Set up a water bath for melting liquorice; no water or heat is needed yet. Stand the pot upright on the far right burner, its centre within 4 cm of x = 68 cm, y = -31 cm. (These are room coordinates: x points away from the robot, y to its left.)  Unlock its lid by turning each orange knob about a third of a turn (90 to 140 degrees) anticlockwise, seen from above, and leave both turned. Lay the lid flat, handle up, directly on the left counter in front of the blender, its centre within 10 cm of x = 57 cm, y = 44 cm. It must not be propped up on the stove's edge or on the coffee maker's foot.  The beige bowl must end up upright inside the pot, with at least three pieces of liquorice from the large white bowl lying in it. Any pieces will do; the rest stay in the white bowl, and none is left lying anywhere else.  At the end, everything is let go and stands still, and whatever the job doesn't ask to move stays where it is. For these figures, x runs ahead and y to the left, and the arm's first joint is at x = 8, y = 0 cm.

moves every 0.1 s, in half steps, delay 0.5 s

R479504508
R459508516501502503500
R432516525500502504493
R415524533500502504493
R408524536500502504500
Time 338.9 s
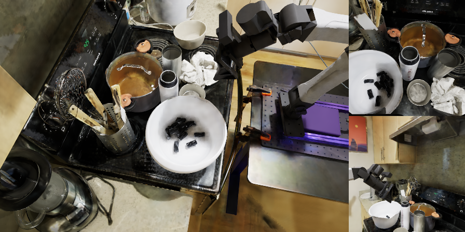C562 R532651378428569508508497600073

R431514522
R429508521500498507494
R426508524502498508494
R411514531502500508500
R428520527
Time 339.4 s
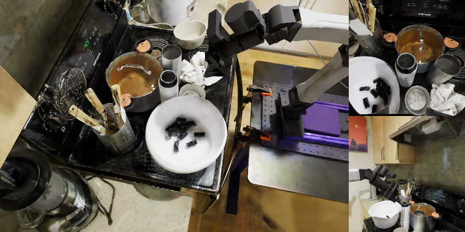C562 R523654381428569509511497599064

R431524527501500503494
R427520529500500504494
R412518534500500507500
R428520527
R432524525501500503495
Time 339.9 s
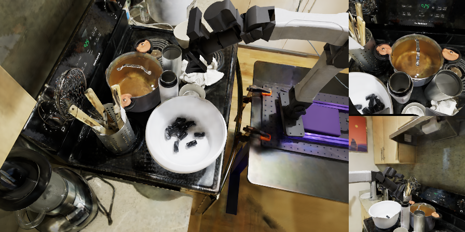C562 R509656386425565511513498599060

R438524522501500503495
R434520525
R443524525
R454524520
R463524517500500500500
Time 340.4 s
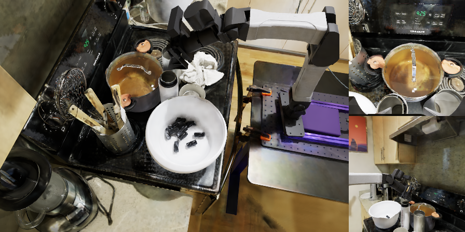C562 R496658391423563512515498599053

R471524512
R475524513
R475524513
R475524513
R476524511
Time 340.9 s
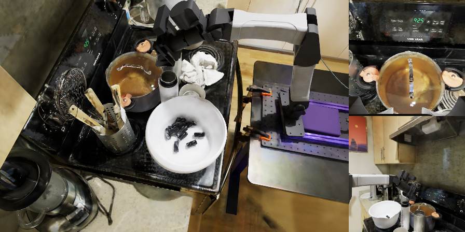C562 R484660395422561514516498599048

R477526509
R485526509
R493528507
R497530505499498494500
R497528505499498494500
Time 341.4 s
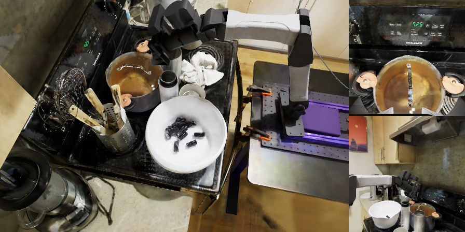C562 R481660397421560514516498599048

R498528503499498494500
R498528503499498494500
R498528503499498494500
R499524502
R500516500
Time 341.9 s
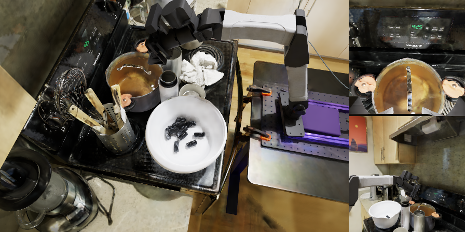C562 R478660398420559514516498599048

R501508498
R503504499
R503504499
R503504499
hold
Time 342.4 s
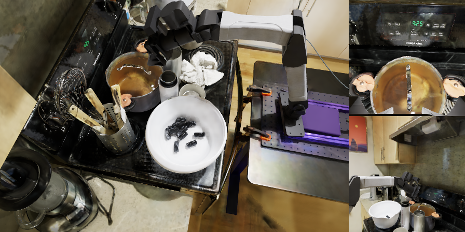C562 R478662398421560513516499599048

hold
hold
hold
R500496500
R500496500
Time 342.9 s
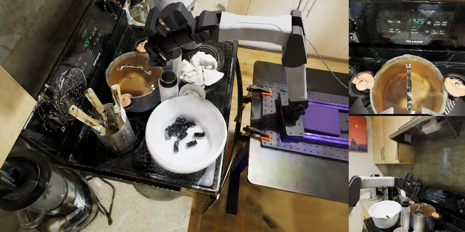C562 R478664398422561513515499599048

R500496500
R483506504501500503500
R467518507501500506500
R445534512501500510500
R428548516502500511500
R442536513502500511500
R439524513501500513500
R441504514504500517500
R439498513503500518500
R448506512503500514500
R456510510501500510500
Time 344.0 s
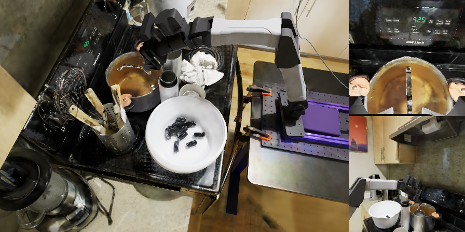C562 R473669399421559513515499599048

R464508508502500508500
R470502507500500507500
R472500506500500507500
R473498504500500507500
R475502505
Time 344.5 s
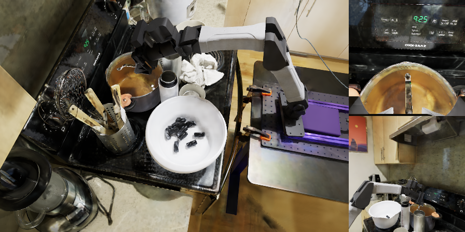C562 R464676401418556514515498599048

R476506504
R478506505
R482500503
R486496503
R489496502
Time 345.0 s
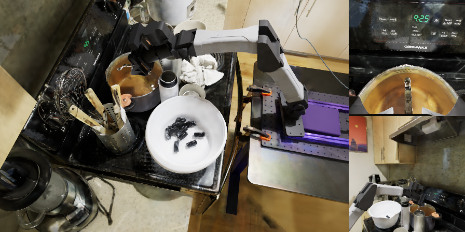C562 R460679402417554514515498599048

R490496501
R489496502
R490496501
R492496502499500502460
R496498500500500500460
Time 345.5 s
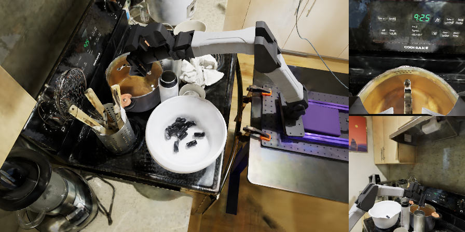C562 R458681402416553514515498599048

R497500501500500500466
R502502501498500499487
R503502499499502497491
R503502499499502497491
R502502501499502497491
hold
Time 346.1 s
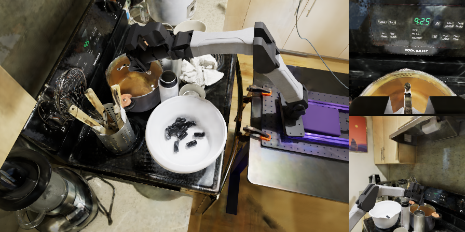C562 R456680402416552514515498599012

R503502499
R504502500
R504502500
R504502498
R504502498
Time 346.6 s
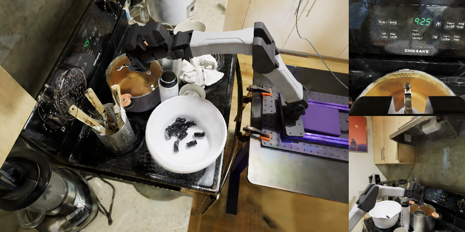C562 R456680402416552513515498599010

R504502498
R504502498
R503502499
R503502499
R503502499
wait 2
R493482500502500508491
R483464504504500517491
R476444504507500523491
R469424508507500530491
R467394507508500539491
R466364509510500547491
R461346520511502550491
R461348520511502550491
R461348520511502550491
R461350520511502550491
R462350518512502548491
R460350517512500548491
R460350517512500548491
R461358516510500547491
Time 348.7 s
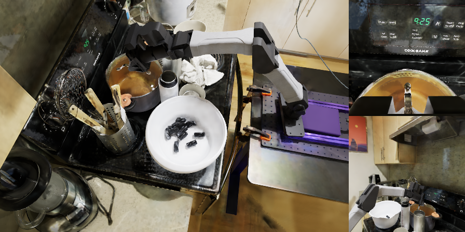C562 R456680402416552514515499599010

R461360513510500547491
R461360513512500548491
R460362515512500548491
R455344526512502552491
R456346524512502552491
R454350520512502552491
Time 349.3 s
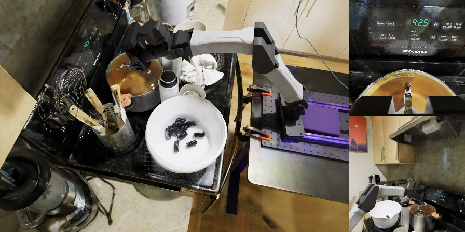C562 R456679403416552514516499599010

R451358514512500552491
R442364527513504551491
R443366523513502551491
R435370542513506551491
R437382562512508548491
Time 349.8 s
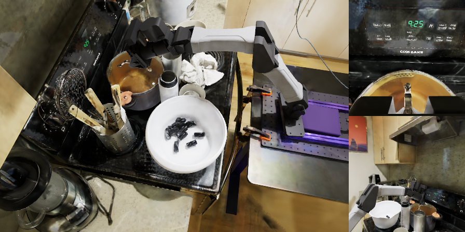C562 R457677405416553515517499598010

R436394578511512545491
R447404587512512544491
R459412590512514541491
R470412588514512542491
R473406583515512543491
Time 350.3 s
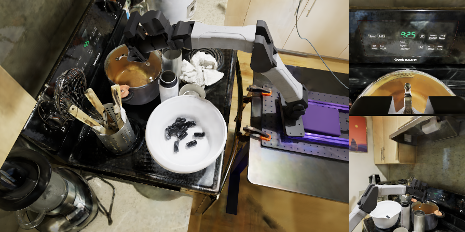C562 R455672409415550518520499598010

R475398576517510544491
R474392571518508547491
R475388569519508545491
R479386570519508545491
R482386569520508543491
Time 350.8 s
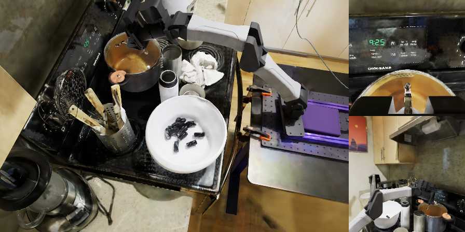C562 R454672424416549525528499596010

R485386569519508541491
R485386564521510542491
R485386561521510542491
R481386556522508543491
R479386551522508543491
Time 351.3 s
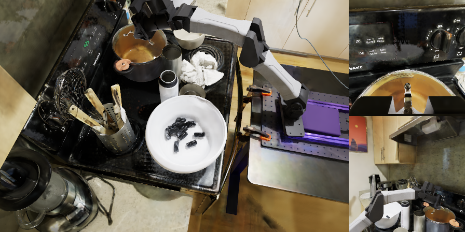C562 R460674439420550533537498593010

R479388548522508543491
R477392547522508543491
R472404539522506543491
R470414533522504543491
R462418526524502544491
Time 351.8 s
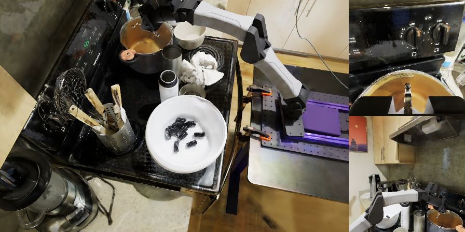C562 R467674452424551539545498589010

R465424518524500541491
R472440511518500531491
R479456508514500523491
R486478503509500515491
R491498499505500508491
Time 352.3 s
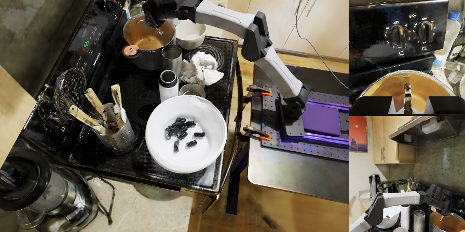C562 R469676458425550543549498587010

R498512496502500504491
R502526494499500497491
R502526494
R502524494
R502524494498500499536
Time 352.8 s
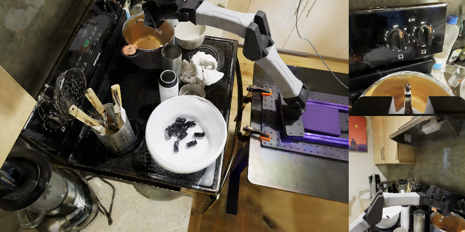C562 R469675458423547544549499587010

R502524494498500499536
R502528494499500497532
R506578487491498485511
R507650485482498469500
R509692487476498459500
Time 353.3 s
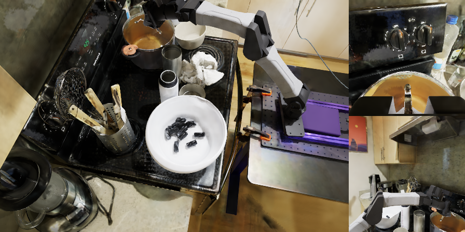C562 R469675459423546544549499587011

R509690487476498459500
R510666488478500464500
R512620489484500473500
R519542486491500485500
R522470488
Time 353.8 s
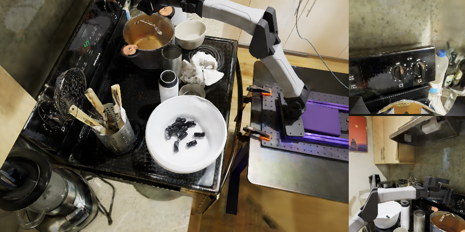C562 R468654460417528548550498587046

R547450475497500493500
R570432462495500490500
R578426455493500486500
R568422460493500488500
R553424470497500493500
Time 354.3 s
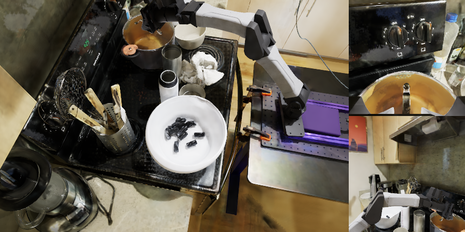C562 R469678459423546544549499587046

R545432474498500496500
R538440477499500497500
R533444481
R527442484502500501500
R525438487
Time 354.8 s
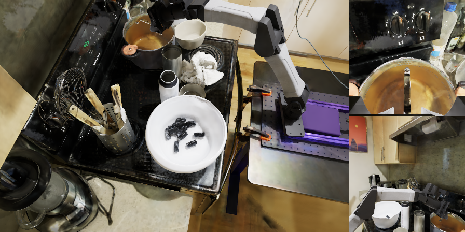C562 R478675453428555541549499587046

R521432490504500505500
R519424489505500508500
R518422490506500509500
R510424495508500510500
R507426497509500513500
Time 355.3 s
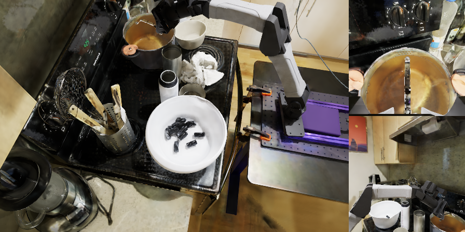C562 R485674449433563539549499587046

R503430499509500513500
R502430501509500513500
R503430499509500513500
R500428500509500513500
R499432502509500513500
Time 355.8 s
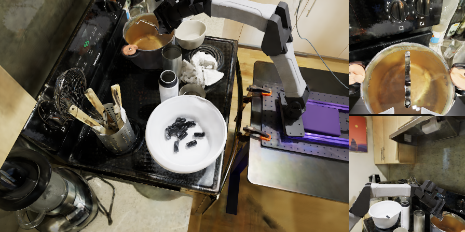C562 R488673448435566537549499587046

R498446503507500512500
R498470503505500508500
R496494502
R493508503
R493512503
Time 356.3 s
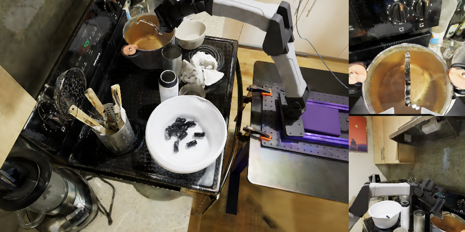C562 R489670447434565538549499587046

R495512504
R495512504
R496512502
R497514501
R498514499
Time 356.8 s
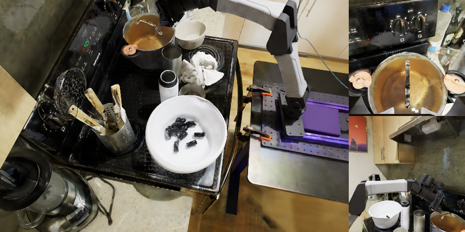C562 R489663447431561540549499587046

R500516500
R500516500
R501516510501504498500
R504518517503510499500
R508522536507520504507
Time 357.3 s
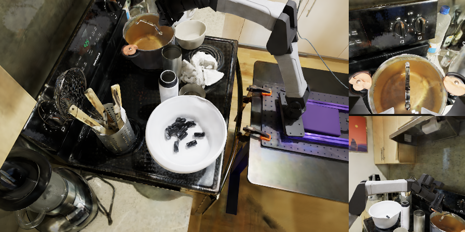C562 R488662447430560540549499587046

R512522548509530508507
R515512562511538512510
R516492575516544520505
R517476585520548525509
R519478586520550525506
R519482586520550525510
R519486586520550525506
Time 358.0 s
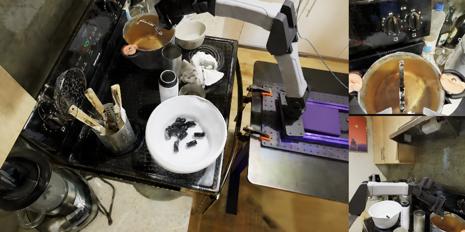C562 R489669451434559546555496583053

R514506582515544521508
R511522571509536515500
R509528560505528510500
R506516549504522509500
R503496535505516510500
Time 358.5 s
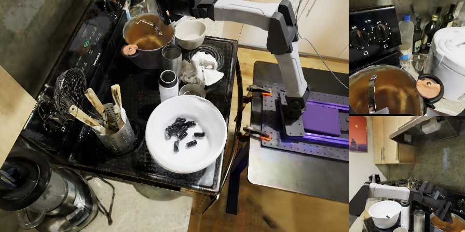C562 R492668463442548566573494568064

R498482529504512512500
R494478527504510512500
R493484526504508509500
R495496526502506508500
R498504525501506506500
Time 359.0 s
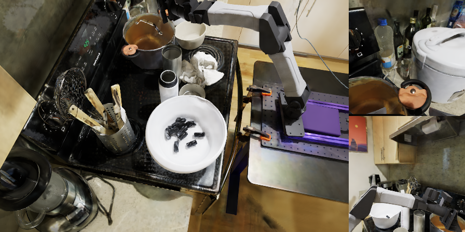C562 R494674475454540580585494552071

R498506525500506504500
R499498521501504506500
R500492514501504506500
R501488510501504506500
R502488508
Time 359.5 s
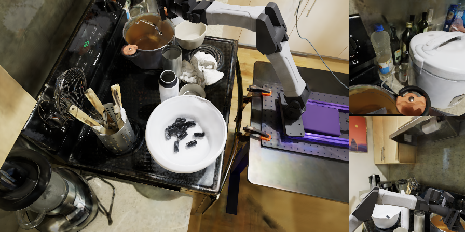C562 R493673478456536582587496549071

R502490508
R502490508
R500490507
R500492507
R500496504
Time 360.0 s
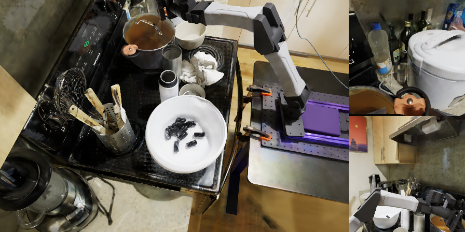C562 R492675480456536582588496548071

hold
R501506498
R501506498
R501504498
hold
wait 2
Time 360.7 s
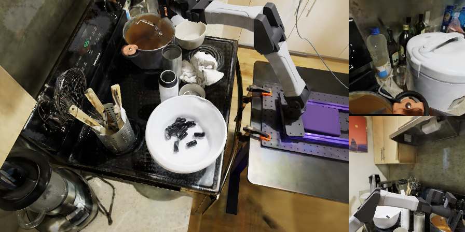C562 R492673481457535583588498547071

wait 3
R495506511
R490506527502500501500
R486510534500498500500
R486514534
R490516522
R492518509496496495500
R492520497496496495500
R492520495498494496500
R493518493498494496500
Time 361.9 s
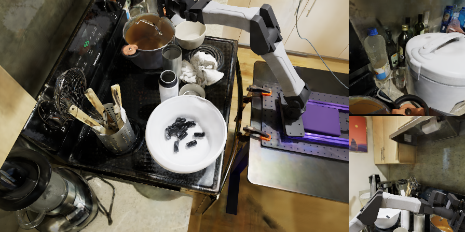C562 R491674484457534584589499546071

R493516493498494496500
R494516494498494496500
R494516494498494496500
R494516494498496496500
R494514494
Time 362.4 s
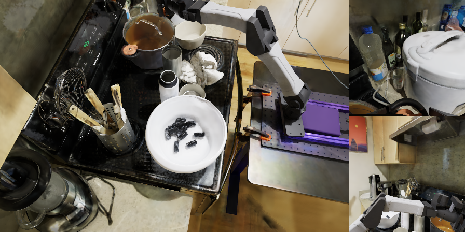C562 R491677488459534585590499544071

R494516494498496496500
R494512494499496497495
R497508493499496497495
R498504496499496497492
R499502497
hold
R500502496
R502502497
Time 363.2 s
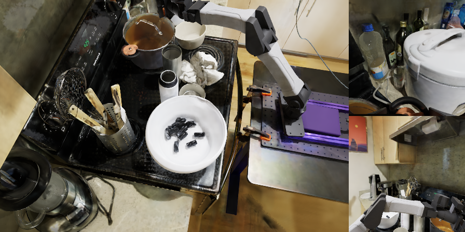C562 R490679488458535584589498545066

hold
R503502499500500500495
R501502498497500501495
R502502497497500501493
R502502497
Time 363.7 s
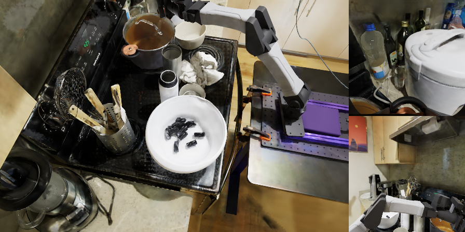C562 R490679488457535583589498546060

R502502497
R502502497
R502502497497502501495
R502502497497502501506
R502502497
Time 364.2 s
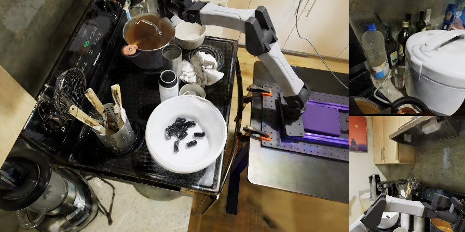C562 R490679488457534583588497547055

R506502499498502499494
R506502499498502499495
R506502499498502499495
R504502498498502499506
hold
R501502498498484499500
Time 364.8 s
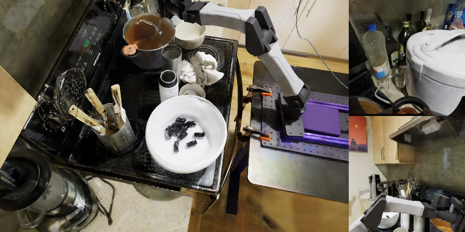C562 R489679488456534583588497547051

R499500497498468499500
R498500499498454499500
R493500500500444500500
R490500501503440499500
R490500501502440501500
R490500501503440502500
R490500501502438504500
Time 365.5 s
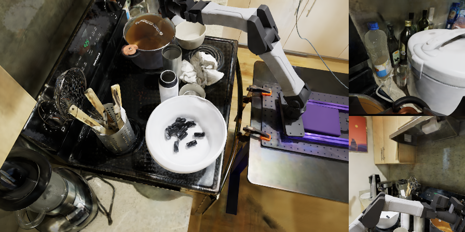C562 R490679487452536580585498552050

R491500499502438504500
R491500499502438504500
R487500501502438504500
R487500501501438506500
R489500502501456506500
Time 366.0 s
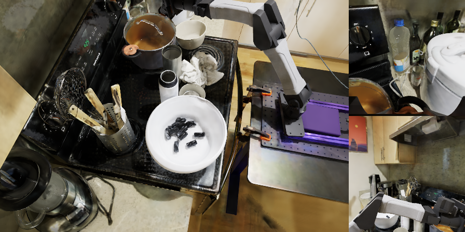C562 R489679486429537560564498577050

R492500502503472507500
R493500500504484505500
R492500502504488505500
R491500504504490505515
R491500504504492505515
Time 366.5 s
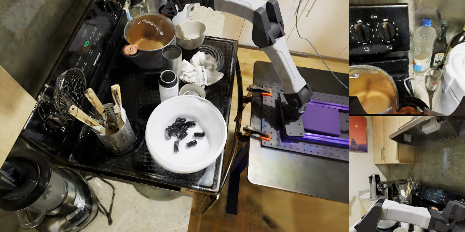C562 R488679486413538531533499594050

R491500504504492505511
R494502513508498503500
R492500512508500503500
R494500510509502501500
R496500510509502501500
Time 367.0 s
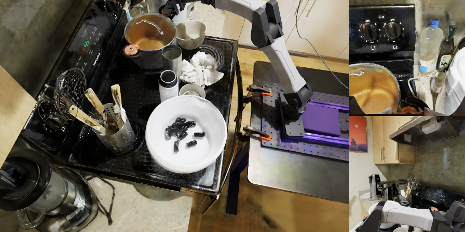C562 R488679486411537525527500596053

R496500510507502500500
R498484511506504502500
R499466509506504502500
R503452507504504505500
R505440503505502508500
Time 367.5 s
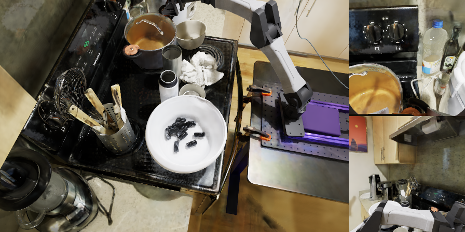C562 R488679485409536521524502597064

R509446501505516508500
R511448498506530506500
R515446495506544506500
R517442499504554505500
R517442499503558507500
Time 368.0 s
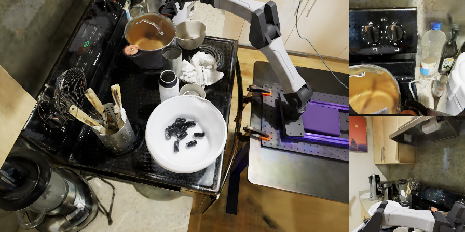C562 R487678486409535522524501597064

R516442501503558507500
R518444497502558508500
R520444494502558508500
R520446491502558508500
R519448489502558508500
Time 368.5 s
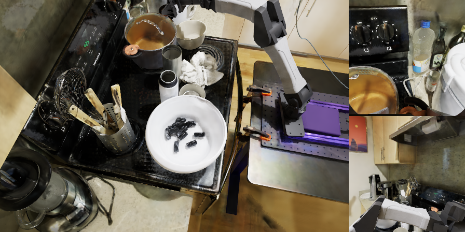C562 R489679486415536538540499592064

R520450487502560508500
R521452485502560508500
R521456485500560507500
R520456487500558507500
R519456493500544507500
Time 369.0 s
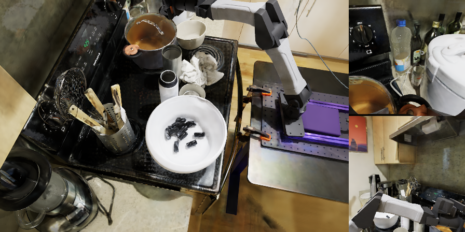C562 R490679486432536564567496574064

R519466500501530506500
R519482503501520503500
R515486502499512502500
R511484502500508504500
R506478502500506504500
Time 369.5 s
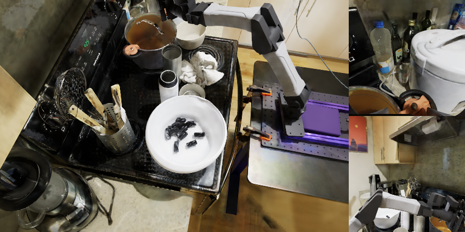C562 R491677482454535582586496550064

R503474499501504506500
R500474500501502506500
R502480501
R501484498
R501484498
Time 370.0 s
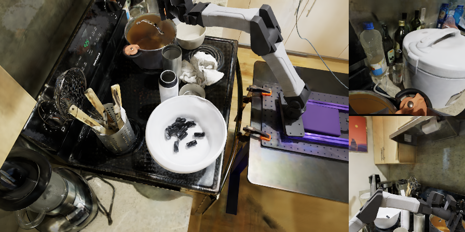C562 R493677482462536586591496542064

R499484497
R501484498
R501484498
R500486500
R500486500
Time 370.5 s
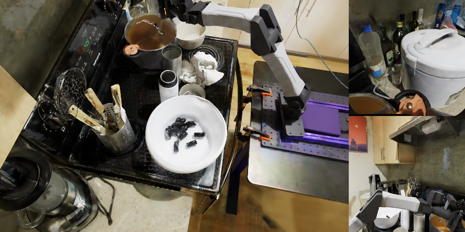C562 R493676482463535586592497540064

R499486497
R499486497
R498490499
hold
R500504500
R498506499
R498506499
R498506499
R500506500
R499506502
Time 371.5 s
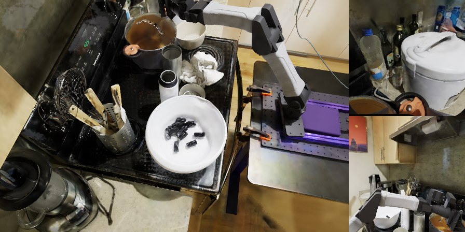C562 R493673482463534586592498540064

R500506500
R498506499
R498506499
R500506500
R502508515497500498500
R503508528495500497500
R493512536
R490534546496500495500
R493570541492502490500
R496594528490500486500
R499596513488500485500
R498582506491500487500
R498564506495500492500
R498554506496500495500
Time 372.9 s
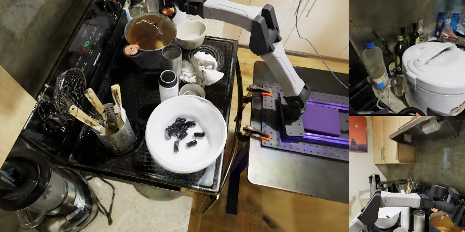C562 R492665487461530587591502540064

R498552506496500495493
R498552506496500495493
R500550507496500495487
R500550507497500493495
R500550507497502493494
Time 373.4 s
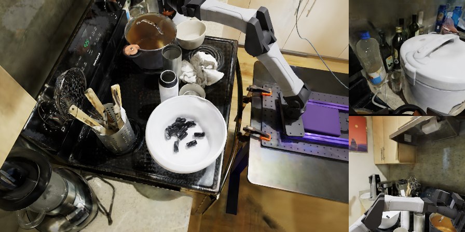C562 R491673489462534586591499540064

R500548507498502496506
R503540507
R502522504
R504518500
R503510499
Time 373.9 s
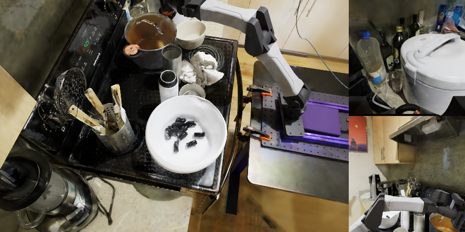C562 R491674489462535586591499541045

R501504498
R499504497498500499493
R499504497498500499493
R498504496498500499485
R492504490498498499485
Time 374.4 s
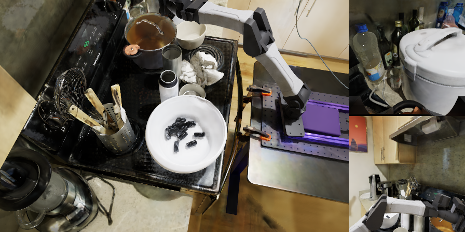C562 R491679490463535586591498540047

R491502492499498497485
R494508491497498493486
R493508488497496493493
R493510488497496493489
R494512487498480492491
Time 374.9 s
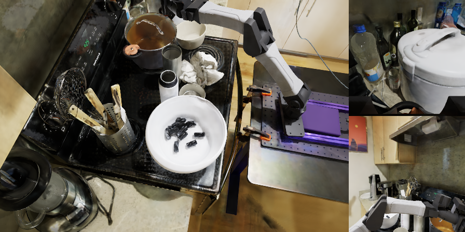C562 R492678491464535586592499539029

R491510485498464492495
R490510482498448492495
R489512476496438491492
R486512474496434491495
R488512474496434491495
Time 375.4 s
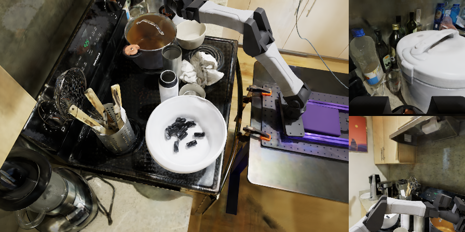C562 R492678492464534587592501538015

R491512473496432491490
R494512472496432491490
R497512475498450492490
R500510478497468493490
R502510482497484493490
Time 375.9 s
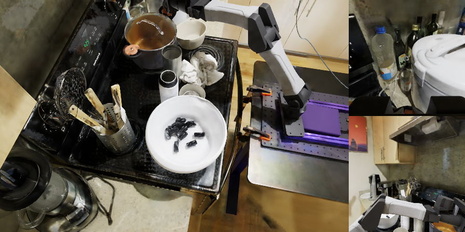C562 R489677491444533576580500559013

R502510485497490493490
R503510488495494492523
R505510489495494492523
R505510489494496494522
R506502499
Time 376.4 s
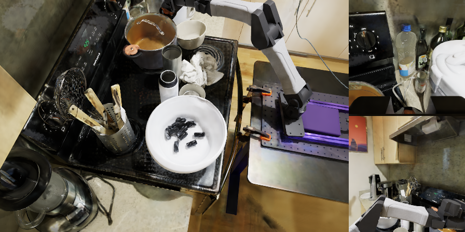C562 R487677490423533554558499582012

R506502502
R506500502
R506500502
R504484500500504500500
R504464500501502503500
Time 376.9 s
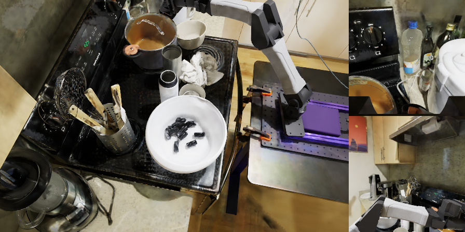C562 R486679487421535549552499585036

R504448500504502505500
R503430502506502509500
R500412500510502514500
R499396502513502518500
R506388483507508512500
R513380465504516505500
R519374444501520498500
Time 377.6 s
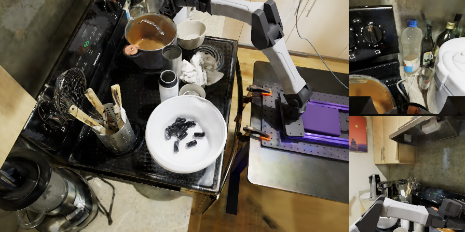C562 R487679487421537549553499585035

R516370427502520497500
R509378427503518499500
R502402426503510499500
R499424428501506498500
R499434428500502500500
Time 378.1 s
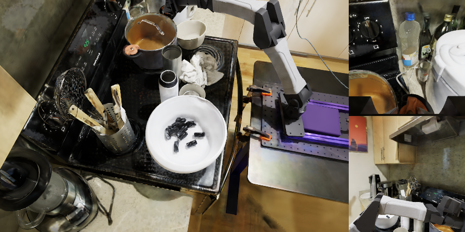C562 R491678484426545550556500583035

R490438427501496503509
R484434433505492508509
R479432444507490512506
R478434457507492514500
R477434469508492517500
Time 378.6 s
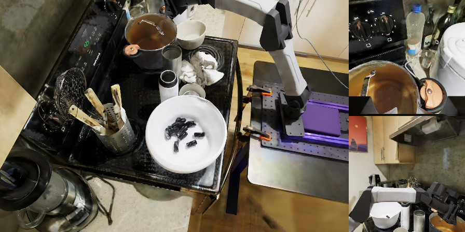C562 R493671467435558550560498580035

R477432476510494518500
R477428480511494519500
R475424484512494522500
R473422483512494522500
R472422484512494522500
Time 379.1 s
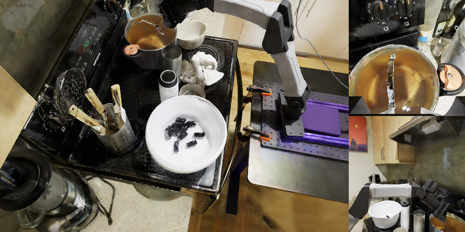C562 R493673454439567542555497584044

R472424484511494524500
R471422489513494525500
R473420494513496525500
R471418501514496526500
R470420502514496526500
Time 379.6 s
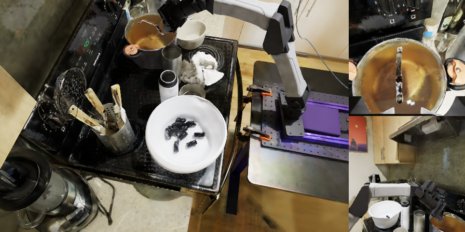C562 R493674450440570539552497585044

R470418502513496527500
R470418502513496527500
R471422505514496526500
R471438508512498522500
R475462510510498518500
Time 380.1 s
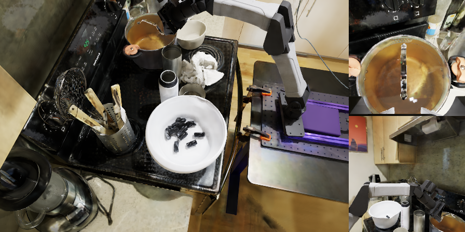C562 R493675447440571538551497586044

R479486510505500510500
R487496509503500507500
R494504506
R498508503
R501512503
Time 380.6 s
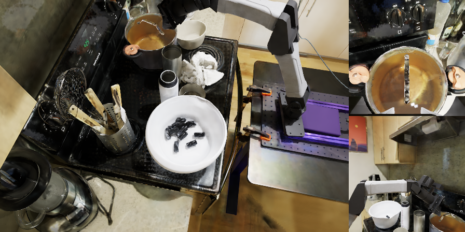C562 R492666447435565539550498586044

R502512501
R503512502
R502512501
R503510499
R502510501
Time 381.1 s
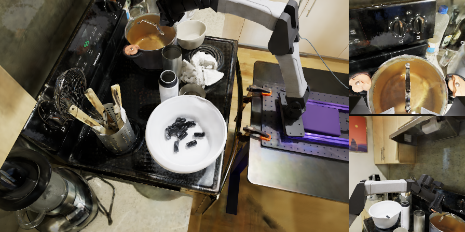C562 R489663448431560541550498587044

R502510501
R502510501
R490512486502506501506
R475514472505512503506
R455516452508518510513
R436500440514524519509
R433484445517526525506
R434476455519532529509
R436472466519536529509
R437478472519540529506
R455490485515532521500
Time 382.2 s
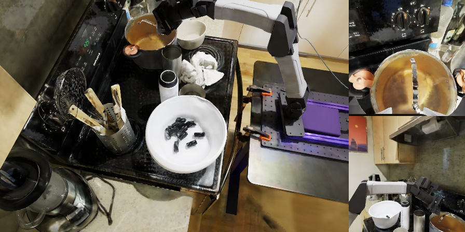C562 R486669442433561543552497585056

R457502489511526516500
R459496497509524515500
R458488499510522518500
R461486499508520517500
R468486494507514514500
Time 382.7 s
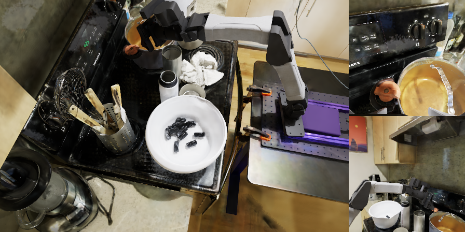C562 R474669428433549556562496578068

R469486492506510513500
R473488497504508512500
R475490503502508511500
R475492503504508509500
R475494498502506508500
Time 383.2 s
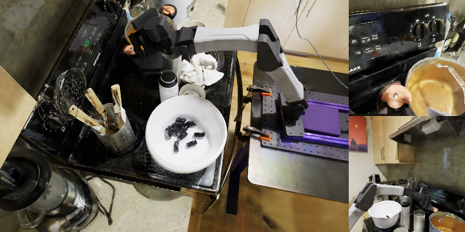C562 R467673425437544564570495571068

R477496495503506507500
R480496494501504506500
R486494496501504506500
R491494499501504506500
R494494498502504504500
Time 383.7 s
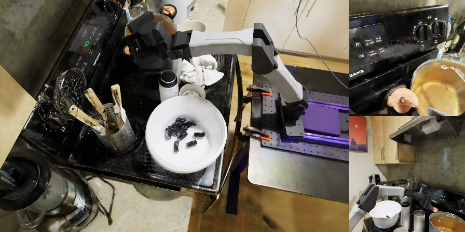C562 R464674424437541566571496570068

R496494500502504504500
R496494500502504504500
R494494498
R494494498
R494494498
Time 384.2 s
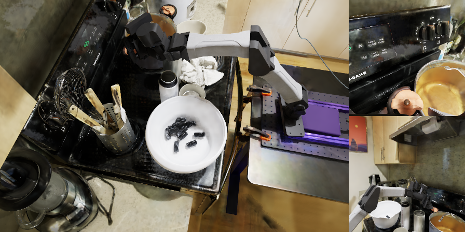C562 R462674423437540567572497570068

R497494501
R498494503
R499496502
hold
hold
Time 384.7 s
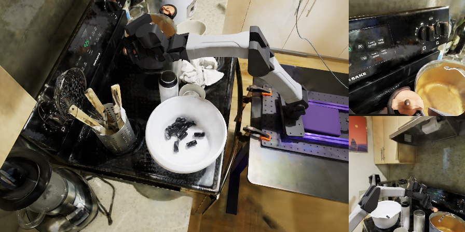C562 R461674423438539568573497569068

hold
hold
hold
R491504513
R482506524502500501500
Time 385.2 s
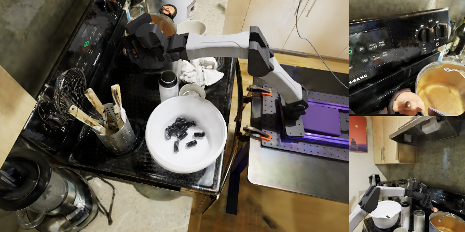C562 R461673423437538568573497568068

R479514529
R483524527499498494500
R491530525497498493500
R499532521496498491500
R507534512498498489500
R507532504498498492500
R508528503498496492500
R508528503498496492500
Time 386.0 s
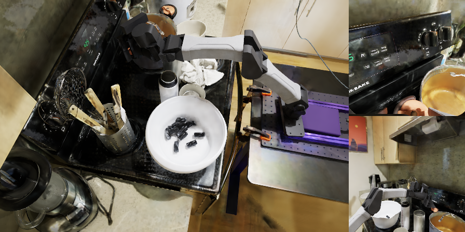C562 R456673425436535569573500568068

R506526502498496492500
R505518503499496494500
R505518503499496494500
R505518503499496494500
R505518503499496494500
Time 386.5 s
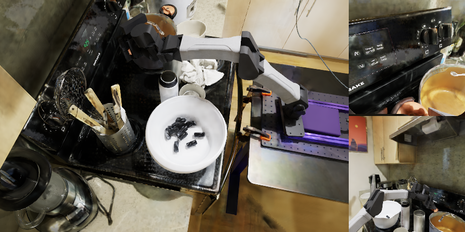C562 R455676427437536569574499568068

R507514504499498494495
R504506505499498497495
R505502503
R505502503
R505502503
R506502502
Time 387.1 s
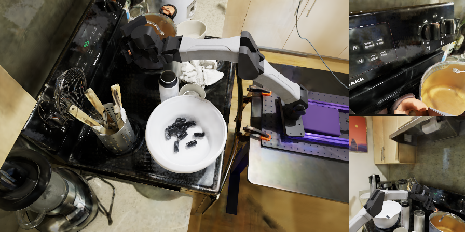C562 R456678427437538568573499568068

R506502502499500497495
R506502502499502497495
R506502502499502497495
R508502503499502497506
R506502502
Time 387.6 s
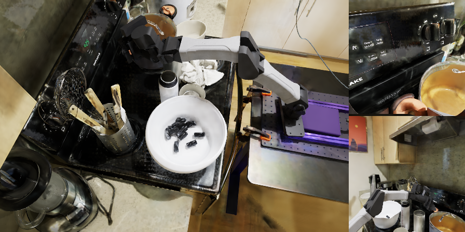C562 R456679427437537568573498569064

R506502502
R504502500
R504502500
R504502500
R504502500
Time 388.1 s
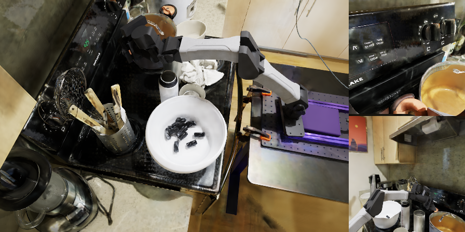C562 R455679427436537568572499569063

R504502500
R504502500
R503502499499484497500
R501500498499466497500
R499500497501452498500
R492502497504444498500
R488502497508440498506
R487502494510438499500
R487502491509436501492
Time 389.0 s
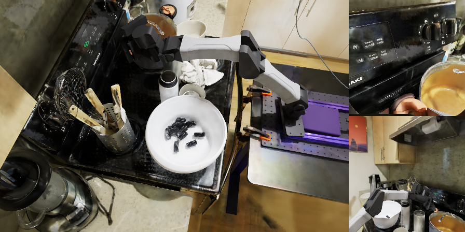C562 R456679427435539565570499571063

R485502486509434501495
R488502485509434501492
R490502486510434504495
R489502488510436504495
R488502490508436505506
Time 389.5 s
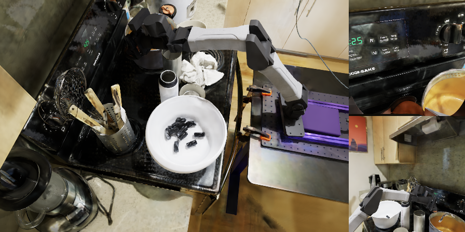C562 R456679428420541544548502587056

R483502494507452507500
R483500496507470507500
R482500498507484507500
R482500503507492507500
R481500504508494510514
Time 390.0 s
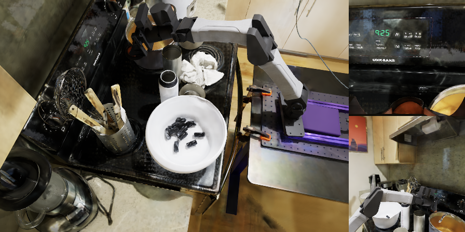C562 R456679425409542507509503600052

R481500504508496510513
R480500501506496509509
R479500496505496508500
R482500495506498506500
R489502498504500505500
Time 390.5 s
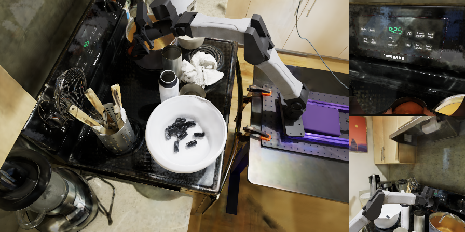C562 R456679425409542494495503600053

R494502501
R494502501
R497486501
R500470500
R502456501500502504500
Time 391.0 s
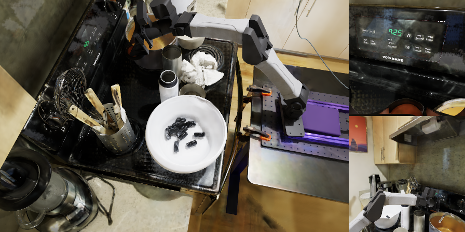C562 R455678426408540493493501600063

R503444499500502507500
R507448500500516507500
R512448500500532507500
R516450501500544507500
R519446503500552507500
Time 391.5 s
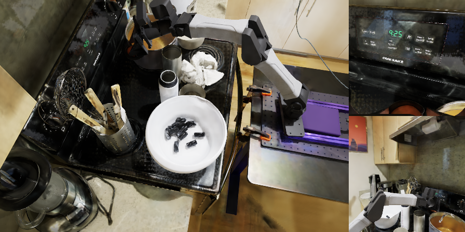C562 R454678426408538493492500600063

R519448500498554506500
R519450500498556506500
R518450497497556508500
R521452497497556508500
R522454495497556508500
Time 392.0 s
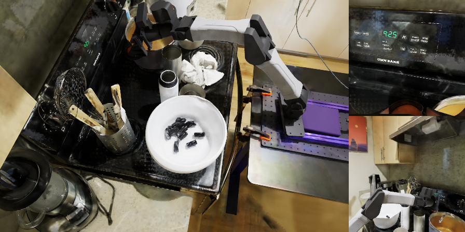C562 R455678426407538502502498600063

R522456495497558508500
R525458495496558510500
R523460493496556510500
R521464490496556510500
R518470490497556508500
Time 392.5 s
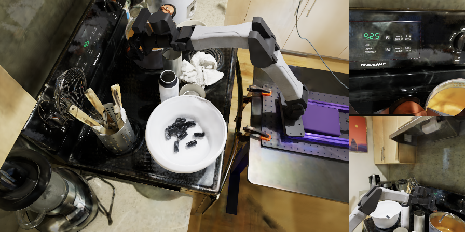C562 R457678426414538534535495594063

R514476497496542507500
R517488504495528504500
R520494510496518500500
R516490508496510500500
R511488505494506501500
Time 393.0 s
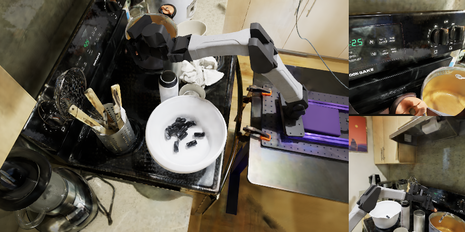C562 R459676423428534561563495578063

R508484503496504502500
R505482503
R503480502
R502482501
R502484501
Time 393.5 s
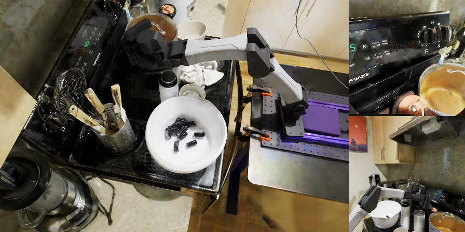C562 R460675422436533570573495569063

R502484501
R501484503
R501484503
R501484503
R500486500
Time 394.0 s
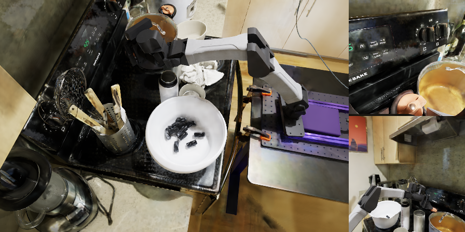C562 R461676422438535570574496567063

R500486500
R499486497
R499486497
R499488497
R498490499
R498494499
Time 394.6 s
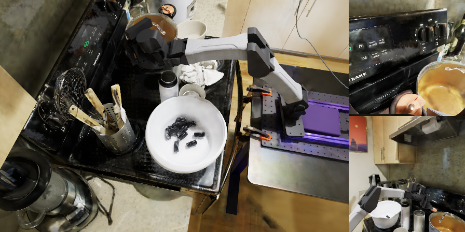C562 R461676423438535570574496567063

hold
hold
hold
hold
hold
R503504514497504498500
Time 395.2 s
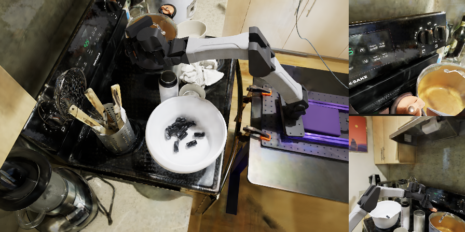C562 R461673423438534570574497567063

R505504529493510496500
R497512538493510496500
R488538545494508494500
R486586536495506485500
R488626523493502477500
R492634509493500474500
R497616501492498479500
R497590501495498485500
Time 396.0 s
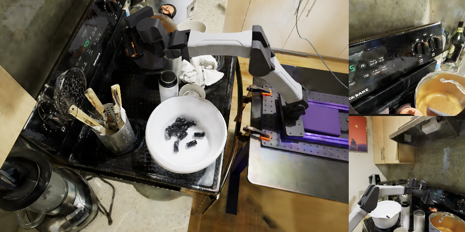C562 R460665425437531571575501566063

R497580501496498488500
R497578501496500488493
R497572501496500488493
R497568501496500491490
R497568501496500491500
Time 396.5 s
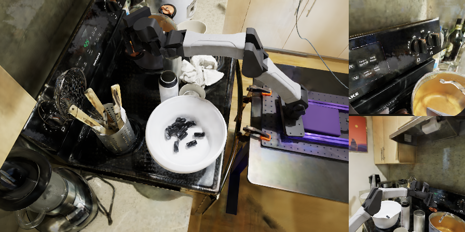C562 R459669430440532573577500564063

R497570501495500490495
R497570501495498490500
R497566501496498491500
R497558501496498491500
R497534501
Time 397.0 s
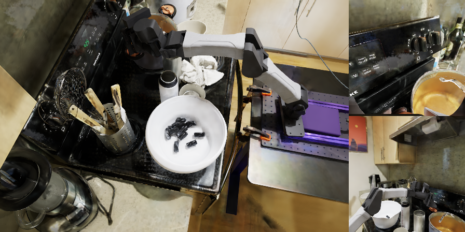C562 R459670430440533573577500564050

R497506501500500500493
R498502499499500497493
R498502499499500497485
R499502497499500497485
R499502494500500496485
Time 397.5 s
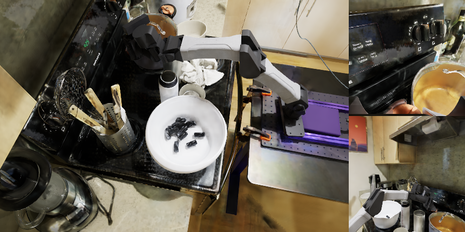C562 R459678430441537572577497564050

R498506489502498494486
R501506491502498494493
R502508489502498494489
R503510488501484491490
R500510486501468491494
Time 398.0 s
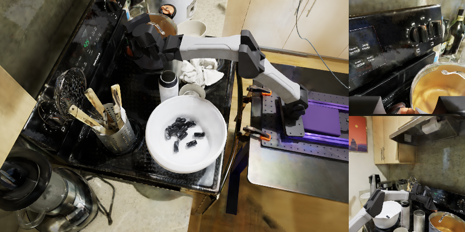C562 R458678431441536573578500563023

R502510485502458489491
R499510476500446488495
R501510477500444488495
R502510475503444488495
R503510476503444488490
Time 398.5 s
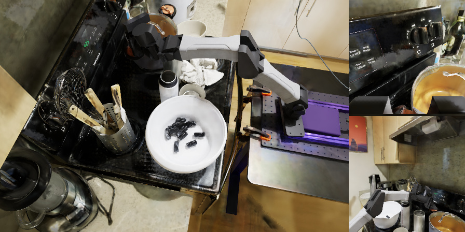C562 R457678432440534572577501564014

R506510475503444488490
R506510475503442488490
R509510475502442489490
R511510479502458489490
R514510483502474489490
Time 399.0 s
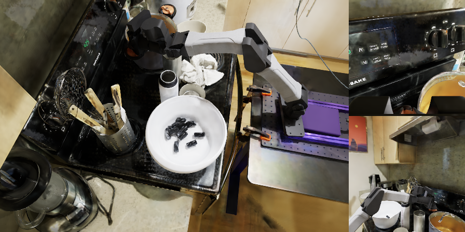C562 R455677430422533553557502582014

R514510485502486489490
R516510486502492489490
R515510488502494489522
R515510488502494489522
R516510489501494491520
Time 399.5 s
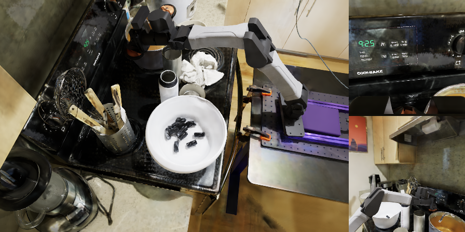C562 R453677429410533529531501595014

R510502488499496494500
R508502491
R506502494
R503502495
R502500497
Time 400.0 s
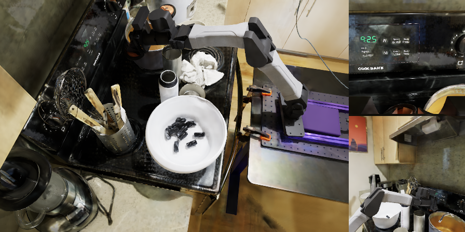C562 R454679429410535527528498596035

R501484498499502502500
R501466498500502504500
R499450497502502508500
R497432501503502514500
R492414502504502519500
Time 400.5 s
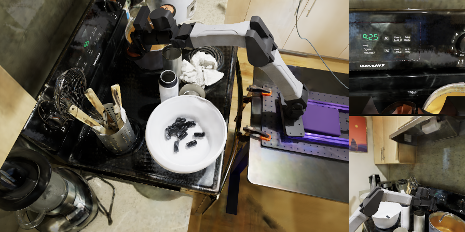C562 R455679428410536525526498596034

R488396504505502525500
R511388509504504517500
R534380514502508508500
R555374526501512503500
R566374538500516500500
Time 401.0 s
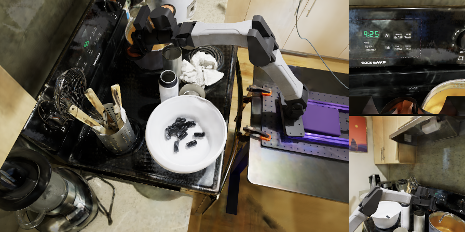C562 R457679427412540525526499597034

R564384545502518501500
R565406565502522501505
R566428575502522501505
R564440579503522502500
R554444579504522505505
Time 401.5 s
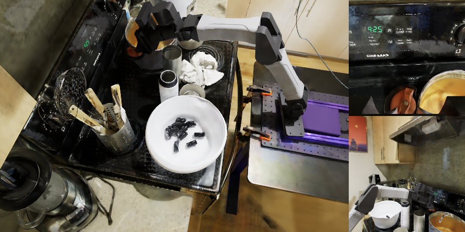C562 R465675425416550523526500597034

R544446573507520507505
R530448564508516510500
R521450556510514514500
R514448552512512515500
R508444550513510518500
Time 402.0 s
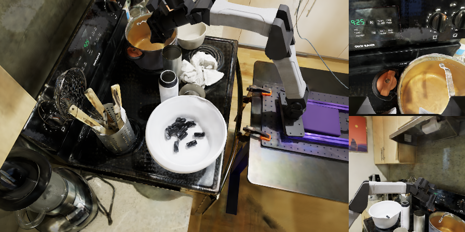C562 R479670431425561526533501594038

R499436549514510519500
R496436547514510519500
R497436546514510519500
R494434546515510521500
R495432549515510521500
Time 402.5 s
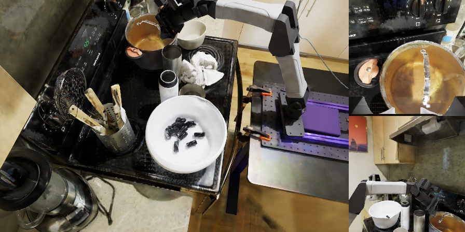C562 R489672439432568529540501591043

R491430547517508522500
R487432542517508522500
R482432539517506522500
R480434535517506522500
R480434535517506522500
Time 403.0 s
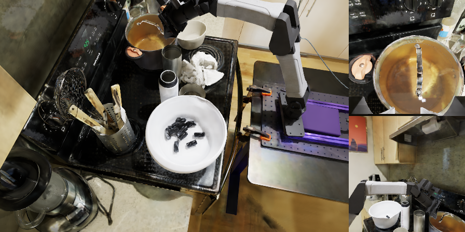C562 R493673441435570530542501591043

R480434535515506524500
R478434534515506524500
R478442531515506521500
R478456524513504518500
R479470515509502513500
R483482508504500509500
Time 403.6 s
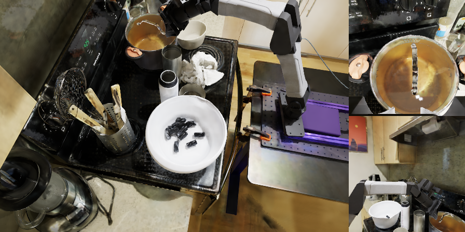C562 R494673442435570531543500590043

R488488504501500506500
R493498500
R497508498
R499514497
R499516497
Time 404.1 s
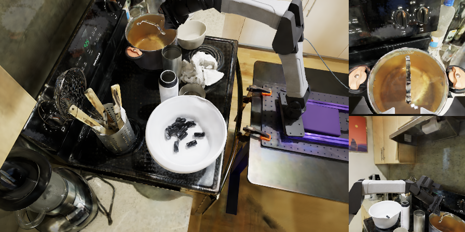C562 R493665446431562537546498589043

R499516497
R499516497
R499516497
R501514498
R501514498
R501514498
R487520506500500500500
R471524515502498504500
R451530525505498510500
R434528536508496517500
R444510528508496517500
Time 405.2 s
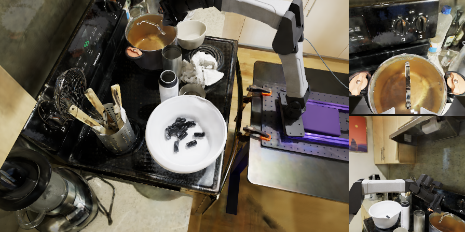C562 R492662447429560538546498589043

R445500527510496518500
R447490523510494521500
R446484525512494522500
R452494519510494518500
R461502516507496512500
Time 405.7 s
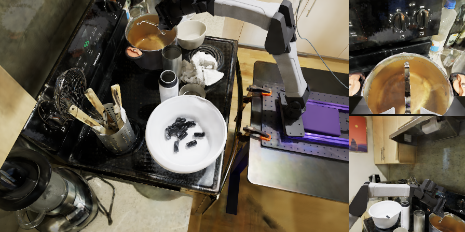C562 R486671450429560538546498589043

R468504513505496510500
R473500509505496508500
R477498507505496508500
R477496507505496508500
R480498506503496507500
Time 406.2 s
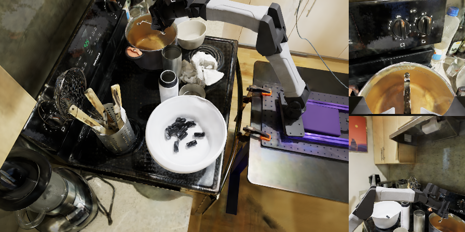C562 R478674454425553539545498589043

R480502506503496507500
R483502504504496505500
R486498500504498505500
R487494501504498505500
R491494504
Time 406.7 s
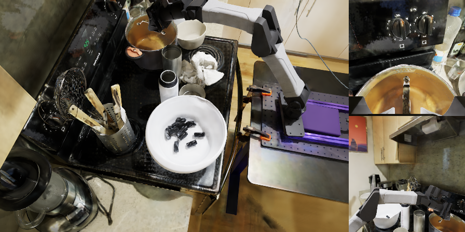C562 R475677456424552539545498589043

R492494505
R492494505
R492496502
R494498501501498503460
R497498501500498500460
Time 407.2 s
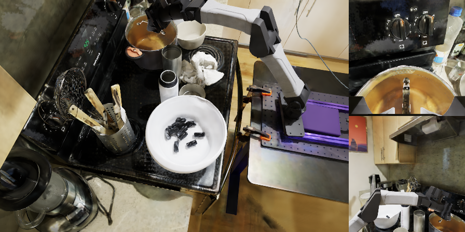C562 R474678457424551539545498589043

R498498499500498500471
R499496497500498500491
R502496501500500500491
R502496501500500500491
hold
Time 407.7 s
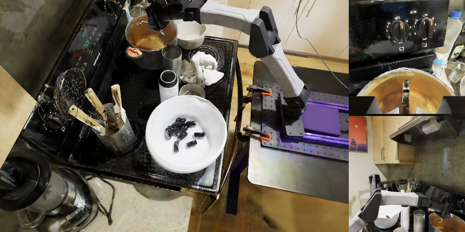C562 R473677457422550539544499590020

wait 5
R499486502502500501491
R496474502
R494460501504500505491
R493446503505500508491
R495428504505500510491
R494410506507500512491
R493398503509500515491
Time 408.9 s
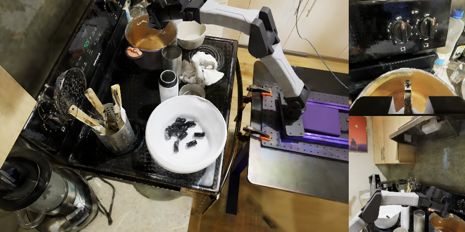C562 R473677457422550538544499590010

R492386505511500519491
R490390505513500520491
R488400507513500520491
R487414509513500520491
R487428509511500519491
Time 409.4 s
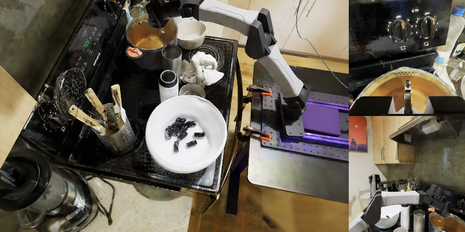C562 R473676457424554537544499590010

R487430509511500519491
R485426509513500520491
R484424511512500522491
R485426509512500522491
R486432510511500519491
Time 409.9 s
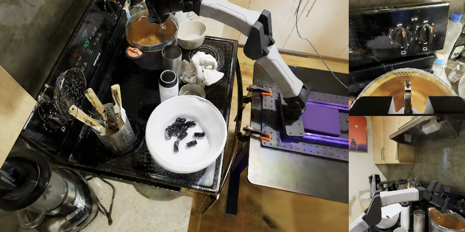C562 R473670456424554537544499590010

R488444504511500516491
R493452503509500513491
R497460501505500510491
R503468499503500507491
R504476498
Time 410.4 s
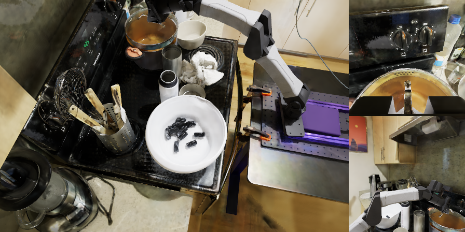C562 R473669457423552538544499590010

R504488498
R502502497
R501514498
R501520498
R501520498
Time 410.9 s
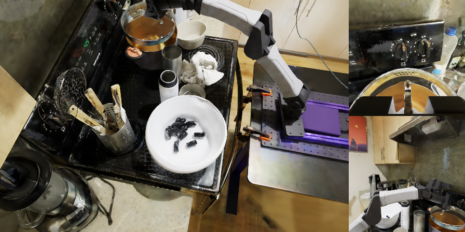C562 R471663458420546540544499590010

R501520498
R501516498
R500510500
R500504500
hold
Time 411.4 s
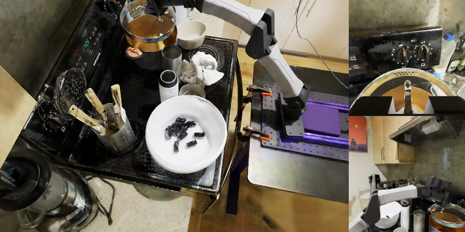C562 R471660457419544540544498590010

hold
R511486490
R522468481501504498491
R543436463501506498491
R559398452502510501491
R568374427502508504491
R570368409503506507491
R557406399502500504491
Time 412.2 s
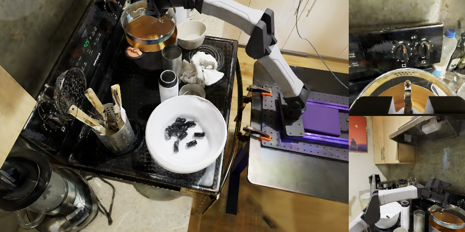C562 R472662457420545539544499590010

R544452402498496499491
R530498408497494493491
R517532444495498490491
R515540448496498491491
R514528445497496493491
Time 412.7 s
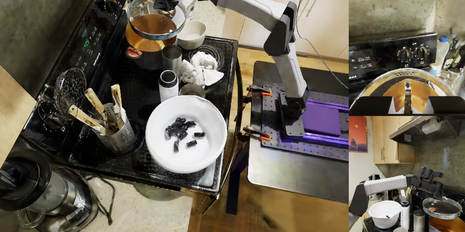C562 R482647448421545542546498589010

R522512429499494497491
R513488439502494504491
R512476434503492507491
R510476433504492509491
R515488424503490507491
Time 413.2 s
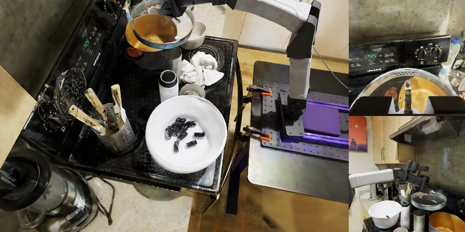C562 R489640429418546535538499592010

R509498442501494503491
R505502437501492503491
R505504437501494503491
R511510427500492500491
R507508441
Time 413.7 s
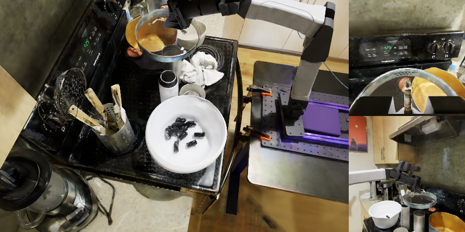C562 R493639414416546528531499595010

R504504438502494501491
R507508438502494501491
R508512429502494501491
R503512443
R500510441499496502491
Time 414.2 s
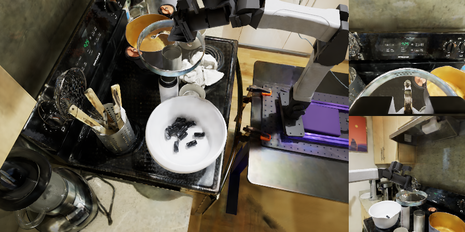C562 R495639399413546520522499598010

R498508440501496503491
R499512431502496501491
R498510444
R496512440501496503491
R496516440501498503491
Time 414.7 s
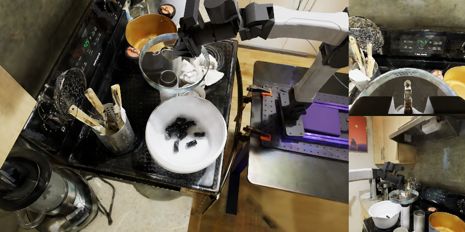C562 R498640385412546513514499599010

R496518431502496501491
R494516446
R491514440501496503491
R488520440501498503491
R488526430502498501491
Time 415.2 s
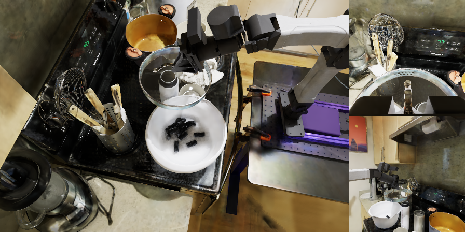C562 R499640369411546504505499600010

R486524444
R482528439500498500491
R478536438501498498491
R474544429504498498491
R474546441
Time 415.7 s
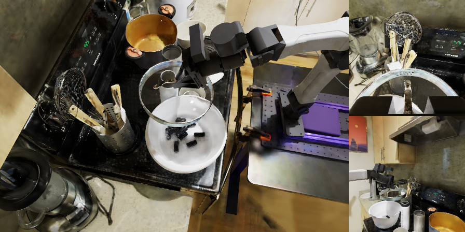C562 R499642355411545498497499600010

R472550432503498495491
R472546432502498497491
R469540426503498499491
R471530438
R469522433501498503491
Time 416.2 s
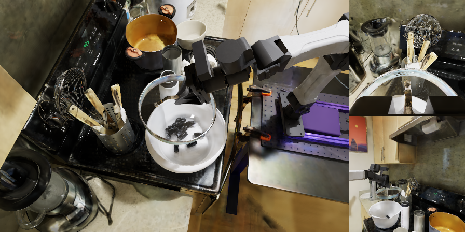C562 R500642340410544491489499599010

R469516430500498504491
R466516419500498504491
R469514433
R470522428501500503491
R470526428501500503491
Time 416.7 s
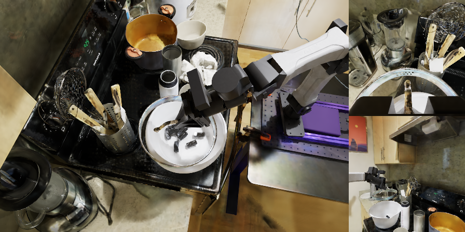C562 R500649326413547484481498598010

R466528419502500501491
R469526433
R470528428502500501491
R470530428503502499491
R464530420503502499491
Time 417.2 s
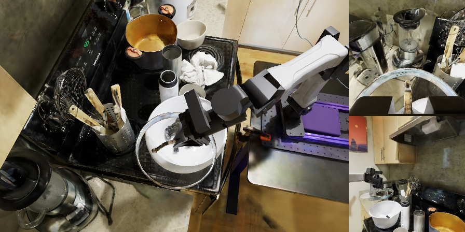C562 R499650312414546478475499597010

R470532436
R476542437506504494491
R474548436508506491491
R466550426508506491491
R475552443508506491491
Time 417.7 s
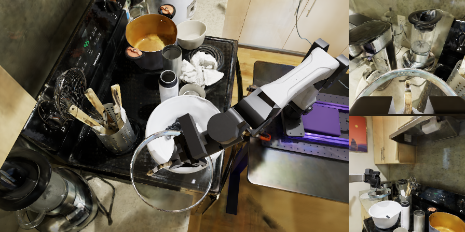C562 R495652297415545473470499595010

R482566446509506489491
R485578445511506486491
R474584436512506489491
R481578452512508489491
R491602470512508489491
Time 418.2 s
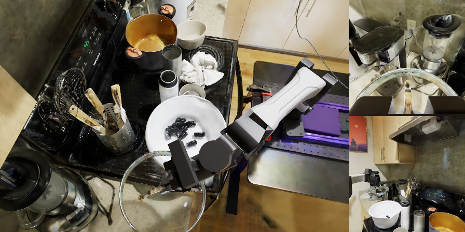C562 R490652281415543470466500594010

R497618486513508487491
R490630489512508489491
R487604494509510494491
R484600492506508499491
R483606494503508502491
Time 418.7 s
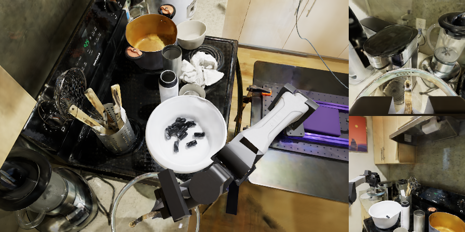C562 R486657268416544468464501593010

R486622496503508502491
R490598501503508502491
R488582500500508504491
R483572494497508508491
R481584493496508510491
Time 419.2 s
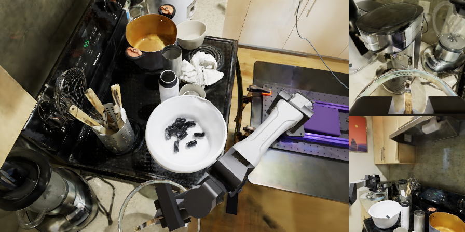C562 R487673266419550470465499594010

R485580498498508506491
R489604502503508502491
R490622505504508500491
R491632506506508499491
R495616508507508497491
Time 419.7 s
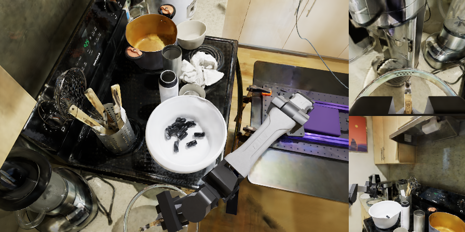C562 R487689266419551470465499594010

R496608510507508497491
R495592511506508499491
R493576507503508502491
R495574508503508502491
R496576510504508500491
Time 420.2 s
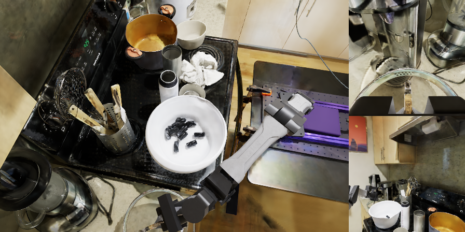C562 R485700265418548469465500594010

R499580513507508497491
R500578514508508495491
R502578515508508495491
R502576515508508495491
R502576515507508497491
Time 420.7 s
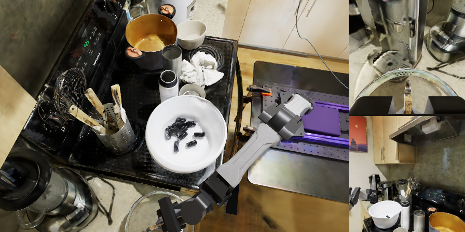C562 R485707265418548469465500594010

R502578515507508497491
R502576515508508495491
R504572517508508495491
R504566517508508495491
R502560515507508497491
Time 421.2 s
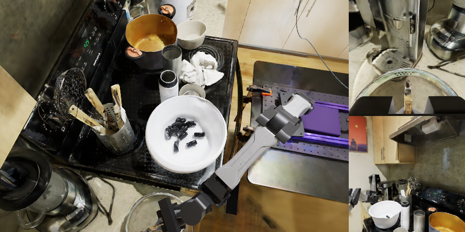C562 R485711264418548469465500594010

R502558515507508497491
R502560515507508497531
R504558517508508495531
R507546514508504495528
R518558516513502487507
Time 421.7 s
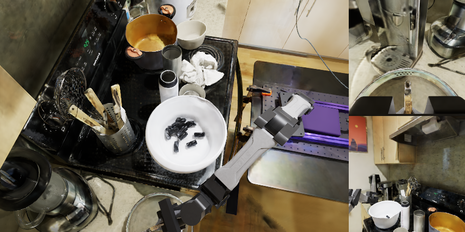C562 R485713264418548469465500594010

R524570518516500482500
R526572519517498480500
R525566516516498482500
R523550512514496485500
R518528509509498489500
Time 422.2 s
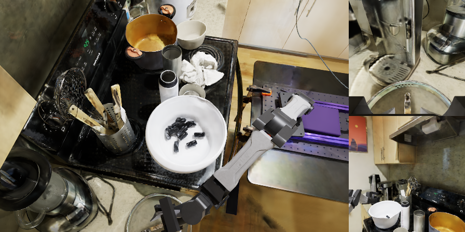C562 R482711264414540470468502595042

R511512505504498493500
R507504500
R507504500
R507504500
R506504502
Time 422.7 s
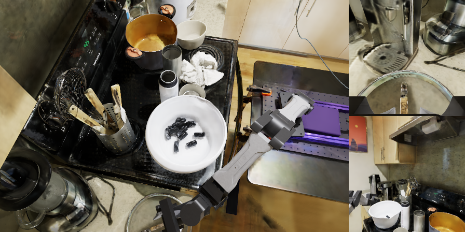C562 R484719266416547473469499595040

R506504502
R505504503
R505504503
R506504502
R505504503
R505504503
R503504502
R503504502
R503504502
R502504501
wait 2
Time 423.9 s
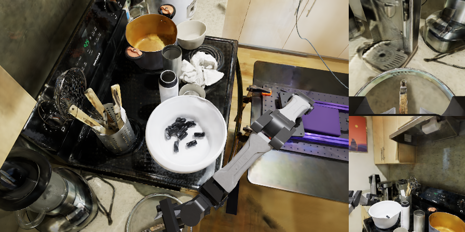C562 R484719267416548474469499595040

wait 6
R502480501
R503458502
R503414502
R500370500
R500326504497500505500
R484330495489502514500
R469340482482502521500
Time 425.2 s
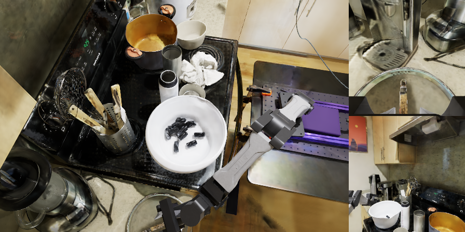C562 R485719267417549474469498595040

R468322484478504524500
R469354485480504523500
R486334510483504515500
R481344504480504520500
R473356497477504521500
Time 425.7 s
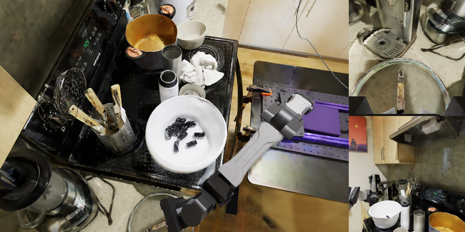C562 R491712271424561478466493594040

R482344513478504519500
R503344540483506508500
R499360535485506509500
R504344550484508506500
R506346568485510505500
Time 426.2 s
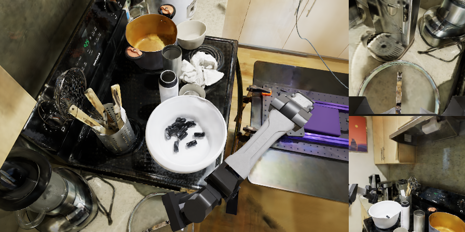C562 R495701273426564478465492593040

R519350588488512497500
R504368564485510505500
R497380560484512506500
R493396552483512508500
R494402561485512505500
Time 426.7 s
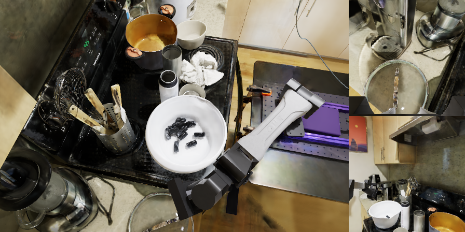C562 R501686280431569478464492593040

R484402547484512511500
R482400555482512513500
R481400556483514515500
R483400567484514514500
R475408553484512518500
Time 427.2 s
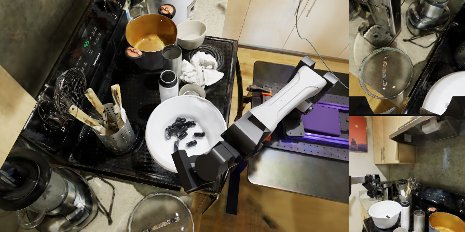C562 R508676294438577483465493594040

R475416558485512516500
R477424561486512515500
R481432574490512512500
R476434560490512515500
R477434559492510516500
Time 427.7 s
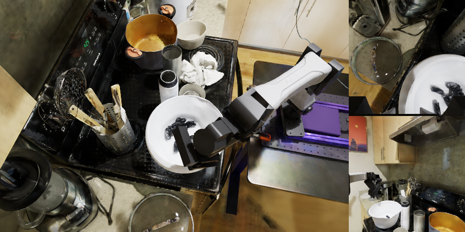C562 R514671310446583488470494595040

R475434553492508516500
R474434552491508518500
R470432550490508520500
R464430541489508524500
R462430530490506527500
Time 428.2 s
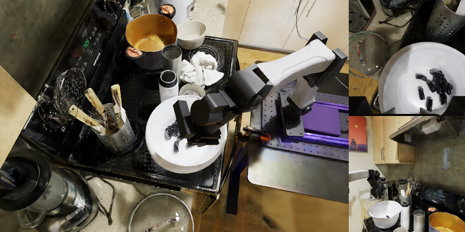C562 R516667324452587492477496597040

R460432522492506528500
R456432517491504530500
R454430516491506532500
R451428516491506532500
R450426518490506534500
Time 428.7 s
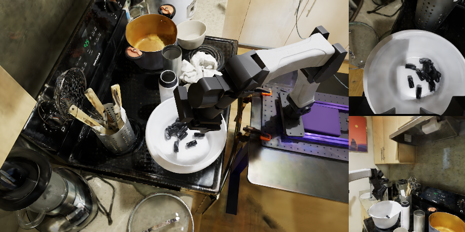C562 R520667335459591495481496598040

R450426515490506534500
R448428512490506534500
R447430504491504537500
R445430500491504537500
R443434499491504537500
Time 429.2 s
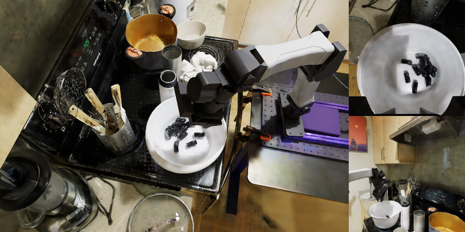C562 R522667339463593496481496598040

R443434499491504537500
R443434499491504537500
R446438499492504535500
R453452496492502531500
R461472494495502523500
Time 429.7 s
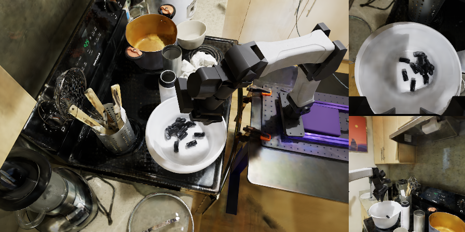C562 R522666341464593497482497598040

R471490493497500512500
R479502496498500506500
R488506497
R492508497
R498510499
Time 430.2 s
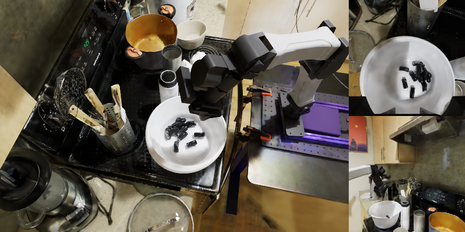C562 R519658341453588494483498599040

R500512500
R500512500
R500512500
R500510500
R502508501
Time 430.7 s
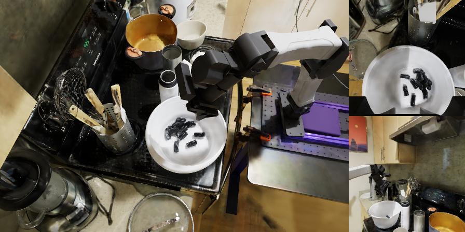C562 R516656340448585492483499599040

R502504501
hold
hold
hold
hold
hold
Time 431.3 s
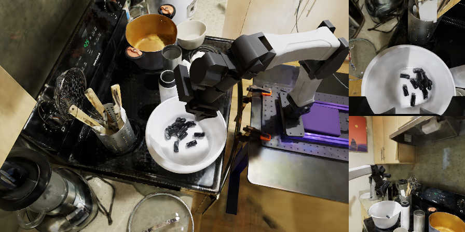C562 R515658340449586492483499599040

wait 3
R504522500502498497500
R507544500503494492500
R509572501504490490500
R508582498502486489500
R502574497499484494500
R497564493497484501500
R494566491496482502500
R495570490496482500500
R491542487495486504500
R487540487495486504500
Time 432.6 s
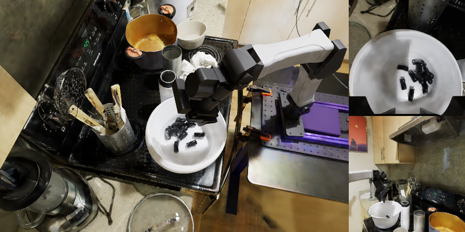C562 R518671342459591495479496598040

R489546488496486502500
R495558490497486498500
R498558492496488495500
R495550492497490498500
R494536491496492500500
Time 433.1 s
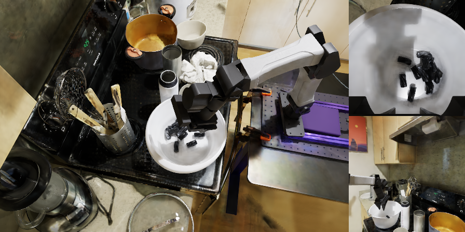C562 R520685342465594494471496596040

R494528491496492502500
R494526491496494500500
R496526491496494500500
R498528492497494498500
R500528493497494498500
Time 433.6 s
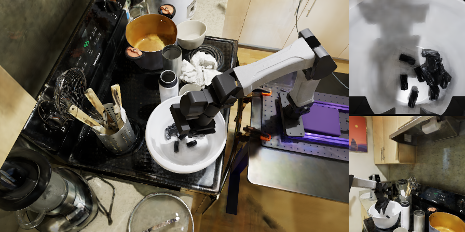C562 R520695342469595492465497594040

R500524493
R499518494
R499512494
R499510494
R499510494
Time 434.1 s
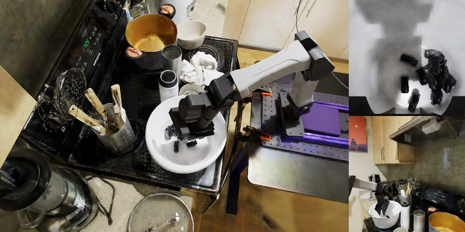C562 R520698341469595491462497592040

R500510493
R500506496
R499504497
hold
hold
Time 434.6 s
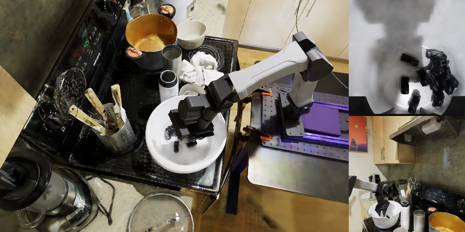C562 R520700341470595490461497592040

hold
hold
R493516496
R487534491
R480548487
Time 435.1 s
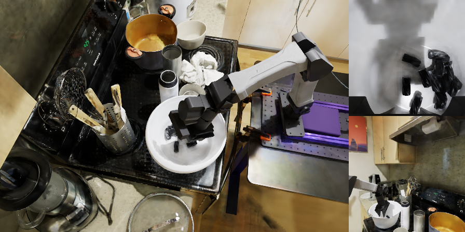C562 R520701340470595488460499592040

R481552485
R483540486
R483528489
R485520490
R487518491
R493514493
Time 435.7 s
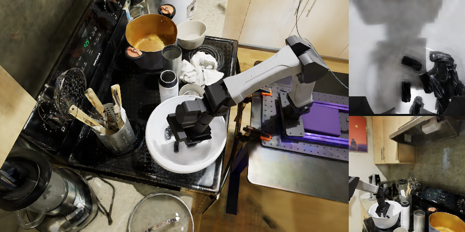C562 R518707340471595489460499592040

R494514494
R494514494
R494516494
R497520493
R499514494
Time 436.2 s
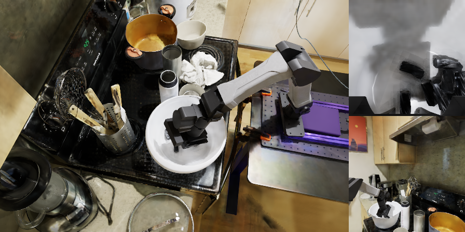C562 R516713339471595489460499592040

R499508494
R497502493
R499500494
R497500493
R497500493
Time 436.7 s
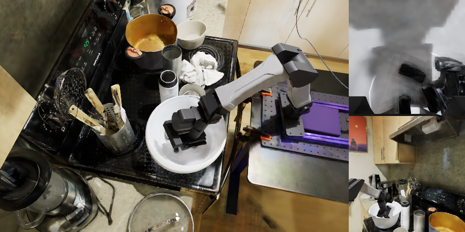C562 R515716339471595488460499592040

R498500496
R498500496501502503468
R498500496501502503468
R500500496502500501480
hold
R505502503
R504502505
R504502505501502498504
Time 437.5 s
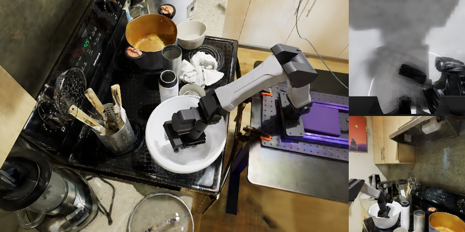C562 R515716338470595488460499592020

R504500505
R504502505
R504502505
R504502505
R503500502
R502502504
R502502504
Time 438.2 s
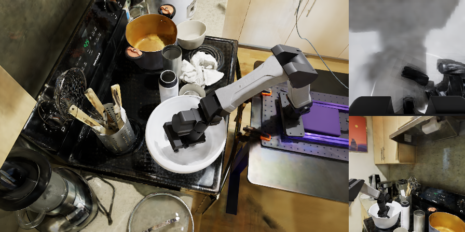C562 R515716338469594488460499592012

R503500502
R503500502
R503502502
R503500502
R503500502
R503478502
R503456502
R503420502
R498384499
R487342494495504511500
R487314491493506519500
R491350492491506518500
R500354500492508516500
R509358508494510510500
R510374533495516511500
R506386554493520515500
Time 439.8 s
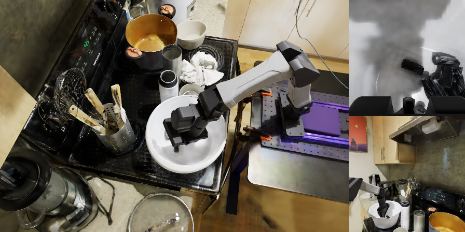C562 R517706339474596491462498592012

R511406576495526516500
R508430588495528516500
R504446586496526517500
R505458584495524518500
R498464558496518517500
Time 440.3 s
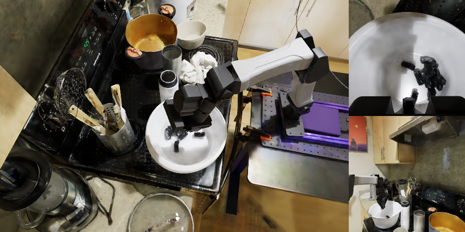C562 R517683341468594491467498594012

R493464559495518518500
R486460562495518523500
R490460575497522524500
R487458561497516524500
R483458560497516527500
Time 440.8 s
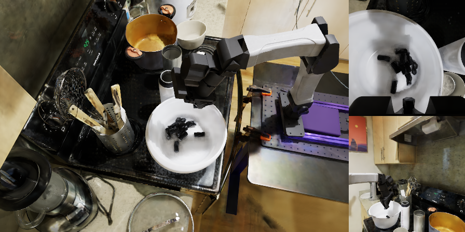C562 R521677360466594498485497599012

R482460565497516527500
R486462577498520525500
R483460560498514525500
R482462562500514526500
R483462563501514524500
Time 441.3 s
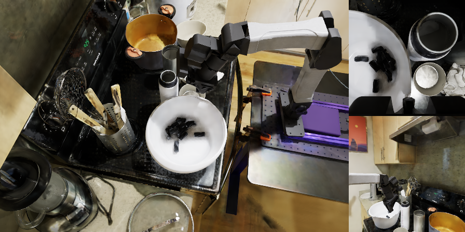C562 R523677375465594504501496600012

R486464577503516525500
R484462566503512525500
R483464567503512525500
R483464567505512525500
R483464579505514525500
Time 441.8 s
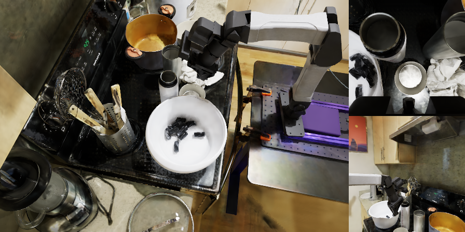C562 R525677389463593509515496599012

R482466562504510524500
R482470569505510522500
R479474570505510522500
R479478584505512522500
R477478569506510520500
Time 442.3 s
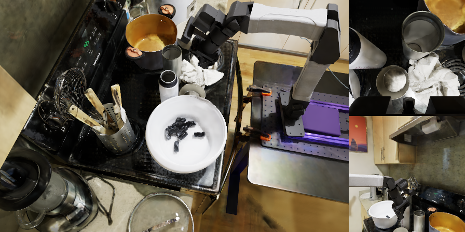C562 R527677403462591516530496595012

R474482574506510520500
R472478577508510521500
R471478590509514523500
R472472577510510521500
R472470582512512522500
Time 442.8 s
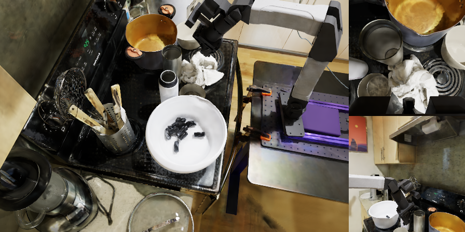C562 R530677416461589522541496591012

R471468586512512522500
R471470600512516522500
R472472584510512521500
R476472582510514521500
R474470574510512521500
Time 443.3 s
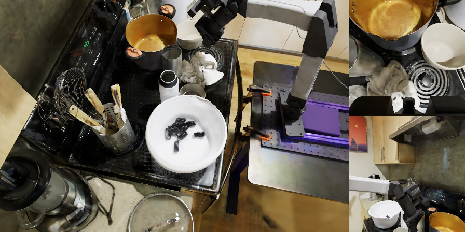C562 R532680431463589527553496585012

R473468575512512522500
R474468571513512520500
R478468564511510519500
R475466558511508516500
R472466551511506516500
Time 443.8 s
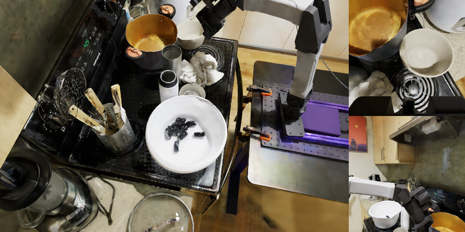C562 R534682444464588532562496578012

R474466545511506516500
R479468541511506516500
R479468541512506515500
R479468544512506515500
R478468543512504515500
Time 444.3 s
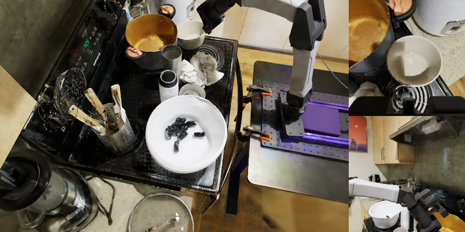C562 R534683453465586536568497573012

R476466537512502515500
R478466531510502514500
R476464527510500514500
R475464524510500514500
R478466524510500514500
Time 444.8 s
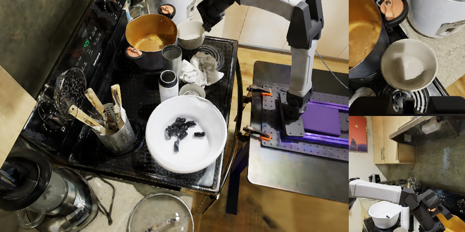C562 R534683457465586538571497571012

R479468522510500514500
R480470520509500513500
R485478516505500510500
R490486508503500507500
R494496501
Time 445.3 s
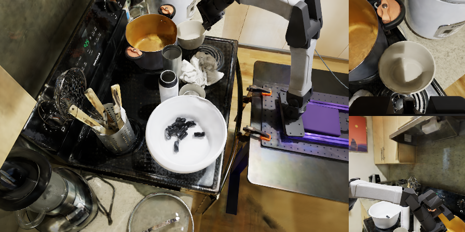C562 R534683459465585539571497570012

R499504494
R500506493
R500506493
R500506493
R500504496
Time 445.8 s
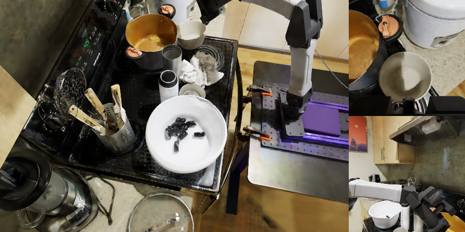C562 R531678463461581544572497569012

R500506496
R502504497
R502504497
R502504497
R493520500497504498500
R485534505494512494500
R473558513491522492500
R459570519489528491500
R464556515494528491500
R469552516495528492500
R474550519495528492500
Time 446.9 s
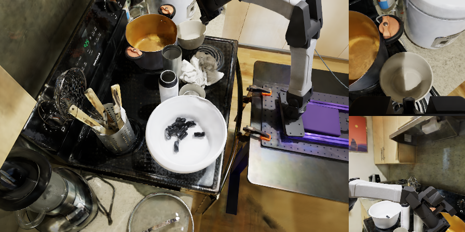C562 R531679463461581543573499569012

R477538521499524494500
R482550521499520494500
R486554517499516494500
R488538516500512496500
R489534517502508497500
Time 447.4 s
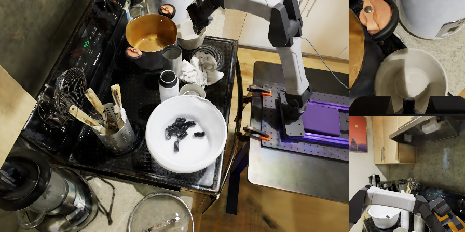C562 R524694465470586541581500559012

R488526519506504499500
R486520522507502500500
R485516524509502501500
R487520520506502502500
R491518518507502500500
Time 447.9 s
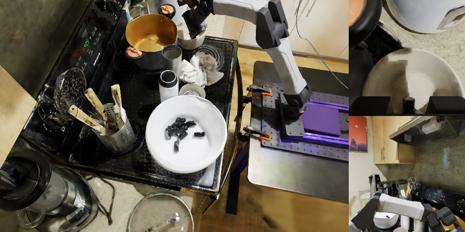C562 R521706468477589540586500550012

R494518517506502499500
R495520516
R496522514
R499524513
R501520510
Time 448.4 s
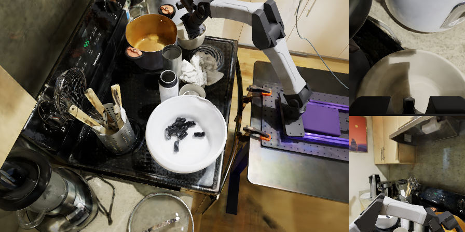C562 R520711470477589540587500550012

R504518509
R506516506
R506514506
R507514504
R507514504502502494519
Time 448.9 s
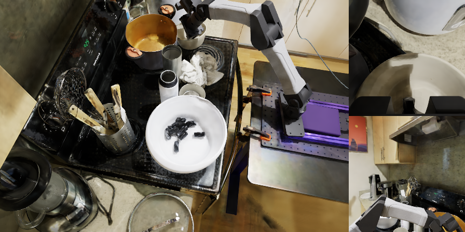C562 R518713471476588542587500549012

R507512504500500496519
R506510502500500496515
R501510491
R501508491
R501506491
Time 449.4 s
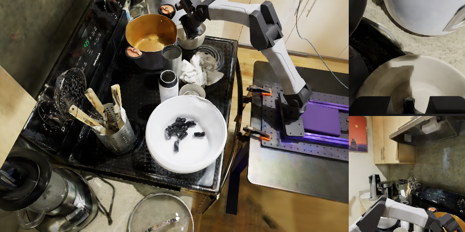C562 R518714472476587542587500549014

R501506491
R501506491
R503506492
R501506491
R503506492
R503506492
R503506492
R503506492
R503506492
R503506492
R503506492
R503506495
R503506495
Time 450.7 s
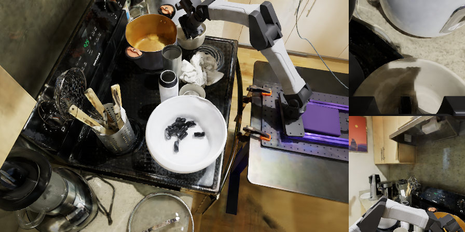C562 R518714474477587544588499548031

R503504495
R503504495
R509484489497496501500
R515462484501492503500
R526418474504482505500
R535374468508476505500
R534336465512470510500
R508340491518478521500
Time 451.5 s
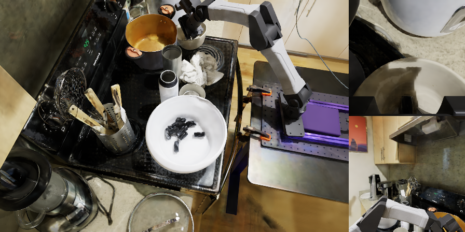C562 R518714473478587544587498549031

R490358515522488526500
R492348516522486528500
R501350479520476525500
R507330445518466524500
R499344457517474525500
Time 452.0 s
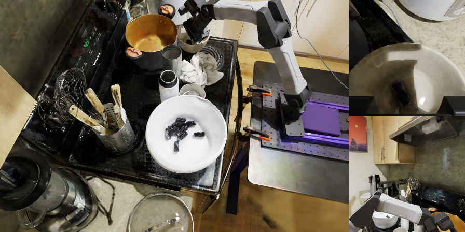C562 R526709463479591536580495560031

R483364456517474525500
R481398455515478521500
R489420443511478516500
R489422457511484519500
R484410459514484523500
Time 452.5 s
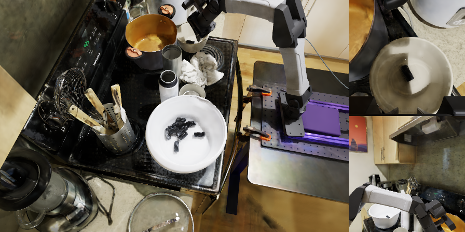C562 R529694455472590533570495571031

R481404459515484524500
R478404448514482523500
R477410462513486525500
R479414458511486524500
R483418456511484524500
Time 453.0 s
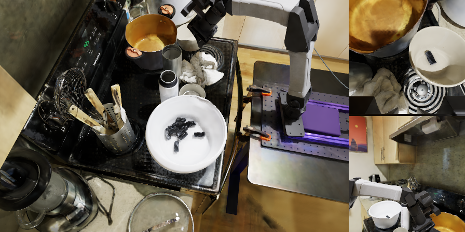C562 R529689439468591525556497583031

R483416444510482521500
R480418457511486524500
R477418454510486525500
R480422454509488523500
R482424443507486519500
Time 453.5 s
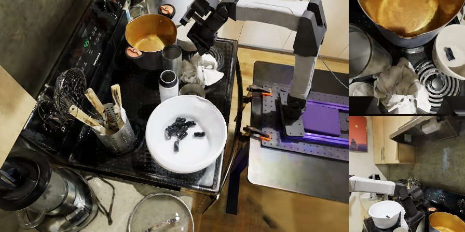C562 R528685425467592519544497590031

R478426457508490521500
R478428457508492521500
R474424455508494521500
R473422442507492519500
R469422456508494521500
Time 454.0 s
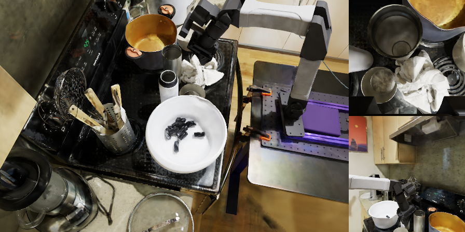C562 R527682410468594512530498595031

R466424457506498520500
R468434458505502518500
R465442447504500512500
R463452457504502512500
R465460454502504508500
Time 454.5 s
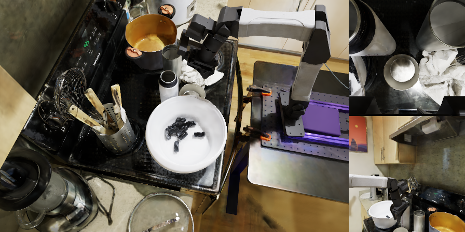C562 R528682395474596506517499599031

R466462452503506507500
R464460441502504504500
R464460453504504509500
R467464448502504508505
R469466449500506507505
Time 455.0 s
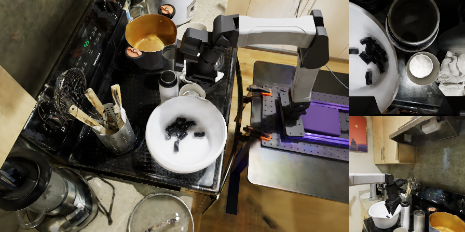C562 R527679378480598502503499600031

R462466437498506506500
R461468449498506511500
R469488452499506509500
R475506458498508506500
R472520451497506505500
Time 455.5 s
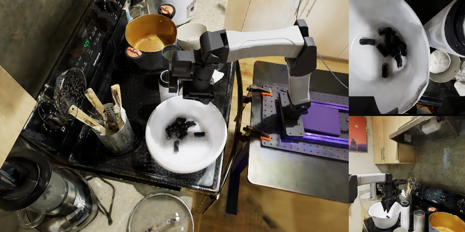C562 R527679365493600502496498600033

R466510464495508511500
R465518480495510518500
R463520495495514526500
R462528500493514529500
R449516498493514536500
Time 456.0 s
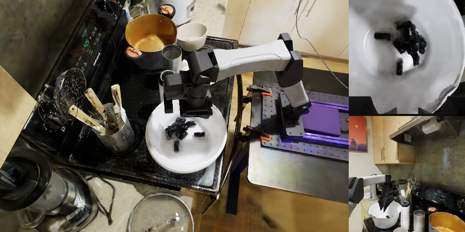C562 R527683352505600503490497599035

R434496496491512544500
R426482493490512548500
R429476492489512547500
R432474495490512546500
R435474494491512544500
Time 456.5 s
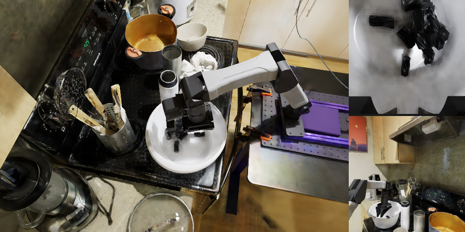C562 R532697349519598507488496599035

R435472494490510541500
R435472494490510541500
R435472494490510541500
R437468495491510540500
R437460495491510540500
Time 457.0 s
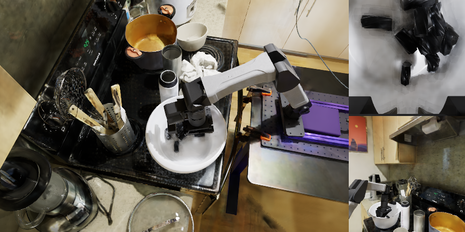C562 R532703349517598506489496599035

R437456495492510538500
R439456494492510538500
R439456494492510538500
R438456496492510538500
R443458497492510535500
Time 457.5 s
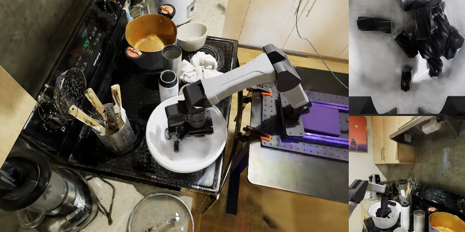C562 R532706349515599506489496599035

R453468499494508527500
R466482497495506518500
R477494502499504509500
R486500503
R493500503
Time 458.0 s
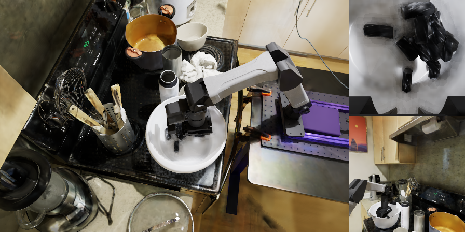C562 R530705348511599504490497599035

hold
R504506500
R506506502
R506506502
R506506502
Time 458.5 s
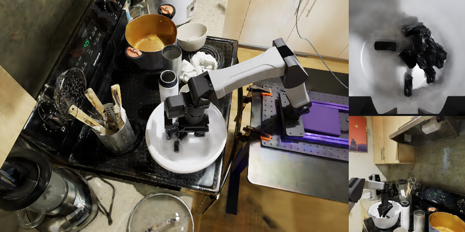C562 R524700347498600501494499600035

R506506502
R506506502
R506506502
R504506500
R503524502499504497500
R501542503499508497500
R498560503499510497500
R492566502500512500500
R488558500499510502500
R487548499500508504500
R485538498500504504500
R488534500
R491528499
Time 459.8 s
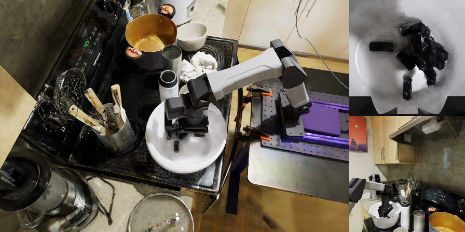C562 R525703348499600502496498600035

R494526501
R496526500
R497530501
R499532502
R499528502
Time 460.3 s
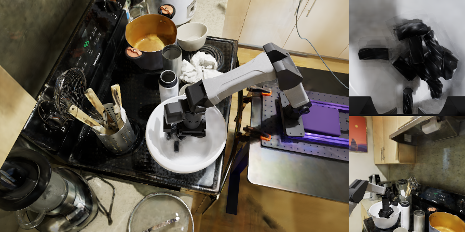C562 R524712348500600501499499600035

R497520501
R494514501
R497512501
R499512502
R499510502
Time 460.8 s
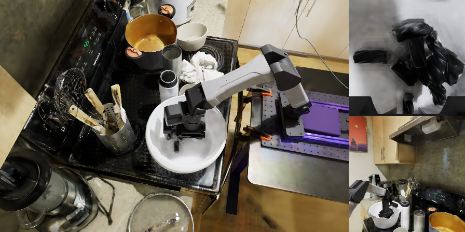C562 R524715348500600501499499600035

R501508503
R499504502500502500473
R499502502500502500473
R499502497497500501485
R500502496497500501494
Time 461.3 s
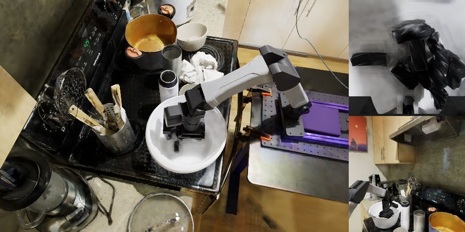C562 R523716348499600501499499600035

R500502496497500501494
R499502497499500502494
R499502497
hold
hold
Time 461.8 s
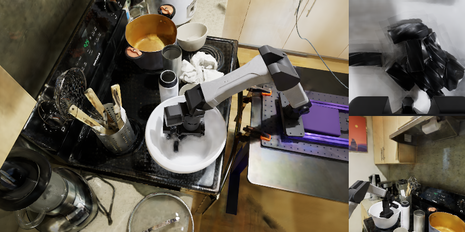C562 R523717349499600502501498600015

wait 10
R499478497
R499456497
R499420494
R499382494500500504490
R496346491500500512490
R500322488500500519490
R510354492500500514490
R515350495501500517490
R521350501504502517490
R522368533505508518490
R521382561507512523490
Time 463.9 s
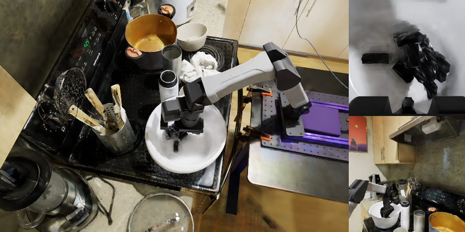C562 R521706348497600502502498600015

R527402584507516523490
R523432572507514514490
R517456577509514515490
R513470577509512515490
R515472588510514518490
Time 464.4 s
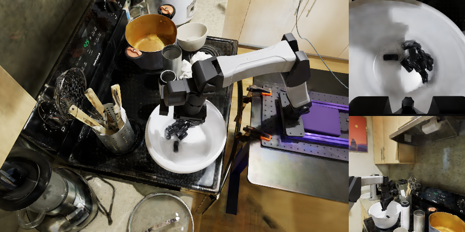C562 R519684347484599500503500600015

R506460573508510521490
R499454580508510524490
R499456580510510525490
R502462589510512525490
R504464571509510520490
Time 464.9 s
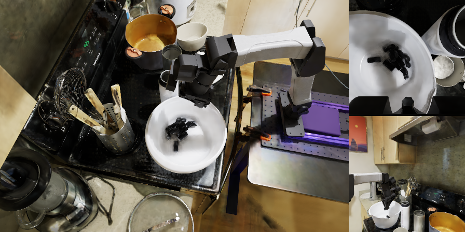C562 R522678360478598504514499599015

R504462576510510521490
R503462578510508521490
R508464588510510521490
R507462571510508518490
R507464571509508520490
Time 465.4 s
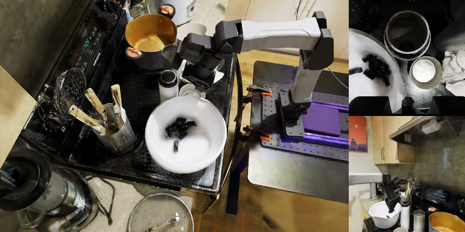C562 R523677375471595509526498597015

R507466571509508520490
R510468580510510518490
R509466568508508517490
R508466569509508515490
R509468568509506515490
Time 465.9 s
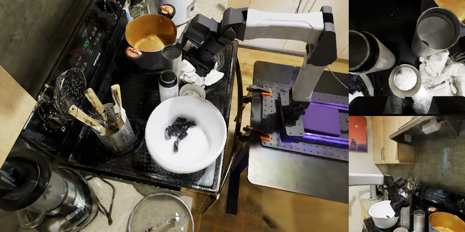C562 R524677394465592517538498592015

R510468577509508515490
R511470561507506514490
R513472565509506513490
R513478565508506510490
R513482577508508510490
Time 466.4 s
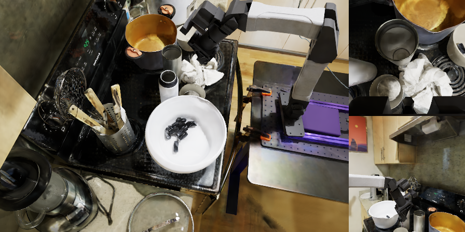C562 R526677409462590524548497588015

R511482561506506509490
R509488568506506506490
R506492568506506506490
R508494581506508506490
R505484567507506507490
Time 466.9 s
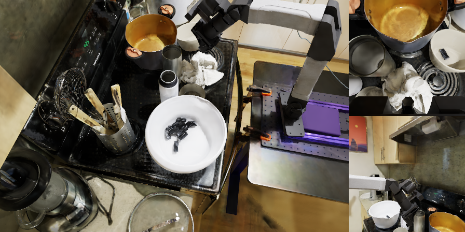C562 R528677423459586530556498583015

R502476570509506508490
R497472564511504509490
R495472563509504508490
R497476557507504507490
R499476549507502507490
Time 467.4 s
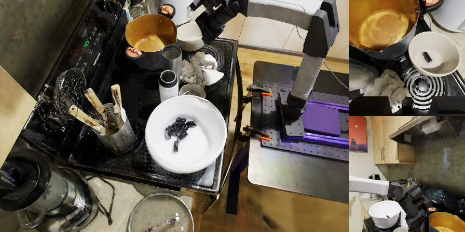C562 R532680438461586534564498577015

R499474539507502507490
R497474531507500504490
R494472527507498504490
R494472527507498504490
R498474525507498504490
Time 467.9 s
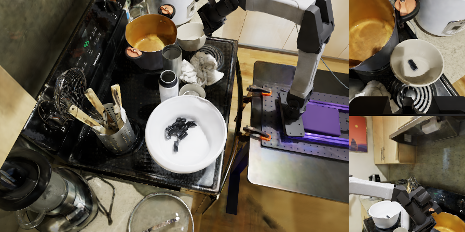C562 R534681449462584539570498572015

R498474525507500504490
R498474525507500504490
R495474518505498503490
R494472513505498503490
R495472508505496503490
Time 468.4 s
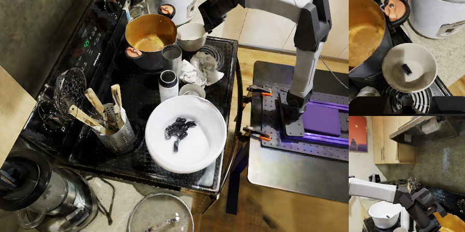C562 R535681454462583541572499570015

R496472507505496503490
R496472507505496503490
R496472507505496503490
R497476505
R500486500
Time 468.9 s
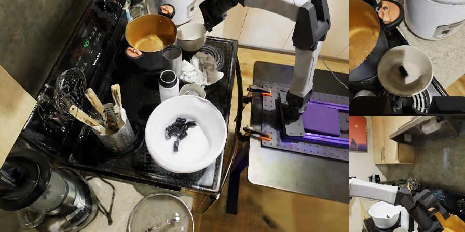C562 R535681457462583542573499569015

R504494498
R505498496
R505498496
R505498496
R502496497
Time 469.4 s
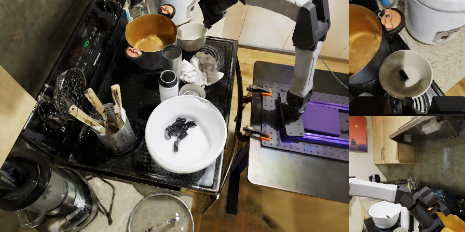C562 R534679458460581543572498569015

R502496497
R501496498
R500496500
R500494500
R500494500
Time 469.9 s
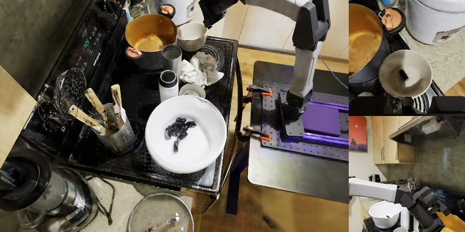C562 R534679458460581543571498570015

R500494500
R492510509498500496490
R484524521494500494490
R473548535489500488490
R469584544481500481490
R480598532476500478490
R486606526475500477490
R488600523476498478490
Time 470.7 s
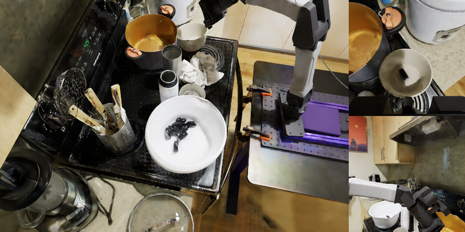C562 R534678458461582542571498570015

R485582524481498481490
R484590521485498483490
R490594512485498483490
R496586507485498486490
R497582505489498488490
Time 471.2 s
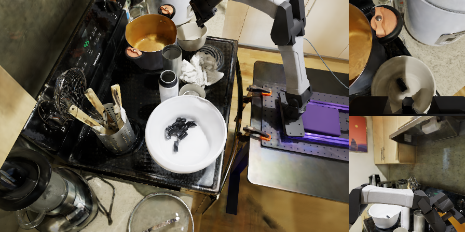C562 R527687467466587537572498570015

R498576503489500491490
R494570506493500493490
R493564507494500494490
R496562507496500495490
R496556507
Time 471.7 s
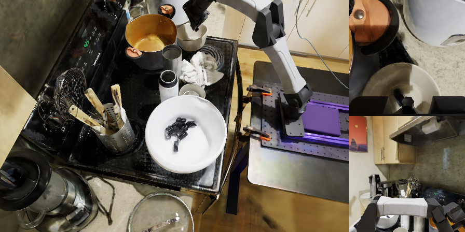C562 R522698473471590532571498570015

R493554507
R493558507
R493564507
R493564507496500495490
R494558506
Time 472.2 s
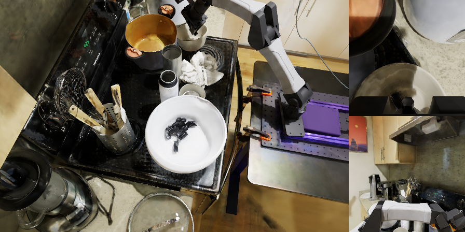C562 R522704474473592530571498570015

R497548505
R498538503
R498534503
R498534503498500499529
R499534502497500498529
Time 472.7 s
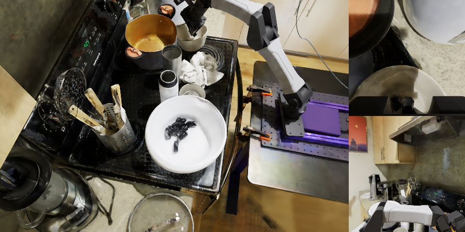C562 R521707475473592530571498570015

R499534502497500498525
R501532498
R501520498
hold
hold
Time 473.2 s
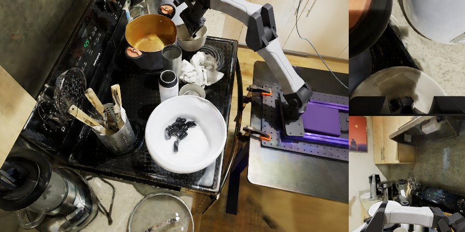C562 R520708475473592530571498570028

hold
hold
hold
hold
hold
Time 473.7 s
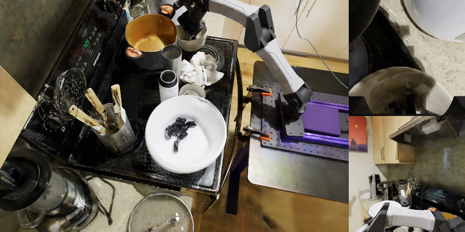C562 R520713475474593528571499570042

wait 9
R507478493503500502500
R513456487505500503500
R523416475509500508500
R528378471515500514500
R527342472522498521500
R507358493524500522500
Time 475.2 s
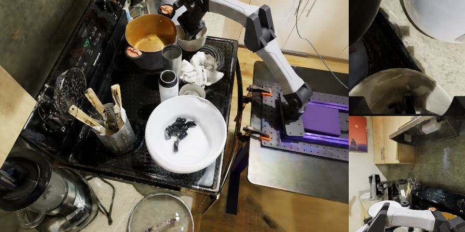C562 R520713475473592528571499570042

R503352495527498524500
R502374471523492520500
R512388434517486514500
R502404418512480510500
R485420412511474509500
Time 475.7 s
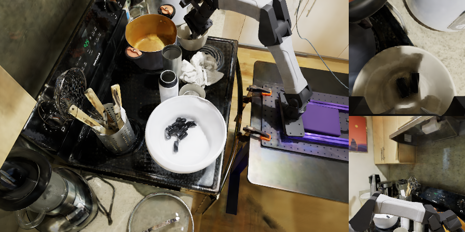C562 R528701467472591529571499570042

R476442408507472507500
R482466432502478504500
R487474432502478501500
R487470428502476501500
R491466411502474501500
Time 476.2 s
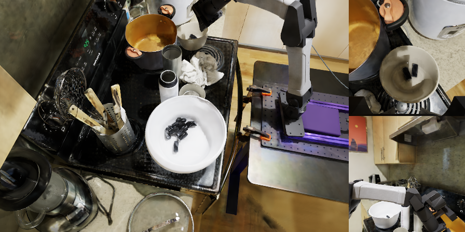C562 R532682458464586536568498573042

R486462425502478504500
R487462423502476504500
R490464423501476503500
R493470410498474499500
R494472425499478502500
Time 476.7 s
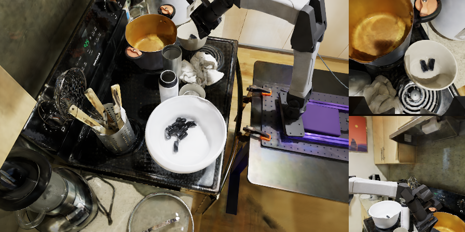C562 R529680444461587531557497582042

R492470424499474502500
R494472420499472502500
R492472409500468500500
R489472395502460501500
R489472395501456503500
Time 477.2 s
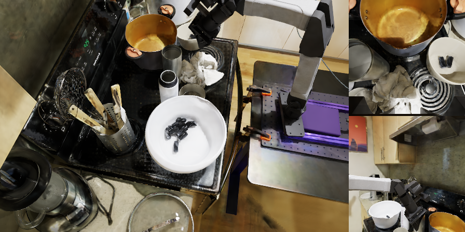C562 R527677428458588524545497589042

R492474419501462503500
R490476423501460503500
R488478419502454504500
R487478409502446504500
R487478406504442505500
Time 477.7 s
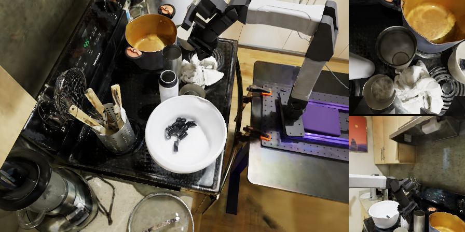C562 R525676412457589516527496596042

R488478411503442507500
R486478418503442507500
R486478422503442507500
R485480424505442508500
R481480426505442508500
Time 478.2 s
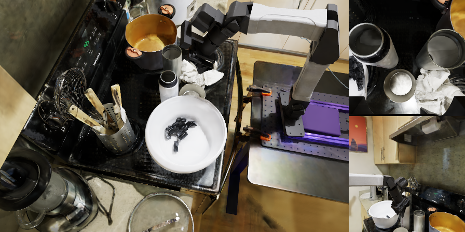C562 R522675398456589505504496600042

R479480429504442509500
R475480432504440509500
R474486433502440508500
R474490433503440507500
R475492432503440507500
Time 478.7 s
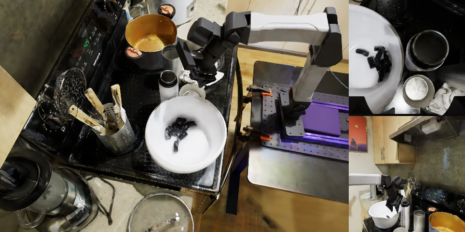C562 R520675380457590490466494594042

R476490430503440507500
R476490430503440507500
R478490431503440507495
R479490432503440507500
R479492432503440507500
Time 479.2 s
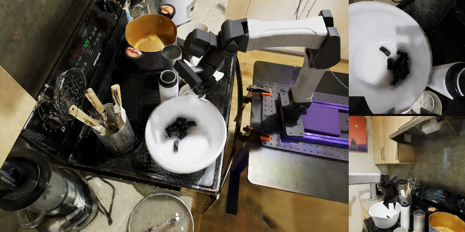C562 R517675369459589479439491579042

R480494430503440507500
R479502432501440506500
R479510432502440504500
R476534442502446504500
R473554449500454504500
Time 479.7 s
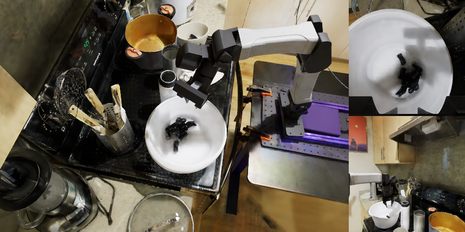C562 R513675355468589468414487550035

R475558461500462504500
R471564474498474506500
R469564482497484508500
R466560486497490508500
R464550486495494508500
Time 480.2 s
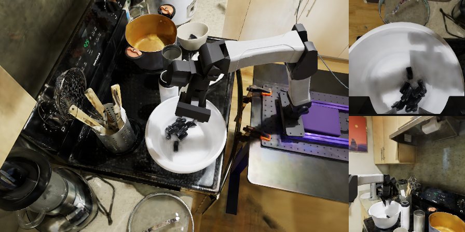C562 R510679343479590462403486519037

R464538486495494511500
R468530487495496508500
R471524489495496508500
R471520489496496507500
R476520489496496507500
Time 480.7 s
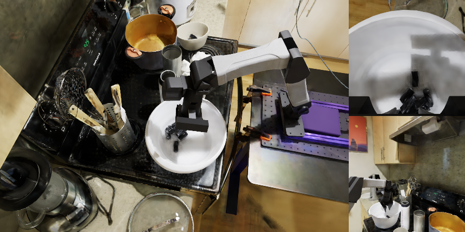C562 R509692341486591461401488507037

R479520489496496507500
R480520490497498505500
R480520490497498505500
R480514490497498505500
R484510492497498505500
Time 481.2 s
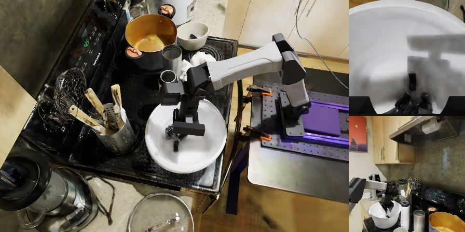C562 R506698341485591460401486506037

R484506492
R487504491
R487504491
R487504491
R488504492
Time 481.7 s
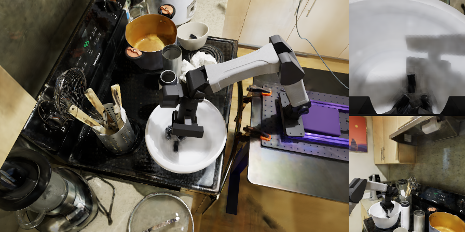C562 R505701341484590460401485506037

R492500495
R493496496
R494492498
R494492498
R496492500
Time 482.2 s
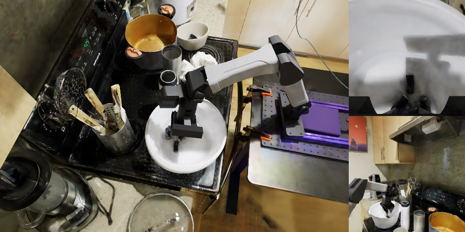C562 R504702340484590460401485506037

R496494500
R497494501
hold
hold
hold
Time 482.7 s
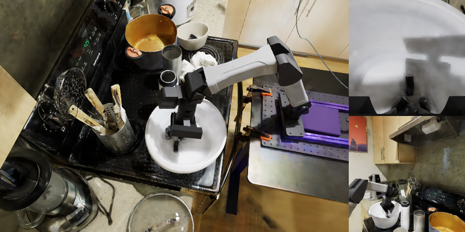C562 R504702340484590459401484505037

hold
hold
R496514488
R489528476
R484544469
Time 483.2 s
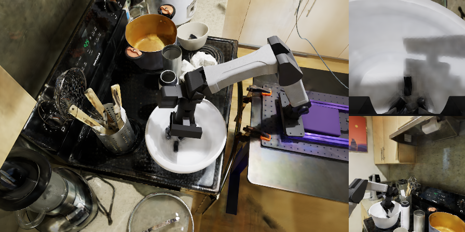C562 R503702340483589459402483505037

R483550463
R486544467
R488536478
R489532488
R491530492
R497528493
R503530495
R508532495
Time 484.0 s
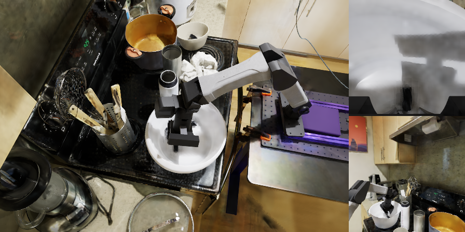C562 R501709334484589458401484503037

R509536496503504495500
R510542495502504494500
R512540496503504492500
R511532498504504493500
R513526499503502495500
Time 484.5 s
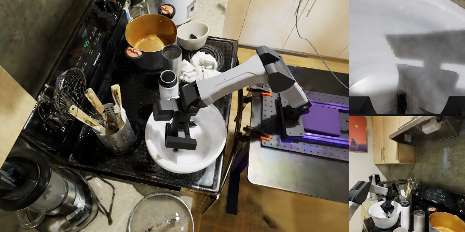C562 R498711333481588457402481504037

R513520499503502495500
R512518500503502495500
R512518500503502495500
R512516500503504495500
R511514502502502497471
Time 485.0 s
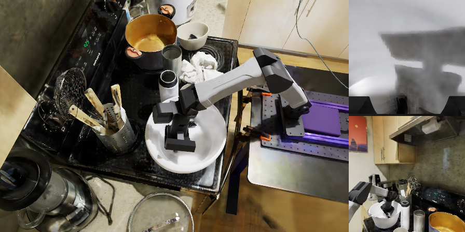C562 R498714332482589457402482504037

R505510503502502497471
R501508503503500499483
R498504503502500501495
R498504503502500501495
R498504503502500501495
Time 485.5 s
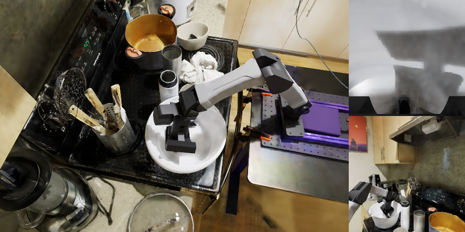C562 R499715332483589457402483505031

R498504503
R499504502
R499504502
R499504502
R499504502
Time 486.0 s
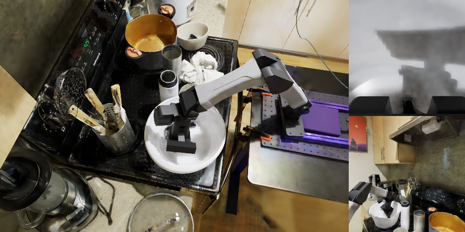C562 R500716332484589458401484505014

R497504501
R497504501
R497504501
hold
R497504501
R497504501
R499504502
hold
R497480501
R497458501
R502420501498502499490
R506382502498506496490
R519346500491514492490
R536322504487524487490
R542356505487522487490
R555344511485526483490
R562336514481532481490
R554362513484526485490
R555376537483536489490
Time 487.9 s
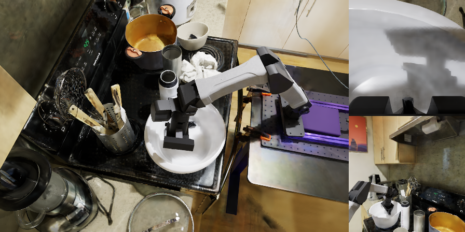C562 R498705332484590459401486508014

R562392559484544488490
R561412579487550491490
R554424589488552497490
R544440569488542500490
R529446566492540505490
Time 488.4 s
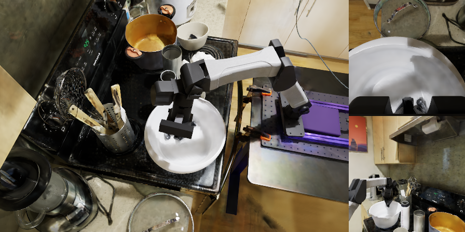C562 R502686334483589458403493523014

R521450568495542508490
R519452562496538510490
R521448571495540511490
R519444578497544512490
R519448567497538512490
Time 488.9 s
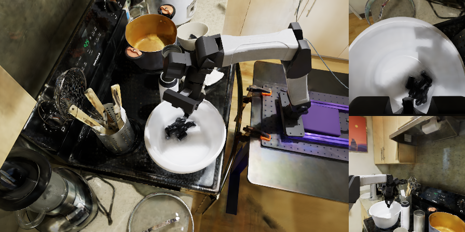C562 R510679349479589460412501548014

R520448572497540512490
R521450575497542512490
R519452562498536511490
R520452572500540512490
R522454573500542512490
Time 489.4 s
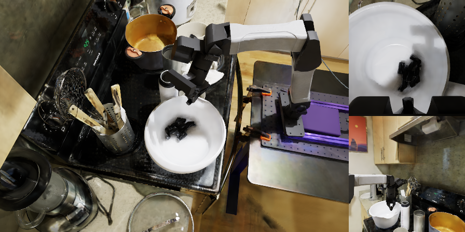C562 R514679363471590466426502567014

R522456562498536511490
R523456572500540512490
R521456575499542513490
R519456562499536513490
R521456568500540514490
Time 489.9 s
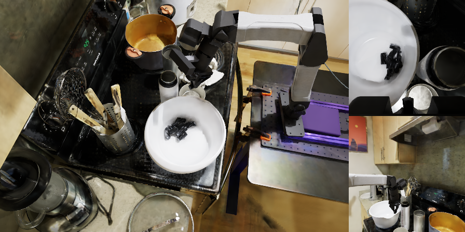C562 R516678378463590475445500583014

R520456572500542514490
R519458560501536513490
R518458568501540513490
R519460574502542515490
R517460558500536514490
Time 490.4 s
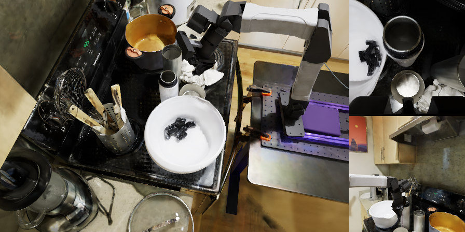C562 R520678393458590485467500594014

R521462568503540514490
R517460573502542515490
R514460559502536515490
R516464567503540514490
R516468572503542514490
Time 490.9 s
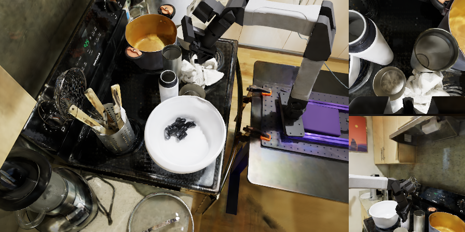C562 R523678407454589497490498599014

R513470558501534513490
R515476569501540513490
R515482576501542513490
R510484563501536510490
R511486571501540510490
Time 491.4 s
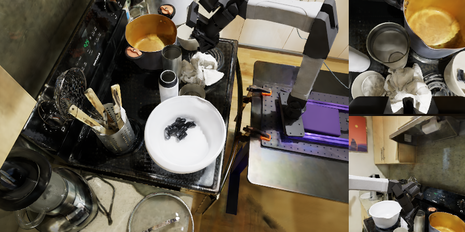C562 R526678423452587511516496599014

R510482573501540510490
R506474565501536513490
R505468567505534515490
R503462559505532515490
R500462552506528513490
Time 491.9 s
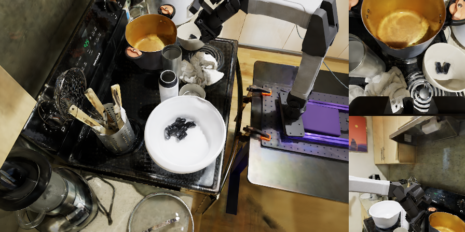C562 R530679436453585524539496592014

R500462548504524512490
R502464542504520512490
R501464529502514511490
R500464526502512511490
R498464525504512509490
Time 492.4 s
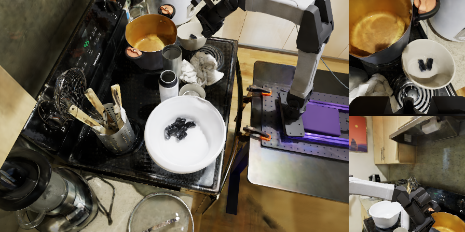C562 R532682446458585532556496583014

R499464528504512509490
R501464529504514509490
R502464530504514509490
R502464523504510509490
R501464517504508509490
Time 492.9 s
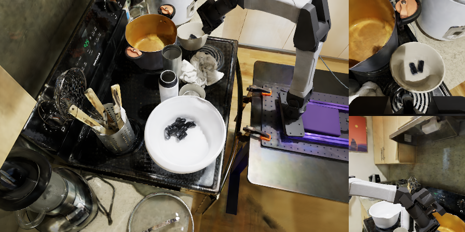C562 R533682453460584538565497576014

R500464512504504509490
R498464511504504509490
R499464509502504508490
R499464509502504508490
R500468507502502508490
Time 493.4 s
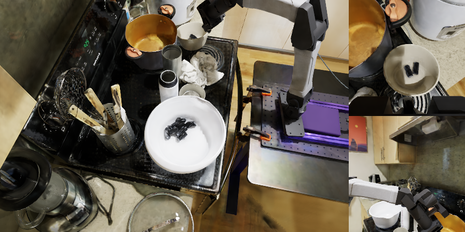C562 R534682456463583540569496572014

R502478501
R503488492
R501488491
R501490491
R501490491
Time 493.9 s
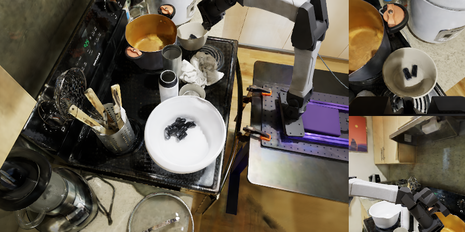C562 R533680458461582543571497571014

R500488493
R499490494
R499494497
hold
hold
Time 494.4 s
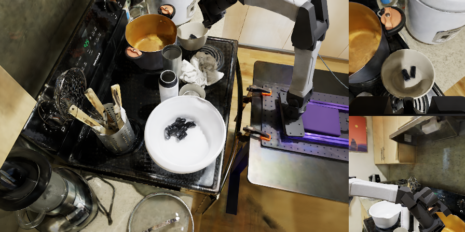C562 R534679458461582543572497570014

hold
hold
hold
hold
hold
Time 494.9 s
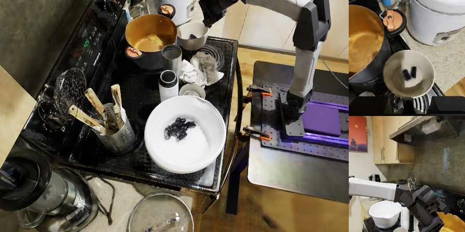C562 R534677458460581543571498570014

R492516509495504497490
R483532515493508493490
R469554530489514491490
R464584538484520485490
R473590530482518484490
R476594527481520481490
R475590524481520481490
R472572525486518484490
R476584523488516485490
R488590516488512485490
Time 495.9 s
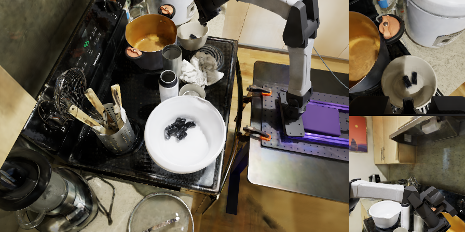C562 R529681463463583542575500567014

R491578513490510486490
R492576512493508488490
R495568511495506490490
R494564513498504492490
R493560515500504493490
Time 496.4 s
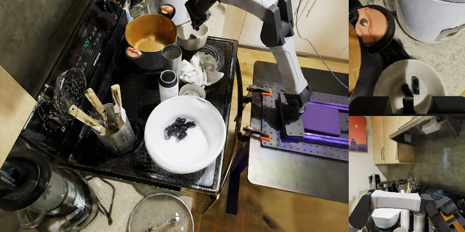C562 R523693469471588538580501559014

R494556513500504493490
R492552516
R491546518
R492546516
R492546516
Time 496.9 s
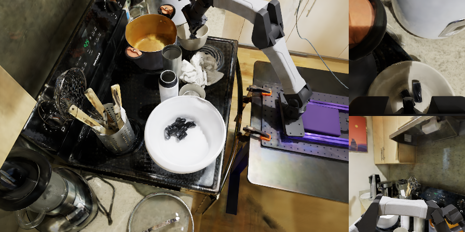C562 R521701471475590535582500557014

R491546518
R492542516
R493536515
R496532514
R496530514
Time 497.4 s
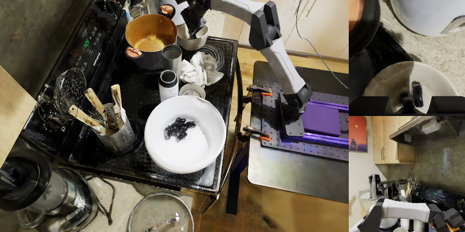C562 R521706472477591534582500557014

R496530514504502498529
R497530512504502498529
R496528510501502498526
R500522504499502497505
R502514501
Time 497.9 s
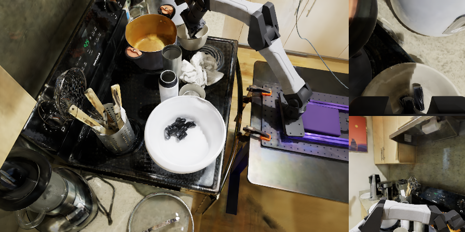C562 R520708472477591534582500557014

hold
R500494500
R500494500
R500494500
R501496498
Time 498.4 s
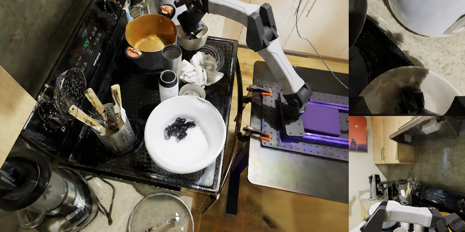C562 R520712474478591535583498556043

R502500497
R503502495
R503502495
R503502495
R503502495
R502502497
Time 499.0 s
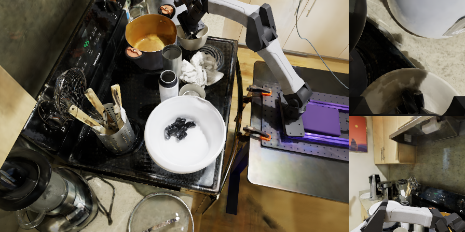C562 R519711474478591536583498556042

R502502497
hold
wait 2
R504482493503496502500
R509462489506492506500
R516420482512484510500
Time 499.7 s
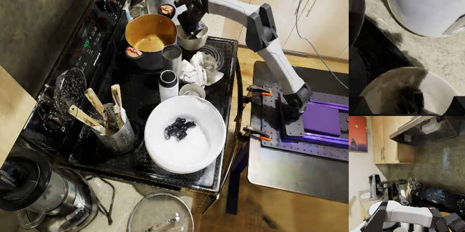C562 R520711474478591535583498556042

R520380477517478514500
R519346489524476525500
R517324504528474534500
R521360537522486540500
R531410570514500542500
R532462575506508535500
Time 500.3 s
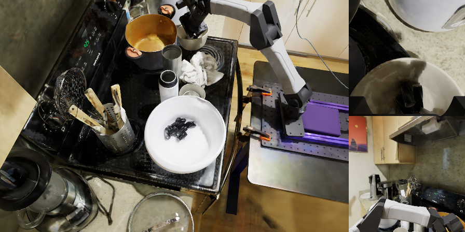C562 R523710471479592534582497558042

R533498567499510528493
R518500550497508527493
R503494544499506528500
R497496538498504525500
R496502528497502519500
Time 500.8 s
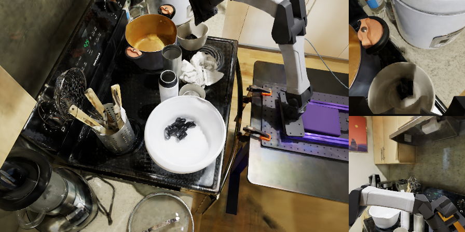C562 R529687473462583541578506562042

R498514522499502513500
R498520518498500511500
R496522514499500509500
R494524513500500507500
R497526512500500507500
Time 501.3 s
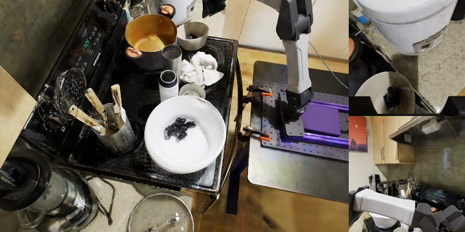C562 R536687482456579543582516556036

R499526513500500507500
R499522513501500506500
R498514515501500506500
R497510512
R496506510
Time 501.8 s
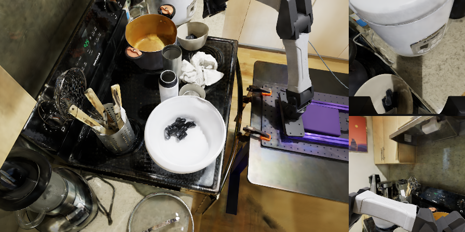C562 R536690484453578542582521554036

R498504511
R498506511
R499506509
R499506509
R498506503
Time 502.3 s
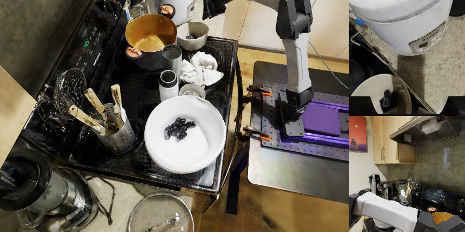C562 R537693485452577542582522553036

R497504501
hold
hold
hold
R496516500
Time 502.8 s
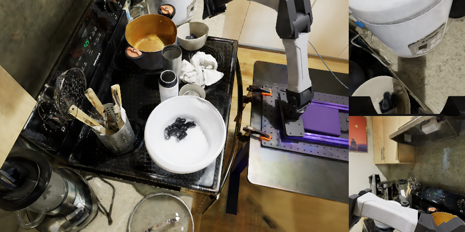C562 R537693486451576542581523554036

R490532501
R488548500
R488552500
R492538502
R487524501
R486514500506502502500
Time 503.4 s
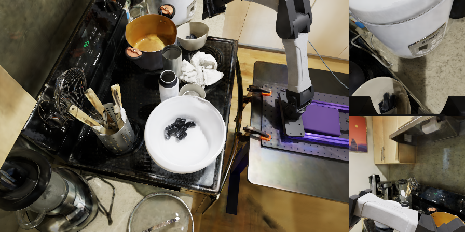C562 R536694487450576542581523554036

R486512500506502502500
R488508497
R488506500
R490508501
R491512499
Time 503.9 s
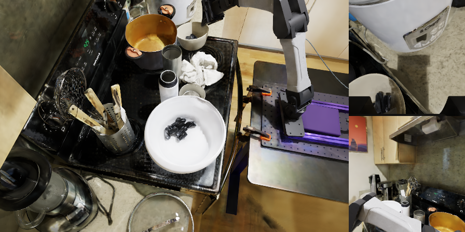C562 R536704486451577541582524553036

R492514497
R494512498
R494506498
R494502501
R494500501
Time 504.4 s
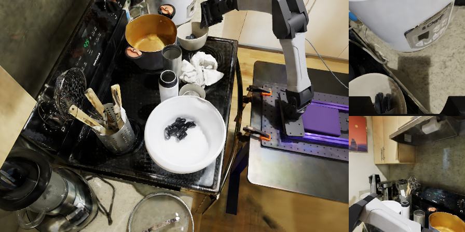C562 R535707486450576541581525553036

R496500500
hold
hold
R498500499501500498465
R502500501501500498465
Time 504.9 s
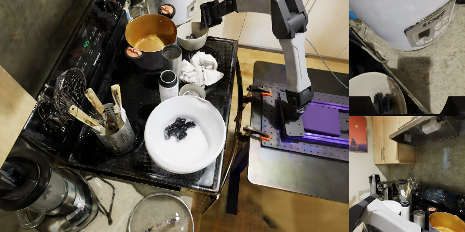C562 R535708485450576542581525553036

R503500502500500500479
R503500499500498500492
R503500499500498500492
R503500499500498500492
hold
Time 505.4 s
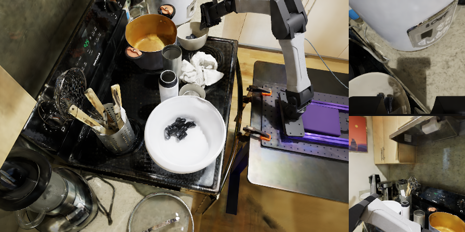C562 R534708485451576543582523553015

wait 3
R499482497
R499462497
R499442497
R502420497
R512398493
R521380492504498505492
R518340495513490513492
R512344500516490515492
R499356509519492519492
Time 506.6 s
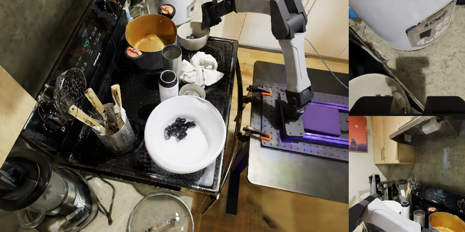C562 R534708485452577542582522553009

R486328515526488526492
R476338515525488528492
R471342515525490528492
R472352518525494528492
R475316517529486533492
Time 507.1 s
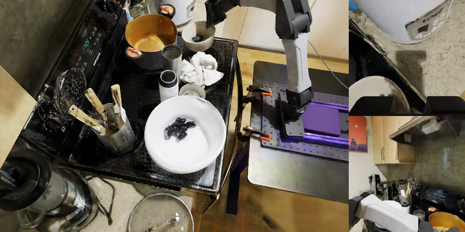C562 R539703482455581537582520554009

R475326517527488532492
R475332517527490529492
R478350517525494528492
R477318509528486530492
R480330506526486531492
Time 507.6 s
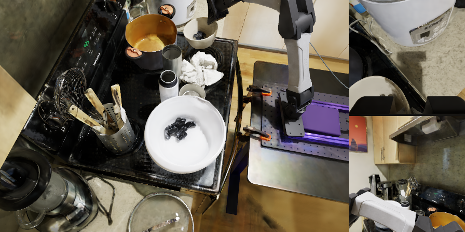C562 R540697481452580536579520559009

R480336509527490529492
R482354510525494528492
R476324504528486530492
R475330505527488529492
R475336505526490531492
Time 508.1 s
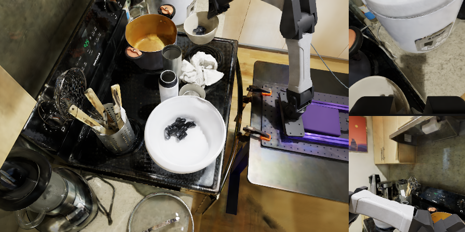C562 R539689482448577536575521563009

R473314504531484534492
R481336497526486531492
R481344500525488528492
R457356494527490529492
R434360481527490529492
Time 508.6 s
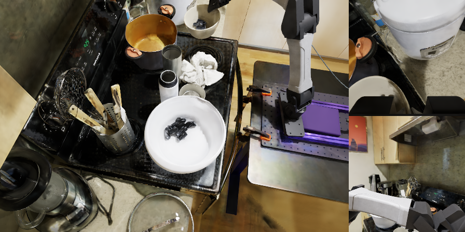C562 R538679483443573537570521568009

R440366483525492528492
R431362482526492531492
R416372482526498531492
R405380485526502531492
R405384489526504531492
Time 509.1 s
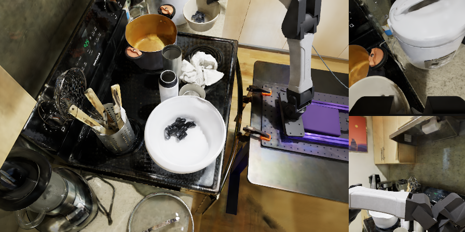C562 R536671484437569537566521572009

R397388491524506532492
R393396496524508532492
R403404507524510532492
R401410506523512531492
R398410504523512531492
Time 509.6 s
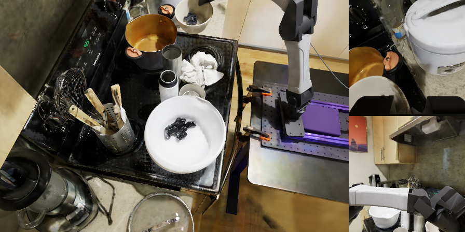C562 R527669479435567536562520576009

R402410504521512530492
R402414501521510530492
R412416501518510531492
R422416503517510530492
R433414505517510530492
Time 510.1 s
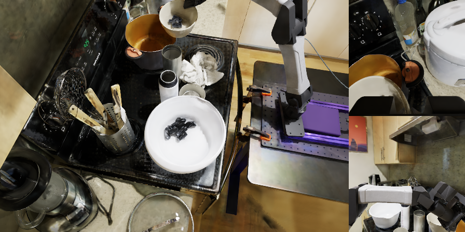C562 R511667473432563538560519577009

R446402510517510530492
R452394512517510530492
R452386512517508532492
R457384508516508534492
R458390502514506533492
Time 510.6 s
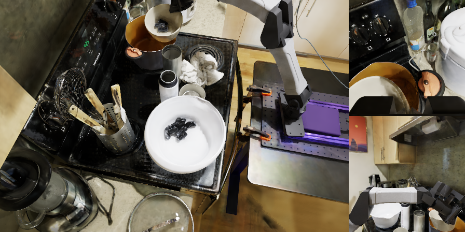C562 R495670469431560542561517577009

R457392501513506532492
R453392503514506533492
R455392504514506533492
R463392502514506530492
R468388506513506532492
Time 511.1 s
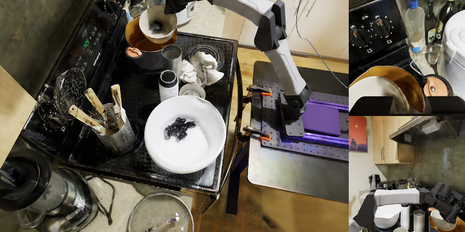C562 R491671469432559544563515576009

R473386509513506532492
R476386508513506532492
R477386507513506532492
R477388507511506531492
R477392507512504529492
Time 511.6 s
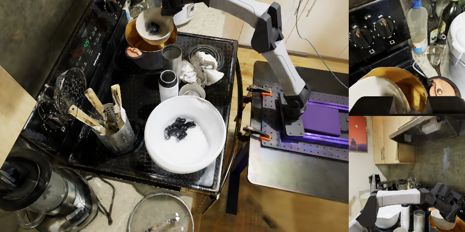C562 R487672468432558544563515577009

R480404506513502525492
R486434503510500518492
R493466500506500509492
R501484498
R504488498
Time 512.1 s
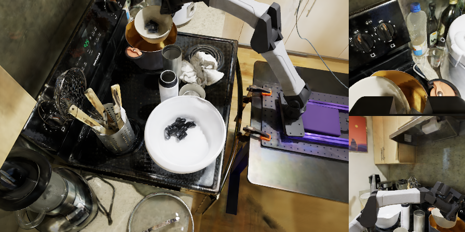C562 R486668469431556546564517575009

R506488499
R506488499
R506490499
R503490499
R502492501
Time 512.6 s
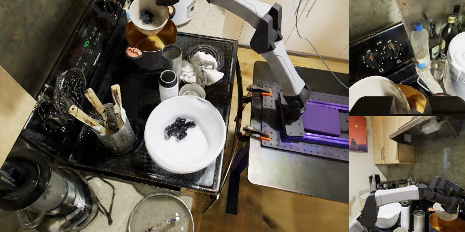C562 R483660469427547549563519576009

R501496503
hold
hold
hold
R498520499504500493492
R497542498507498485492
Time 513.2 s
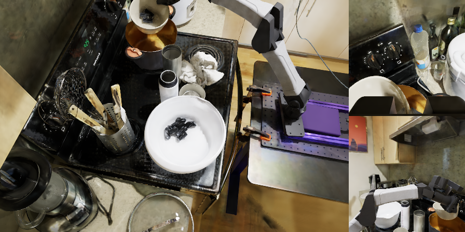C562 R484658469426547549563519576009

R495570497511498476492
R493594493513498468492
R490612494515498462492
R489626495514500459492
R492632502513500461492
R496650507509502460492
R501638510503502466492
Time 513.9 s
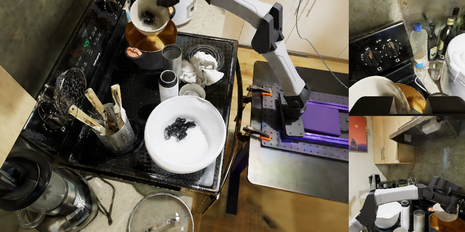C562 R484661469429548551563512577009

R504638512502504468492
R505628510499504471492
R504614509500502474492
R500610504500502478492
R499608502499500480492
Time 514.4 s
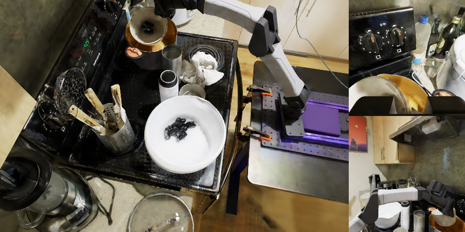C562 R481668466434551555562496578009

R500606500496500481492
R502600501495500482492
R502598504495500482492
R503600502495500482492
R505604503495500482492
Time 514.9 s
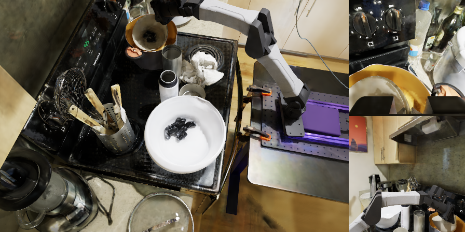C562 R481678467440556557563488577009

R506608502493500481492
R506604502493500481492
R506598502493502481492
R506590502494502484492
R507586500494500484492
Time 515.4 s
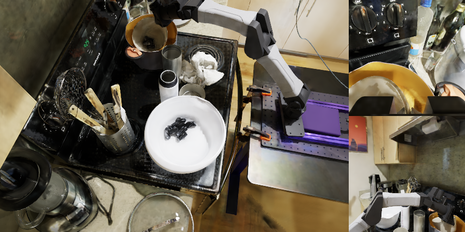C562 R480681467440556558562487577009

R507584500494500484492
R507584500494500484492
R508580498494500484514
R509566496495500485512
R508538498496500491512
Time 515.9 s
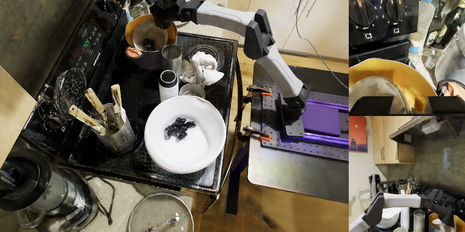C562 R480684467441557557562487577009

R509526494496500491500
R512534489493498488500
R513534487493498488500
R513534487493498488500
R513534487493498488500
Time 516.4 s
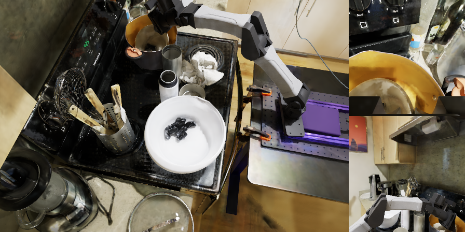C562 R480691468443559557562486577024

R512532489493498488500
R509528489494498491500
R505520492494498494500
R499512494
R495500497
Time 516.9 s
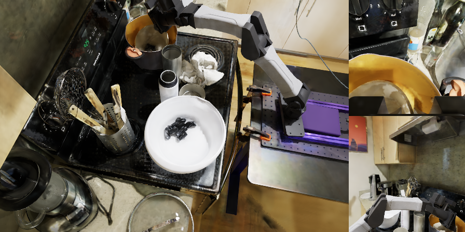C562 R480690469443557559563485576020

R493488500
R492482502503500507500
R492482502503500507500
R492482502503500507500
R492482502503500507500
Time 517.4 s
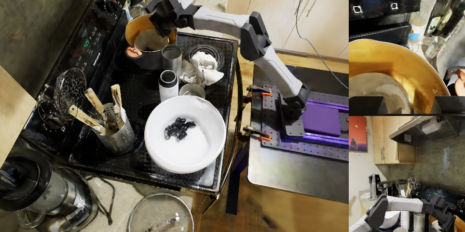C562 R482695467447563557562483577020

R492482502503500507500
R493484503
R498486503
R506490506
R511492509
R511494509
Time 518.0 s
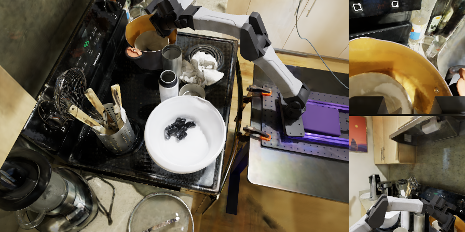C562 R482696467447563556562483577020

R509492508
R507488507
R504488505
R507470500501500503500
R508450495502500508500
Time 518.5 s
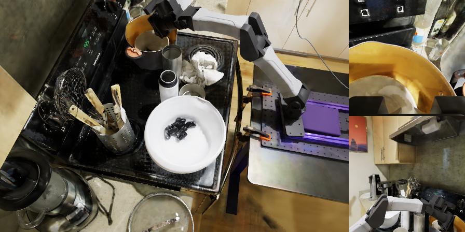C562 R480695466444562555561485578020

R513432491501500510500
R511420490501498513500
R515412484499498516500
R524418477496498514500
R542422456489500510510
R553424439487500506510
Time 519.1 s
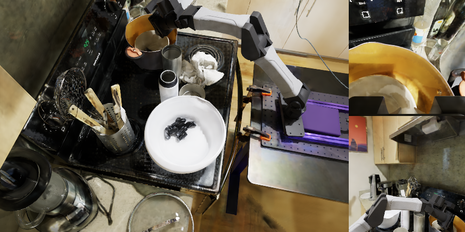C562 R481694465444562556561485578020

R559440431486500500520
R552458434487498499513
R541482443487498494508
R532506447487496491500
R524520451486496489500
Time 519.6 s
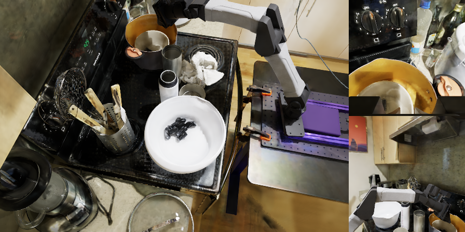C562 R486674460439556556563491577027

R521522456488496490507
R518514464489496491507
R515508469491496492505
R512504470493496493500
R511506471493496493500
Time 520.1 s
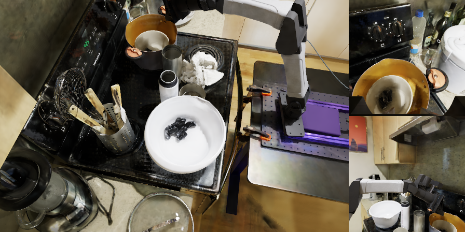C562 R496661453438555555564496577043

R511508471494496494500
R511508471493498493500
R511512476493498493500
R505514482494498494500
R502514485496496495500
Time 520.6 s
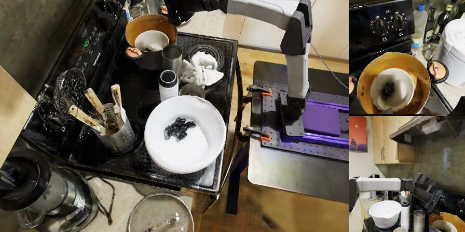C562 R499661448439559553564497577050

R501514487496496495500
R501514487496496495500
R500512488496498495500
R500512488496498495500
R501510491
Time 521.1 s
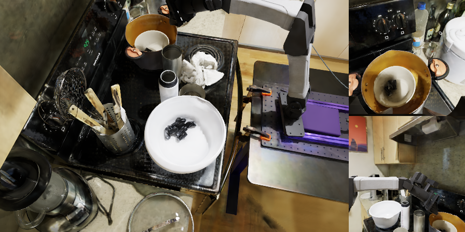C562 R500660446439560552564498577050

R500508496
R500504500
hold
hold
hold
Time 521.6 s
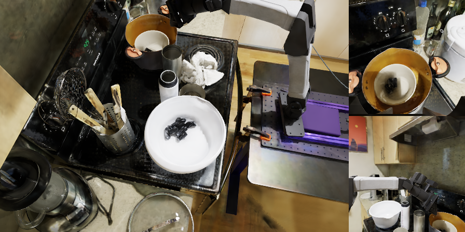C562 R501661444440562551563498577050

hold
hold
hold
hold
hold
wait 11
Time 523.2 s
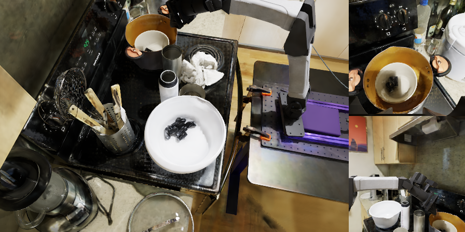C562 R501661444440562550563498578050

done
